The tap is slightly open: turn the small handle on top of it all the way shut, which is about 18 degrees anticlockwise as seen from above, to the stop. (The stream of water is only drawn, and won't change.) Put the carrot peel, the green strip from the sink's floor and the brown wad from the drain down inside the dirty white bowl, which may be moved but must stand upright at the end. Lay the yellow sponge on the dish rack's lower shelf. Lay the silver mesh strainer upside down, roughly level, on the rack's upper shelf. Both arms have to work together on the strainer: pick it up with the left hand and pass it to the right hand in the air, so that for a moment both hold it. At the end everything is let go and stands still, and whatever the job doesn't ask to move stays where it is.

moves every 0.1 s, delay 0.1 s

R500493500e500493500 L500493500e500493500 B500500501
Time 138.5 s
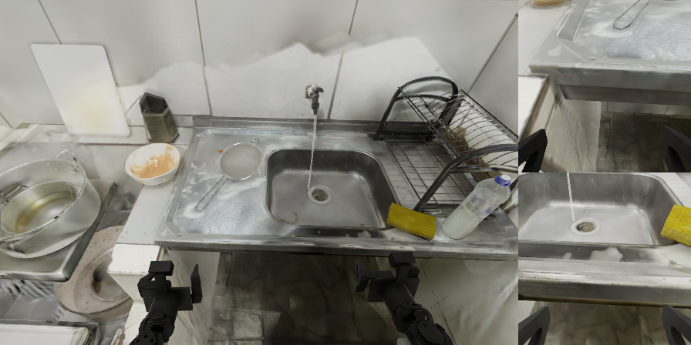C546 R576656327498536593600499502089e574647168 L451660323497537593600499503089e462646164 E500544

R500489499e500486499 L502485501e501486501
R500483498e500480499 L502479501e501481501
R500480499e500478499 L502478501e501479501
R501480499e500477499 L501477501e501478500
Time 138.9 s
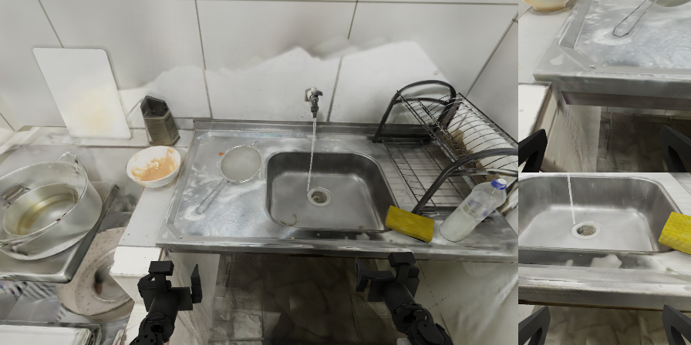C545 R577656326498536593600499502089e576647167 L453660321497537593600499503089e464646162 E500544

R500479499e500477499 L501477500e500478500
R501479499e500477499 L501478500e500477500
R501480499e500477499 L501478500e500478500
R500479499e500477499 L501477501e501478501
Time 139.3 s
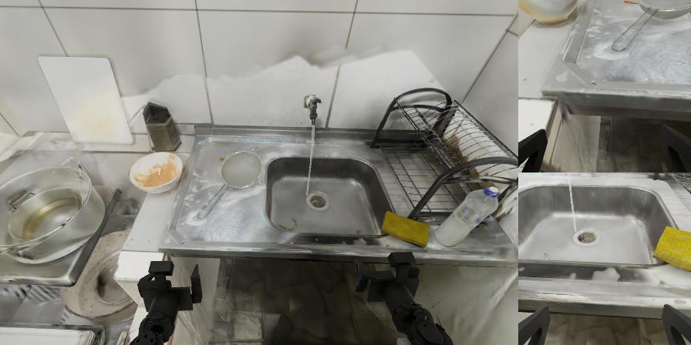C545 R575661325499536593600499501089e572652166 L450664322498537593600499502089e459651163 E500544

R501479499e500477499 L501478500e501478500
R501480499e500477499 L501478500e500478500
R500479499e500477499 L501478500e500478500
R501479499e500477499 L501477501e500478501
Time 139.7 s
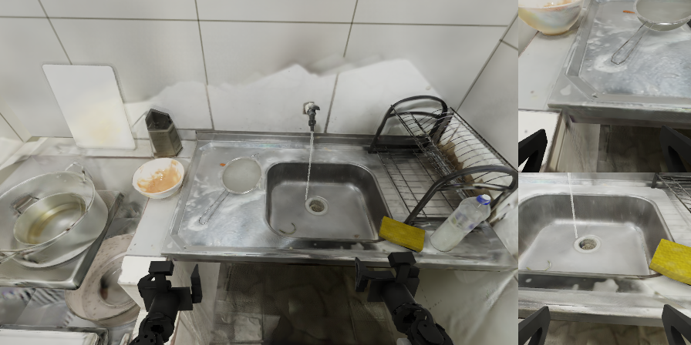C545 R574656325499536593600499502089e572647166 L450659321498537593600499503089e460645163 E500544

R501479499e500477499 L501477501e501478501
R501479499e500477499 L501477500e501478500
R501479499e500477500 L501478500e500477500
R501479499e500477500 L501478500e500478500
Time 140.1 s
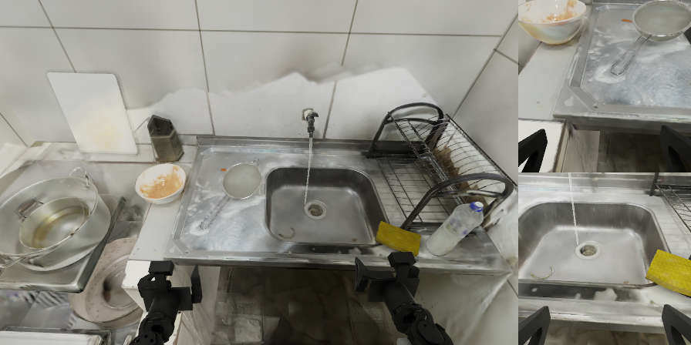C545 R575656327499536593600499502089e573648168 L451660323498537593600499503089e461646165 E500544

R500479500e500477500 L501478500e500478500
R500479500e500478500 L501478500e501478500
R500478500e500477500 L501477501e501478501
R500478500e500477500 L501477501e500478500
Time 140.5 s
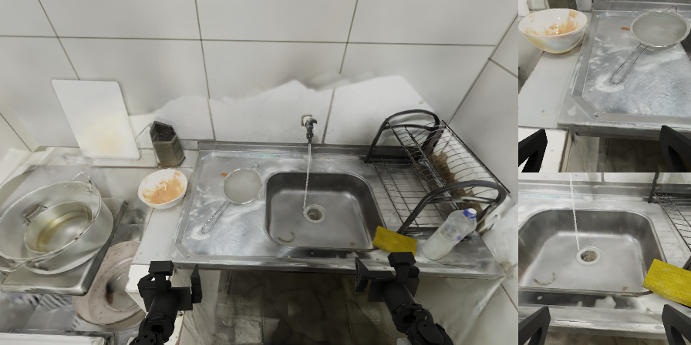C545 R580655324499536593600499502089e578646165 L456658321498537593600499503089e466645162 E500544

R501478500e500477500 L501478500e500477500
R501478500e500478500 L501478500e500478500
R500478500e500478500 L501478500e500478500
R499478500e500478500 L500478500e500478500
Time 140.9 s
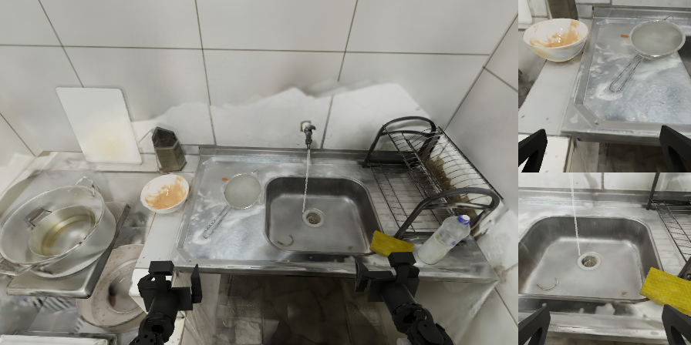C545 R577654327498536593600499502089e575646168 L453658323498537593600499503089e463644164 E500544

R500478500e500477500 L501478500e500477500
R500478500e500477500 L501478500e501478500
R500478500e500477500 L500477500e501478500
R500478500e500478500 L501477500e500478500
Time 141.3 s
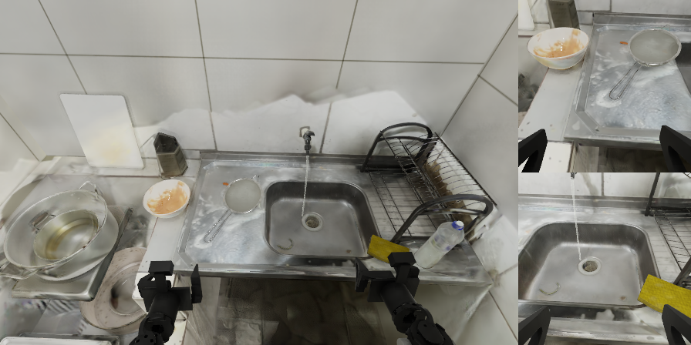C545 R576654326499536593600499501089e574645166 L452657322498537593600499502089e461643163 E500544

R501478499e500477499 L501478501e500478501
R500478499e500477499 L501477501e500478501
R500478500e500477500 L501477500e500478500
R500478500e500478500 L500478500e501477500
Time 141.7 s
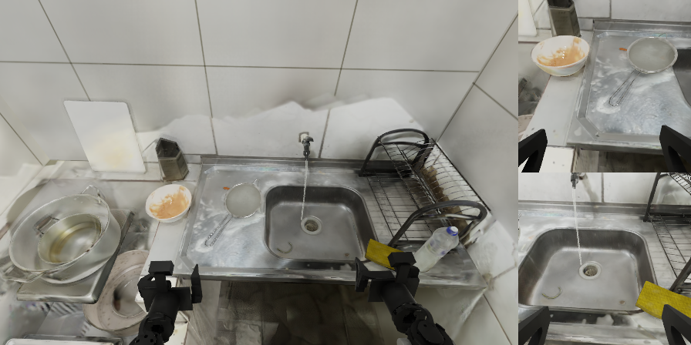C545 R575656327498536593600499503089e574647168 L451659322497537593600499504089e462646164 E500544

R500479500e500479500 L501479500e501479500
R501486500e500486500 L501486500e500486500
R500492500e500492500 L501492500e500492500
R500497500e500497500 L500497500e500497500
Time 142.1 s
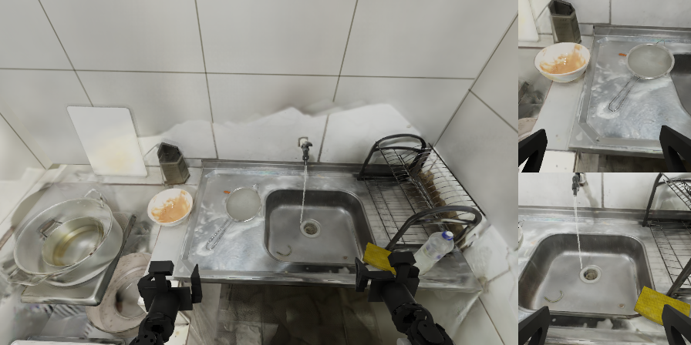C545 R575654322498536593600499503089e575645163 L451657317497537593600499504089e463644158 E500544

Re500498500 Le500498500
Re500498500 Le500498500
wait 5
B505501501
B510502501
B514503500
B518504500
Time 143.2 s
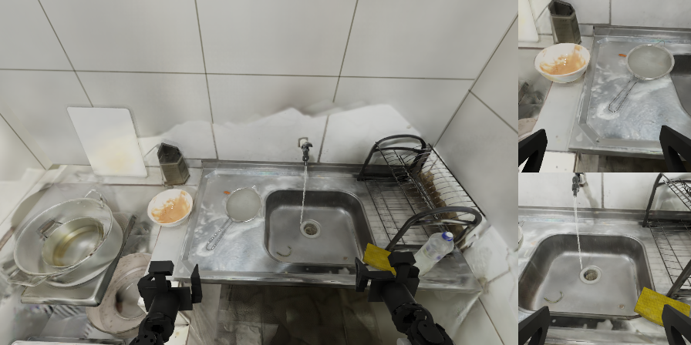C545 R575654322498536593600499503089e575645163 L451657317497537593600499504089e462644159 E500544

B519504500
B520505500
B520505500
B520505500
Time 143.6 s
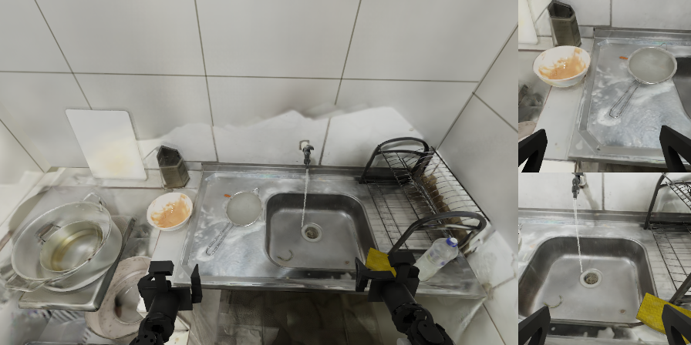C545 R569654325499536593600499501089e567645166 L445658321498537593600499502089e454644162 E500544

B520505500
B520505500
B519505500
B519505500
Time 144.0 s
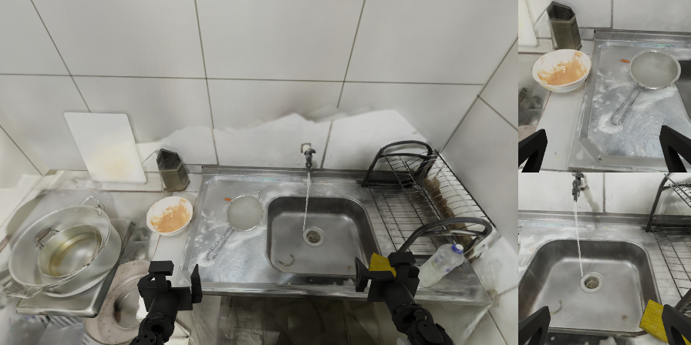C545 R573653328499536593600499502089e571645169 L449657325498537593600499502089e458643166 E500544

B519505500
B520505500
B520505500
B520505500
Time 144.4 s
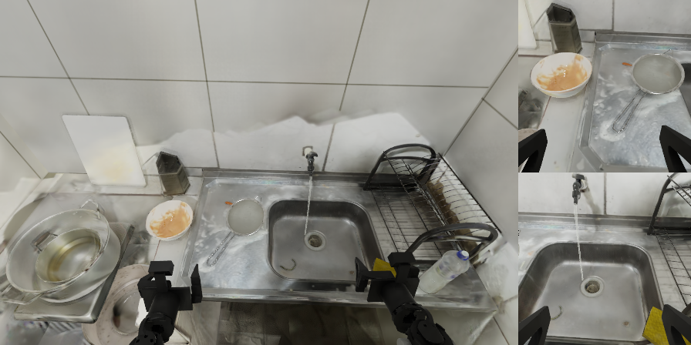C544 R575652329499536593600499502089e573643170 L451656326498537593600499503089e460642167 E500544

B520505500
B520505500
B520505500
B520505500
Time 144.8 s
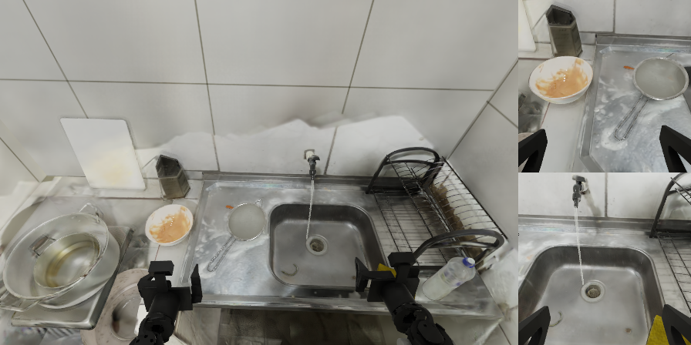C545 R574659330499536593600499502089e572650170 L450663326498537593600499503089e459649167 E500544

B519505500
B519505500
B519505500
B520505500
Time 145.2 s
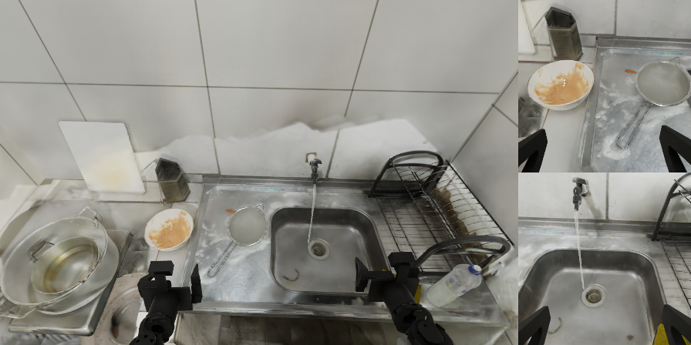C545 R572654331499536593600499502089e570645172 L448658326498537593600499503089e458644168 E500544

B520505500
B520505500
B520505500
B519505500
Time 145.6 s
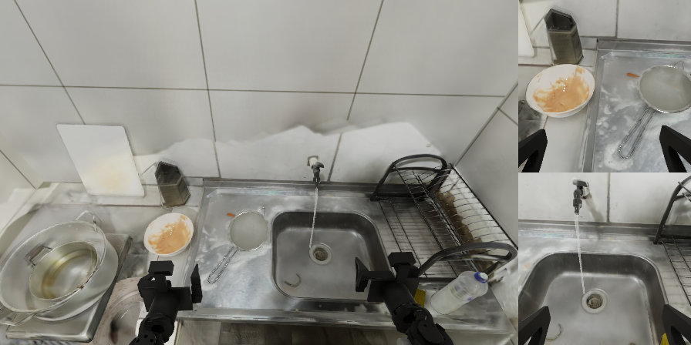C544 R574652327498536593600499503089e574644167 L450656321497537593600499504089e461642163 E500544

B519505500
B519505500
B520505500
B520505500
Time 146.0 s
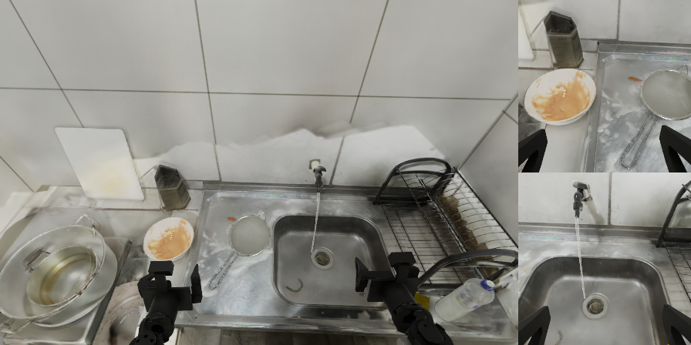C546 R576655326499536593600499502089e574646167 L451659322498537593600499503089e461645164 E500544

B520505500
B520505500
B520504500
B520504500
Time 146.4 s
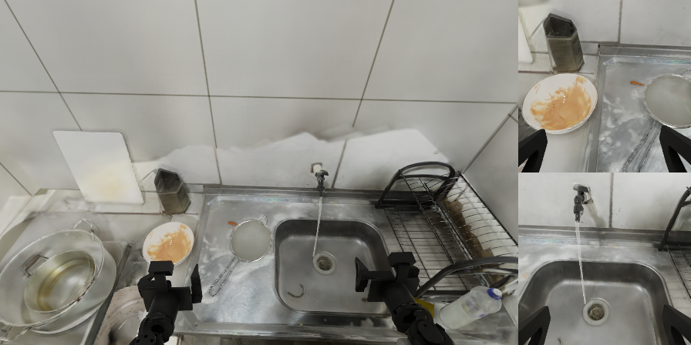C545 R572651326497536593600499503089e572643167 L448655321497537593600499504089e459641162 E500544

B520505500
B519505500
B519505500
B519505500
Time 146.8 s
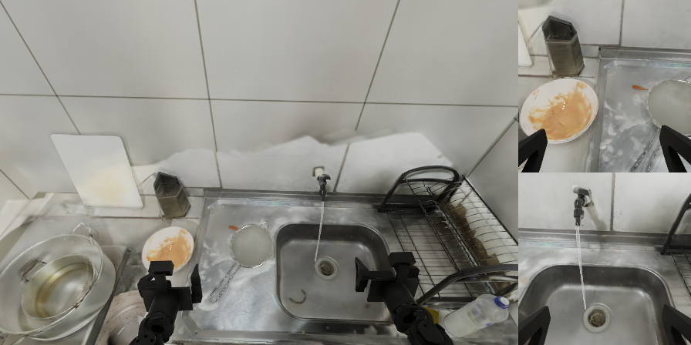C546 R577655328498536593600499502089e576646169 L453659323497537593600499503089e464645164 E500544

B520505500
B520505501
B520505500
B520505500
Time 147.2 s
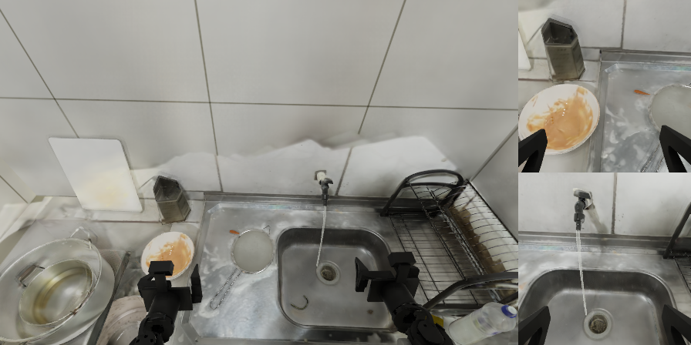C544 R575655329499536593600499502089e573646170 L451658325498537593600499502089e461645166 E500544

B520505500
B520505500
B520505500
B519505500
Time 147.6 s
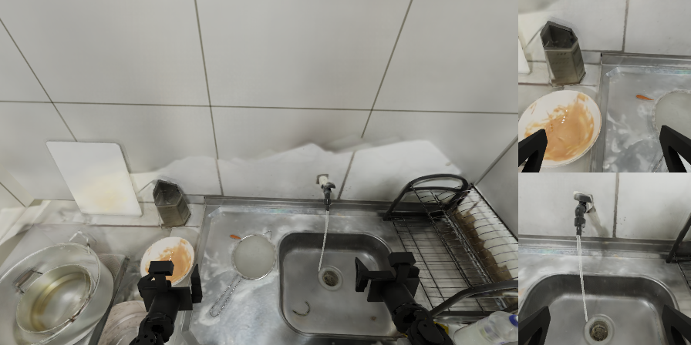C545 R575655327499536593600499501089e572647168 L451659324498537593600499502089e460645165 E500544

B519505500
B519505500
B519505500
B515504500
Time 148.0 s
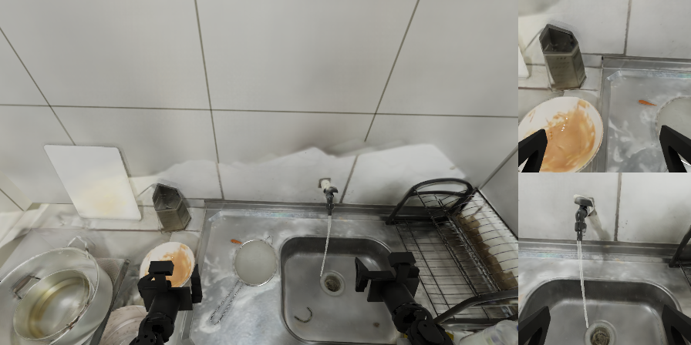C546 R574655326498536593600499502089e572647167 L450659322498537593600499503089e460645163 E500544

B510503500
B506502500
hold
hold
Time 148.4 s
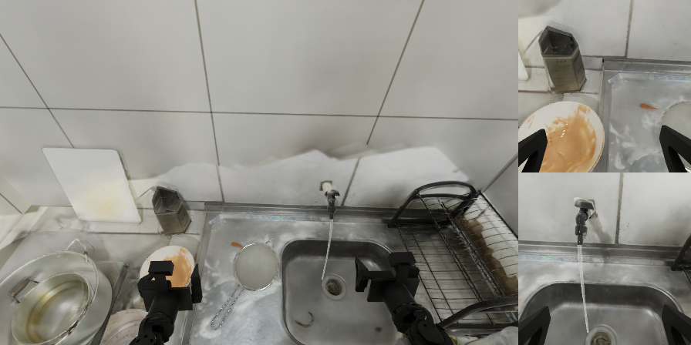C545 R573658325498536593600499503089e573650166 L449662320497537593600499504089e460648161 E500545

hold
E500593
E500593
E500550
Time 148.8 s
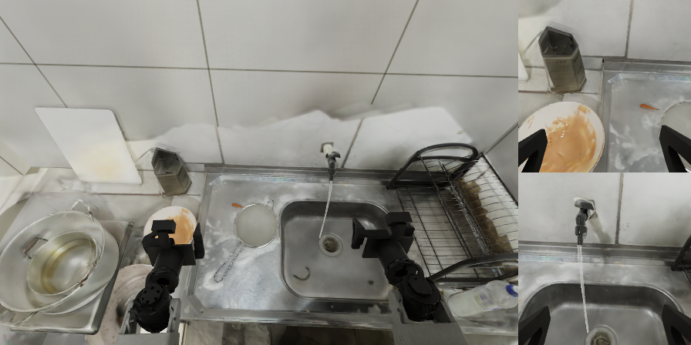C554 R573656324498536593600499503089e572647165 L449659319497537593600499504089e460646160 E500554

E500506
hold
hold
R498499506500500500493 L505500499499503501500
R497500513501500500493 L510502499498505502500
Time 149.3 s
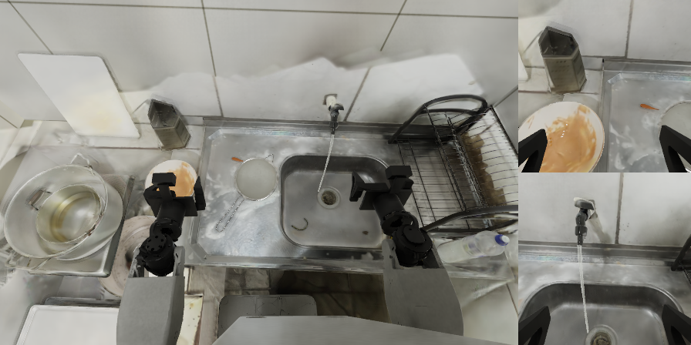C563 R577649325499536593600499501088e573640167 L452652322499537593600499502089e460638163 E500563

R494502530502500500472 L521507497495512505491
R491502544503501500476 L530511495494518506491
R489501559505501500460 L536513493492523508486
R487501567506501501470 L536515493491524510492
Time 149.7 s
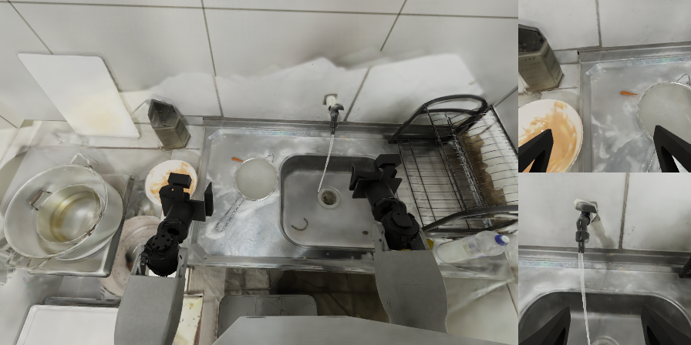C563 R574651337499534594600499501050e572644177 L463656320514544589598503483078e450638164 E500563

R488502570505501500460e498513567 L540514494491525511487
R489501572505501500473e499509569 L539514496492526511491
R492498566504500500488e501505564 L538514496492526510486
R497496560503501500500e501502558 L536515496492525511491
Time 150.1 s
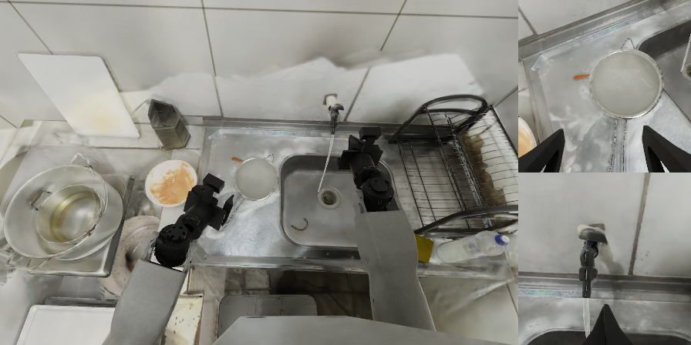C563 R569654359500529596600500501000e570648198 L481662317537558573585510449059e431637173 E500563

R500495546e502500544 L536514497492525511486
R500494532 L535512499493525510491
R501495519502500500500 L536513500493525510486
R500501513 L538514499492526511491e477496572
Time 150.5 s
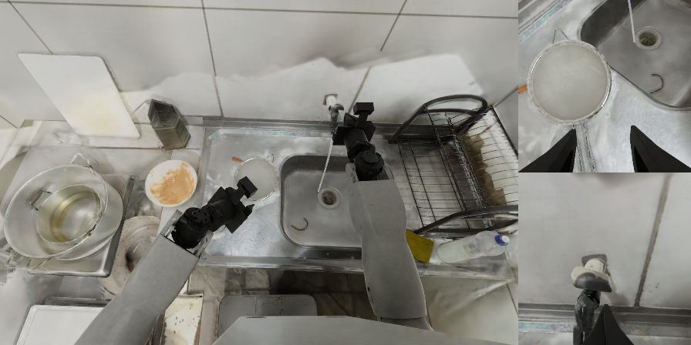C563 R566651377500526597600500500000e568648216 L494668314551570550561511422040e414636192 E500563

R500500509 L541517498491528512486e484496579
R500499508 L546519498490531513491e492495588
R500496506 L551527498489531517486e504496594
R500496503 L555535498488532520491e516496601
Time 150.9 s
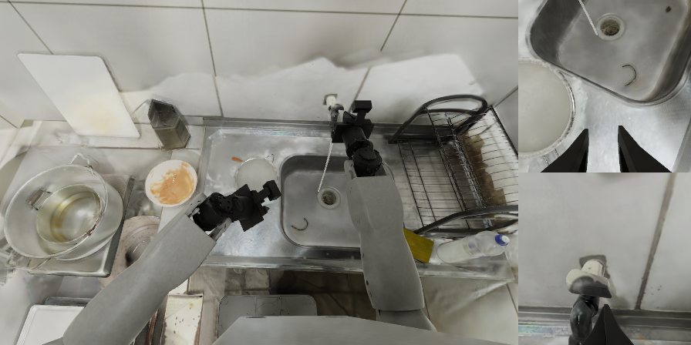C563 R566653379500526596600500500000e568648218 L506674311555578530539508408021e410636210 E500563

Re507499501 L559547498489530524500e532498602
Re508499500 L563557499489528528500e547499603
L565568501491524533500e563501599
R502499501 L565576503493520536500e581506587
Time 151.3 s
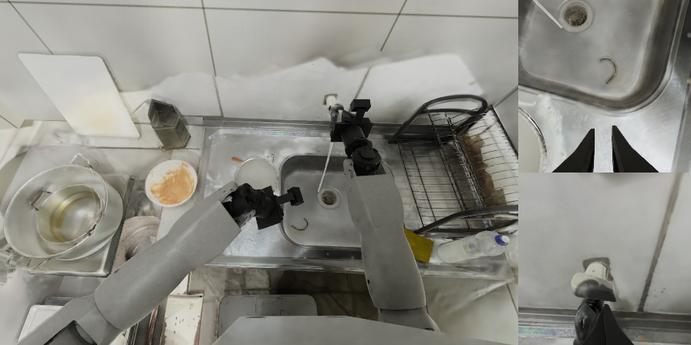C563 R565652380499526597600500501000e569648219 L518684309547587512519503402014e415637227 E500563

L562584506495517537500e597510569
L561586507497514536500e608512552
R500498500 L551583507498510531506e603510534
L543582504499507527506e598508520
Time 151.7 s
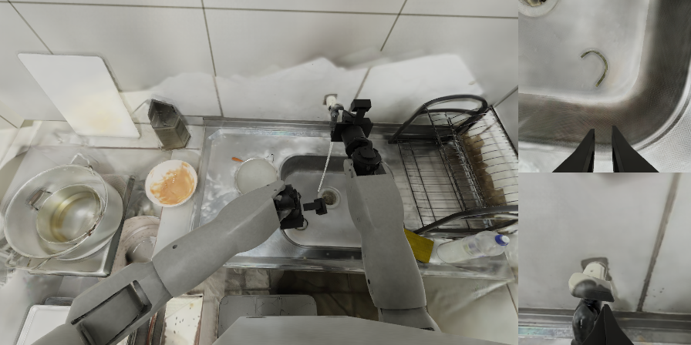C563 R566653380500526597600500500000e569648219 L530703310524597503506501400015e433640241 E500563

L533573501499505522507e585507508
L525562498499504517505e572505500
L519546496499503511500e555504495
L514531494499502506500e539502491
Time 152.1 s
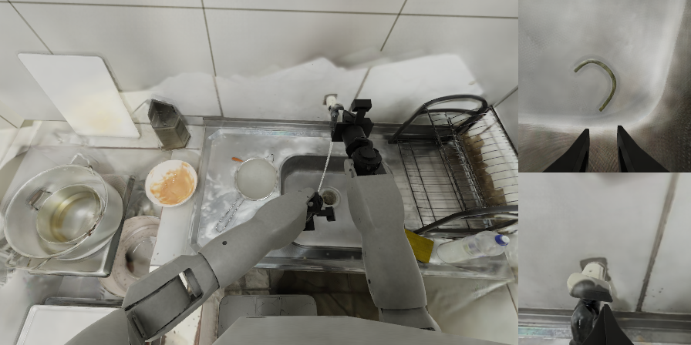C563 R566653380500526597600500500000e570648219 L537724312503600502502502400022e453643245 E500563

L509515493
L502507497
L498504501
L499501502e505500495
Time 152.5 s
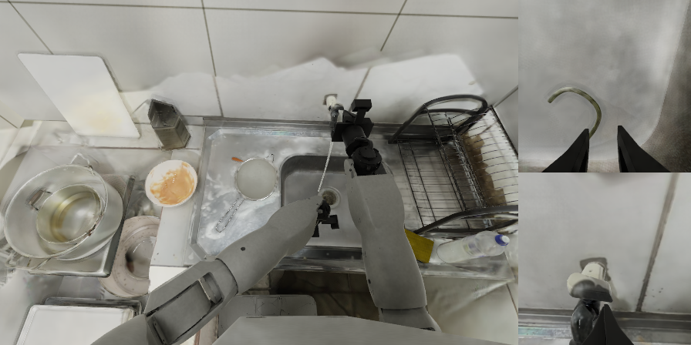C563 R566653380500526597600500500000e570648219 L541731309500600499500499400022e463644242 E500563

Le505500496
L502498500
L502500495
L501500496
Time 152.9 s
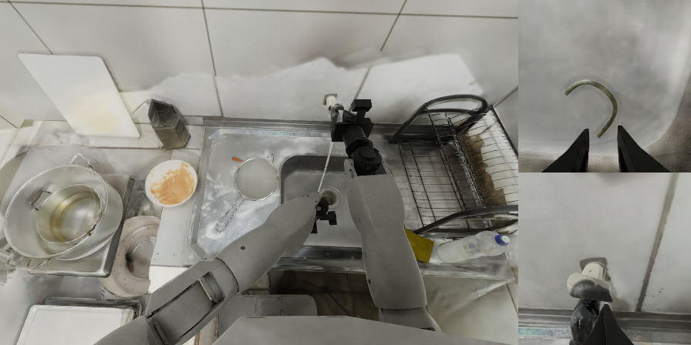C563 R566653380500526597600500500000e570648219 L540731312499600502501502400022e463644242 E500563

L501499498
hold
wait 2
L501502499500502500500
L501505498500503500500
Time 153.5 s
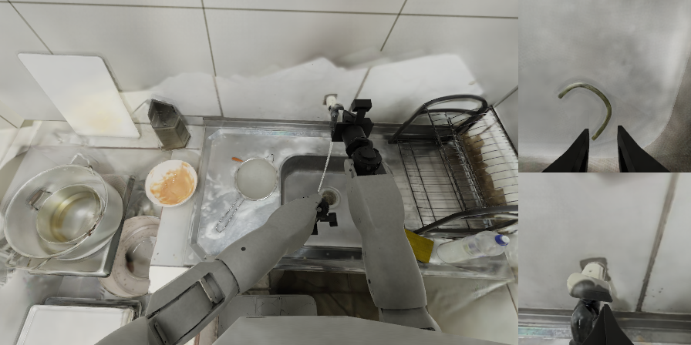C563 R566653380500526597600500500000e570648219 L540731311500600501500501400022e464644241 E500563

L501505498500503501500
L501505498500503501500e509500493
L501505499500504501500e510501492
L503504496499503500500
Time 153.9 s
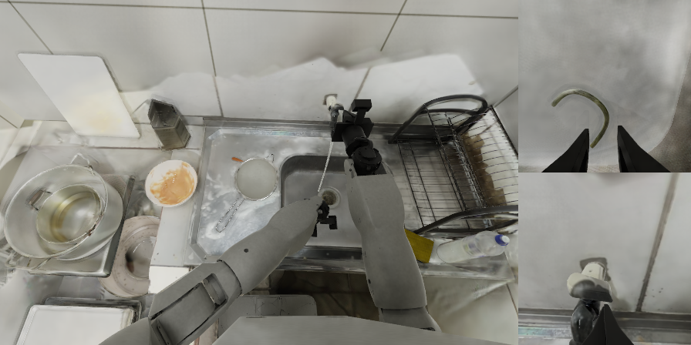C563 R566653380500526597600500500000e570648219 L540733311499600501495501400022e465644241 E500563

L502506495
L500507499
L499505500
L500505500e508500492
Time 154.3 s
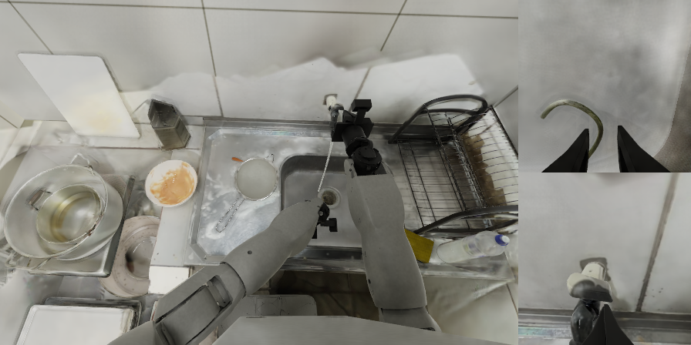C563 R566653380500526597600500500000e570648219 L541736309498600500493499400022e468644239 E500563

L500506500e510500491
L501506497
L502506496
L500500500
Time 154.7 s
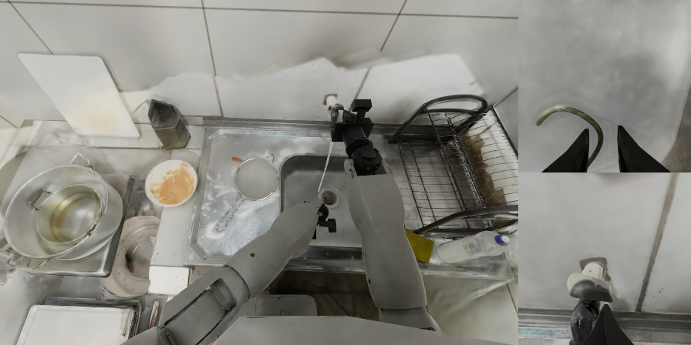C563 R566653380500526597600500500000e570648219 L541738309498600499493499400023e470644238 E500563

L500500500
hold
hold
L500500500500500500484
L500500500500500500484
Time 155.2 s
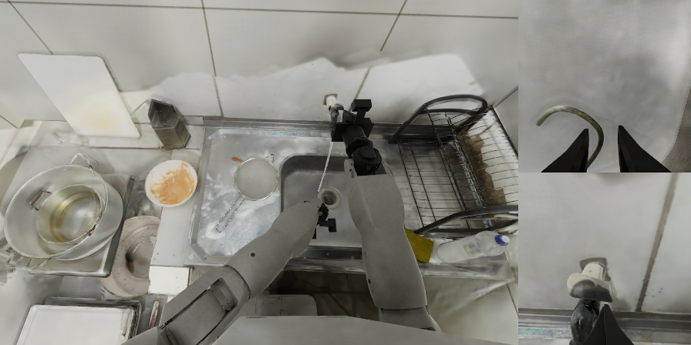C563 R566653380500526597600500500000e570648219 L541738309498600499494499400019e471644238 E500563

L500500502501500500493
L499500502
L499499503
L499499503
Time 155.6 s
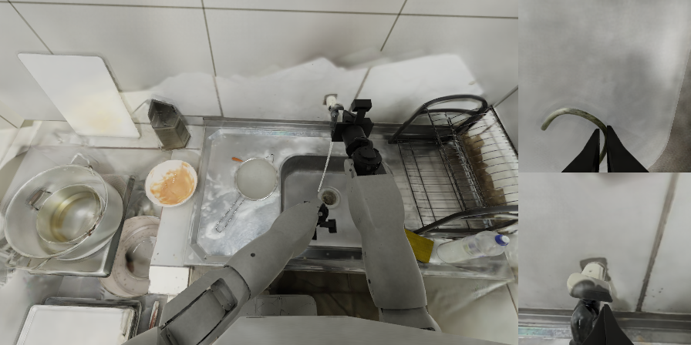C563 R566653380500526597600500500000e570648219 L541738308499600497494497400006e471644238 E500563

L499499503502500500495
L499499503502500500495
L499499503
L499499503
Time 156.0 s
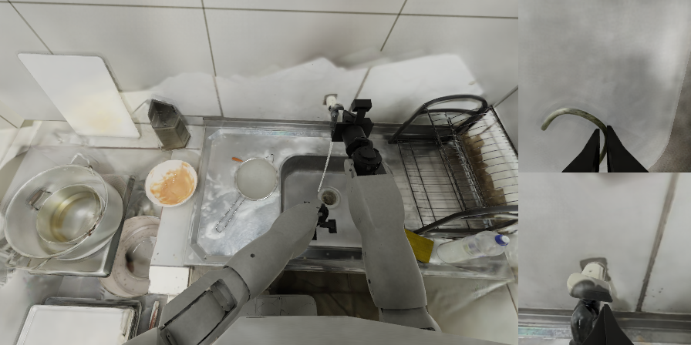C563 R566653380500526597600500500000e570648219 L541738308499600498494498400006e470645237 E500563

L499499503
L499499502
L500499503
L500499502
L499499502
L499499503
L499499503
L499499502
L499499502
R500500503 L500499502
R499501506 L500499502
R498501508 L499499503
R498500508 L499499503
R497500508 L499499502
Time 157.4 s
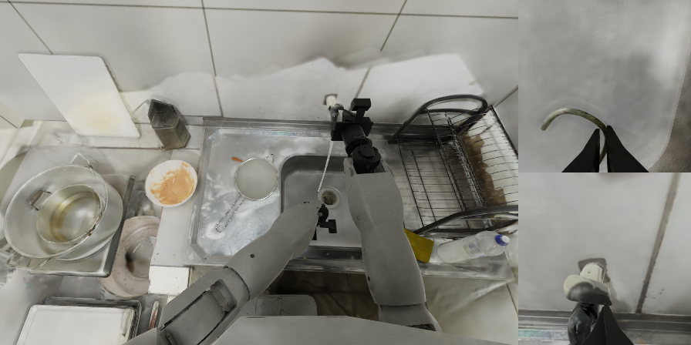C563 R566653382500526596600500500000e570648221 L541738308499600498494498400006e470645237 E500563

R497501508 L499499502
R497500507 L499499503
R498498506 L500499503
R498497506 L500499503
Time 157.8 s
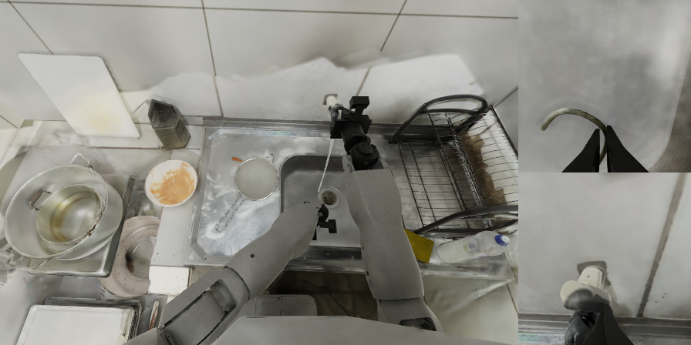C563 R566654384500526596600499500000e570648223 L541738308499600498494498400006e470645237 E500563

R497498507 L499499502
R497497507 L499499502
R497497507 L499499503
R496498507 L499499503
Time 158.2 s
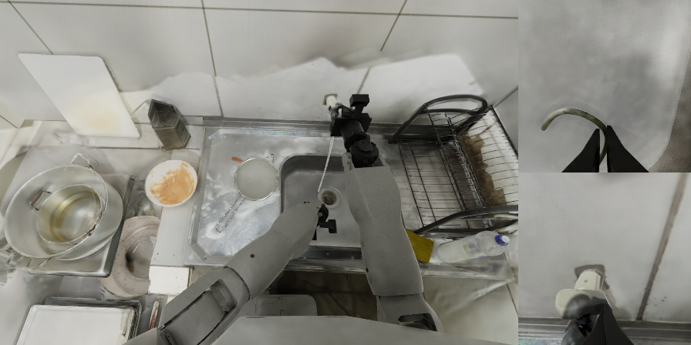C563 R567654386501526596600499499000e570648225 L541738308499600498494498400006e470645237 E500563

R500500500 L499499502
R500500500 L499499503
L499499502
R498500501 L500499502
R498498493 L500492503
R498496486 L499485502
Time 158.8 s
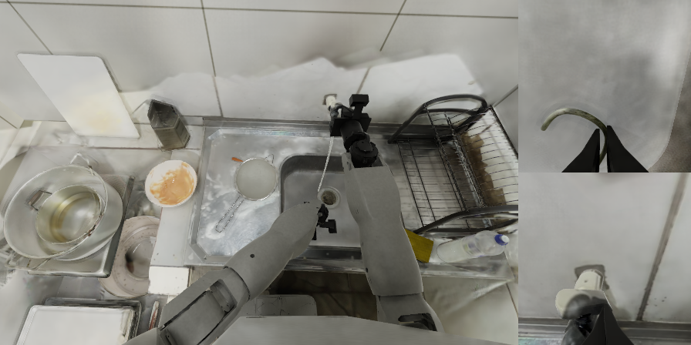C563 R566654386501526597600499499000e570648224 L541738308499600498494498400006e470645237 E500563

R501494470497498499514 L497473501
R504499456494497497507 L495465500499501500496
R514507452489493493512 L490450502500502499496
R521515453485489490506 L487438503501502498496e473501494
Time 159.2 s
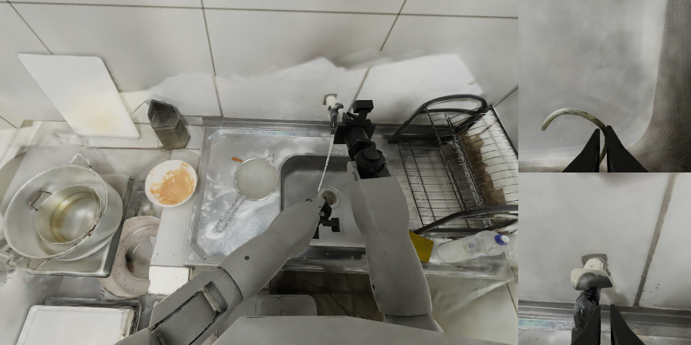C563 R566652374497531595600497503008e574648215 L541727307500600498492498400006e464645237 E500563

R528515455483487488518 L482430508502502497496e472500494
R531513456482487488514 L482430505501501496496
R528513455482487488519 L472437500499503497496
R527515453481486487513e572474482 L459443509501503498496
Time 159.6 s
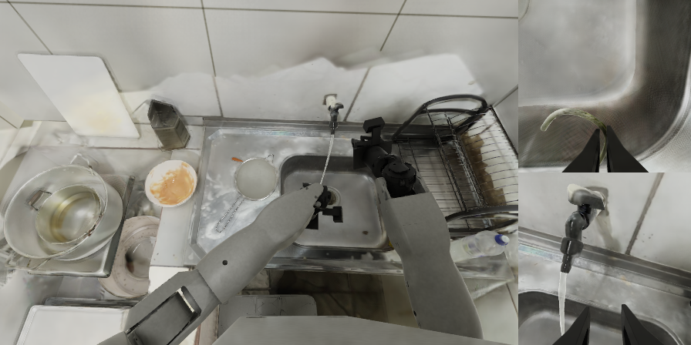C563 R575659357488553584597486522027e594645205 L536700308505600499488499401005e452645237 E500563

R529516450480485486519e577467484 L444453516501502498496e455492503
R531519445477483485513e582459487 L436459521501501498496e453490501
R532520441475482485519e587450490 L434469517500501498496
R535521436473481483514e591441494 L433477511499503499496
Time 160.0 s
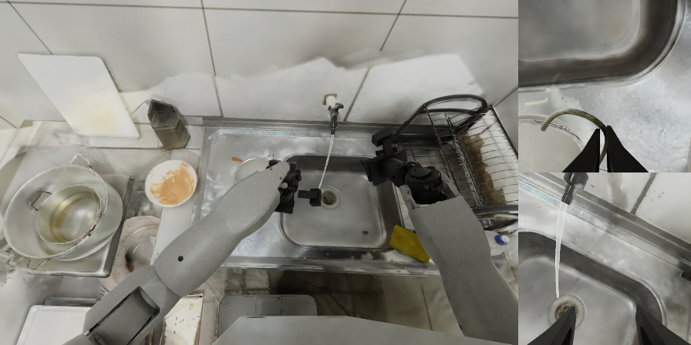C563 R583663344485569570590480539051e614637201 L515682315509600501486502401005e435642238 E500563

R539522432472480482520e614412507 L430485512
R542524426469478481513e632379528 L427490514499501500496e441474502
R547527418466476479519e633360542 L428497514e440471503
R556532410462473475513e631346555 L423501516e442471501
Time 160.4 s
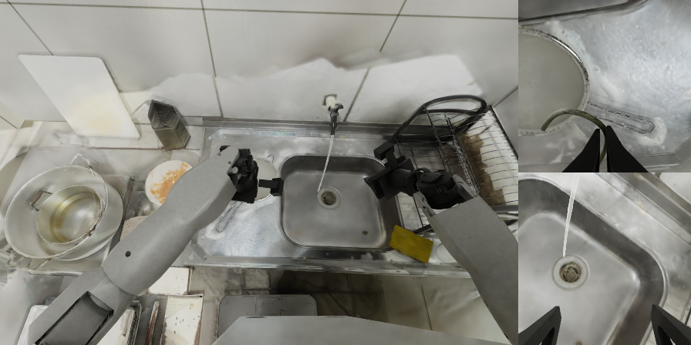C563 R587668334483581557583480553075e632626201 L490678320511599499483501401005e417636237 E500563

R566539403458471472512e622338567 L416503522e447471498
R577543398455470469506e611336575 L413505524
R588548396454471468500e598343576 L420507519
R601552394453472466500e585351574 L430508515
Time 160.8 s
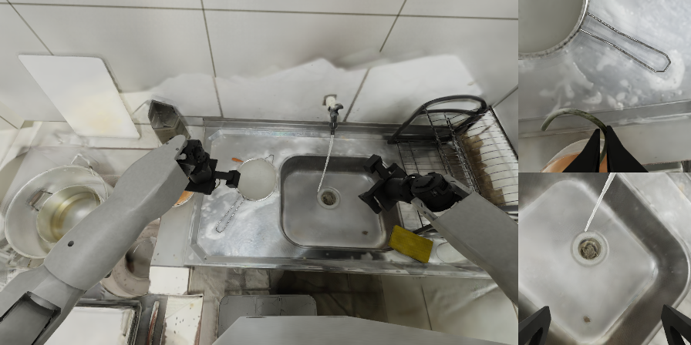C563 R582674325481588543571482568088e647613209 L460679329510599500482502402005e399626236 E500563

R611552397454476465500e573360570 L441509510e471479499
R619554397455478465500e564368565 L448509508e474480501
R624553399456481465500e557374560 L457504508
R628552400458483466500e551380555 L466499511
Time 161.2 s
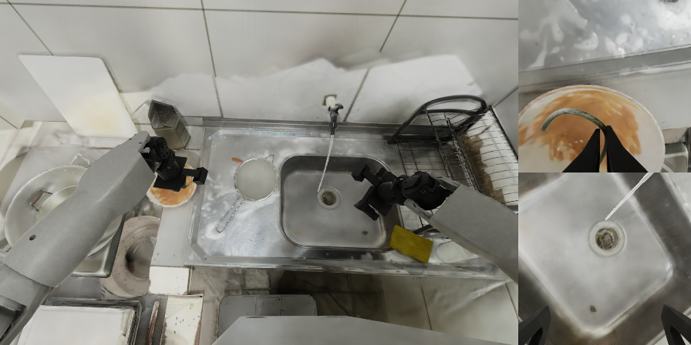C563 R579677321482593532560484579088e654603220 L439684332510599498482500402005e389619234 E500563

R630549404460485467500e546388548 L480498506
R631546408462487468500e542395541 L486498504
R630542413464490469500e538403533 L489499503
R628538418467492471500e535411526 L492498503
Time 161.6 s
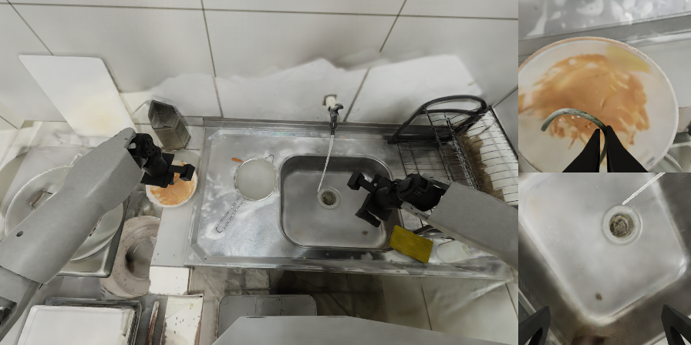C563 R580681316485596523552488585088e658595228 L431684334510600499482500402005e387617234 E500563

R624534424470494473500e532419520 L494496502e493494503
R618528431473496475500e528427514 L497496502e493494503
R609523439476497477500e525435510 L496495502
R599517447480499480500e521444506 L498496501
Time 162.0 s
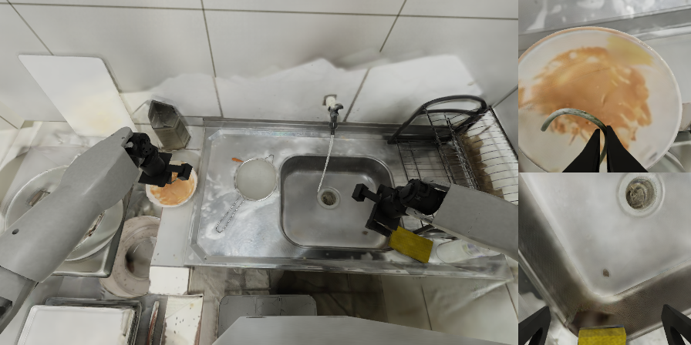C563 R588687308493599512546493589088e662587232 L429684335510599499482501402005e386615235 E500563

R586512457483500483500e518453503 L499497500
R571507467487501486500e514462501 L499498500
R555502478491501489500e511471500 L499498500
R539498487495501493500e508480499 L499498500
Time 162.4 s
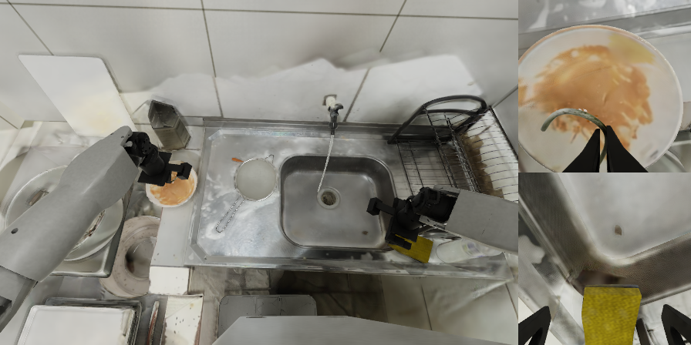C563 R603691298504600499544499590088e665578234 L429684335510599499482501402005e386615235 E500563

R524496496497501496500e505488499
R511495503
R502497504
R498498502
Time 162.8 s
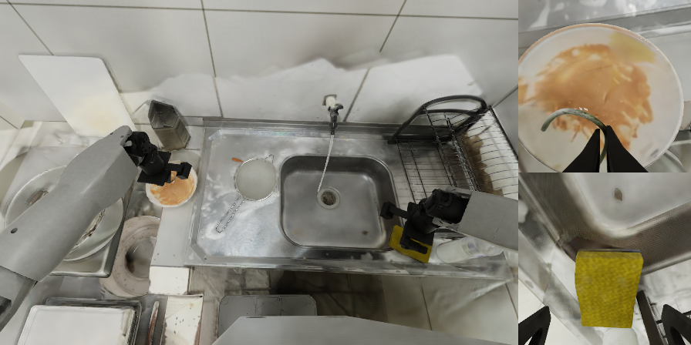C563 R612691295509599495546501589088e667574233 L429684335510600499482501402005e386615235 E500563

R498499501
R498499501
R498498501
R499498501
hold
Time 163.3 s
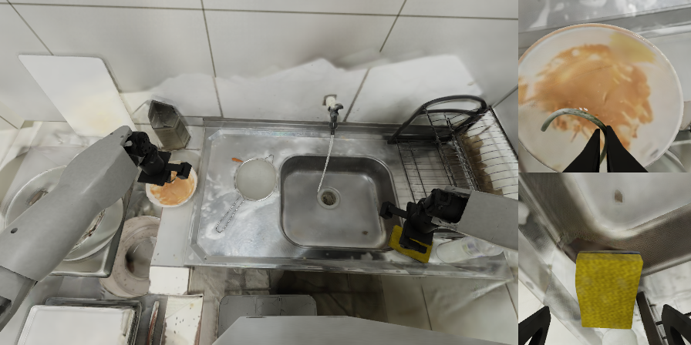C563 R612691295509599495545501589088e666574234 L429684335510600499482501402005e386615235 E500563

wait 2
R501507500 L500505500500500500506
R502516501 L500511499
R503527500501499500500 L500525498
R503533499 L501536498
R503531494 L502536497
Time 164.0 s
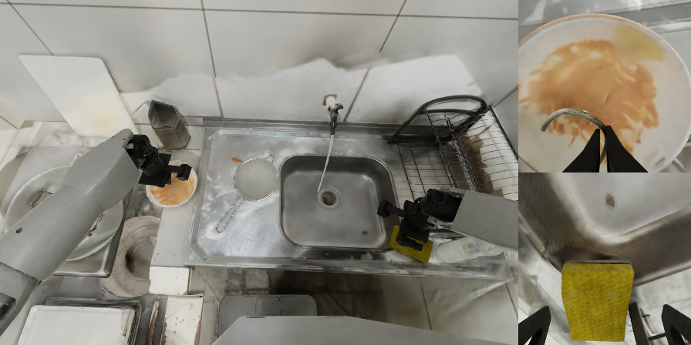C563 R613697298509600497545499589088e665577235 L428689336510600500483501401005e387616235 E500563

R502524494 L502530497
R502518497 L502522499
R502517498 L501518499
R501511498500500499495 L501510499500501500521
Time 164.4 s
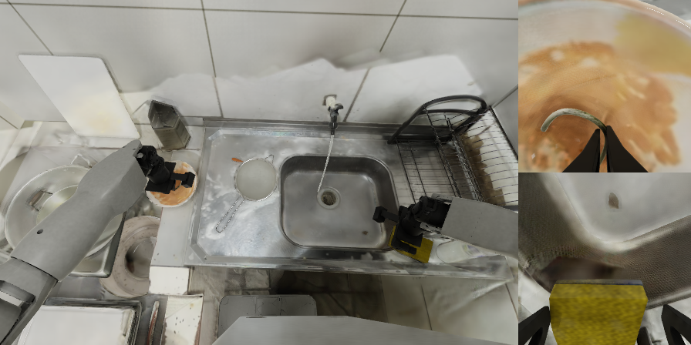C563 R614706297509599497544499590088e663581237 L428701336510600499483501401005e391620236 E500563

R500505496499500500495 L502503499500501500521
R500501496499500500492 L501499500500501500513
R501500497500500500492e500502495
R501500497500500500492e500502495
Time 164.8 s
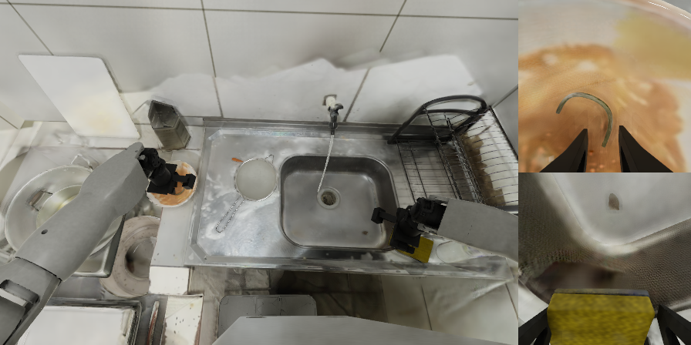C563 R613708298510599497544499590080e662583238 L428702335510600499483500401024e392621236 E500563

R502502495499500500492
R502501495499500500492
R501499499500500500492
R500499500500500500492
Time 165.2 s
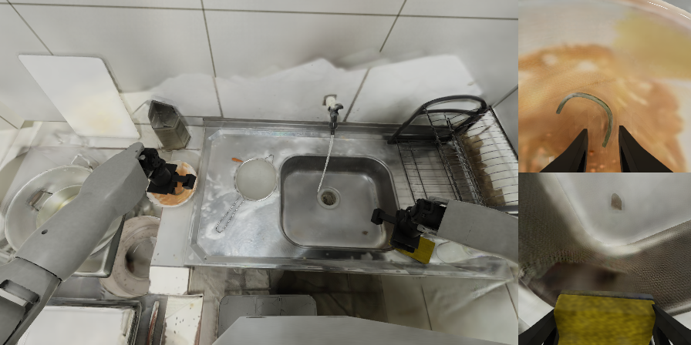C563 R613708297509599496544499590068e662583237 L428703335510600499482501402024e392621236 E500563

R500498501500500500492
R500499500500500500495
R500499500500500500495
R500499500500500500506
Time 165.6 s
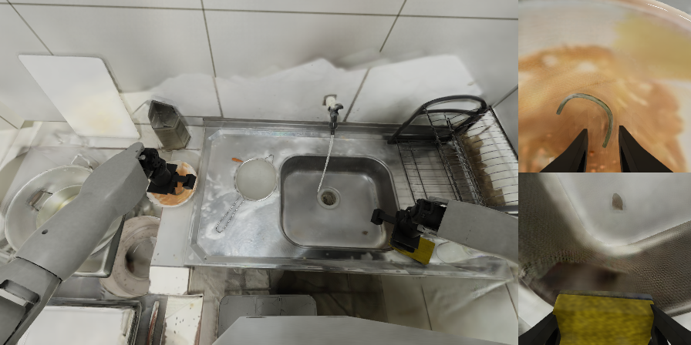C563 R613709296509599496544499590067e662583237 L428703335510600499482501402024e392621236 E500563

hold
L500491500
L500483500
L498463501
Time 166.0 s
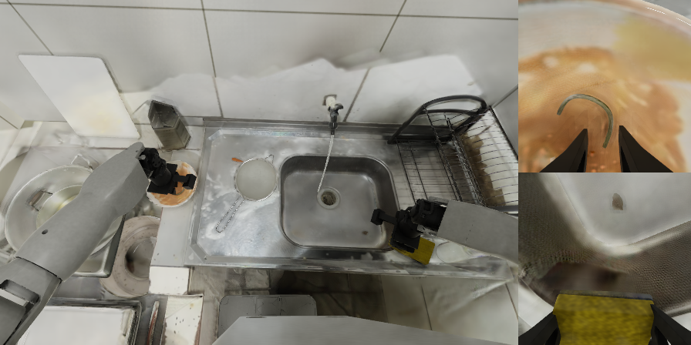C563 R613709296509599496544499590067e662583237 L429702335510600499481501402024e391620236 E500563

L494447501
L496445501502503501500
L500454499503507501500
R498491500 L512471495503516501500
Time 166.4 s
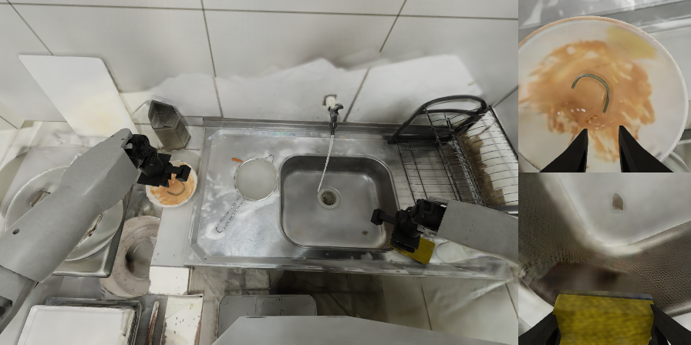C563 R613709296509599496544499590067e662583236 L428684335509600500479501402024e386615235 E500563

R495483500 L521484493504523501500
R489471503500498500500 L526493492505528502506
R485463506501496500500 L528495492506531502506
R475464516502489501500 L528495492506532503506
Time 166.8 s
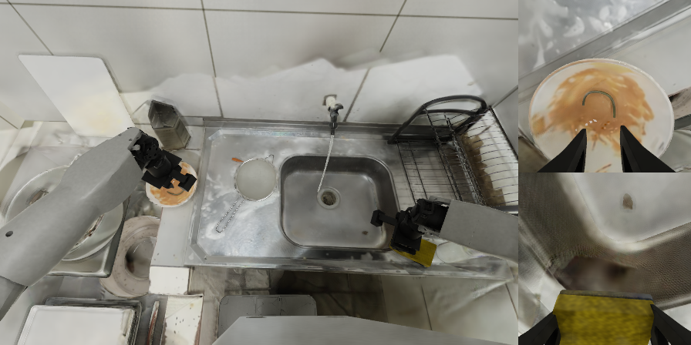C563 R610703294510599494542501591067e663581236 L437679331507600501447505416028e383612235 E500563

R468469520502482501500 L528494494507532503500
R465475529502478500500 L529494494507532502505
R461476535501476500500 L529494493506532502500
R474481549502479495500e482511534 L528495493506531502505
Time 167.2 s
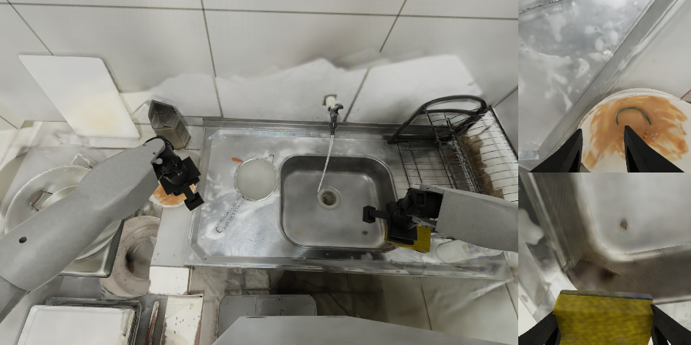C563 R601693300512599496519502598067e662579242 L449679328506600507414508450034e383611237 E500563

R487485557503481490500e479514535 L528494494506531502500
R504496562503486486500 L529495493506532502500
R513506553500490484500 L530495493506532502500
R515502557502492485500e475512532 L531495493506532502505
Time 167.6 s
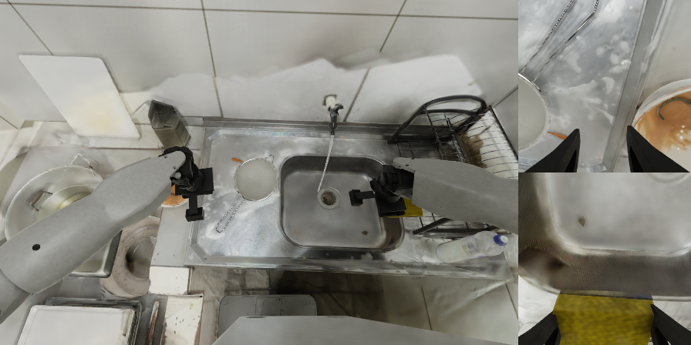C563 R599690319527596501495500600067e654583256 L460679324506599512400507495037e383611239 E500563

R512496559504492487500e476515525 L532495493506532501505e498488518
R507499542503494491500 L531495493506531501506e496484522
R507506520499496493500 L528493496507532502500
R504503513499497495500 L518500503507525503500
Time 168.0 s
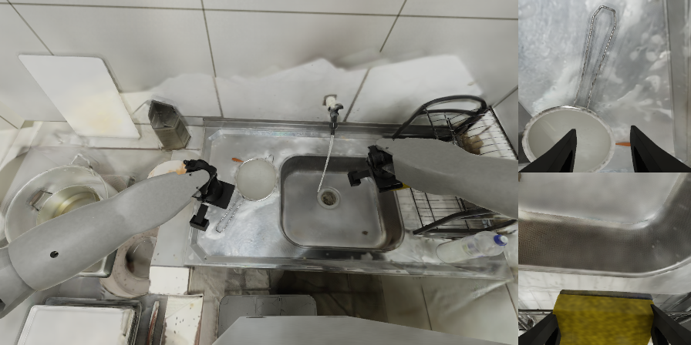C563 R604690339543590508485498599067e646587266 L474680319512598515409505541043e383608245 E500563

R504498516501498496500e492513499 L514510504505518502500e500483527
R502494516502498497500e494515495 L508518504503511501500e502487521
R500498511 L503520508503505501500
R499508494 L502515509
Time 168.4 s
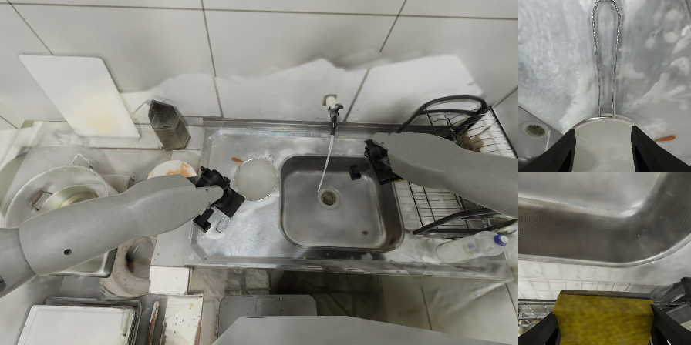C563 R606688346548587512482496598067e644590267 L479686318513598517422499562044e383603253 E500563

R499507493 L502513503e502492513
L502510499e499487515
R499498502e498506496 L499504505
R498497503e498506496 L499495513
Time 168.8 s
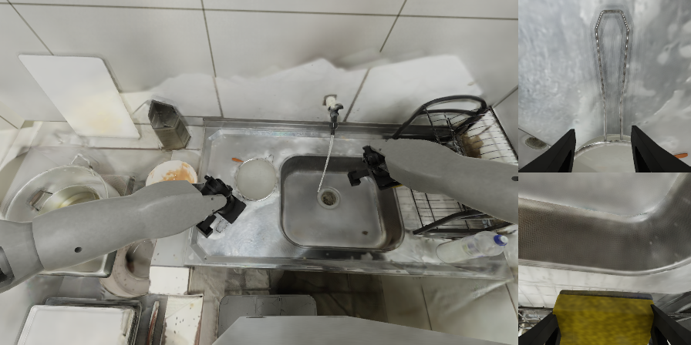C563 R607691343548587509482500598067e643592266 L480693316513598516422500563044e384602256 E500563

R498499501 L500496507e500494506
R499502497 L501499501e499495504
L501498501
R500496503 L501497503
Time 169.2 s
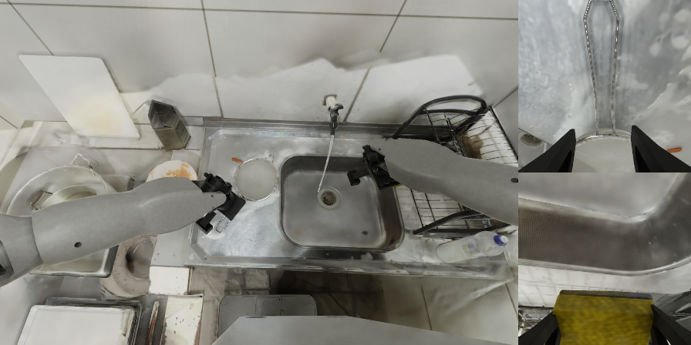C563 R606691343548587509482500598067e643593265 L479693318512598518422498563044e384601258 E500563

R500497502 L501497503
R500498500 L501498502
hold
hold
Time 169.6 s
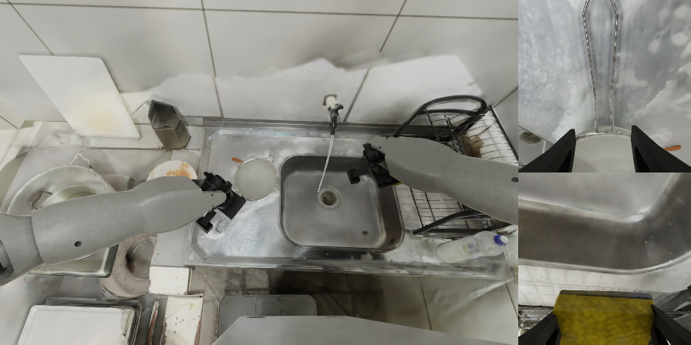C563 R606691344548587510482499598067e643593265 L480692319513597518422499563044e385601259 E500563

hold
R501498501
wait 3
R508499501500500500490 L500505500
R515500502 L500511500500499499500
R532501506 L500521499500498500500
R548503507 L500528497499497500500e508502508
R551503506499502499490 L501528495e509502509
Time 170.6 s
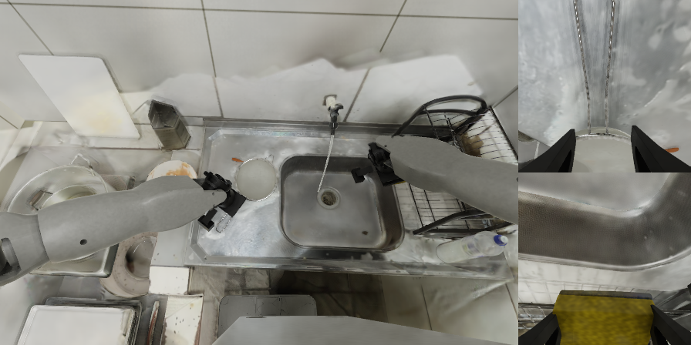C563 R612691346547588511480499598066e644593264 L480697321514597520420499560044e386602259 E500563

R546503504 L502521499
R532504503e504501492 L502511508
R522505503e502503493 L502510506
R517508500 L502506500500499500460
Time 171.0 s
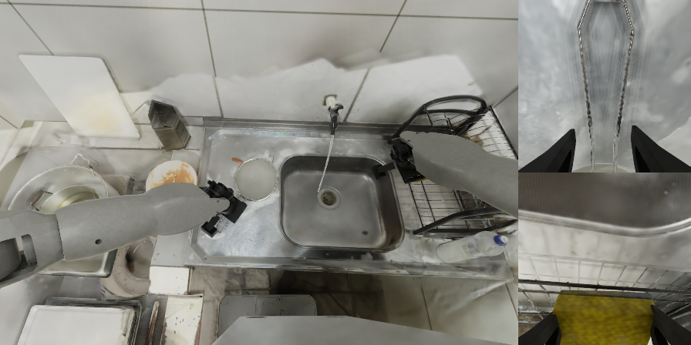C563 R629692349548587509482500598066e647592260 L480706320514597518420500559044e389604261 E500563

R516508499 L500502500500499501460
R510504500500500500520 L500500498500500500471
R503501500500500500520 L500500498500501500478
R500500500500500500514 L499500498500500500478
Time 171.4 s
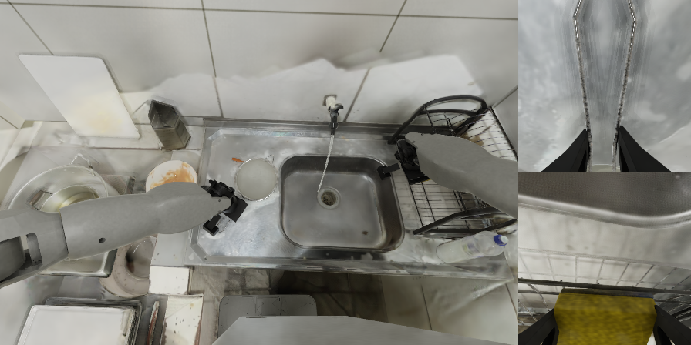C563 R634694349549587509482500598077e647593259 L481707321514597518419500559023e390604262 E500563

L499499499500500501478
hold
hold
hold
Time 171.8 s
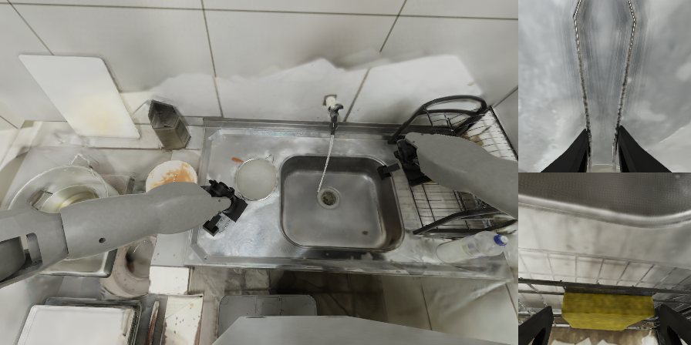C563 R634694349549587509482500598084e647593259 L481707321514597519419500559023e390604262 E500563

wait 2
R493497498 L499492500
R486495497 L499484499
R475491495500501501500 L500466500
R468488494 L500453504
R464484496500506507500 L504446506501500496490
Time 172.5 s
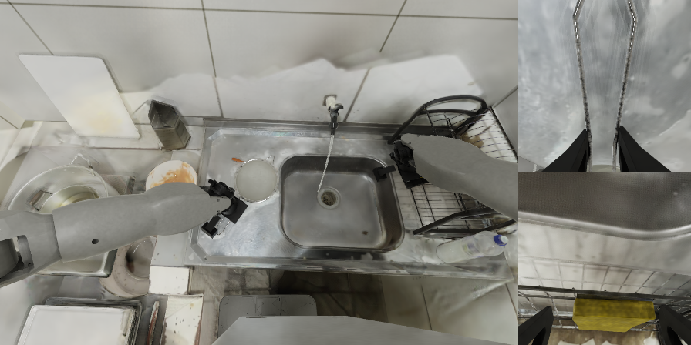C563 R628693346548587508483501599084e647593259 L481701318513598516419500559023e387602261 E500563

R464482498501510512500 L507445509501499494490e485473507
R465479497501515517500 L515451508499498489490e487474508
R466479493501518520500 L523454510499498485490
R471482488502520521500 L531463512499497480490
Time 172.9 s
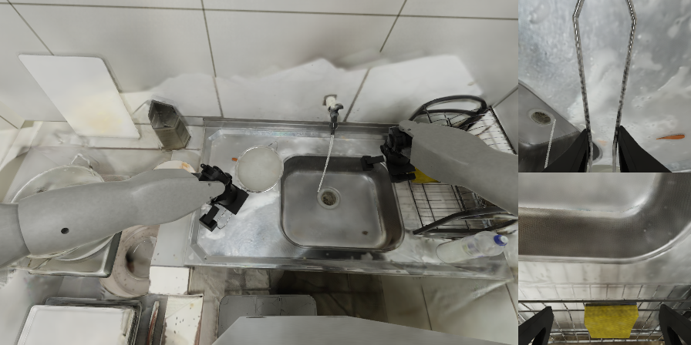C563 R611685347530595503500497600084e648592259 L485682319523596515419510558023e382595262 E500563

R475486484503520520500e510509471 L536472508497497477490
R480491477507520519500e513511459 L536479507496497476490
R480494473510523521500e515512448 L536480507496496476490e503501503
R482494466514526523500e518511434 L536483505496496477490e505504503
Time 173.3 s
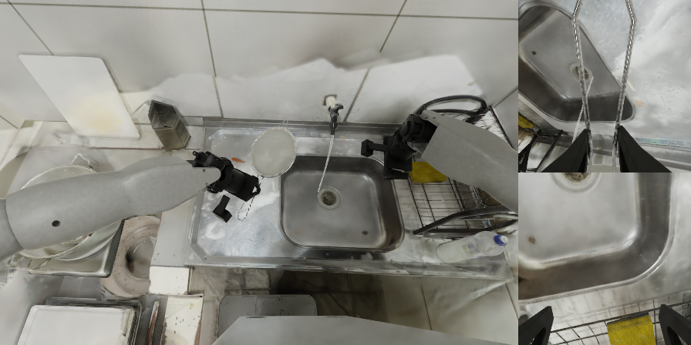C563 R602679345506600506524493597084e651595251 L500671323552584513425539554023e382594262 E500563

R485492464518530525500e518512420 L538481506496497477490
R486488462521535528500e517513407 L539479507496497476490
R485485458525540531500e514515393 L539480507496497476490
R485483453528545535500e509517378 L538481505496497476490
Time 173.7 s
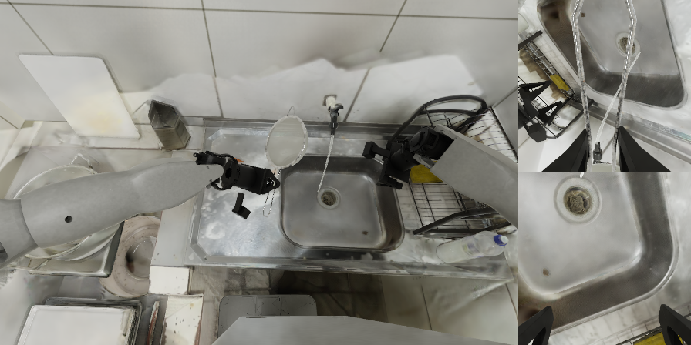C563 R597678340492598516539489591084e653598240 L514664324577563511440565548023e385597263 E500563

R486480447532551538500e503519363 L539481505495497476490
R487477443534557543500e495522348 L540480505495497476490
R488473439537563548500e484527333 L540480506496497476490e525528497
R489470436536566552500e474529325 L537481504496497478490e526528496
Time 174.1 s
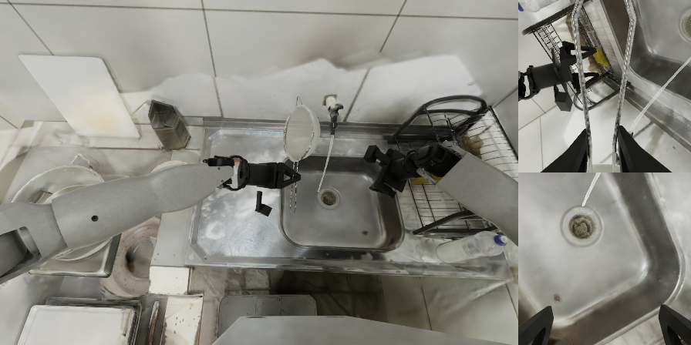C563 R592678336480594527550486585084e654601230 L529656327593535511464584541023e391605263 E500563

R493470438534565551500e472526330 L523490500497498487490
R495468432534570558500e460528319 L521492499497499488490
R497466427532573566495e448528309 L518488504498498487490
R498464424530575574495e435528302 L519487507498497487490
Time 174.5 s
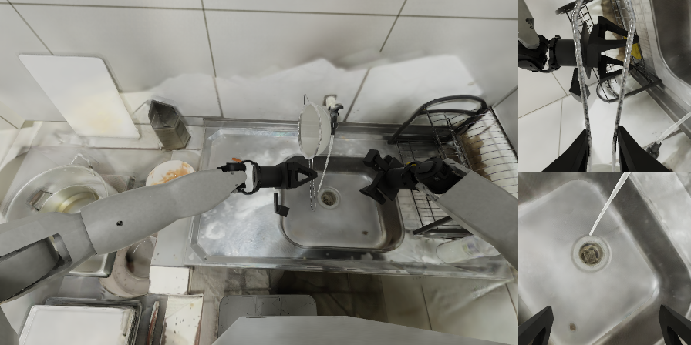C563 R584678333469587537560488579084e651607219 L539653327598516512481591536023e399613261 E500563

R498463420527576582492e425527300 L516488502499499490490
R499463417524575590500e415524299 L512490502500499493490
R501463414521575597493e407521302 L507493503500499495490
R503463411518573603500e399517307 L504493504500499496490
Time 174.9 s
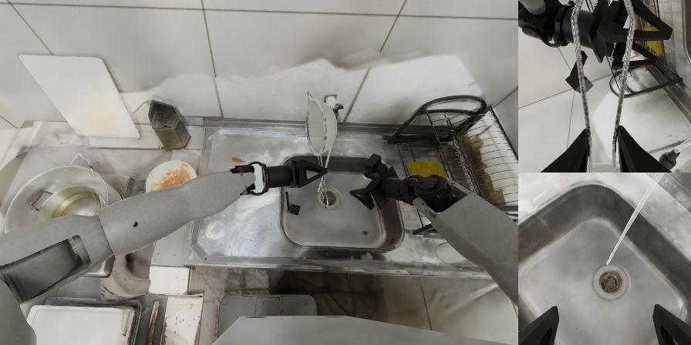C563 R574675329454575547571499571074e644615206 L545650327599505513491594534023e404618261 E500563

R505464410515572608493e393513314 L502494504
R506465409513569612500e387509324 L502493503
R504465411509565614493e387505339 L501494502
R501466414506559616500e389502357 L501494502e499495505
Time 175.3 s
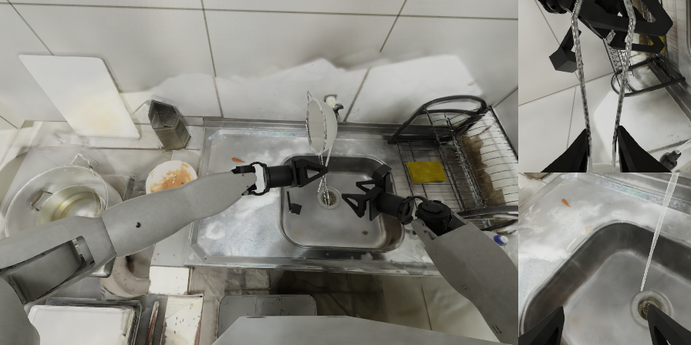C563 R566672322439553559577525559065e631624188 L545650328599503514493594534023e405619261 E500563

R496465423501551614500e398501381 L501494502e499495505
R491465434498542611500e408501405 L500494502
R488468446495533601500e423501429 L500495503
R486473459494524588500e439502453 L499495503
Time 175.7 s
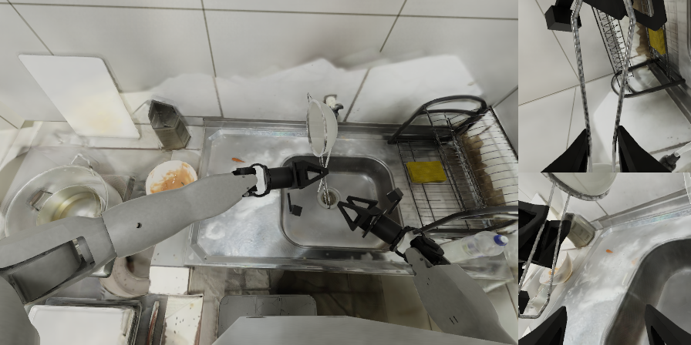C563 R558665311430513571557569544062e614629170 L545650327599502514493594533023e405619261 E500563

R488479472495516568500e455503472 L500496502
R490485485496509549500e468505487 L500498501
R493493495498503527500e480505497
R493496501500499510500
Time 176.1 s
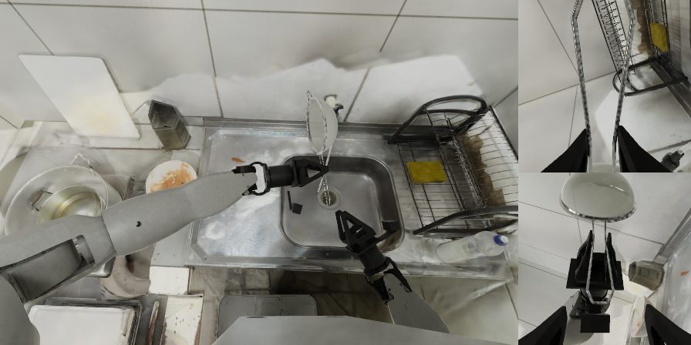C563 R552659302447473580502595533062e601630161 L545649328599502514494594534023e405618261 E500563

R497495504501499503500
R498495503501499503500
R499497501
hold
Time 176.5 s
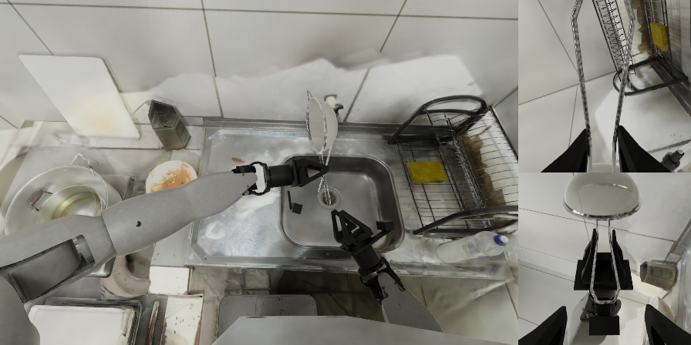C563 R551658303448470580495594533062e598631161 L545649328599502514494594534023e405618261 E500563

hold
R500498501
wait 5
R495496506501501500493
R490494512502502500493
R487492516502502500493
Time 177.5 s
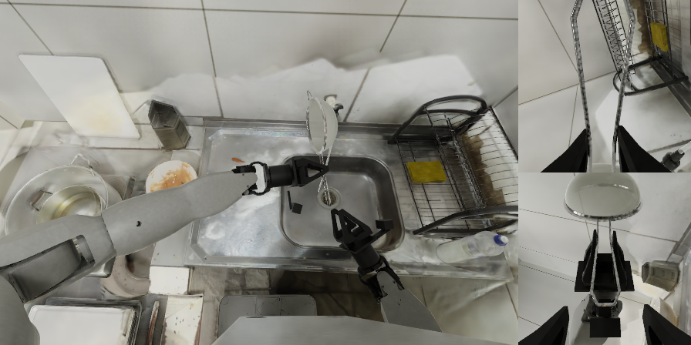C563 R550658304448468580494594534057e597632162 L545649328599502514494594534023e405618262 E500563

R486492517502502500500
R490492515
R491493514
R495496508500500499460
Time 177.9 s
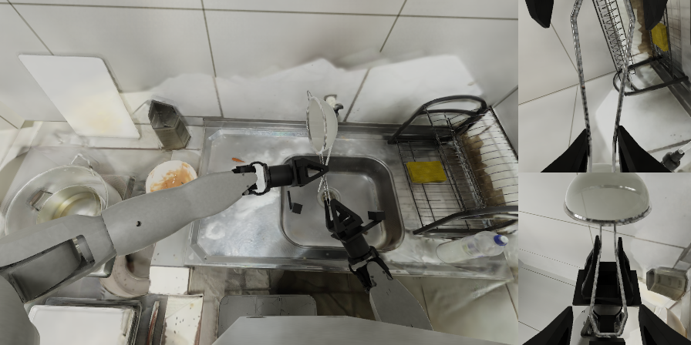C563 R546655310450466580494593536052e593636166 L545649328599502514494594534023e405618262 E500563

R497498503500500499460
R498500500500500499462
R498499499500500499473
R498499499500500499473
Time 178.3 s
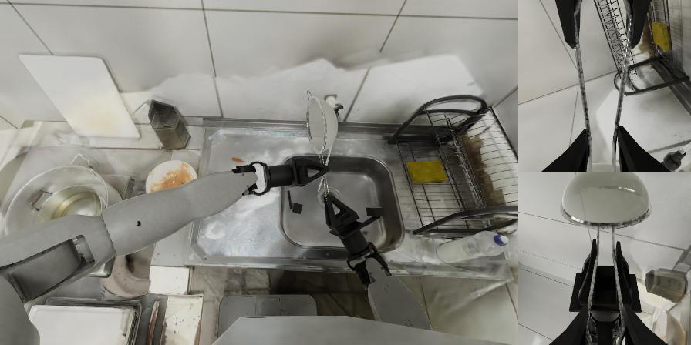C563 R545654312450466580494593536028e592636168 L545649328599501514494594534023e405618262 E500563

R498499499500500499473
hold
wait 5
L500499500500500500530
L500499500500500500530
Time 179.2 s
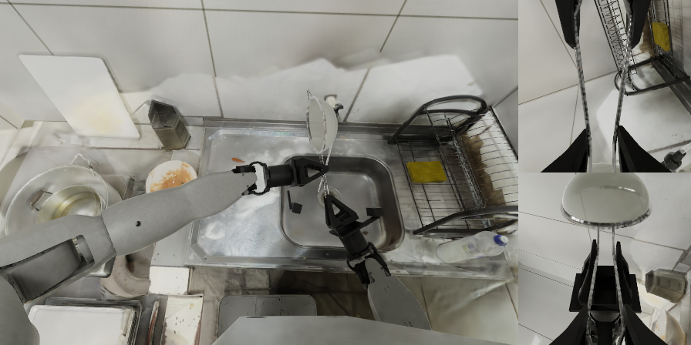C563 R545655312450467580495593536028e592636168 L545649328599501514495594534025e405618261 E500563

L500499500500500500526
R503496500 L500499500500500500506
R503497500
R502497501
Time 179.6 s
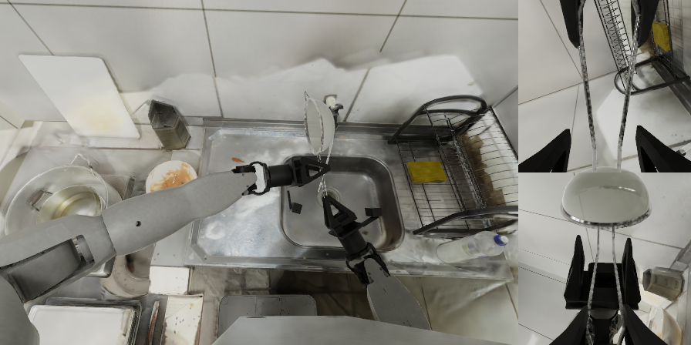C563 R544655312450468580496593535028e592636168 L545649328599501514495594534051e405618261 E500563

R501498500
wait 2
L493499499
L485499497
L466501496
L450502494499499501500
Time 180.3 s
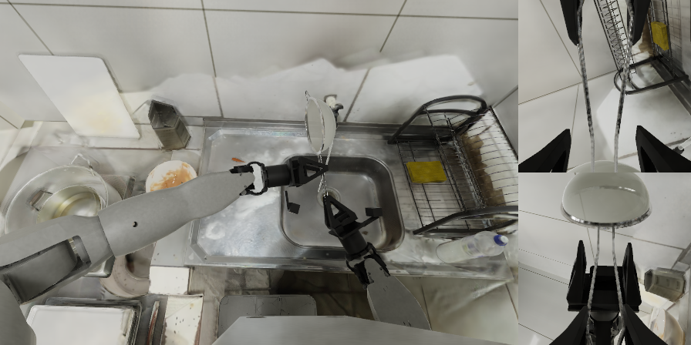C563 R544655312450467580496593536028e592636167 L542648328599501514495594534051e402617260 E500563

R504497500500502498490 L446506500495496505500
R508495500500504495490 L449511504491493508500
R518490499499509487490 L461514512487489511500
R524487498499513482490 L470515516484486513500
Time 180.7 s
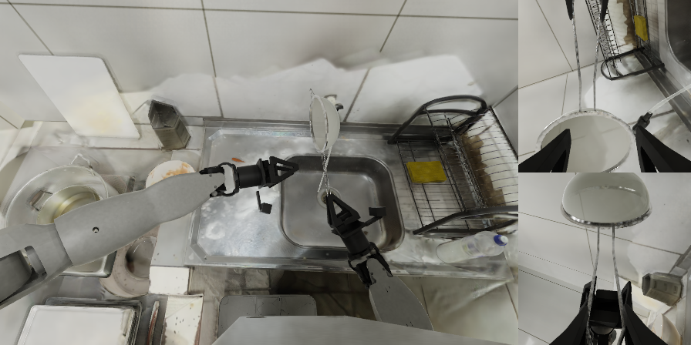C563 R547653312452470582502593536028e593635166 L523651330597510522485595526051e390610255 E500563

R531482495500516478490 L476515519482485514500
R533482495499518476490 L478515520482484515500
R534481495498518476490 L478515522482484515495e498498498
R534481496498518476490 L479514521482484515495e502500502
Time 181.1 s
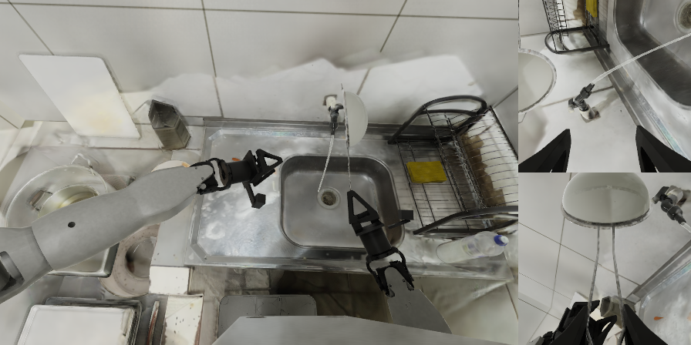C563 R560647312466484593539587529028e594630157 L513659338585538536461592494051e386607252 E500563

R536483498496518477490e493489482 L479514522482484514495
R538485500494519478490e491492486 L481516519482485514500
R539488503491520479490 L482515522482484515500
R539490505490519480490 L481512527483483515500
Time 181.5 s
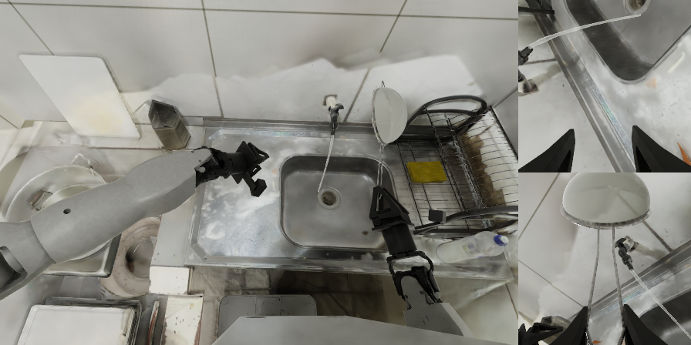C563 R576642312489500599571570508028e593627151 L503668345564567539447574459045e388607255 E500563

R539493508488519482490 L481509529484484514500
R541495510486520483490 L481511527483484514500
R539493512486519483490 L481513527483483515495
R540490513487519483490e485519528 L482513527483483515495
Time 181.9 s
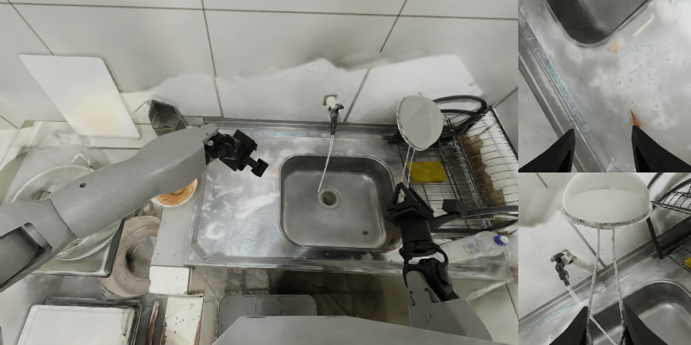C563 R592643314519520596585547474028e590629154 L493675355537588531447547430044e395608265 E500563

R542491513487520483490e484522534 L484512527483484515500
R541493513487520484490 L484513526483484515500
R540497515486521486490 L486520524485486513500
R540501516486522487490e462526554 L488526522486487511500
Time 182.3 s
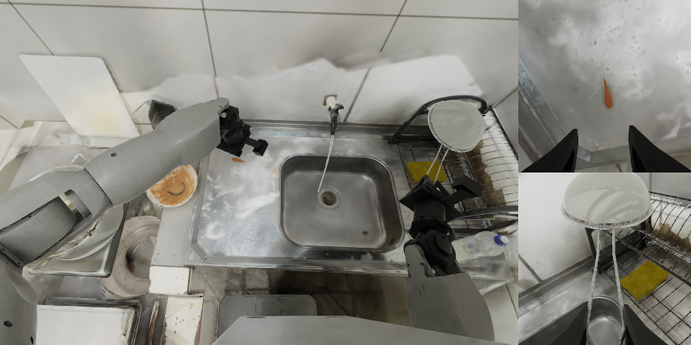C563 R609641318550531581581517444028e584637166 L484682364511599513459516410040e408608277 E500563

R534506517489522493490e444525557 L492536513490491508500
R529514515491523499490e436521559 L497540508494495505500
R521516514493520502490e442514554 L501538500497498502500e526514499
R515514512496516503490e449508547 L501532497e520514495
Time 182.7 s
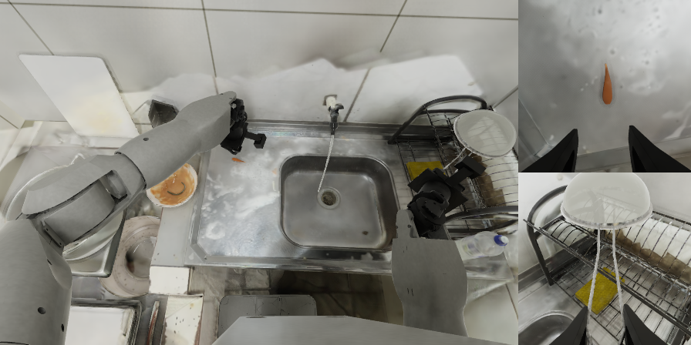C563 R621645323571537560564501423028e570645184 L480694371499600501469501405040e421609284 E500563

R508508509498511503490 L502524495
R504505505499507502490 L500518496
R505503502499505500490e479499516 L500511499
R507502499499505500490e477498513 L500508499
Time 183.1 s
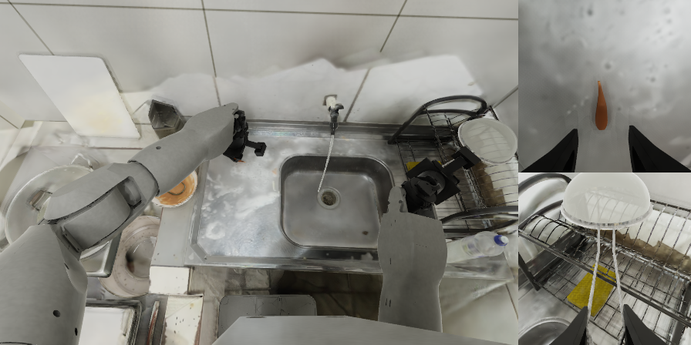C563 R624649326577541549554501416028e557647196 L480703369499600500470499405040e426613283 E500563

R501502499499503501490 L501504500
R495499504
R500497501
R501498499
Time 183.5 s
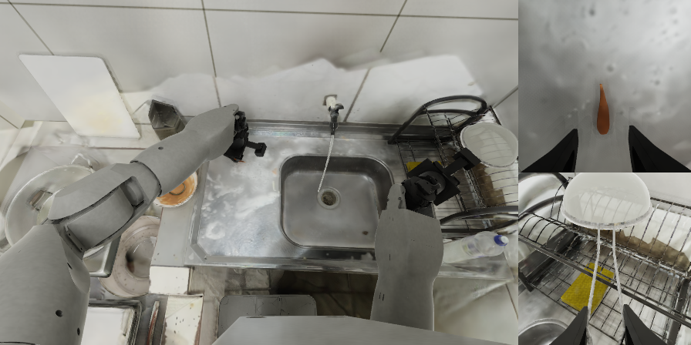C563 R625650326578542547551501414028e552647199 L481704369499600500470500405040e427614283 E500563

R501498499
R501498499
R501498500
R501498500
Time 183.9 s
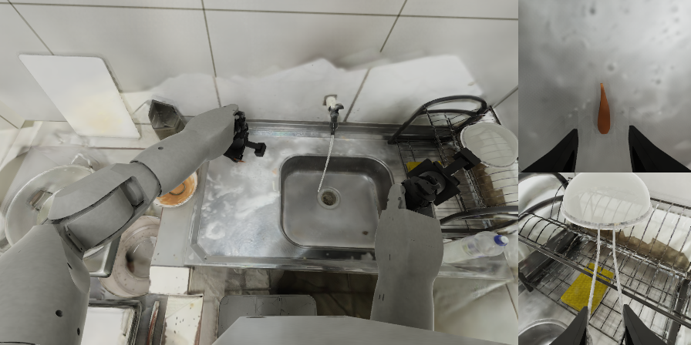C563 R625650326578542547551500414028e552647199 L481705370499600500470500405040e427614283 E500563

R501498500
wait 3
R500501500
R500504499
R501506499
R500508499e492498500
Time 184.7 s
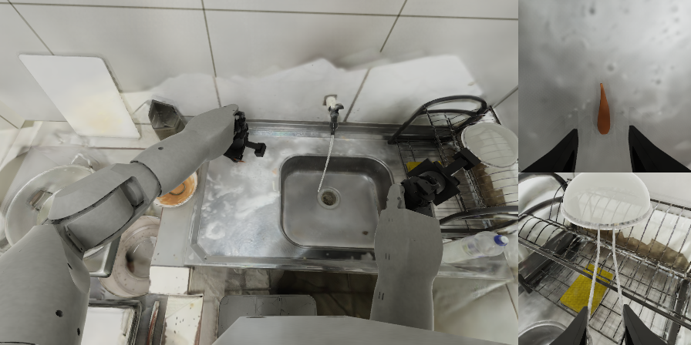C563 R625650326578542546551500414028e551647199 L481705370499600500469500405040e427614283 E500563

R500508499e491498501
R499509498
R497508499
R498509500
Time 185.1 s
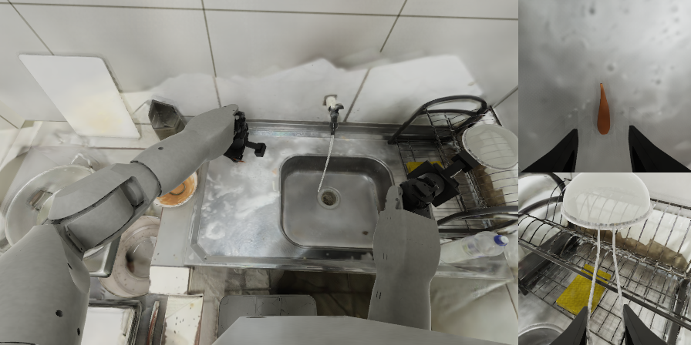C563 R626652326579540546550500413028e550647199 L481705370499600500469500405040e427614283 E500563

R498511500
R497511500
R497511500
R497512500
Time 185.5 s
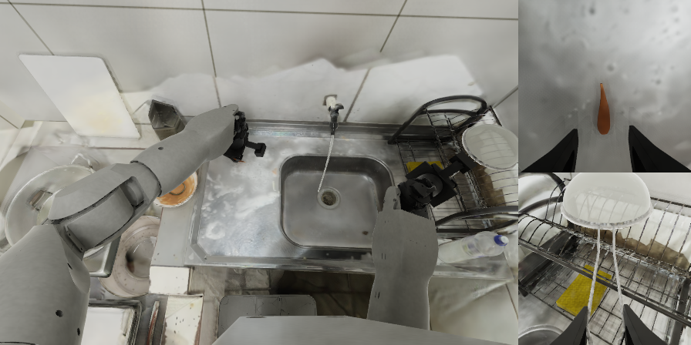C563 R627653326580539546550501413028e550647199 L481705370499600500469500405040e427614283 E500563

R500500500500500500490
R500500500
hold
R499503499
R498503499500500501523
R498503499500500501523
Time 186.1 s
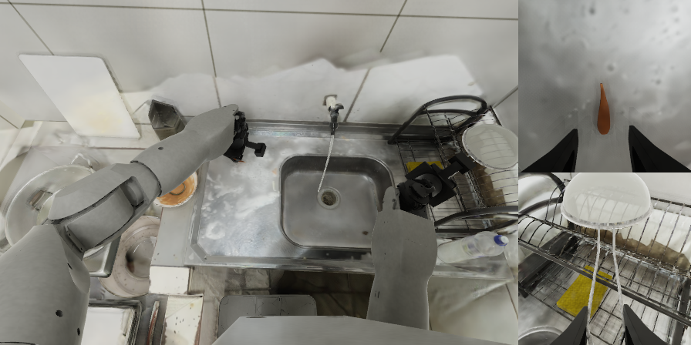C563 R627654326580538546550501413028e550647199 L481705370499600500469500405040e427614283 E500563

R499502499499500501520
hold
hold
hold
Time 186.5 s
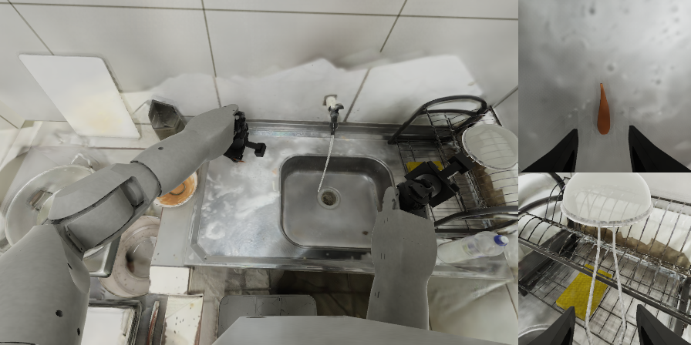C563 R627654326580539546550500413048e550647199 L481705370499600500469500405040e427614283 E500563

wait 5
L501502500
L502504499
L502504498
L503504498499499500500
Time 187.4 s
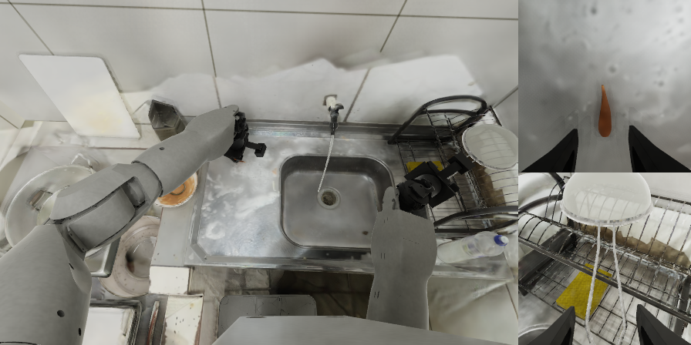C563 R627654326580539546550501413048e550647199 L481706370499600500470500405040e428614283 E500563

L502506499
L502504499
L502504499
L501505500
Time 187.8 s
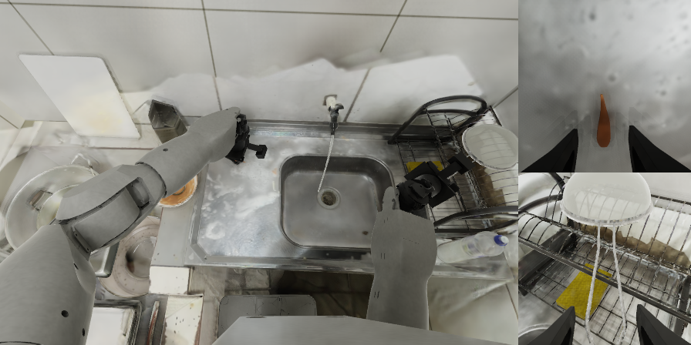C563 R627654326580539546550501413048e550647199 L482708369499600500470499404040e430615283 E500563

L500505500
L501505499
L501506499
L501505499
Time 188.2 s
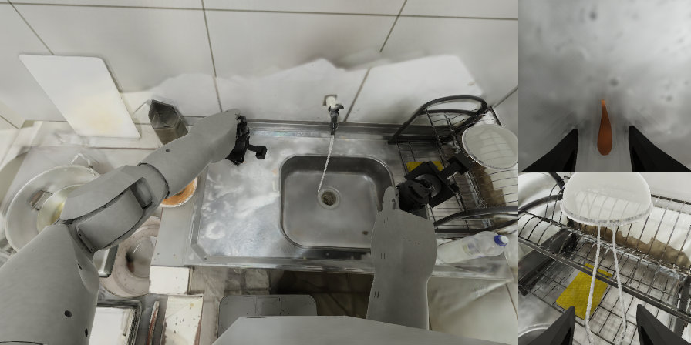C563 R627654326580539546550501413048e550647199 L481710370499600500471500404040e431615283 E500563

L501505499
L500500500
hold
hold
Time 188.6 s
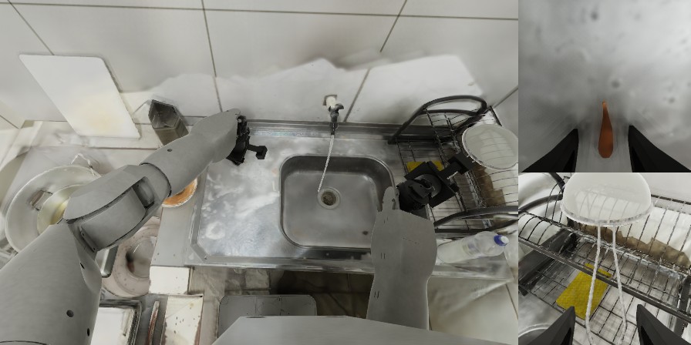C563 R627654326580539546550501413048e550647199 L482710370499600499471499404039e432615283 E500563

hold
L500501500500500500461
L500501500500500500461
L500501499500500500476
L499501497499500500491
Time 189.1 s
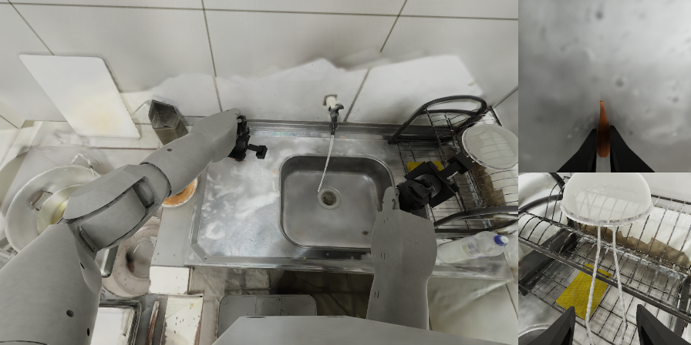C563 R627654326580539546550501413048e550647199 L482710370500600500471500404010e432615283 E500563

L499501497499500500491
L499501498499500500491
L500501498
hold
L499500498
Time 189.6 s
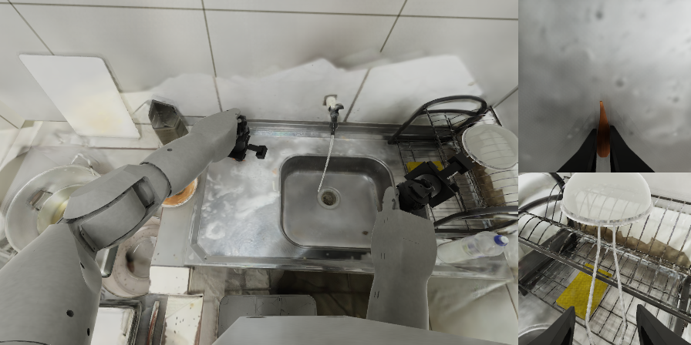C563 R627654326580539546550501413048e550646199 L482710371500600500470500404010e432615283 E500563

L499500498
L500500498
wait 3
R494496497500498500500 L499493498
R489494494500497500500 L499485498
R480489486500491500500 L500465500500499500491
R473487480500486500500 L499447504501497499491
R474490478498480499500 L494439503501497497491
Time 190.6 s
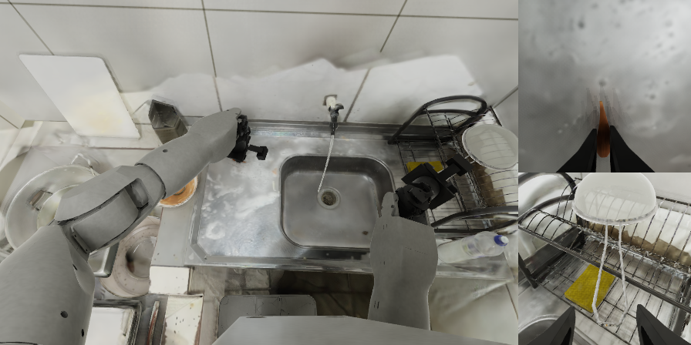C563 R620651324575539553557502418048e551645192 L482705367499600497470497405010e428614282 E500563

R479496481496476498500 L489434506502496497491
R483504492493473497500e564489455 L473449497501496498491
R481510502491471497500e574490469 L462466487501497498491
R475514511489465497494e582488480 L450484477500496498491
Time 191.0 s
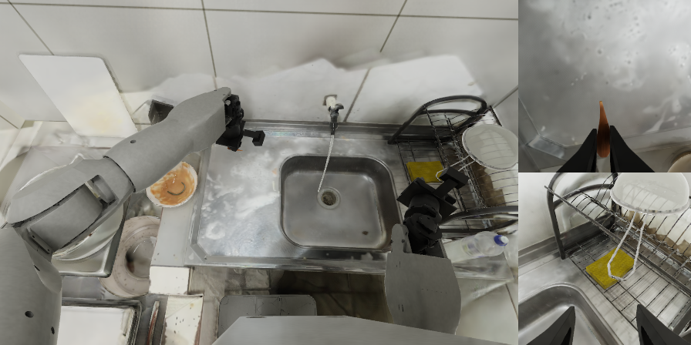C563 R612651318557542571579498438048e563642174 L478684366503600499473500404010e414608280 E500563

R483509508492474497494e561490488 L459497478499497499491
R482510508491472497500e569486492 L455504475499497499491
R488508503494482498500 L473498483
R485510506493478498500e556486500 L465496479500498498491
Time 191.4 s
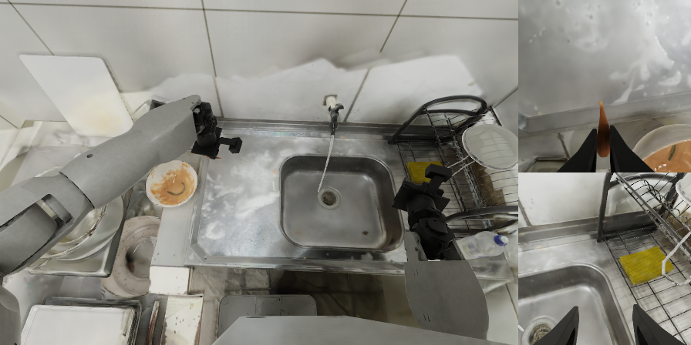C563 R604655322533549581594491467043e585639170 L462684356505600497477499403010e399606270 E500563

R489507504495484498500 L471496487e479497478
R485511505493478498500e557483507 L459495481501498499491e472493470
R492507504495485498500 L470499484
R487510506493479497493e556481514 L465500477499498499491
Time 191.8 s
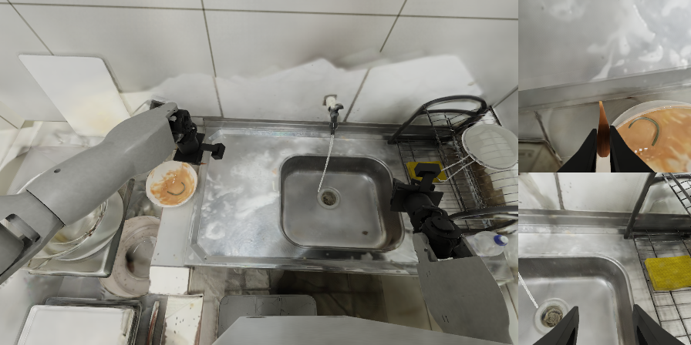C563 R599658324514554583599489490043e601635171 L449683350507600499479500402010e390605261 E500563

R481513508491472497493 L459499477499497498491
R475517509488465497493e583466536 L461496479
R477516513488461496500e589460550 L464497484
R474516514487457496495e591454564 L477496491501499499491
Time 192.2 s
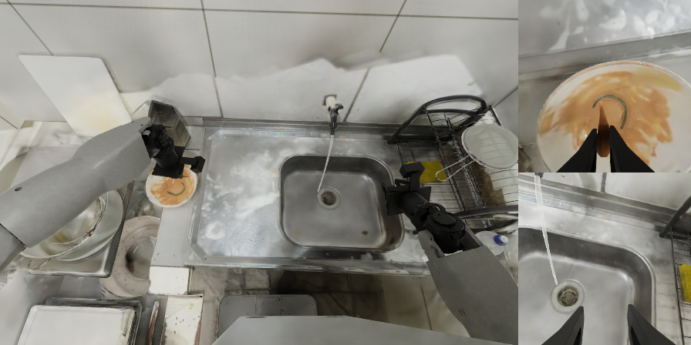C563 R592663326493561579598488518034e618629177 L435686340508600497482498402010e380601251 E500563

R471520514485452496500e589450576 L489494495
R471522513484449495495e583448587 L493494498
R473522515483446495500e574448597 L494494499
R480519515484448494500e559454594 L497493502
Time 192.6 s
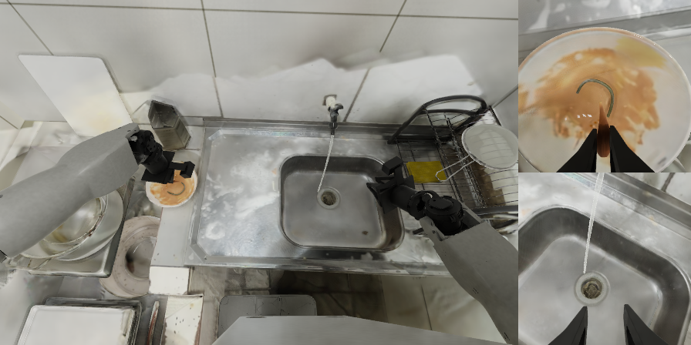C563 R581668328467568565585492551028e634622190 L430686337509600497482498402010e377598247 E500563

R487517514486453493500e545460588 L499493503
R494514511488461494500e535466575 L500493505
R499511509489467494500e526472564 L501493504
R503509508491472494500e519477555 L501494504
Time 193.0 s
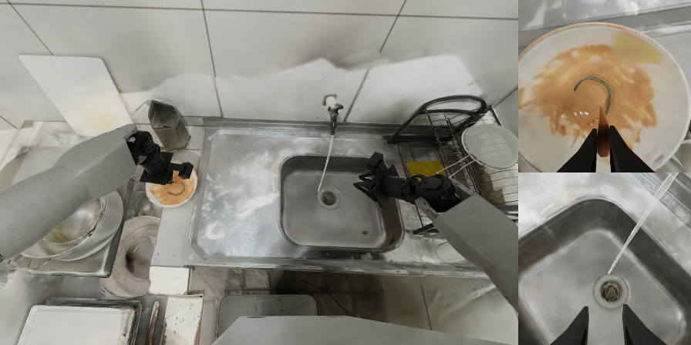C563 R574673330450574545564497577027e644616207 L429686336509600497482498402010e376598247 E500563

R507504509494480495500e513482540 L500493505
R508500508497488496500e509487526 L500495504
R509496509500496497500 L500496502
R505495505 L500497501
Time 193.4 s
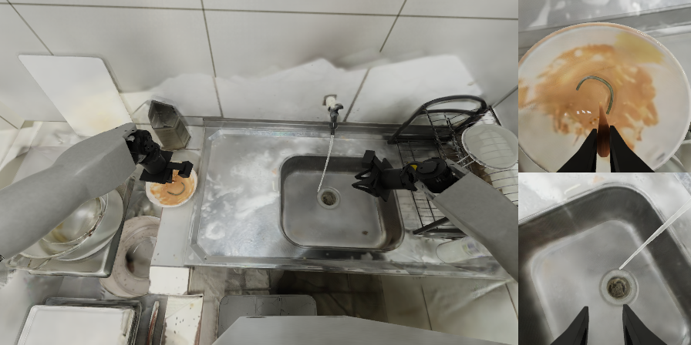C563 R574675332446579530548500588027e648612219 L429685337509600497482499402010e376598247 E500563

L500498501
R501500498
R501501498
hold
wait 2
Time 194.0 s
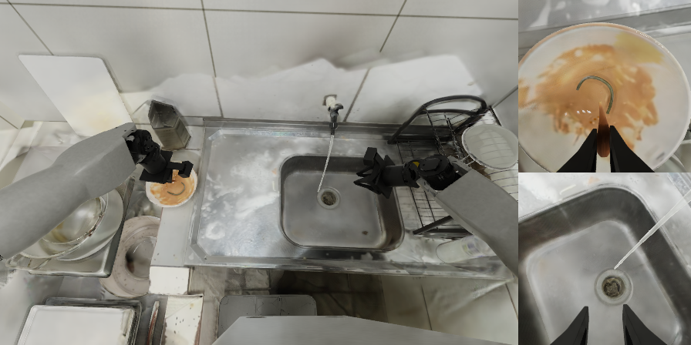C563 R575674333446579530547499588027e648611220 L429685337509600497482499402010e376598247 E500563

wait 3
R500501501500496499500 L500505501
R499504501500493497500 L500512501
R499509505501486494500 L501525502
R499509511504479491500 L502536502
R501509516505477489500 L503538498
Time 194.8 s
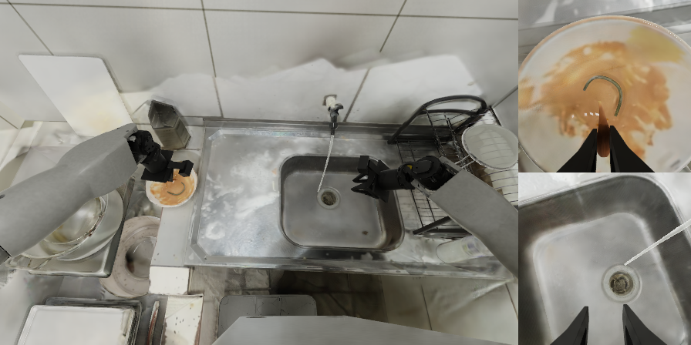C563 R573680330447582520532498595027e648610223 L429690340510599499483501402010e378600248 E500563

R502502515504484493500 L503523495
R500505516504482493500 L502518498
R497513513504475489500 L499517500
R494520511503470487500 L498518500
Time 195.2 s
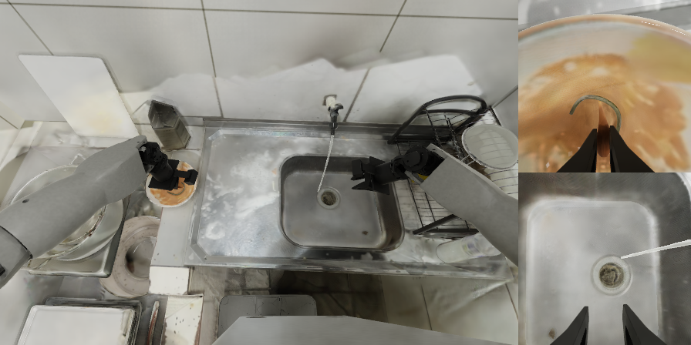C563 R575686332455589508501491600027e646609234 L430701338510599498482500402010e382605248 E500563

R490514516504469489500 L501510498499499500521
R492512520505470489500 L502504498500500500521
R494513519505471488500 L500502498500500501517
R493515516504471488500
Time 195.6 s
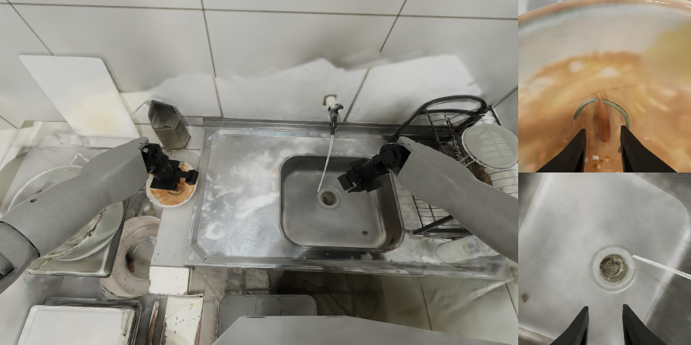C563 R574696335472596495456492589027e640611246 L430703339510599498483500402028e383606249 E500563

R491518513504470489500 L499492498
R491520513504470490500 L499484498
R493524513504471493500 L497462500
R493527513505471496500 L493445500
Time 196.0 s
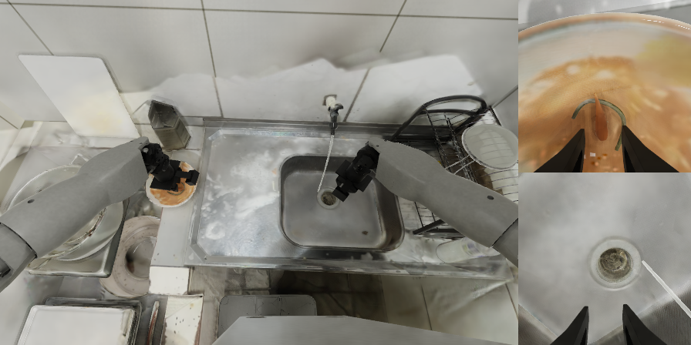C563 R573706337492599491421499561027e632613256 L430701337510599498482499402029e381604248 E500563

R494531511505471498500 L485438496501499499500
R495533509504472499500 L477440492502499498500e471468479
R495529508504476499500 L466460474499499498500e469468469
R495513507502488500500 L471483471
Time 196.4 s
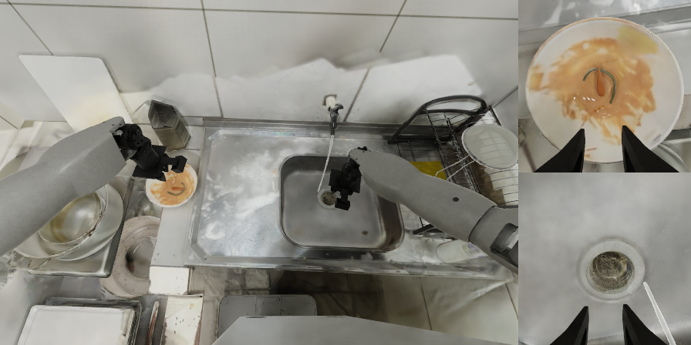C563 R573720340499600496403500523027e626615261 L426676337513599500483503401029e372594243 E500563

R495511507502489500500 L470493463497500498500
R495506508502492501500 L479491472498501497500
R496507506502492500500 L473485470499500497500
R495503503501496501500e499492510 L472486476500500498500
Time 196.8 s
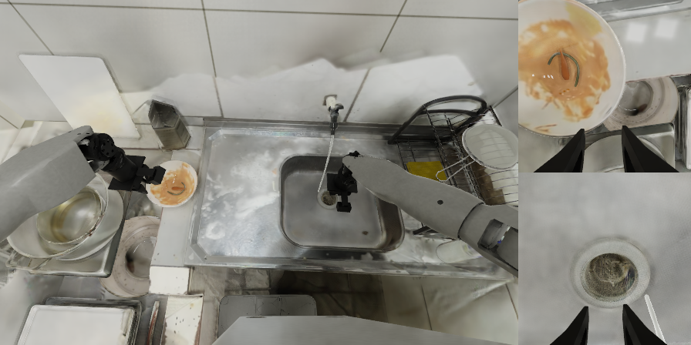C563 R573726341500600498400500508027e623616264 L417673324518598496483499402029e364584233 E500563

R496506503501494500500e497491513 L468484472499500498500
R497500508501496501500 L473488473499500498500
R499497512502496500500 L472486469498500497500
R496499509502496500500 L469484468499500497500
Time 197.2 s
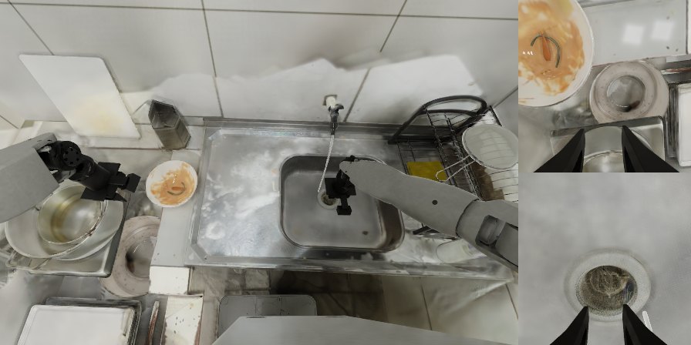C563 R573729340500600498400500501027e623614266 L407667315522597496483500402029e358570225 E500563

R495501504501497501500 L475488477
R494501501500498501500e499492510 L480492484
R496501502500498501500e499490511 L489494487499500499500
R497496508 L495496489
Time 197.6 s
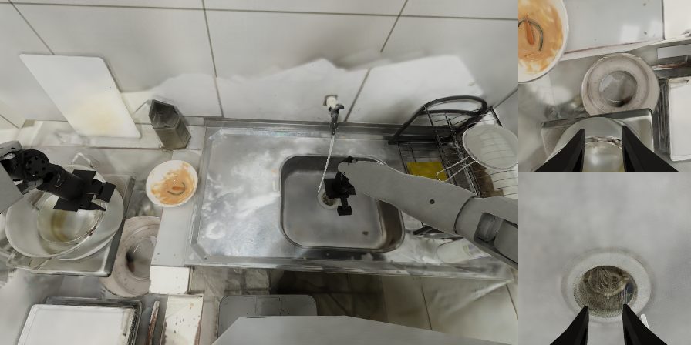C563 R572731339501600498400501496027e622613268 L398662308524597497483501401029e354558219 E500563

R496492512 L494498494
R495494508 L498499499
R495497503
R495498503
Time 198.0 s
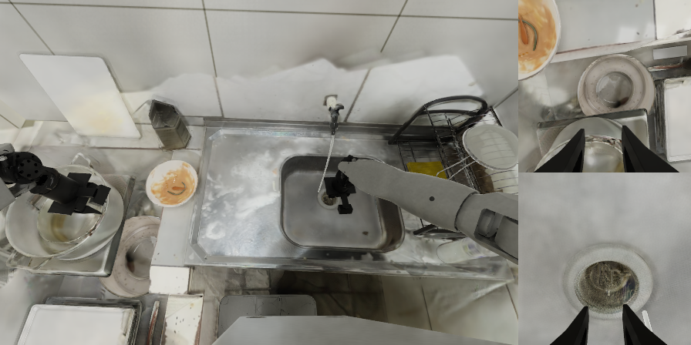C563 R573730341501600499400501495027e622612269 L396661306525597496483500401029e354556218 E500563

R496498502
R498498502
R499498501
R500498501
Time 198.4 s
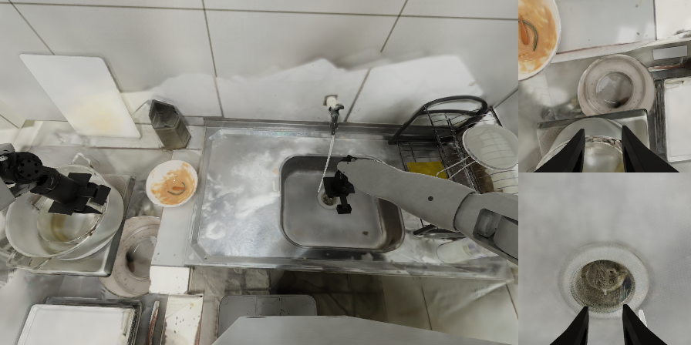C563 R572730341500600499400500495027e622612270 L397661306525597496483500401029e354556218 E500563

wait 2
R500497500501504500500
R500495500501508500500
R501490499500517500500
R504488496499524500500
R505490493499525500500
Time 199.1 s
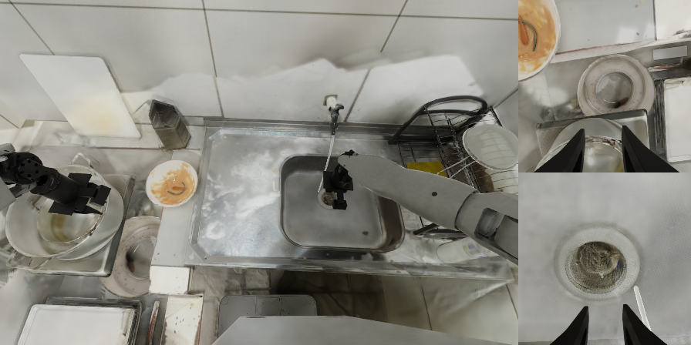C563 R570726345499600501401499514027e622612269 L397662306525597495483500401029e354556218 E500563

R505491492499524499500
R503498493499517499500
R501504495499511500500
R501511495499505500500
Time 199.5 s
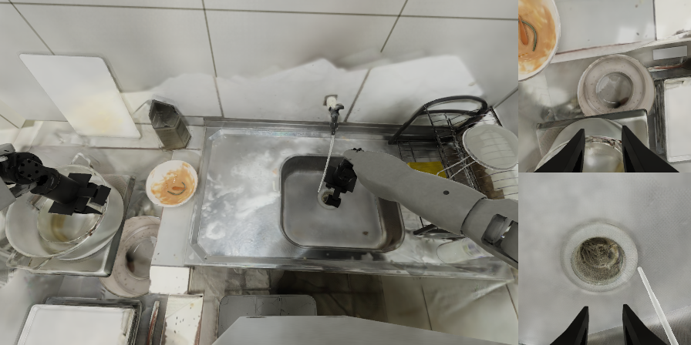C563 R571722345500600502409499542027e624614265 L397662306525597495483500401029e354556218 E500563

R502515495
R499513496
R498510496
R498506496
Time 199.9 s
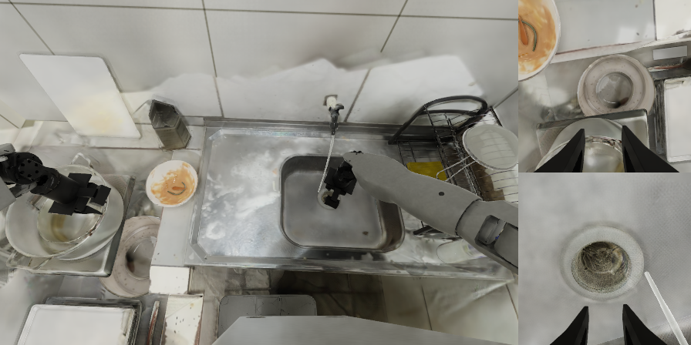C563 R572726345500600501411499546027e622615265 L397662306525597495483500401029e354556218 E500563

R500504496
R501502496
R501502497
R500502496
R500502496
R500501497
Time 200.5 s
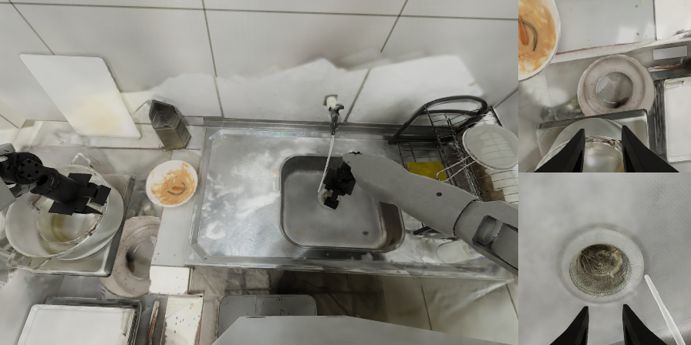C563 R572727344500600501411499546027e621616265 L397662306525597495483500401029e354556218 E500563

R500501498
hold
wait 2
R499502499500501500509
R499504499500501500509
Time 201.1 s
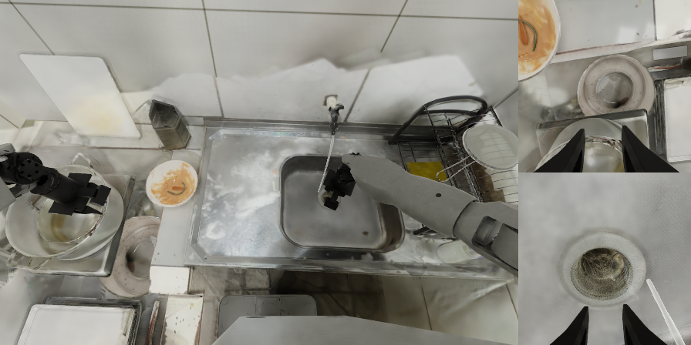C563 R572728344500600501411500545028e621616265 L397662306525597495483500401029e354556218 E500563

R499506498500501500506
R499506498
R500507499
R500507499
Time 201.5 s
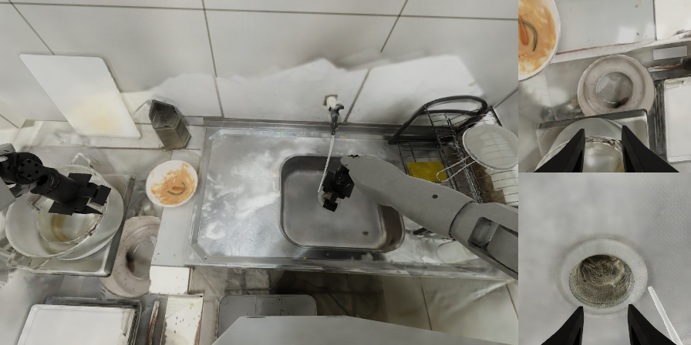C563 R572730343500600501411500546035e620617265 L397662306525597495483500401029e354556218 E500563

R500505500
R500505500
R500506500
R500505500
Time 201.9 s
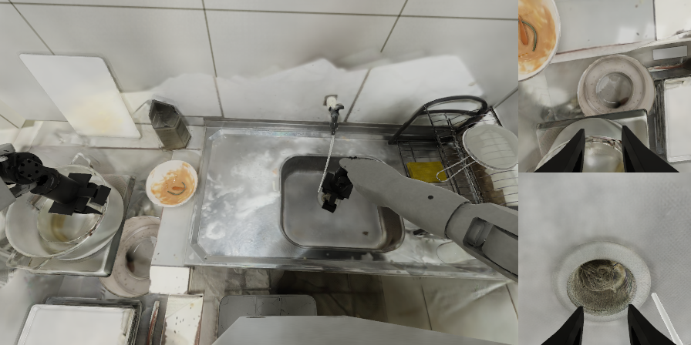C563 R572733343500600501411500546035e618618265 L397662306525597495483500401029e354556218 E500563

R499505500
R499506500
R500505500
R500502499
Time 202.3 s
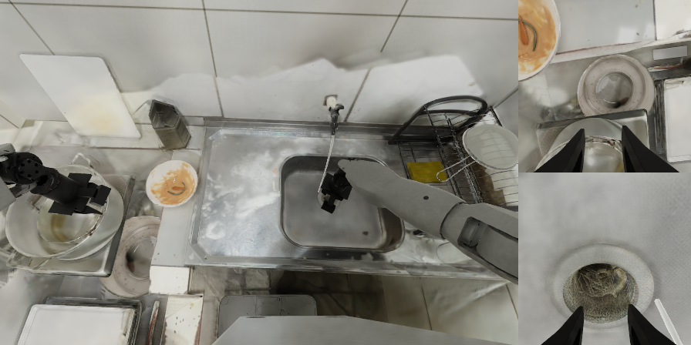C563 R572735343500600501411500546035e617619265 L397662306525597495483500401029e354556218 E500563

hold
hold
hold
R501502499
R501504498
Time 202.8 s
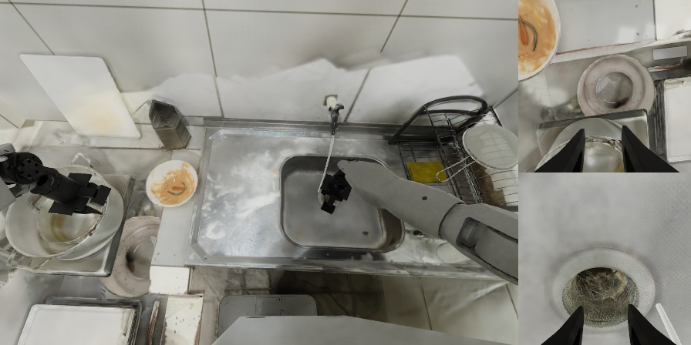C563 R571736343500600501411500546035e616619265 L397662306525597495483500401029e354556218 E500563

R502506496
R501507495499499500500
R500504496
R500503499
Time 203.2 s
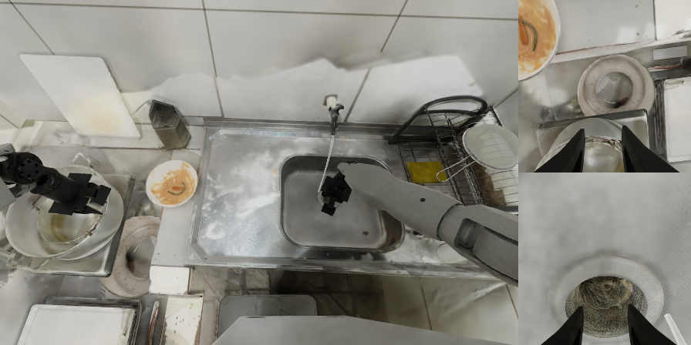C563 R572739342500600500411500546035e615620265 L397662306525597495483500401029e354556218 E500563

R499504501
R500506500
R500506499
R500505499
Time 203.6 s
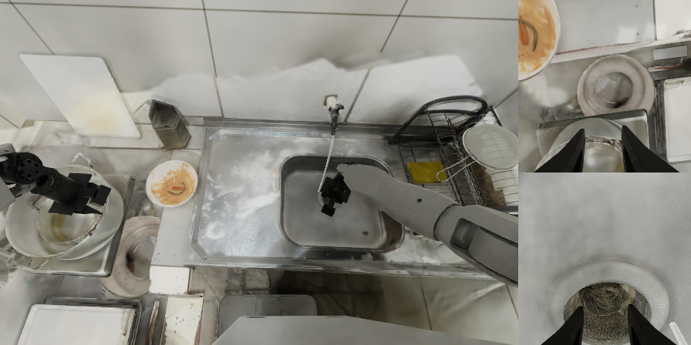C563 R572741342500600501411500546035e614621265 L397662306525597495483500401029e354556218 E500563

R501505499
R500503499500500500495
R500500499500500500495
R499499500500500500494
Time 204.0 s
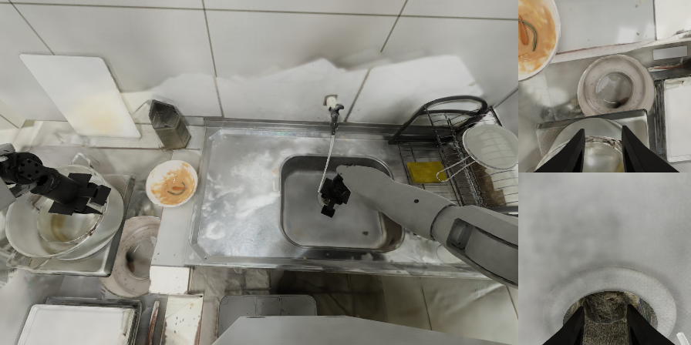C563 R573742341500600500411500546032e613621265 L397662306525597495483500401029e354556218 E500563

R500499500500500500494
R500499500500500500494
R500499500500500500494
R500499500500500500494
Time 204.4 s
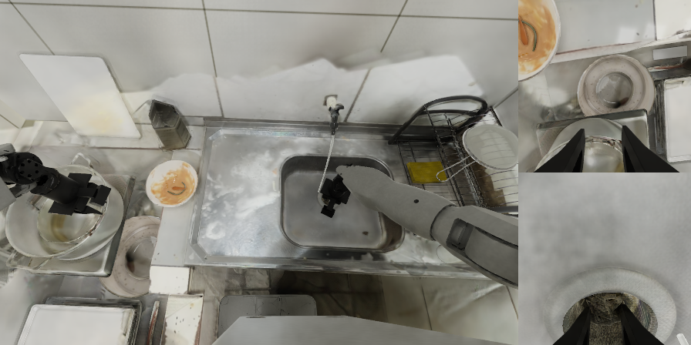C563 R573742341500600500411500546023e613621265 L397662306525597495483500401029e354556218 E500563

hold
hold
hold
hold
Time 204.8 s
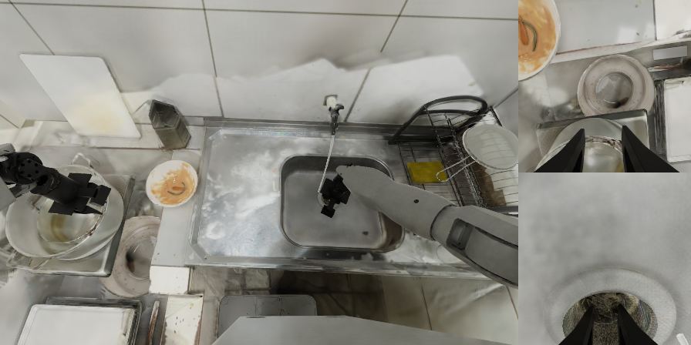C563 R573742341500600500411500546019e613621265 L397662306525597495483500401029e354556218 E500563

hold
R500499500500500500517
R500499500500500500517
R500499500500500500510
hold
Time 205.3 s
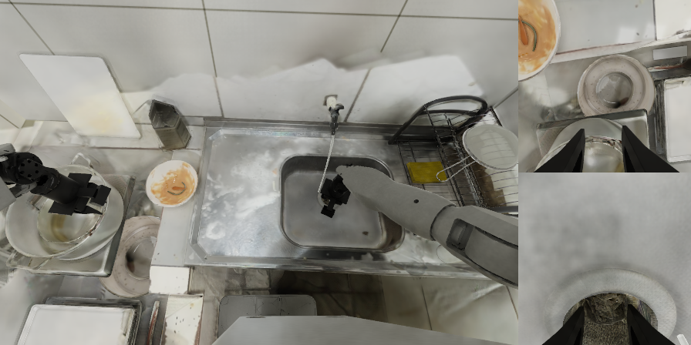C563 R573743341500600500411500546034e613621265 L397662306525597495483500401029e354556218 E500563

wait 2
R499501500
R499503500
R499504500
R499504500
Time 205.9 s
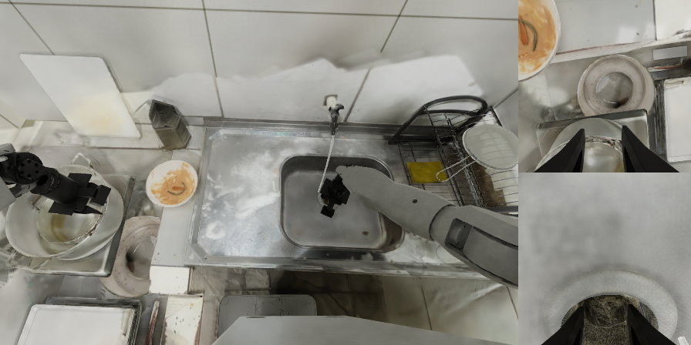C563 R572743342500600501411500546035e612622266 L397662306525597495483500401029e354556218 E500563

R499503500
R499503500
R499503499
R500502499
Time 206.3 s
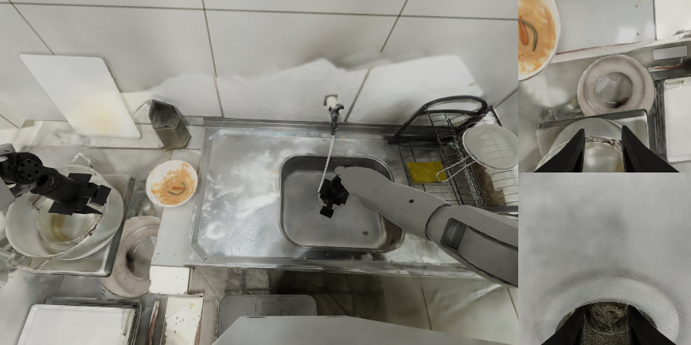C563 R572745342500600500411500546035e611622266 L397662306525597495483500401029e354556218 E500563

R500500500
hold
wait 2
R500500500500500500495
R500500500500500500495
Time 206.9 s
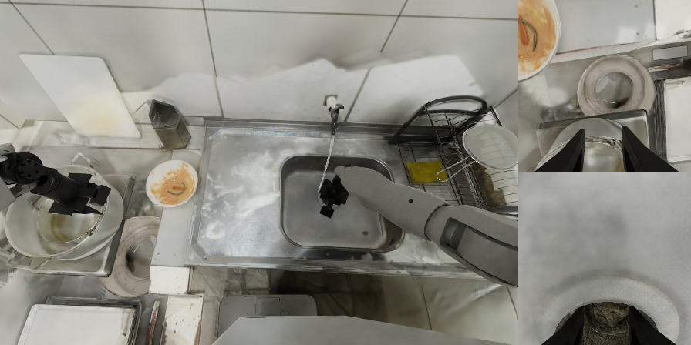C563 R572745342500600500411500545034e610622266 L397662306525597495483500401029e354556218 E500563

R500500500500500500494
R498500500500500501494
R498500500501500501494
R498500501501500501494
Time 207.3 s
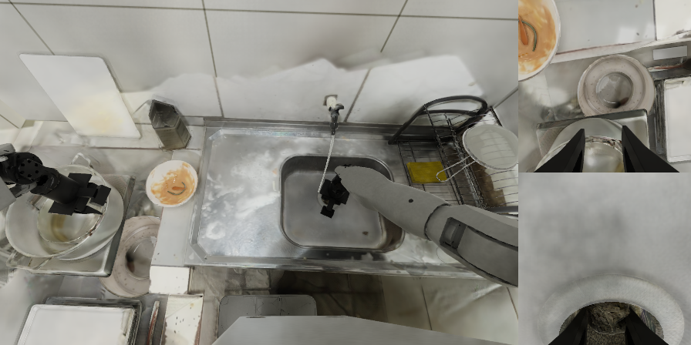C563 R573745341501600499411501545028e610622266 L397662306525597495483500401029e354556218 E500563

R498500501501500501495
R497500501501500501495
R498500501501500501507
R497500500
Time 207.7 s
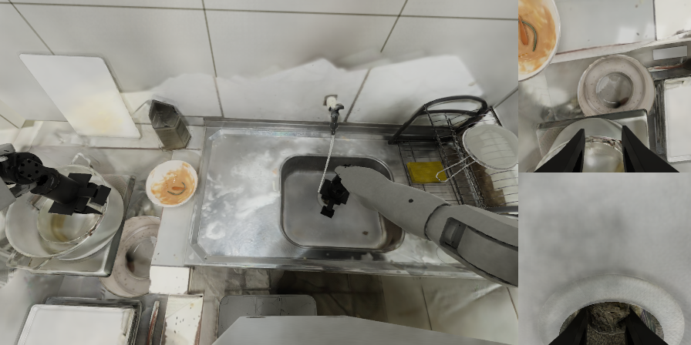C563 R573745341501600499411501545028e610622266 L397662306525597495483500401029e354556218 E500563

R497500501
R498500501
R498500501
R498500501
R497500501
R497500501
R498493501
R497485500
R497474499500502501500
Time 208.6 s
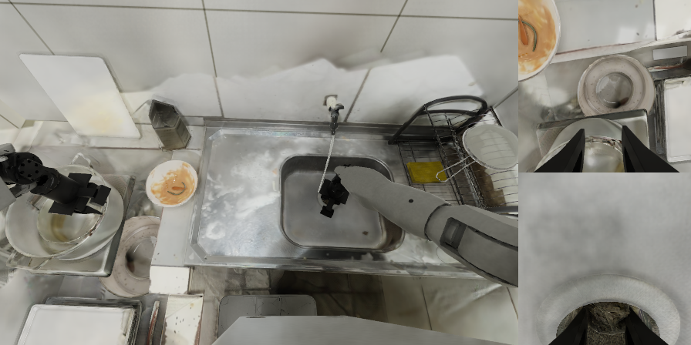C563 R572744342500600500411500545028e611622266 L397662306525597495483500401029e354556218 E500563

R500468499499503502500
R494453498500507505500
R492442497500510505500
R490433496499511507500
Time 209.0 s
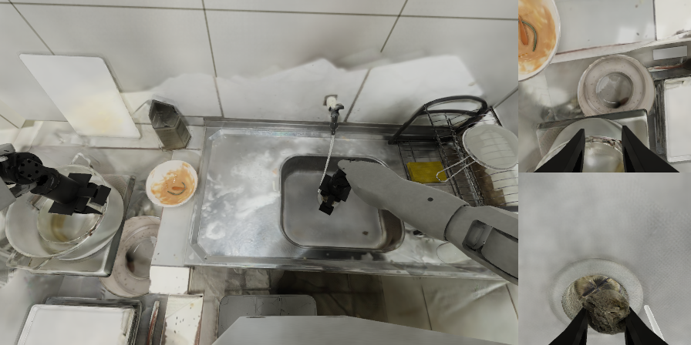C563 R567730340496600499414497550028e620618263 L397662306525597495483500401029e354556218 E500563

R491432495499511507500
R482436495499512507500
R472441494499512507500e513494490
R456453495499512507500e497504495
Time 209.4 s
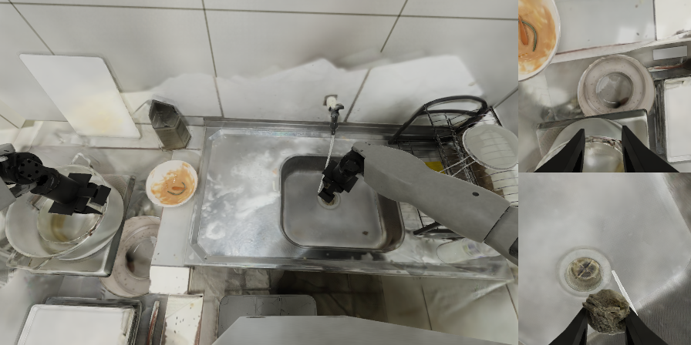C563 R561704340487599500424490565028e631612260 L397662306525597495483500401029e354556218 E500563

R441463493498511508500
R433473493497510508500
R428474496498510508500
R428473499499510508500
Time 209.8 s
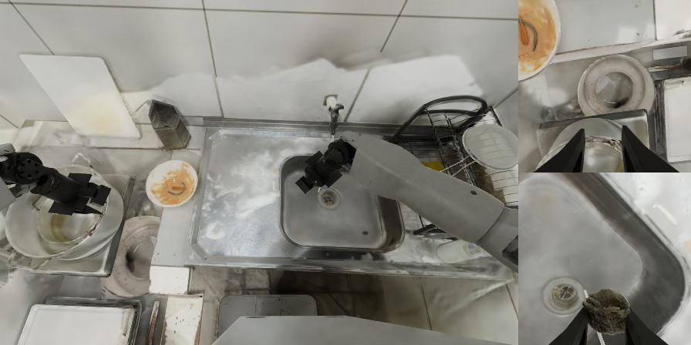C563 R540690339477597502438484577028e626616261 L397662306525597495483500401029e354556218 E500563

R428472499499510508500
R429474499499510508500
R428476498498510508500
R425481498498509508500e450520506
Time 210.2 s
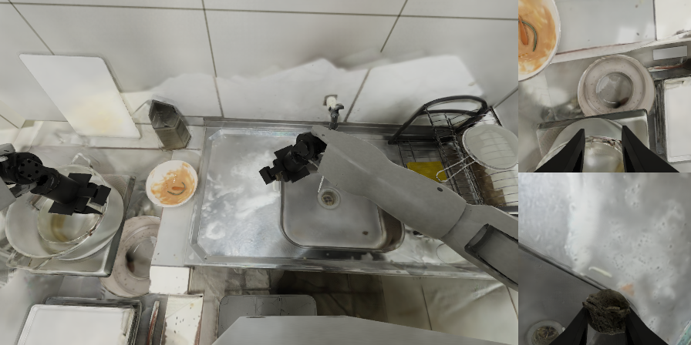C563 R513681339469595505453479586028e611622265 L397662306525597495483500401029e354556218 E500563

R424484498499509507500e445519505
R423491498499508506500
R449496497499504504500
R451497498499504504500
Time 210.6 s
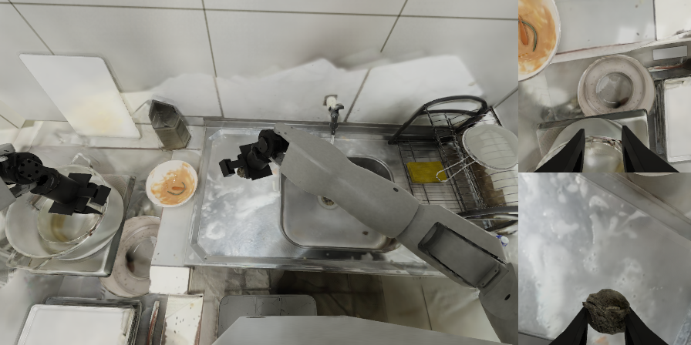C563 R486676339461592508464477591028e593628267 L397662306525597495483500401029e354556218 E500563

R472499501499504502500
R461502503499505502500
R467500500500503502500
R455502500500503503500
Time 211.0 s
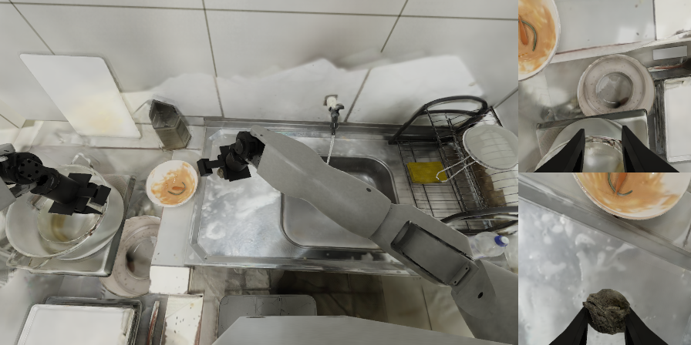C563 R472677339459591510471477593028e581630268 L397662306525597495483500401029e354556218 E500563

R465499498499502502500
R453505500499504502500
R437506500500504503500
R432509501499505503500
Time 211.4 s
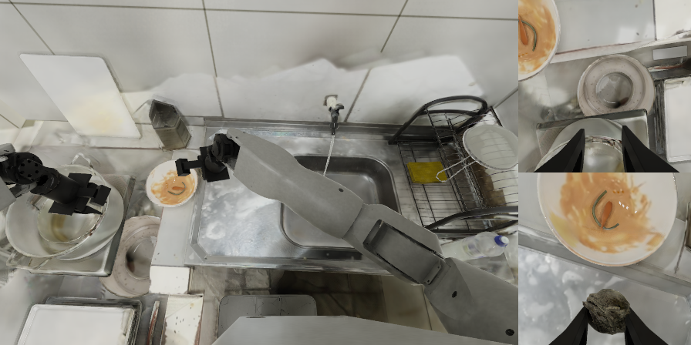C563 R456679340457589512475476594028e567631268 L397662306525597495483500401029e354556218 E500563

R429505496498504504500e436493497
R442503496499503503500e449491498
R457502497499502502500
R474501499499502502500
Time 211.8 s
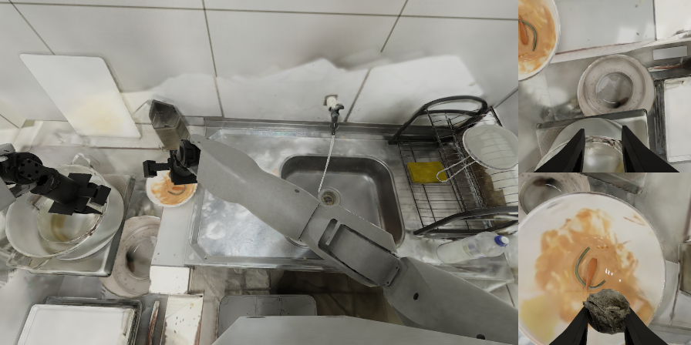C563 R433682339454588513481475595028e547630267 L397662306525597495483500401029e354556218 E500563

R485501502
R492500503
R493499501e497493507
R495497502e500494508
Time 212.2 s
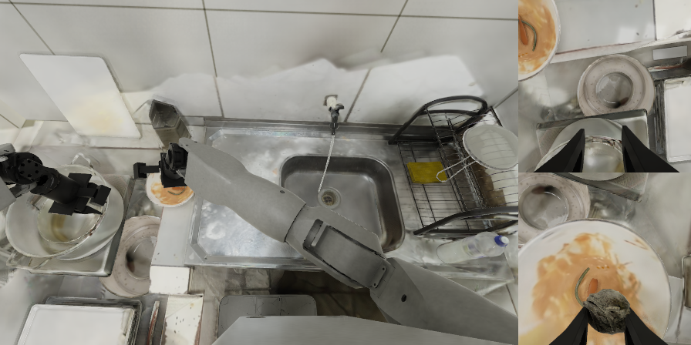C563 R427684338453587514483476596028e540628267 L397662306525597495483500401029e354556218 E500563

R499495504
R502496505
R503498503
R503498503
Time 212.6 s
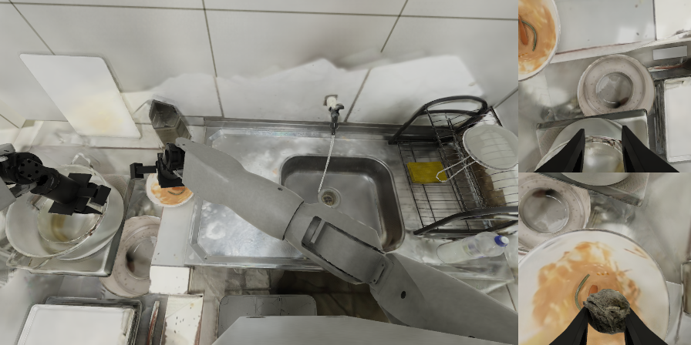C563 R426684338453587513482476595028e540627268 L397662306525597495483500401029e354556218 E500563

R502498503
R501498502
R501498502
R501498501
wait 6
R500506500500500500490
R500513500
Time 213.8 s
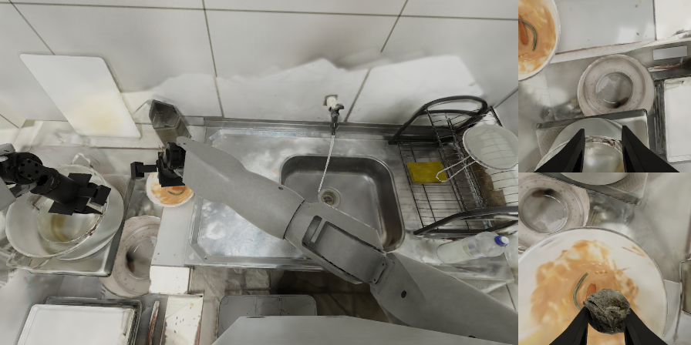C563 R426683339453587514483476595028e540627268 L397662306525597495483500401029e354556218 E500563

R499527499
R498538498
R496537494
R496532492e490496499
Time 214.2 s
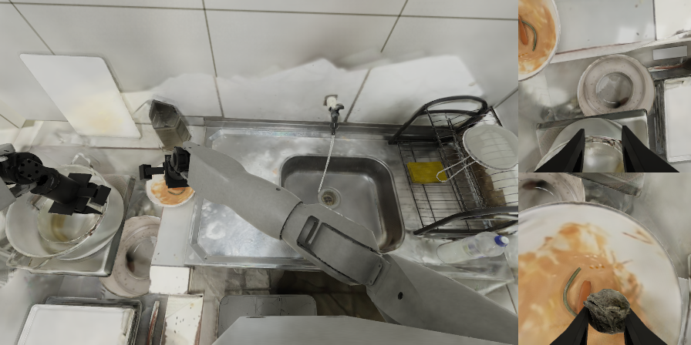C563 R428694342454587515484475595027e537627268 L397662306525597495483500401029e354556218 E500563

R496523495e493495502
R497517498
R497504504501500501518
R495498501501500501518
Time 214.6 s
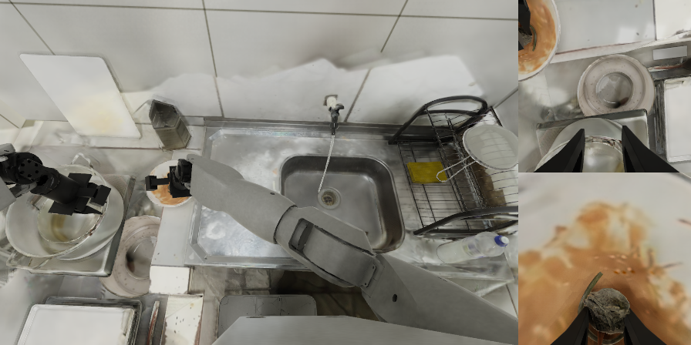C563 R428705339454588513483477596029e535626267 L397662306525597495483500401029e354556218 E500563

R496496499500500500512
R497497498
R497498498
R497498498
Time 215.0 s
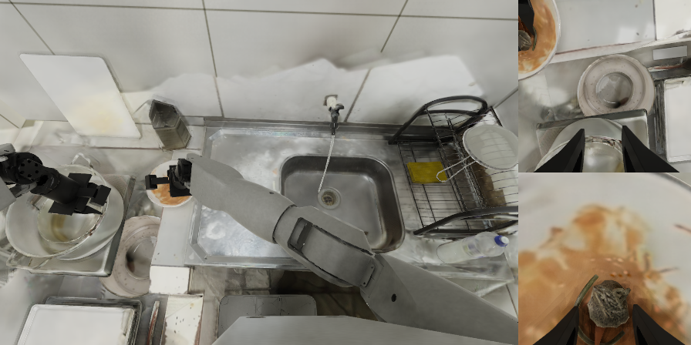C563 R427705340453587514484476596042e534626267 L397662306525597495483500401029e354556218 E500563

R497497498
R498498499
hold
R502491499
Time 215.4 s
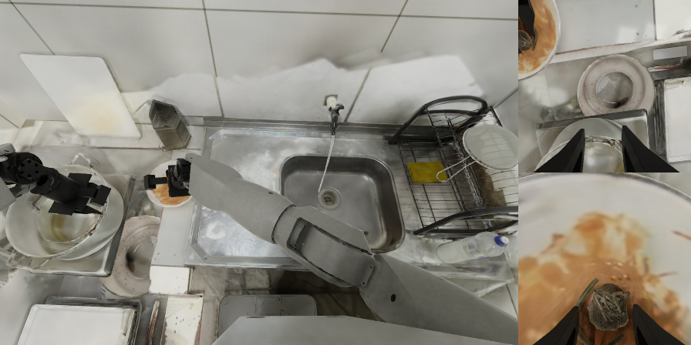C563 R427704339453587514484476596042e534626267 L397662306525597495483500401029e354556218 E500563

R505483499
R510462498
R519450498
R532442494e557504514
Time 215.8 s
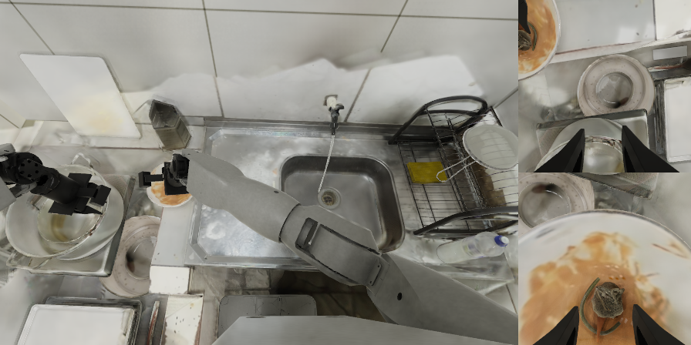C563 R427693337453587512483478596042e540627268 L397662306525597495483500401029e354556218 E500563

R543441491e564502514
R551451484e567504506
R556460481e565506498
R549474483e553506493
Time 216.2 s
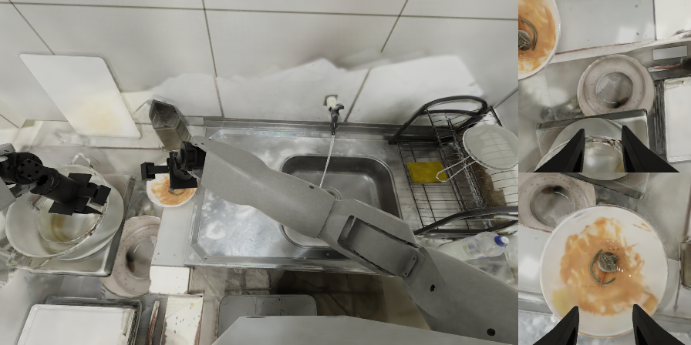C563 R440672332453587513483476596042e559629271 L397662306525597495483500401029e354556218 E500563

R539484486
R526493490
R517495492
R511495494
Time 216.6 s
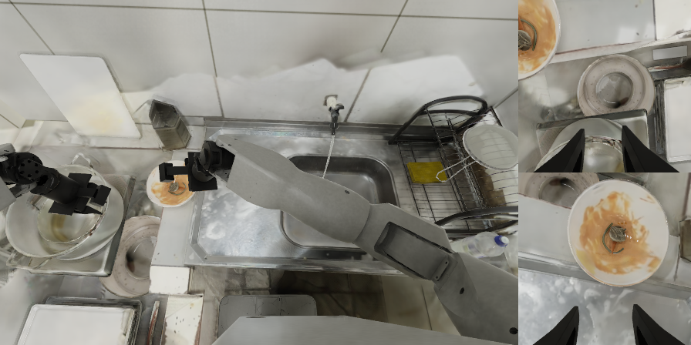C563 R453665328453587514484476596042e574630270 L397662306525597495483500401029e354556218 E500563

R509497496e505505490
R507500498e502505491
R503502498
R500502496
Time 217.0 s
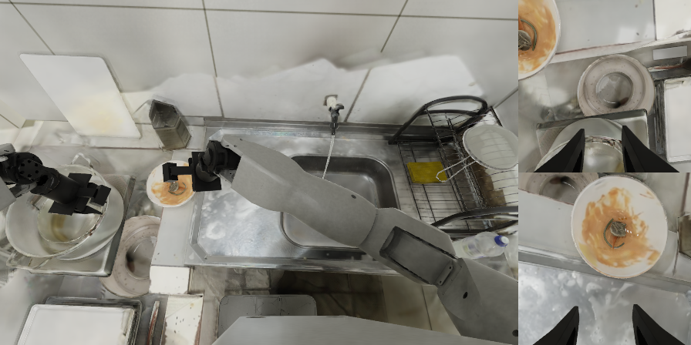C563 R456664327453587514484476596042e575631268 L397662306525597495483500401029e354556218 E500563

hold
hold
hold
hold
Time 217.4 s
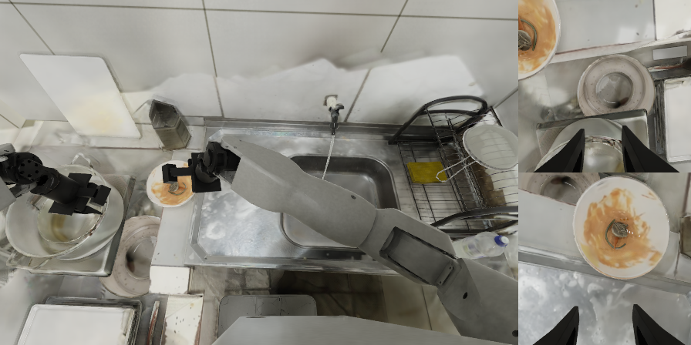C563 R455664327453587514484476596042e575631268 L397662306525597495483500401029e354556218 E500563

hold
hold
hold
hold
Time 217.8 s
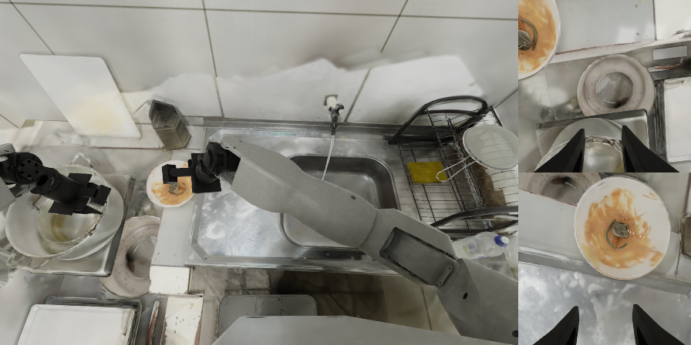C563 R455664326453587514484476596042e575631268 L397662306525597495483500401029e354556218 E500563

hold
hold
hold
hold
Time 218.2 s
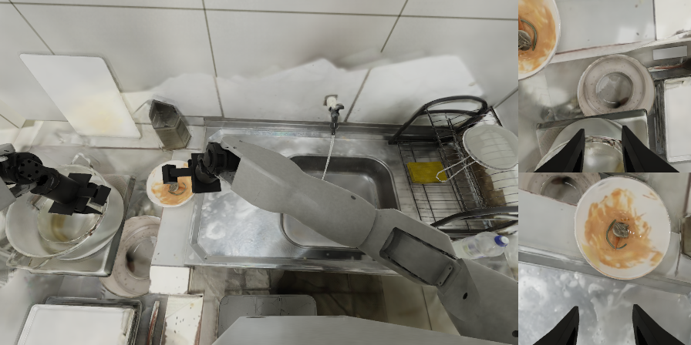C563 R455664326453587514484476596042e575632268 L397662306525597495483500401029e354556218 E500563

done
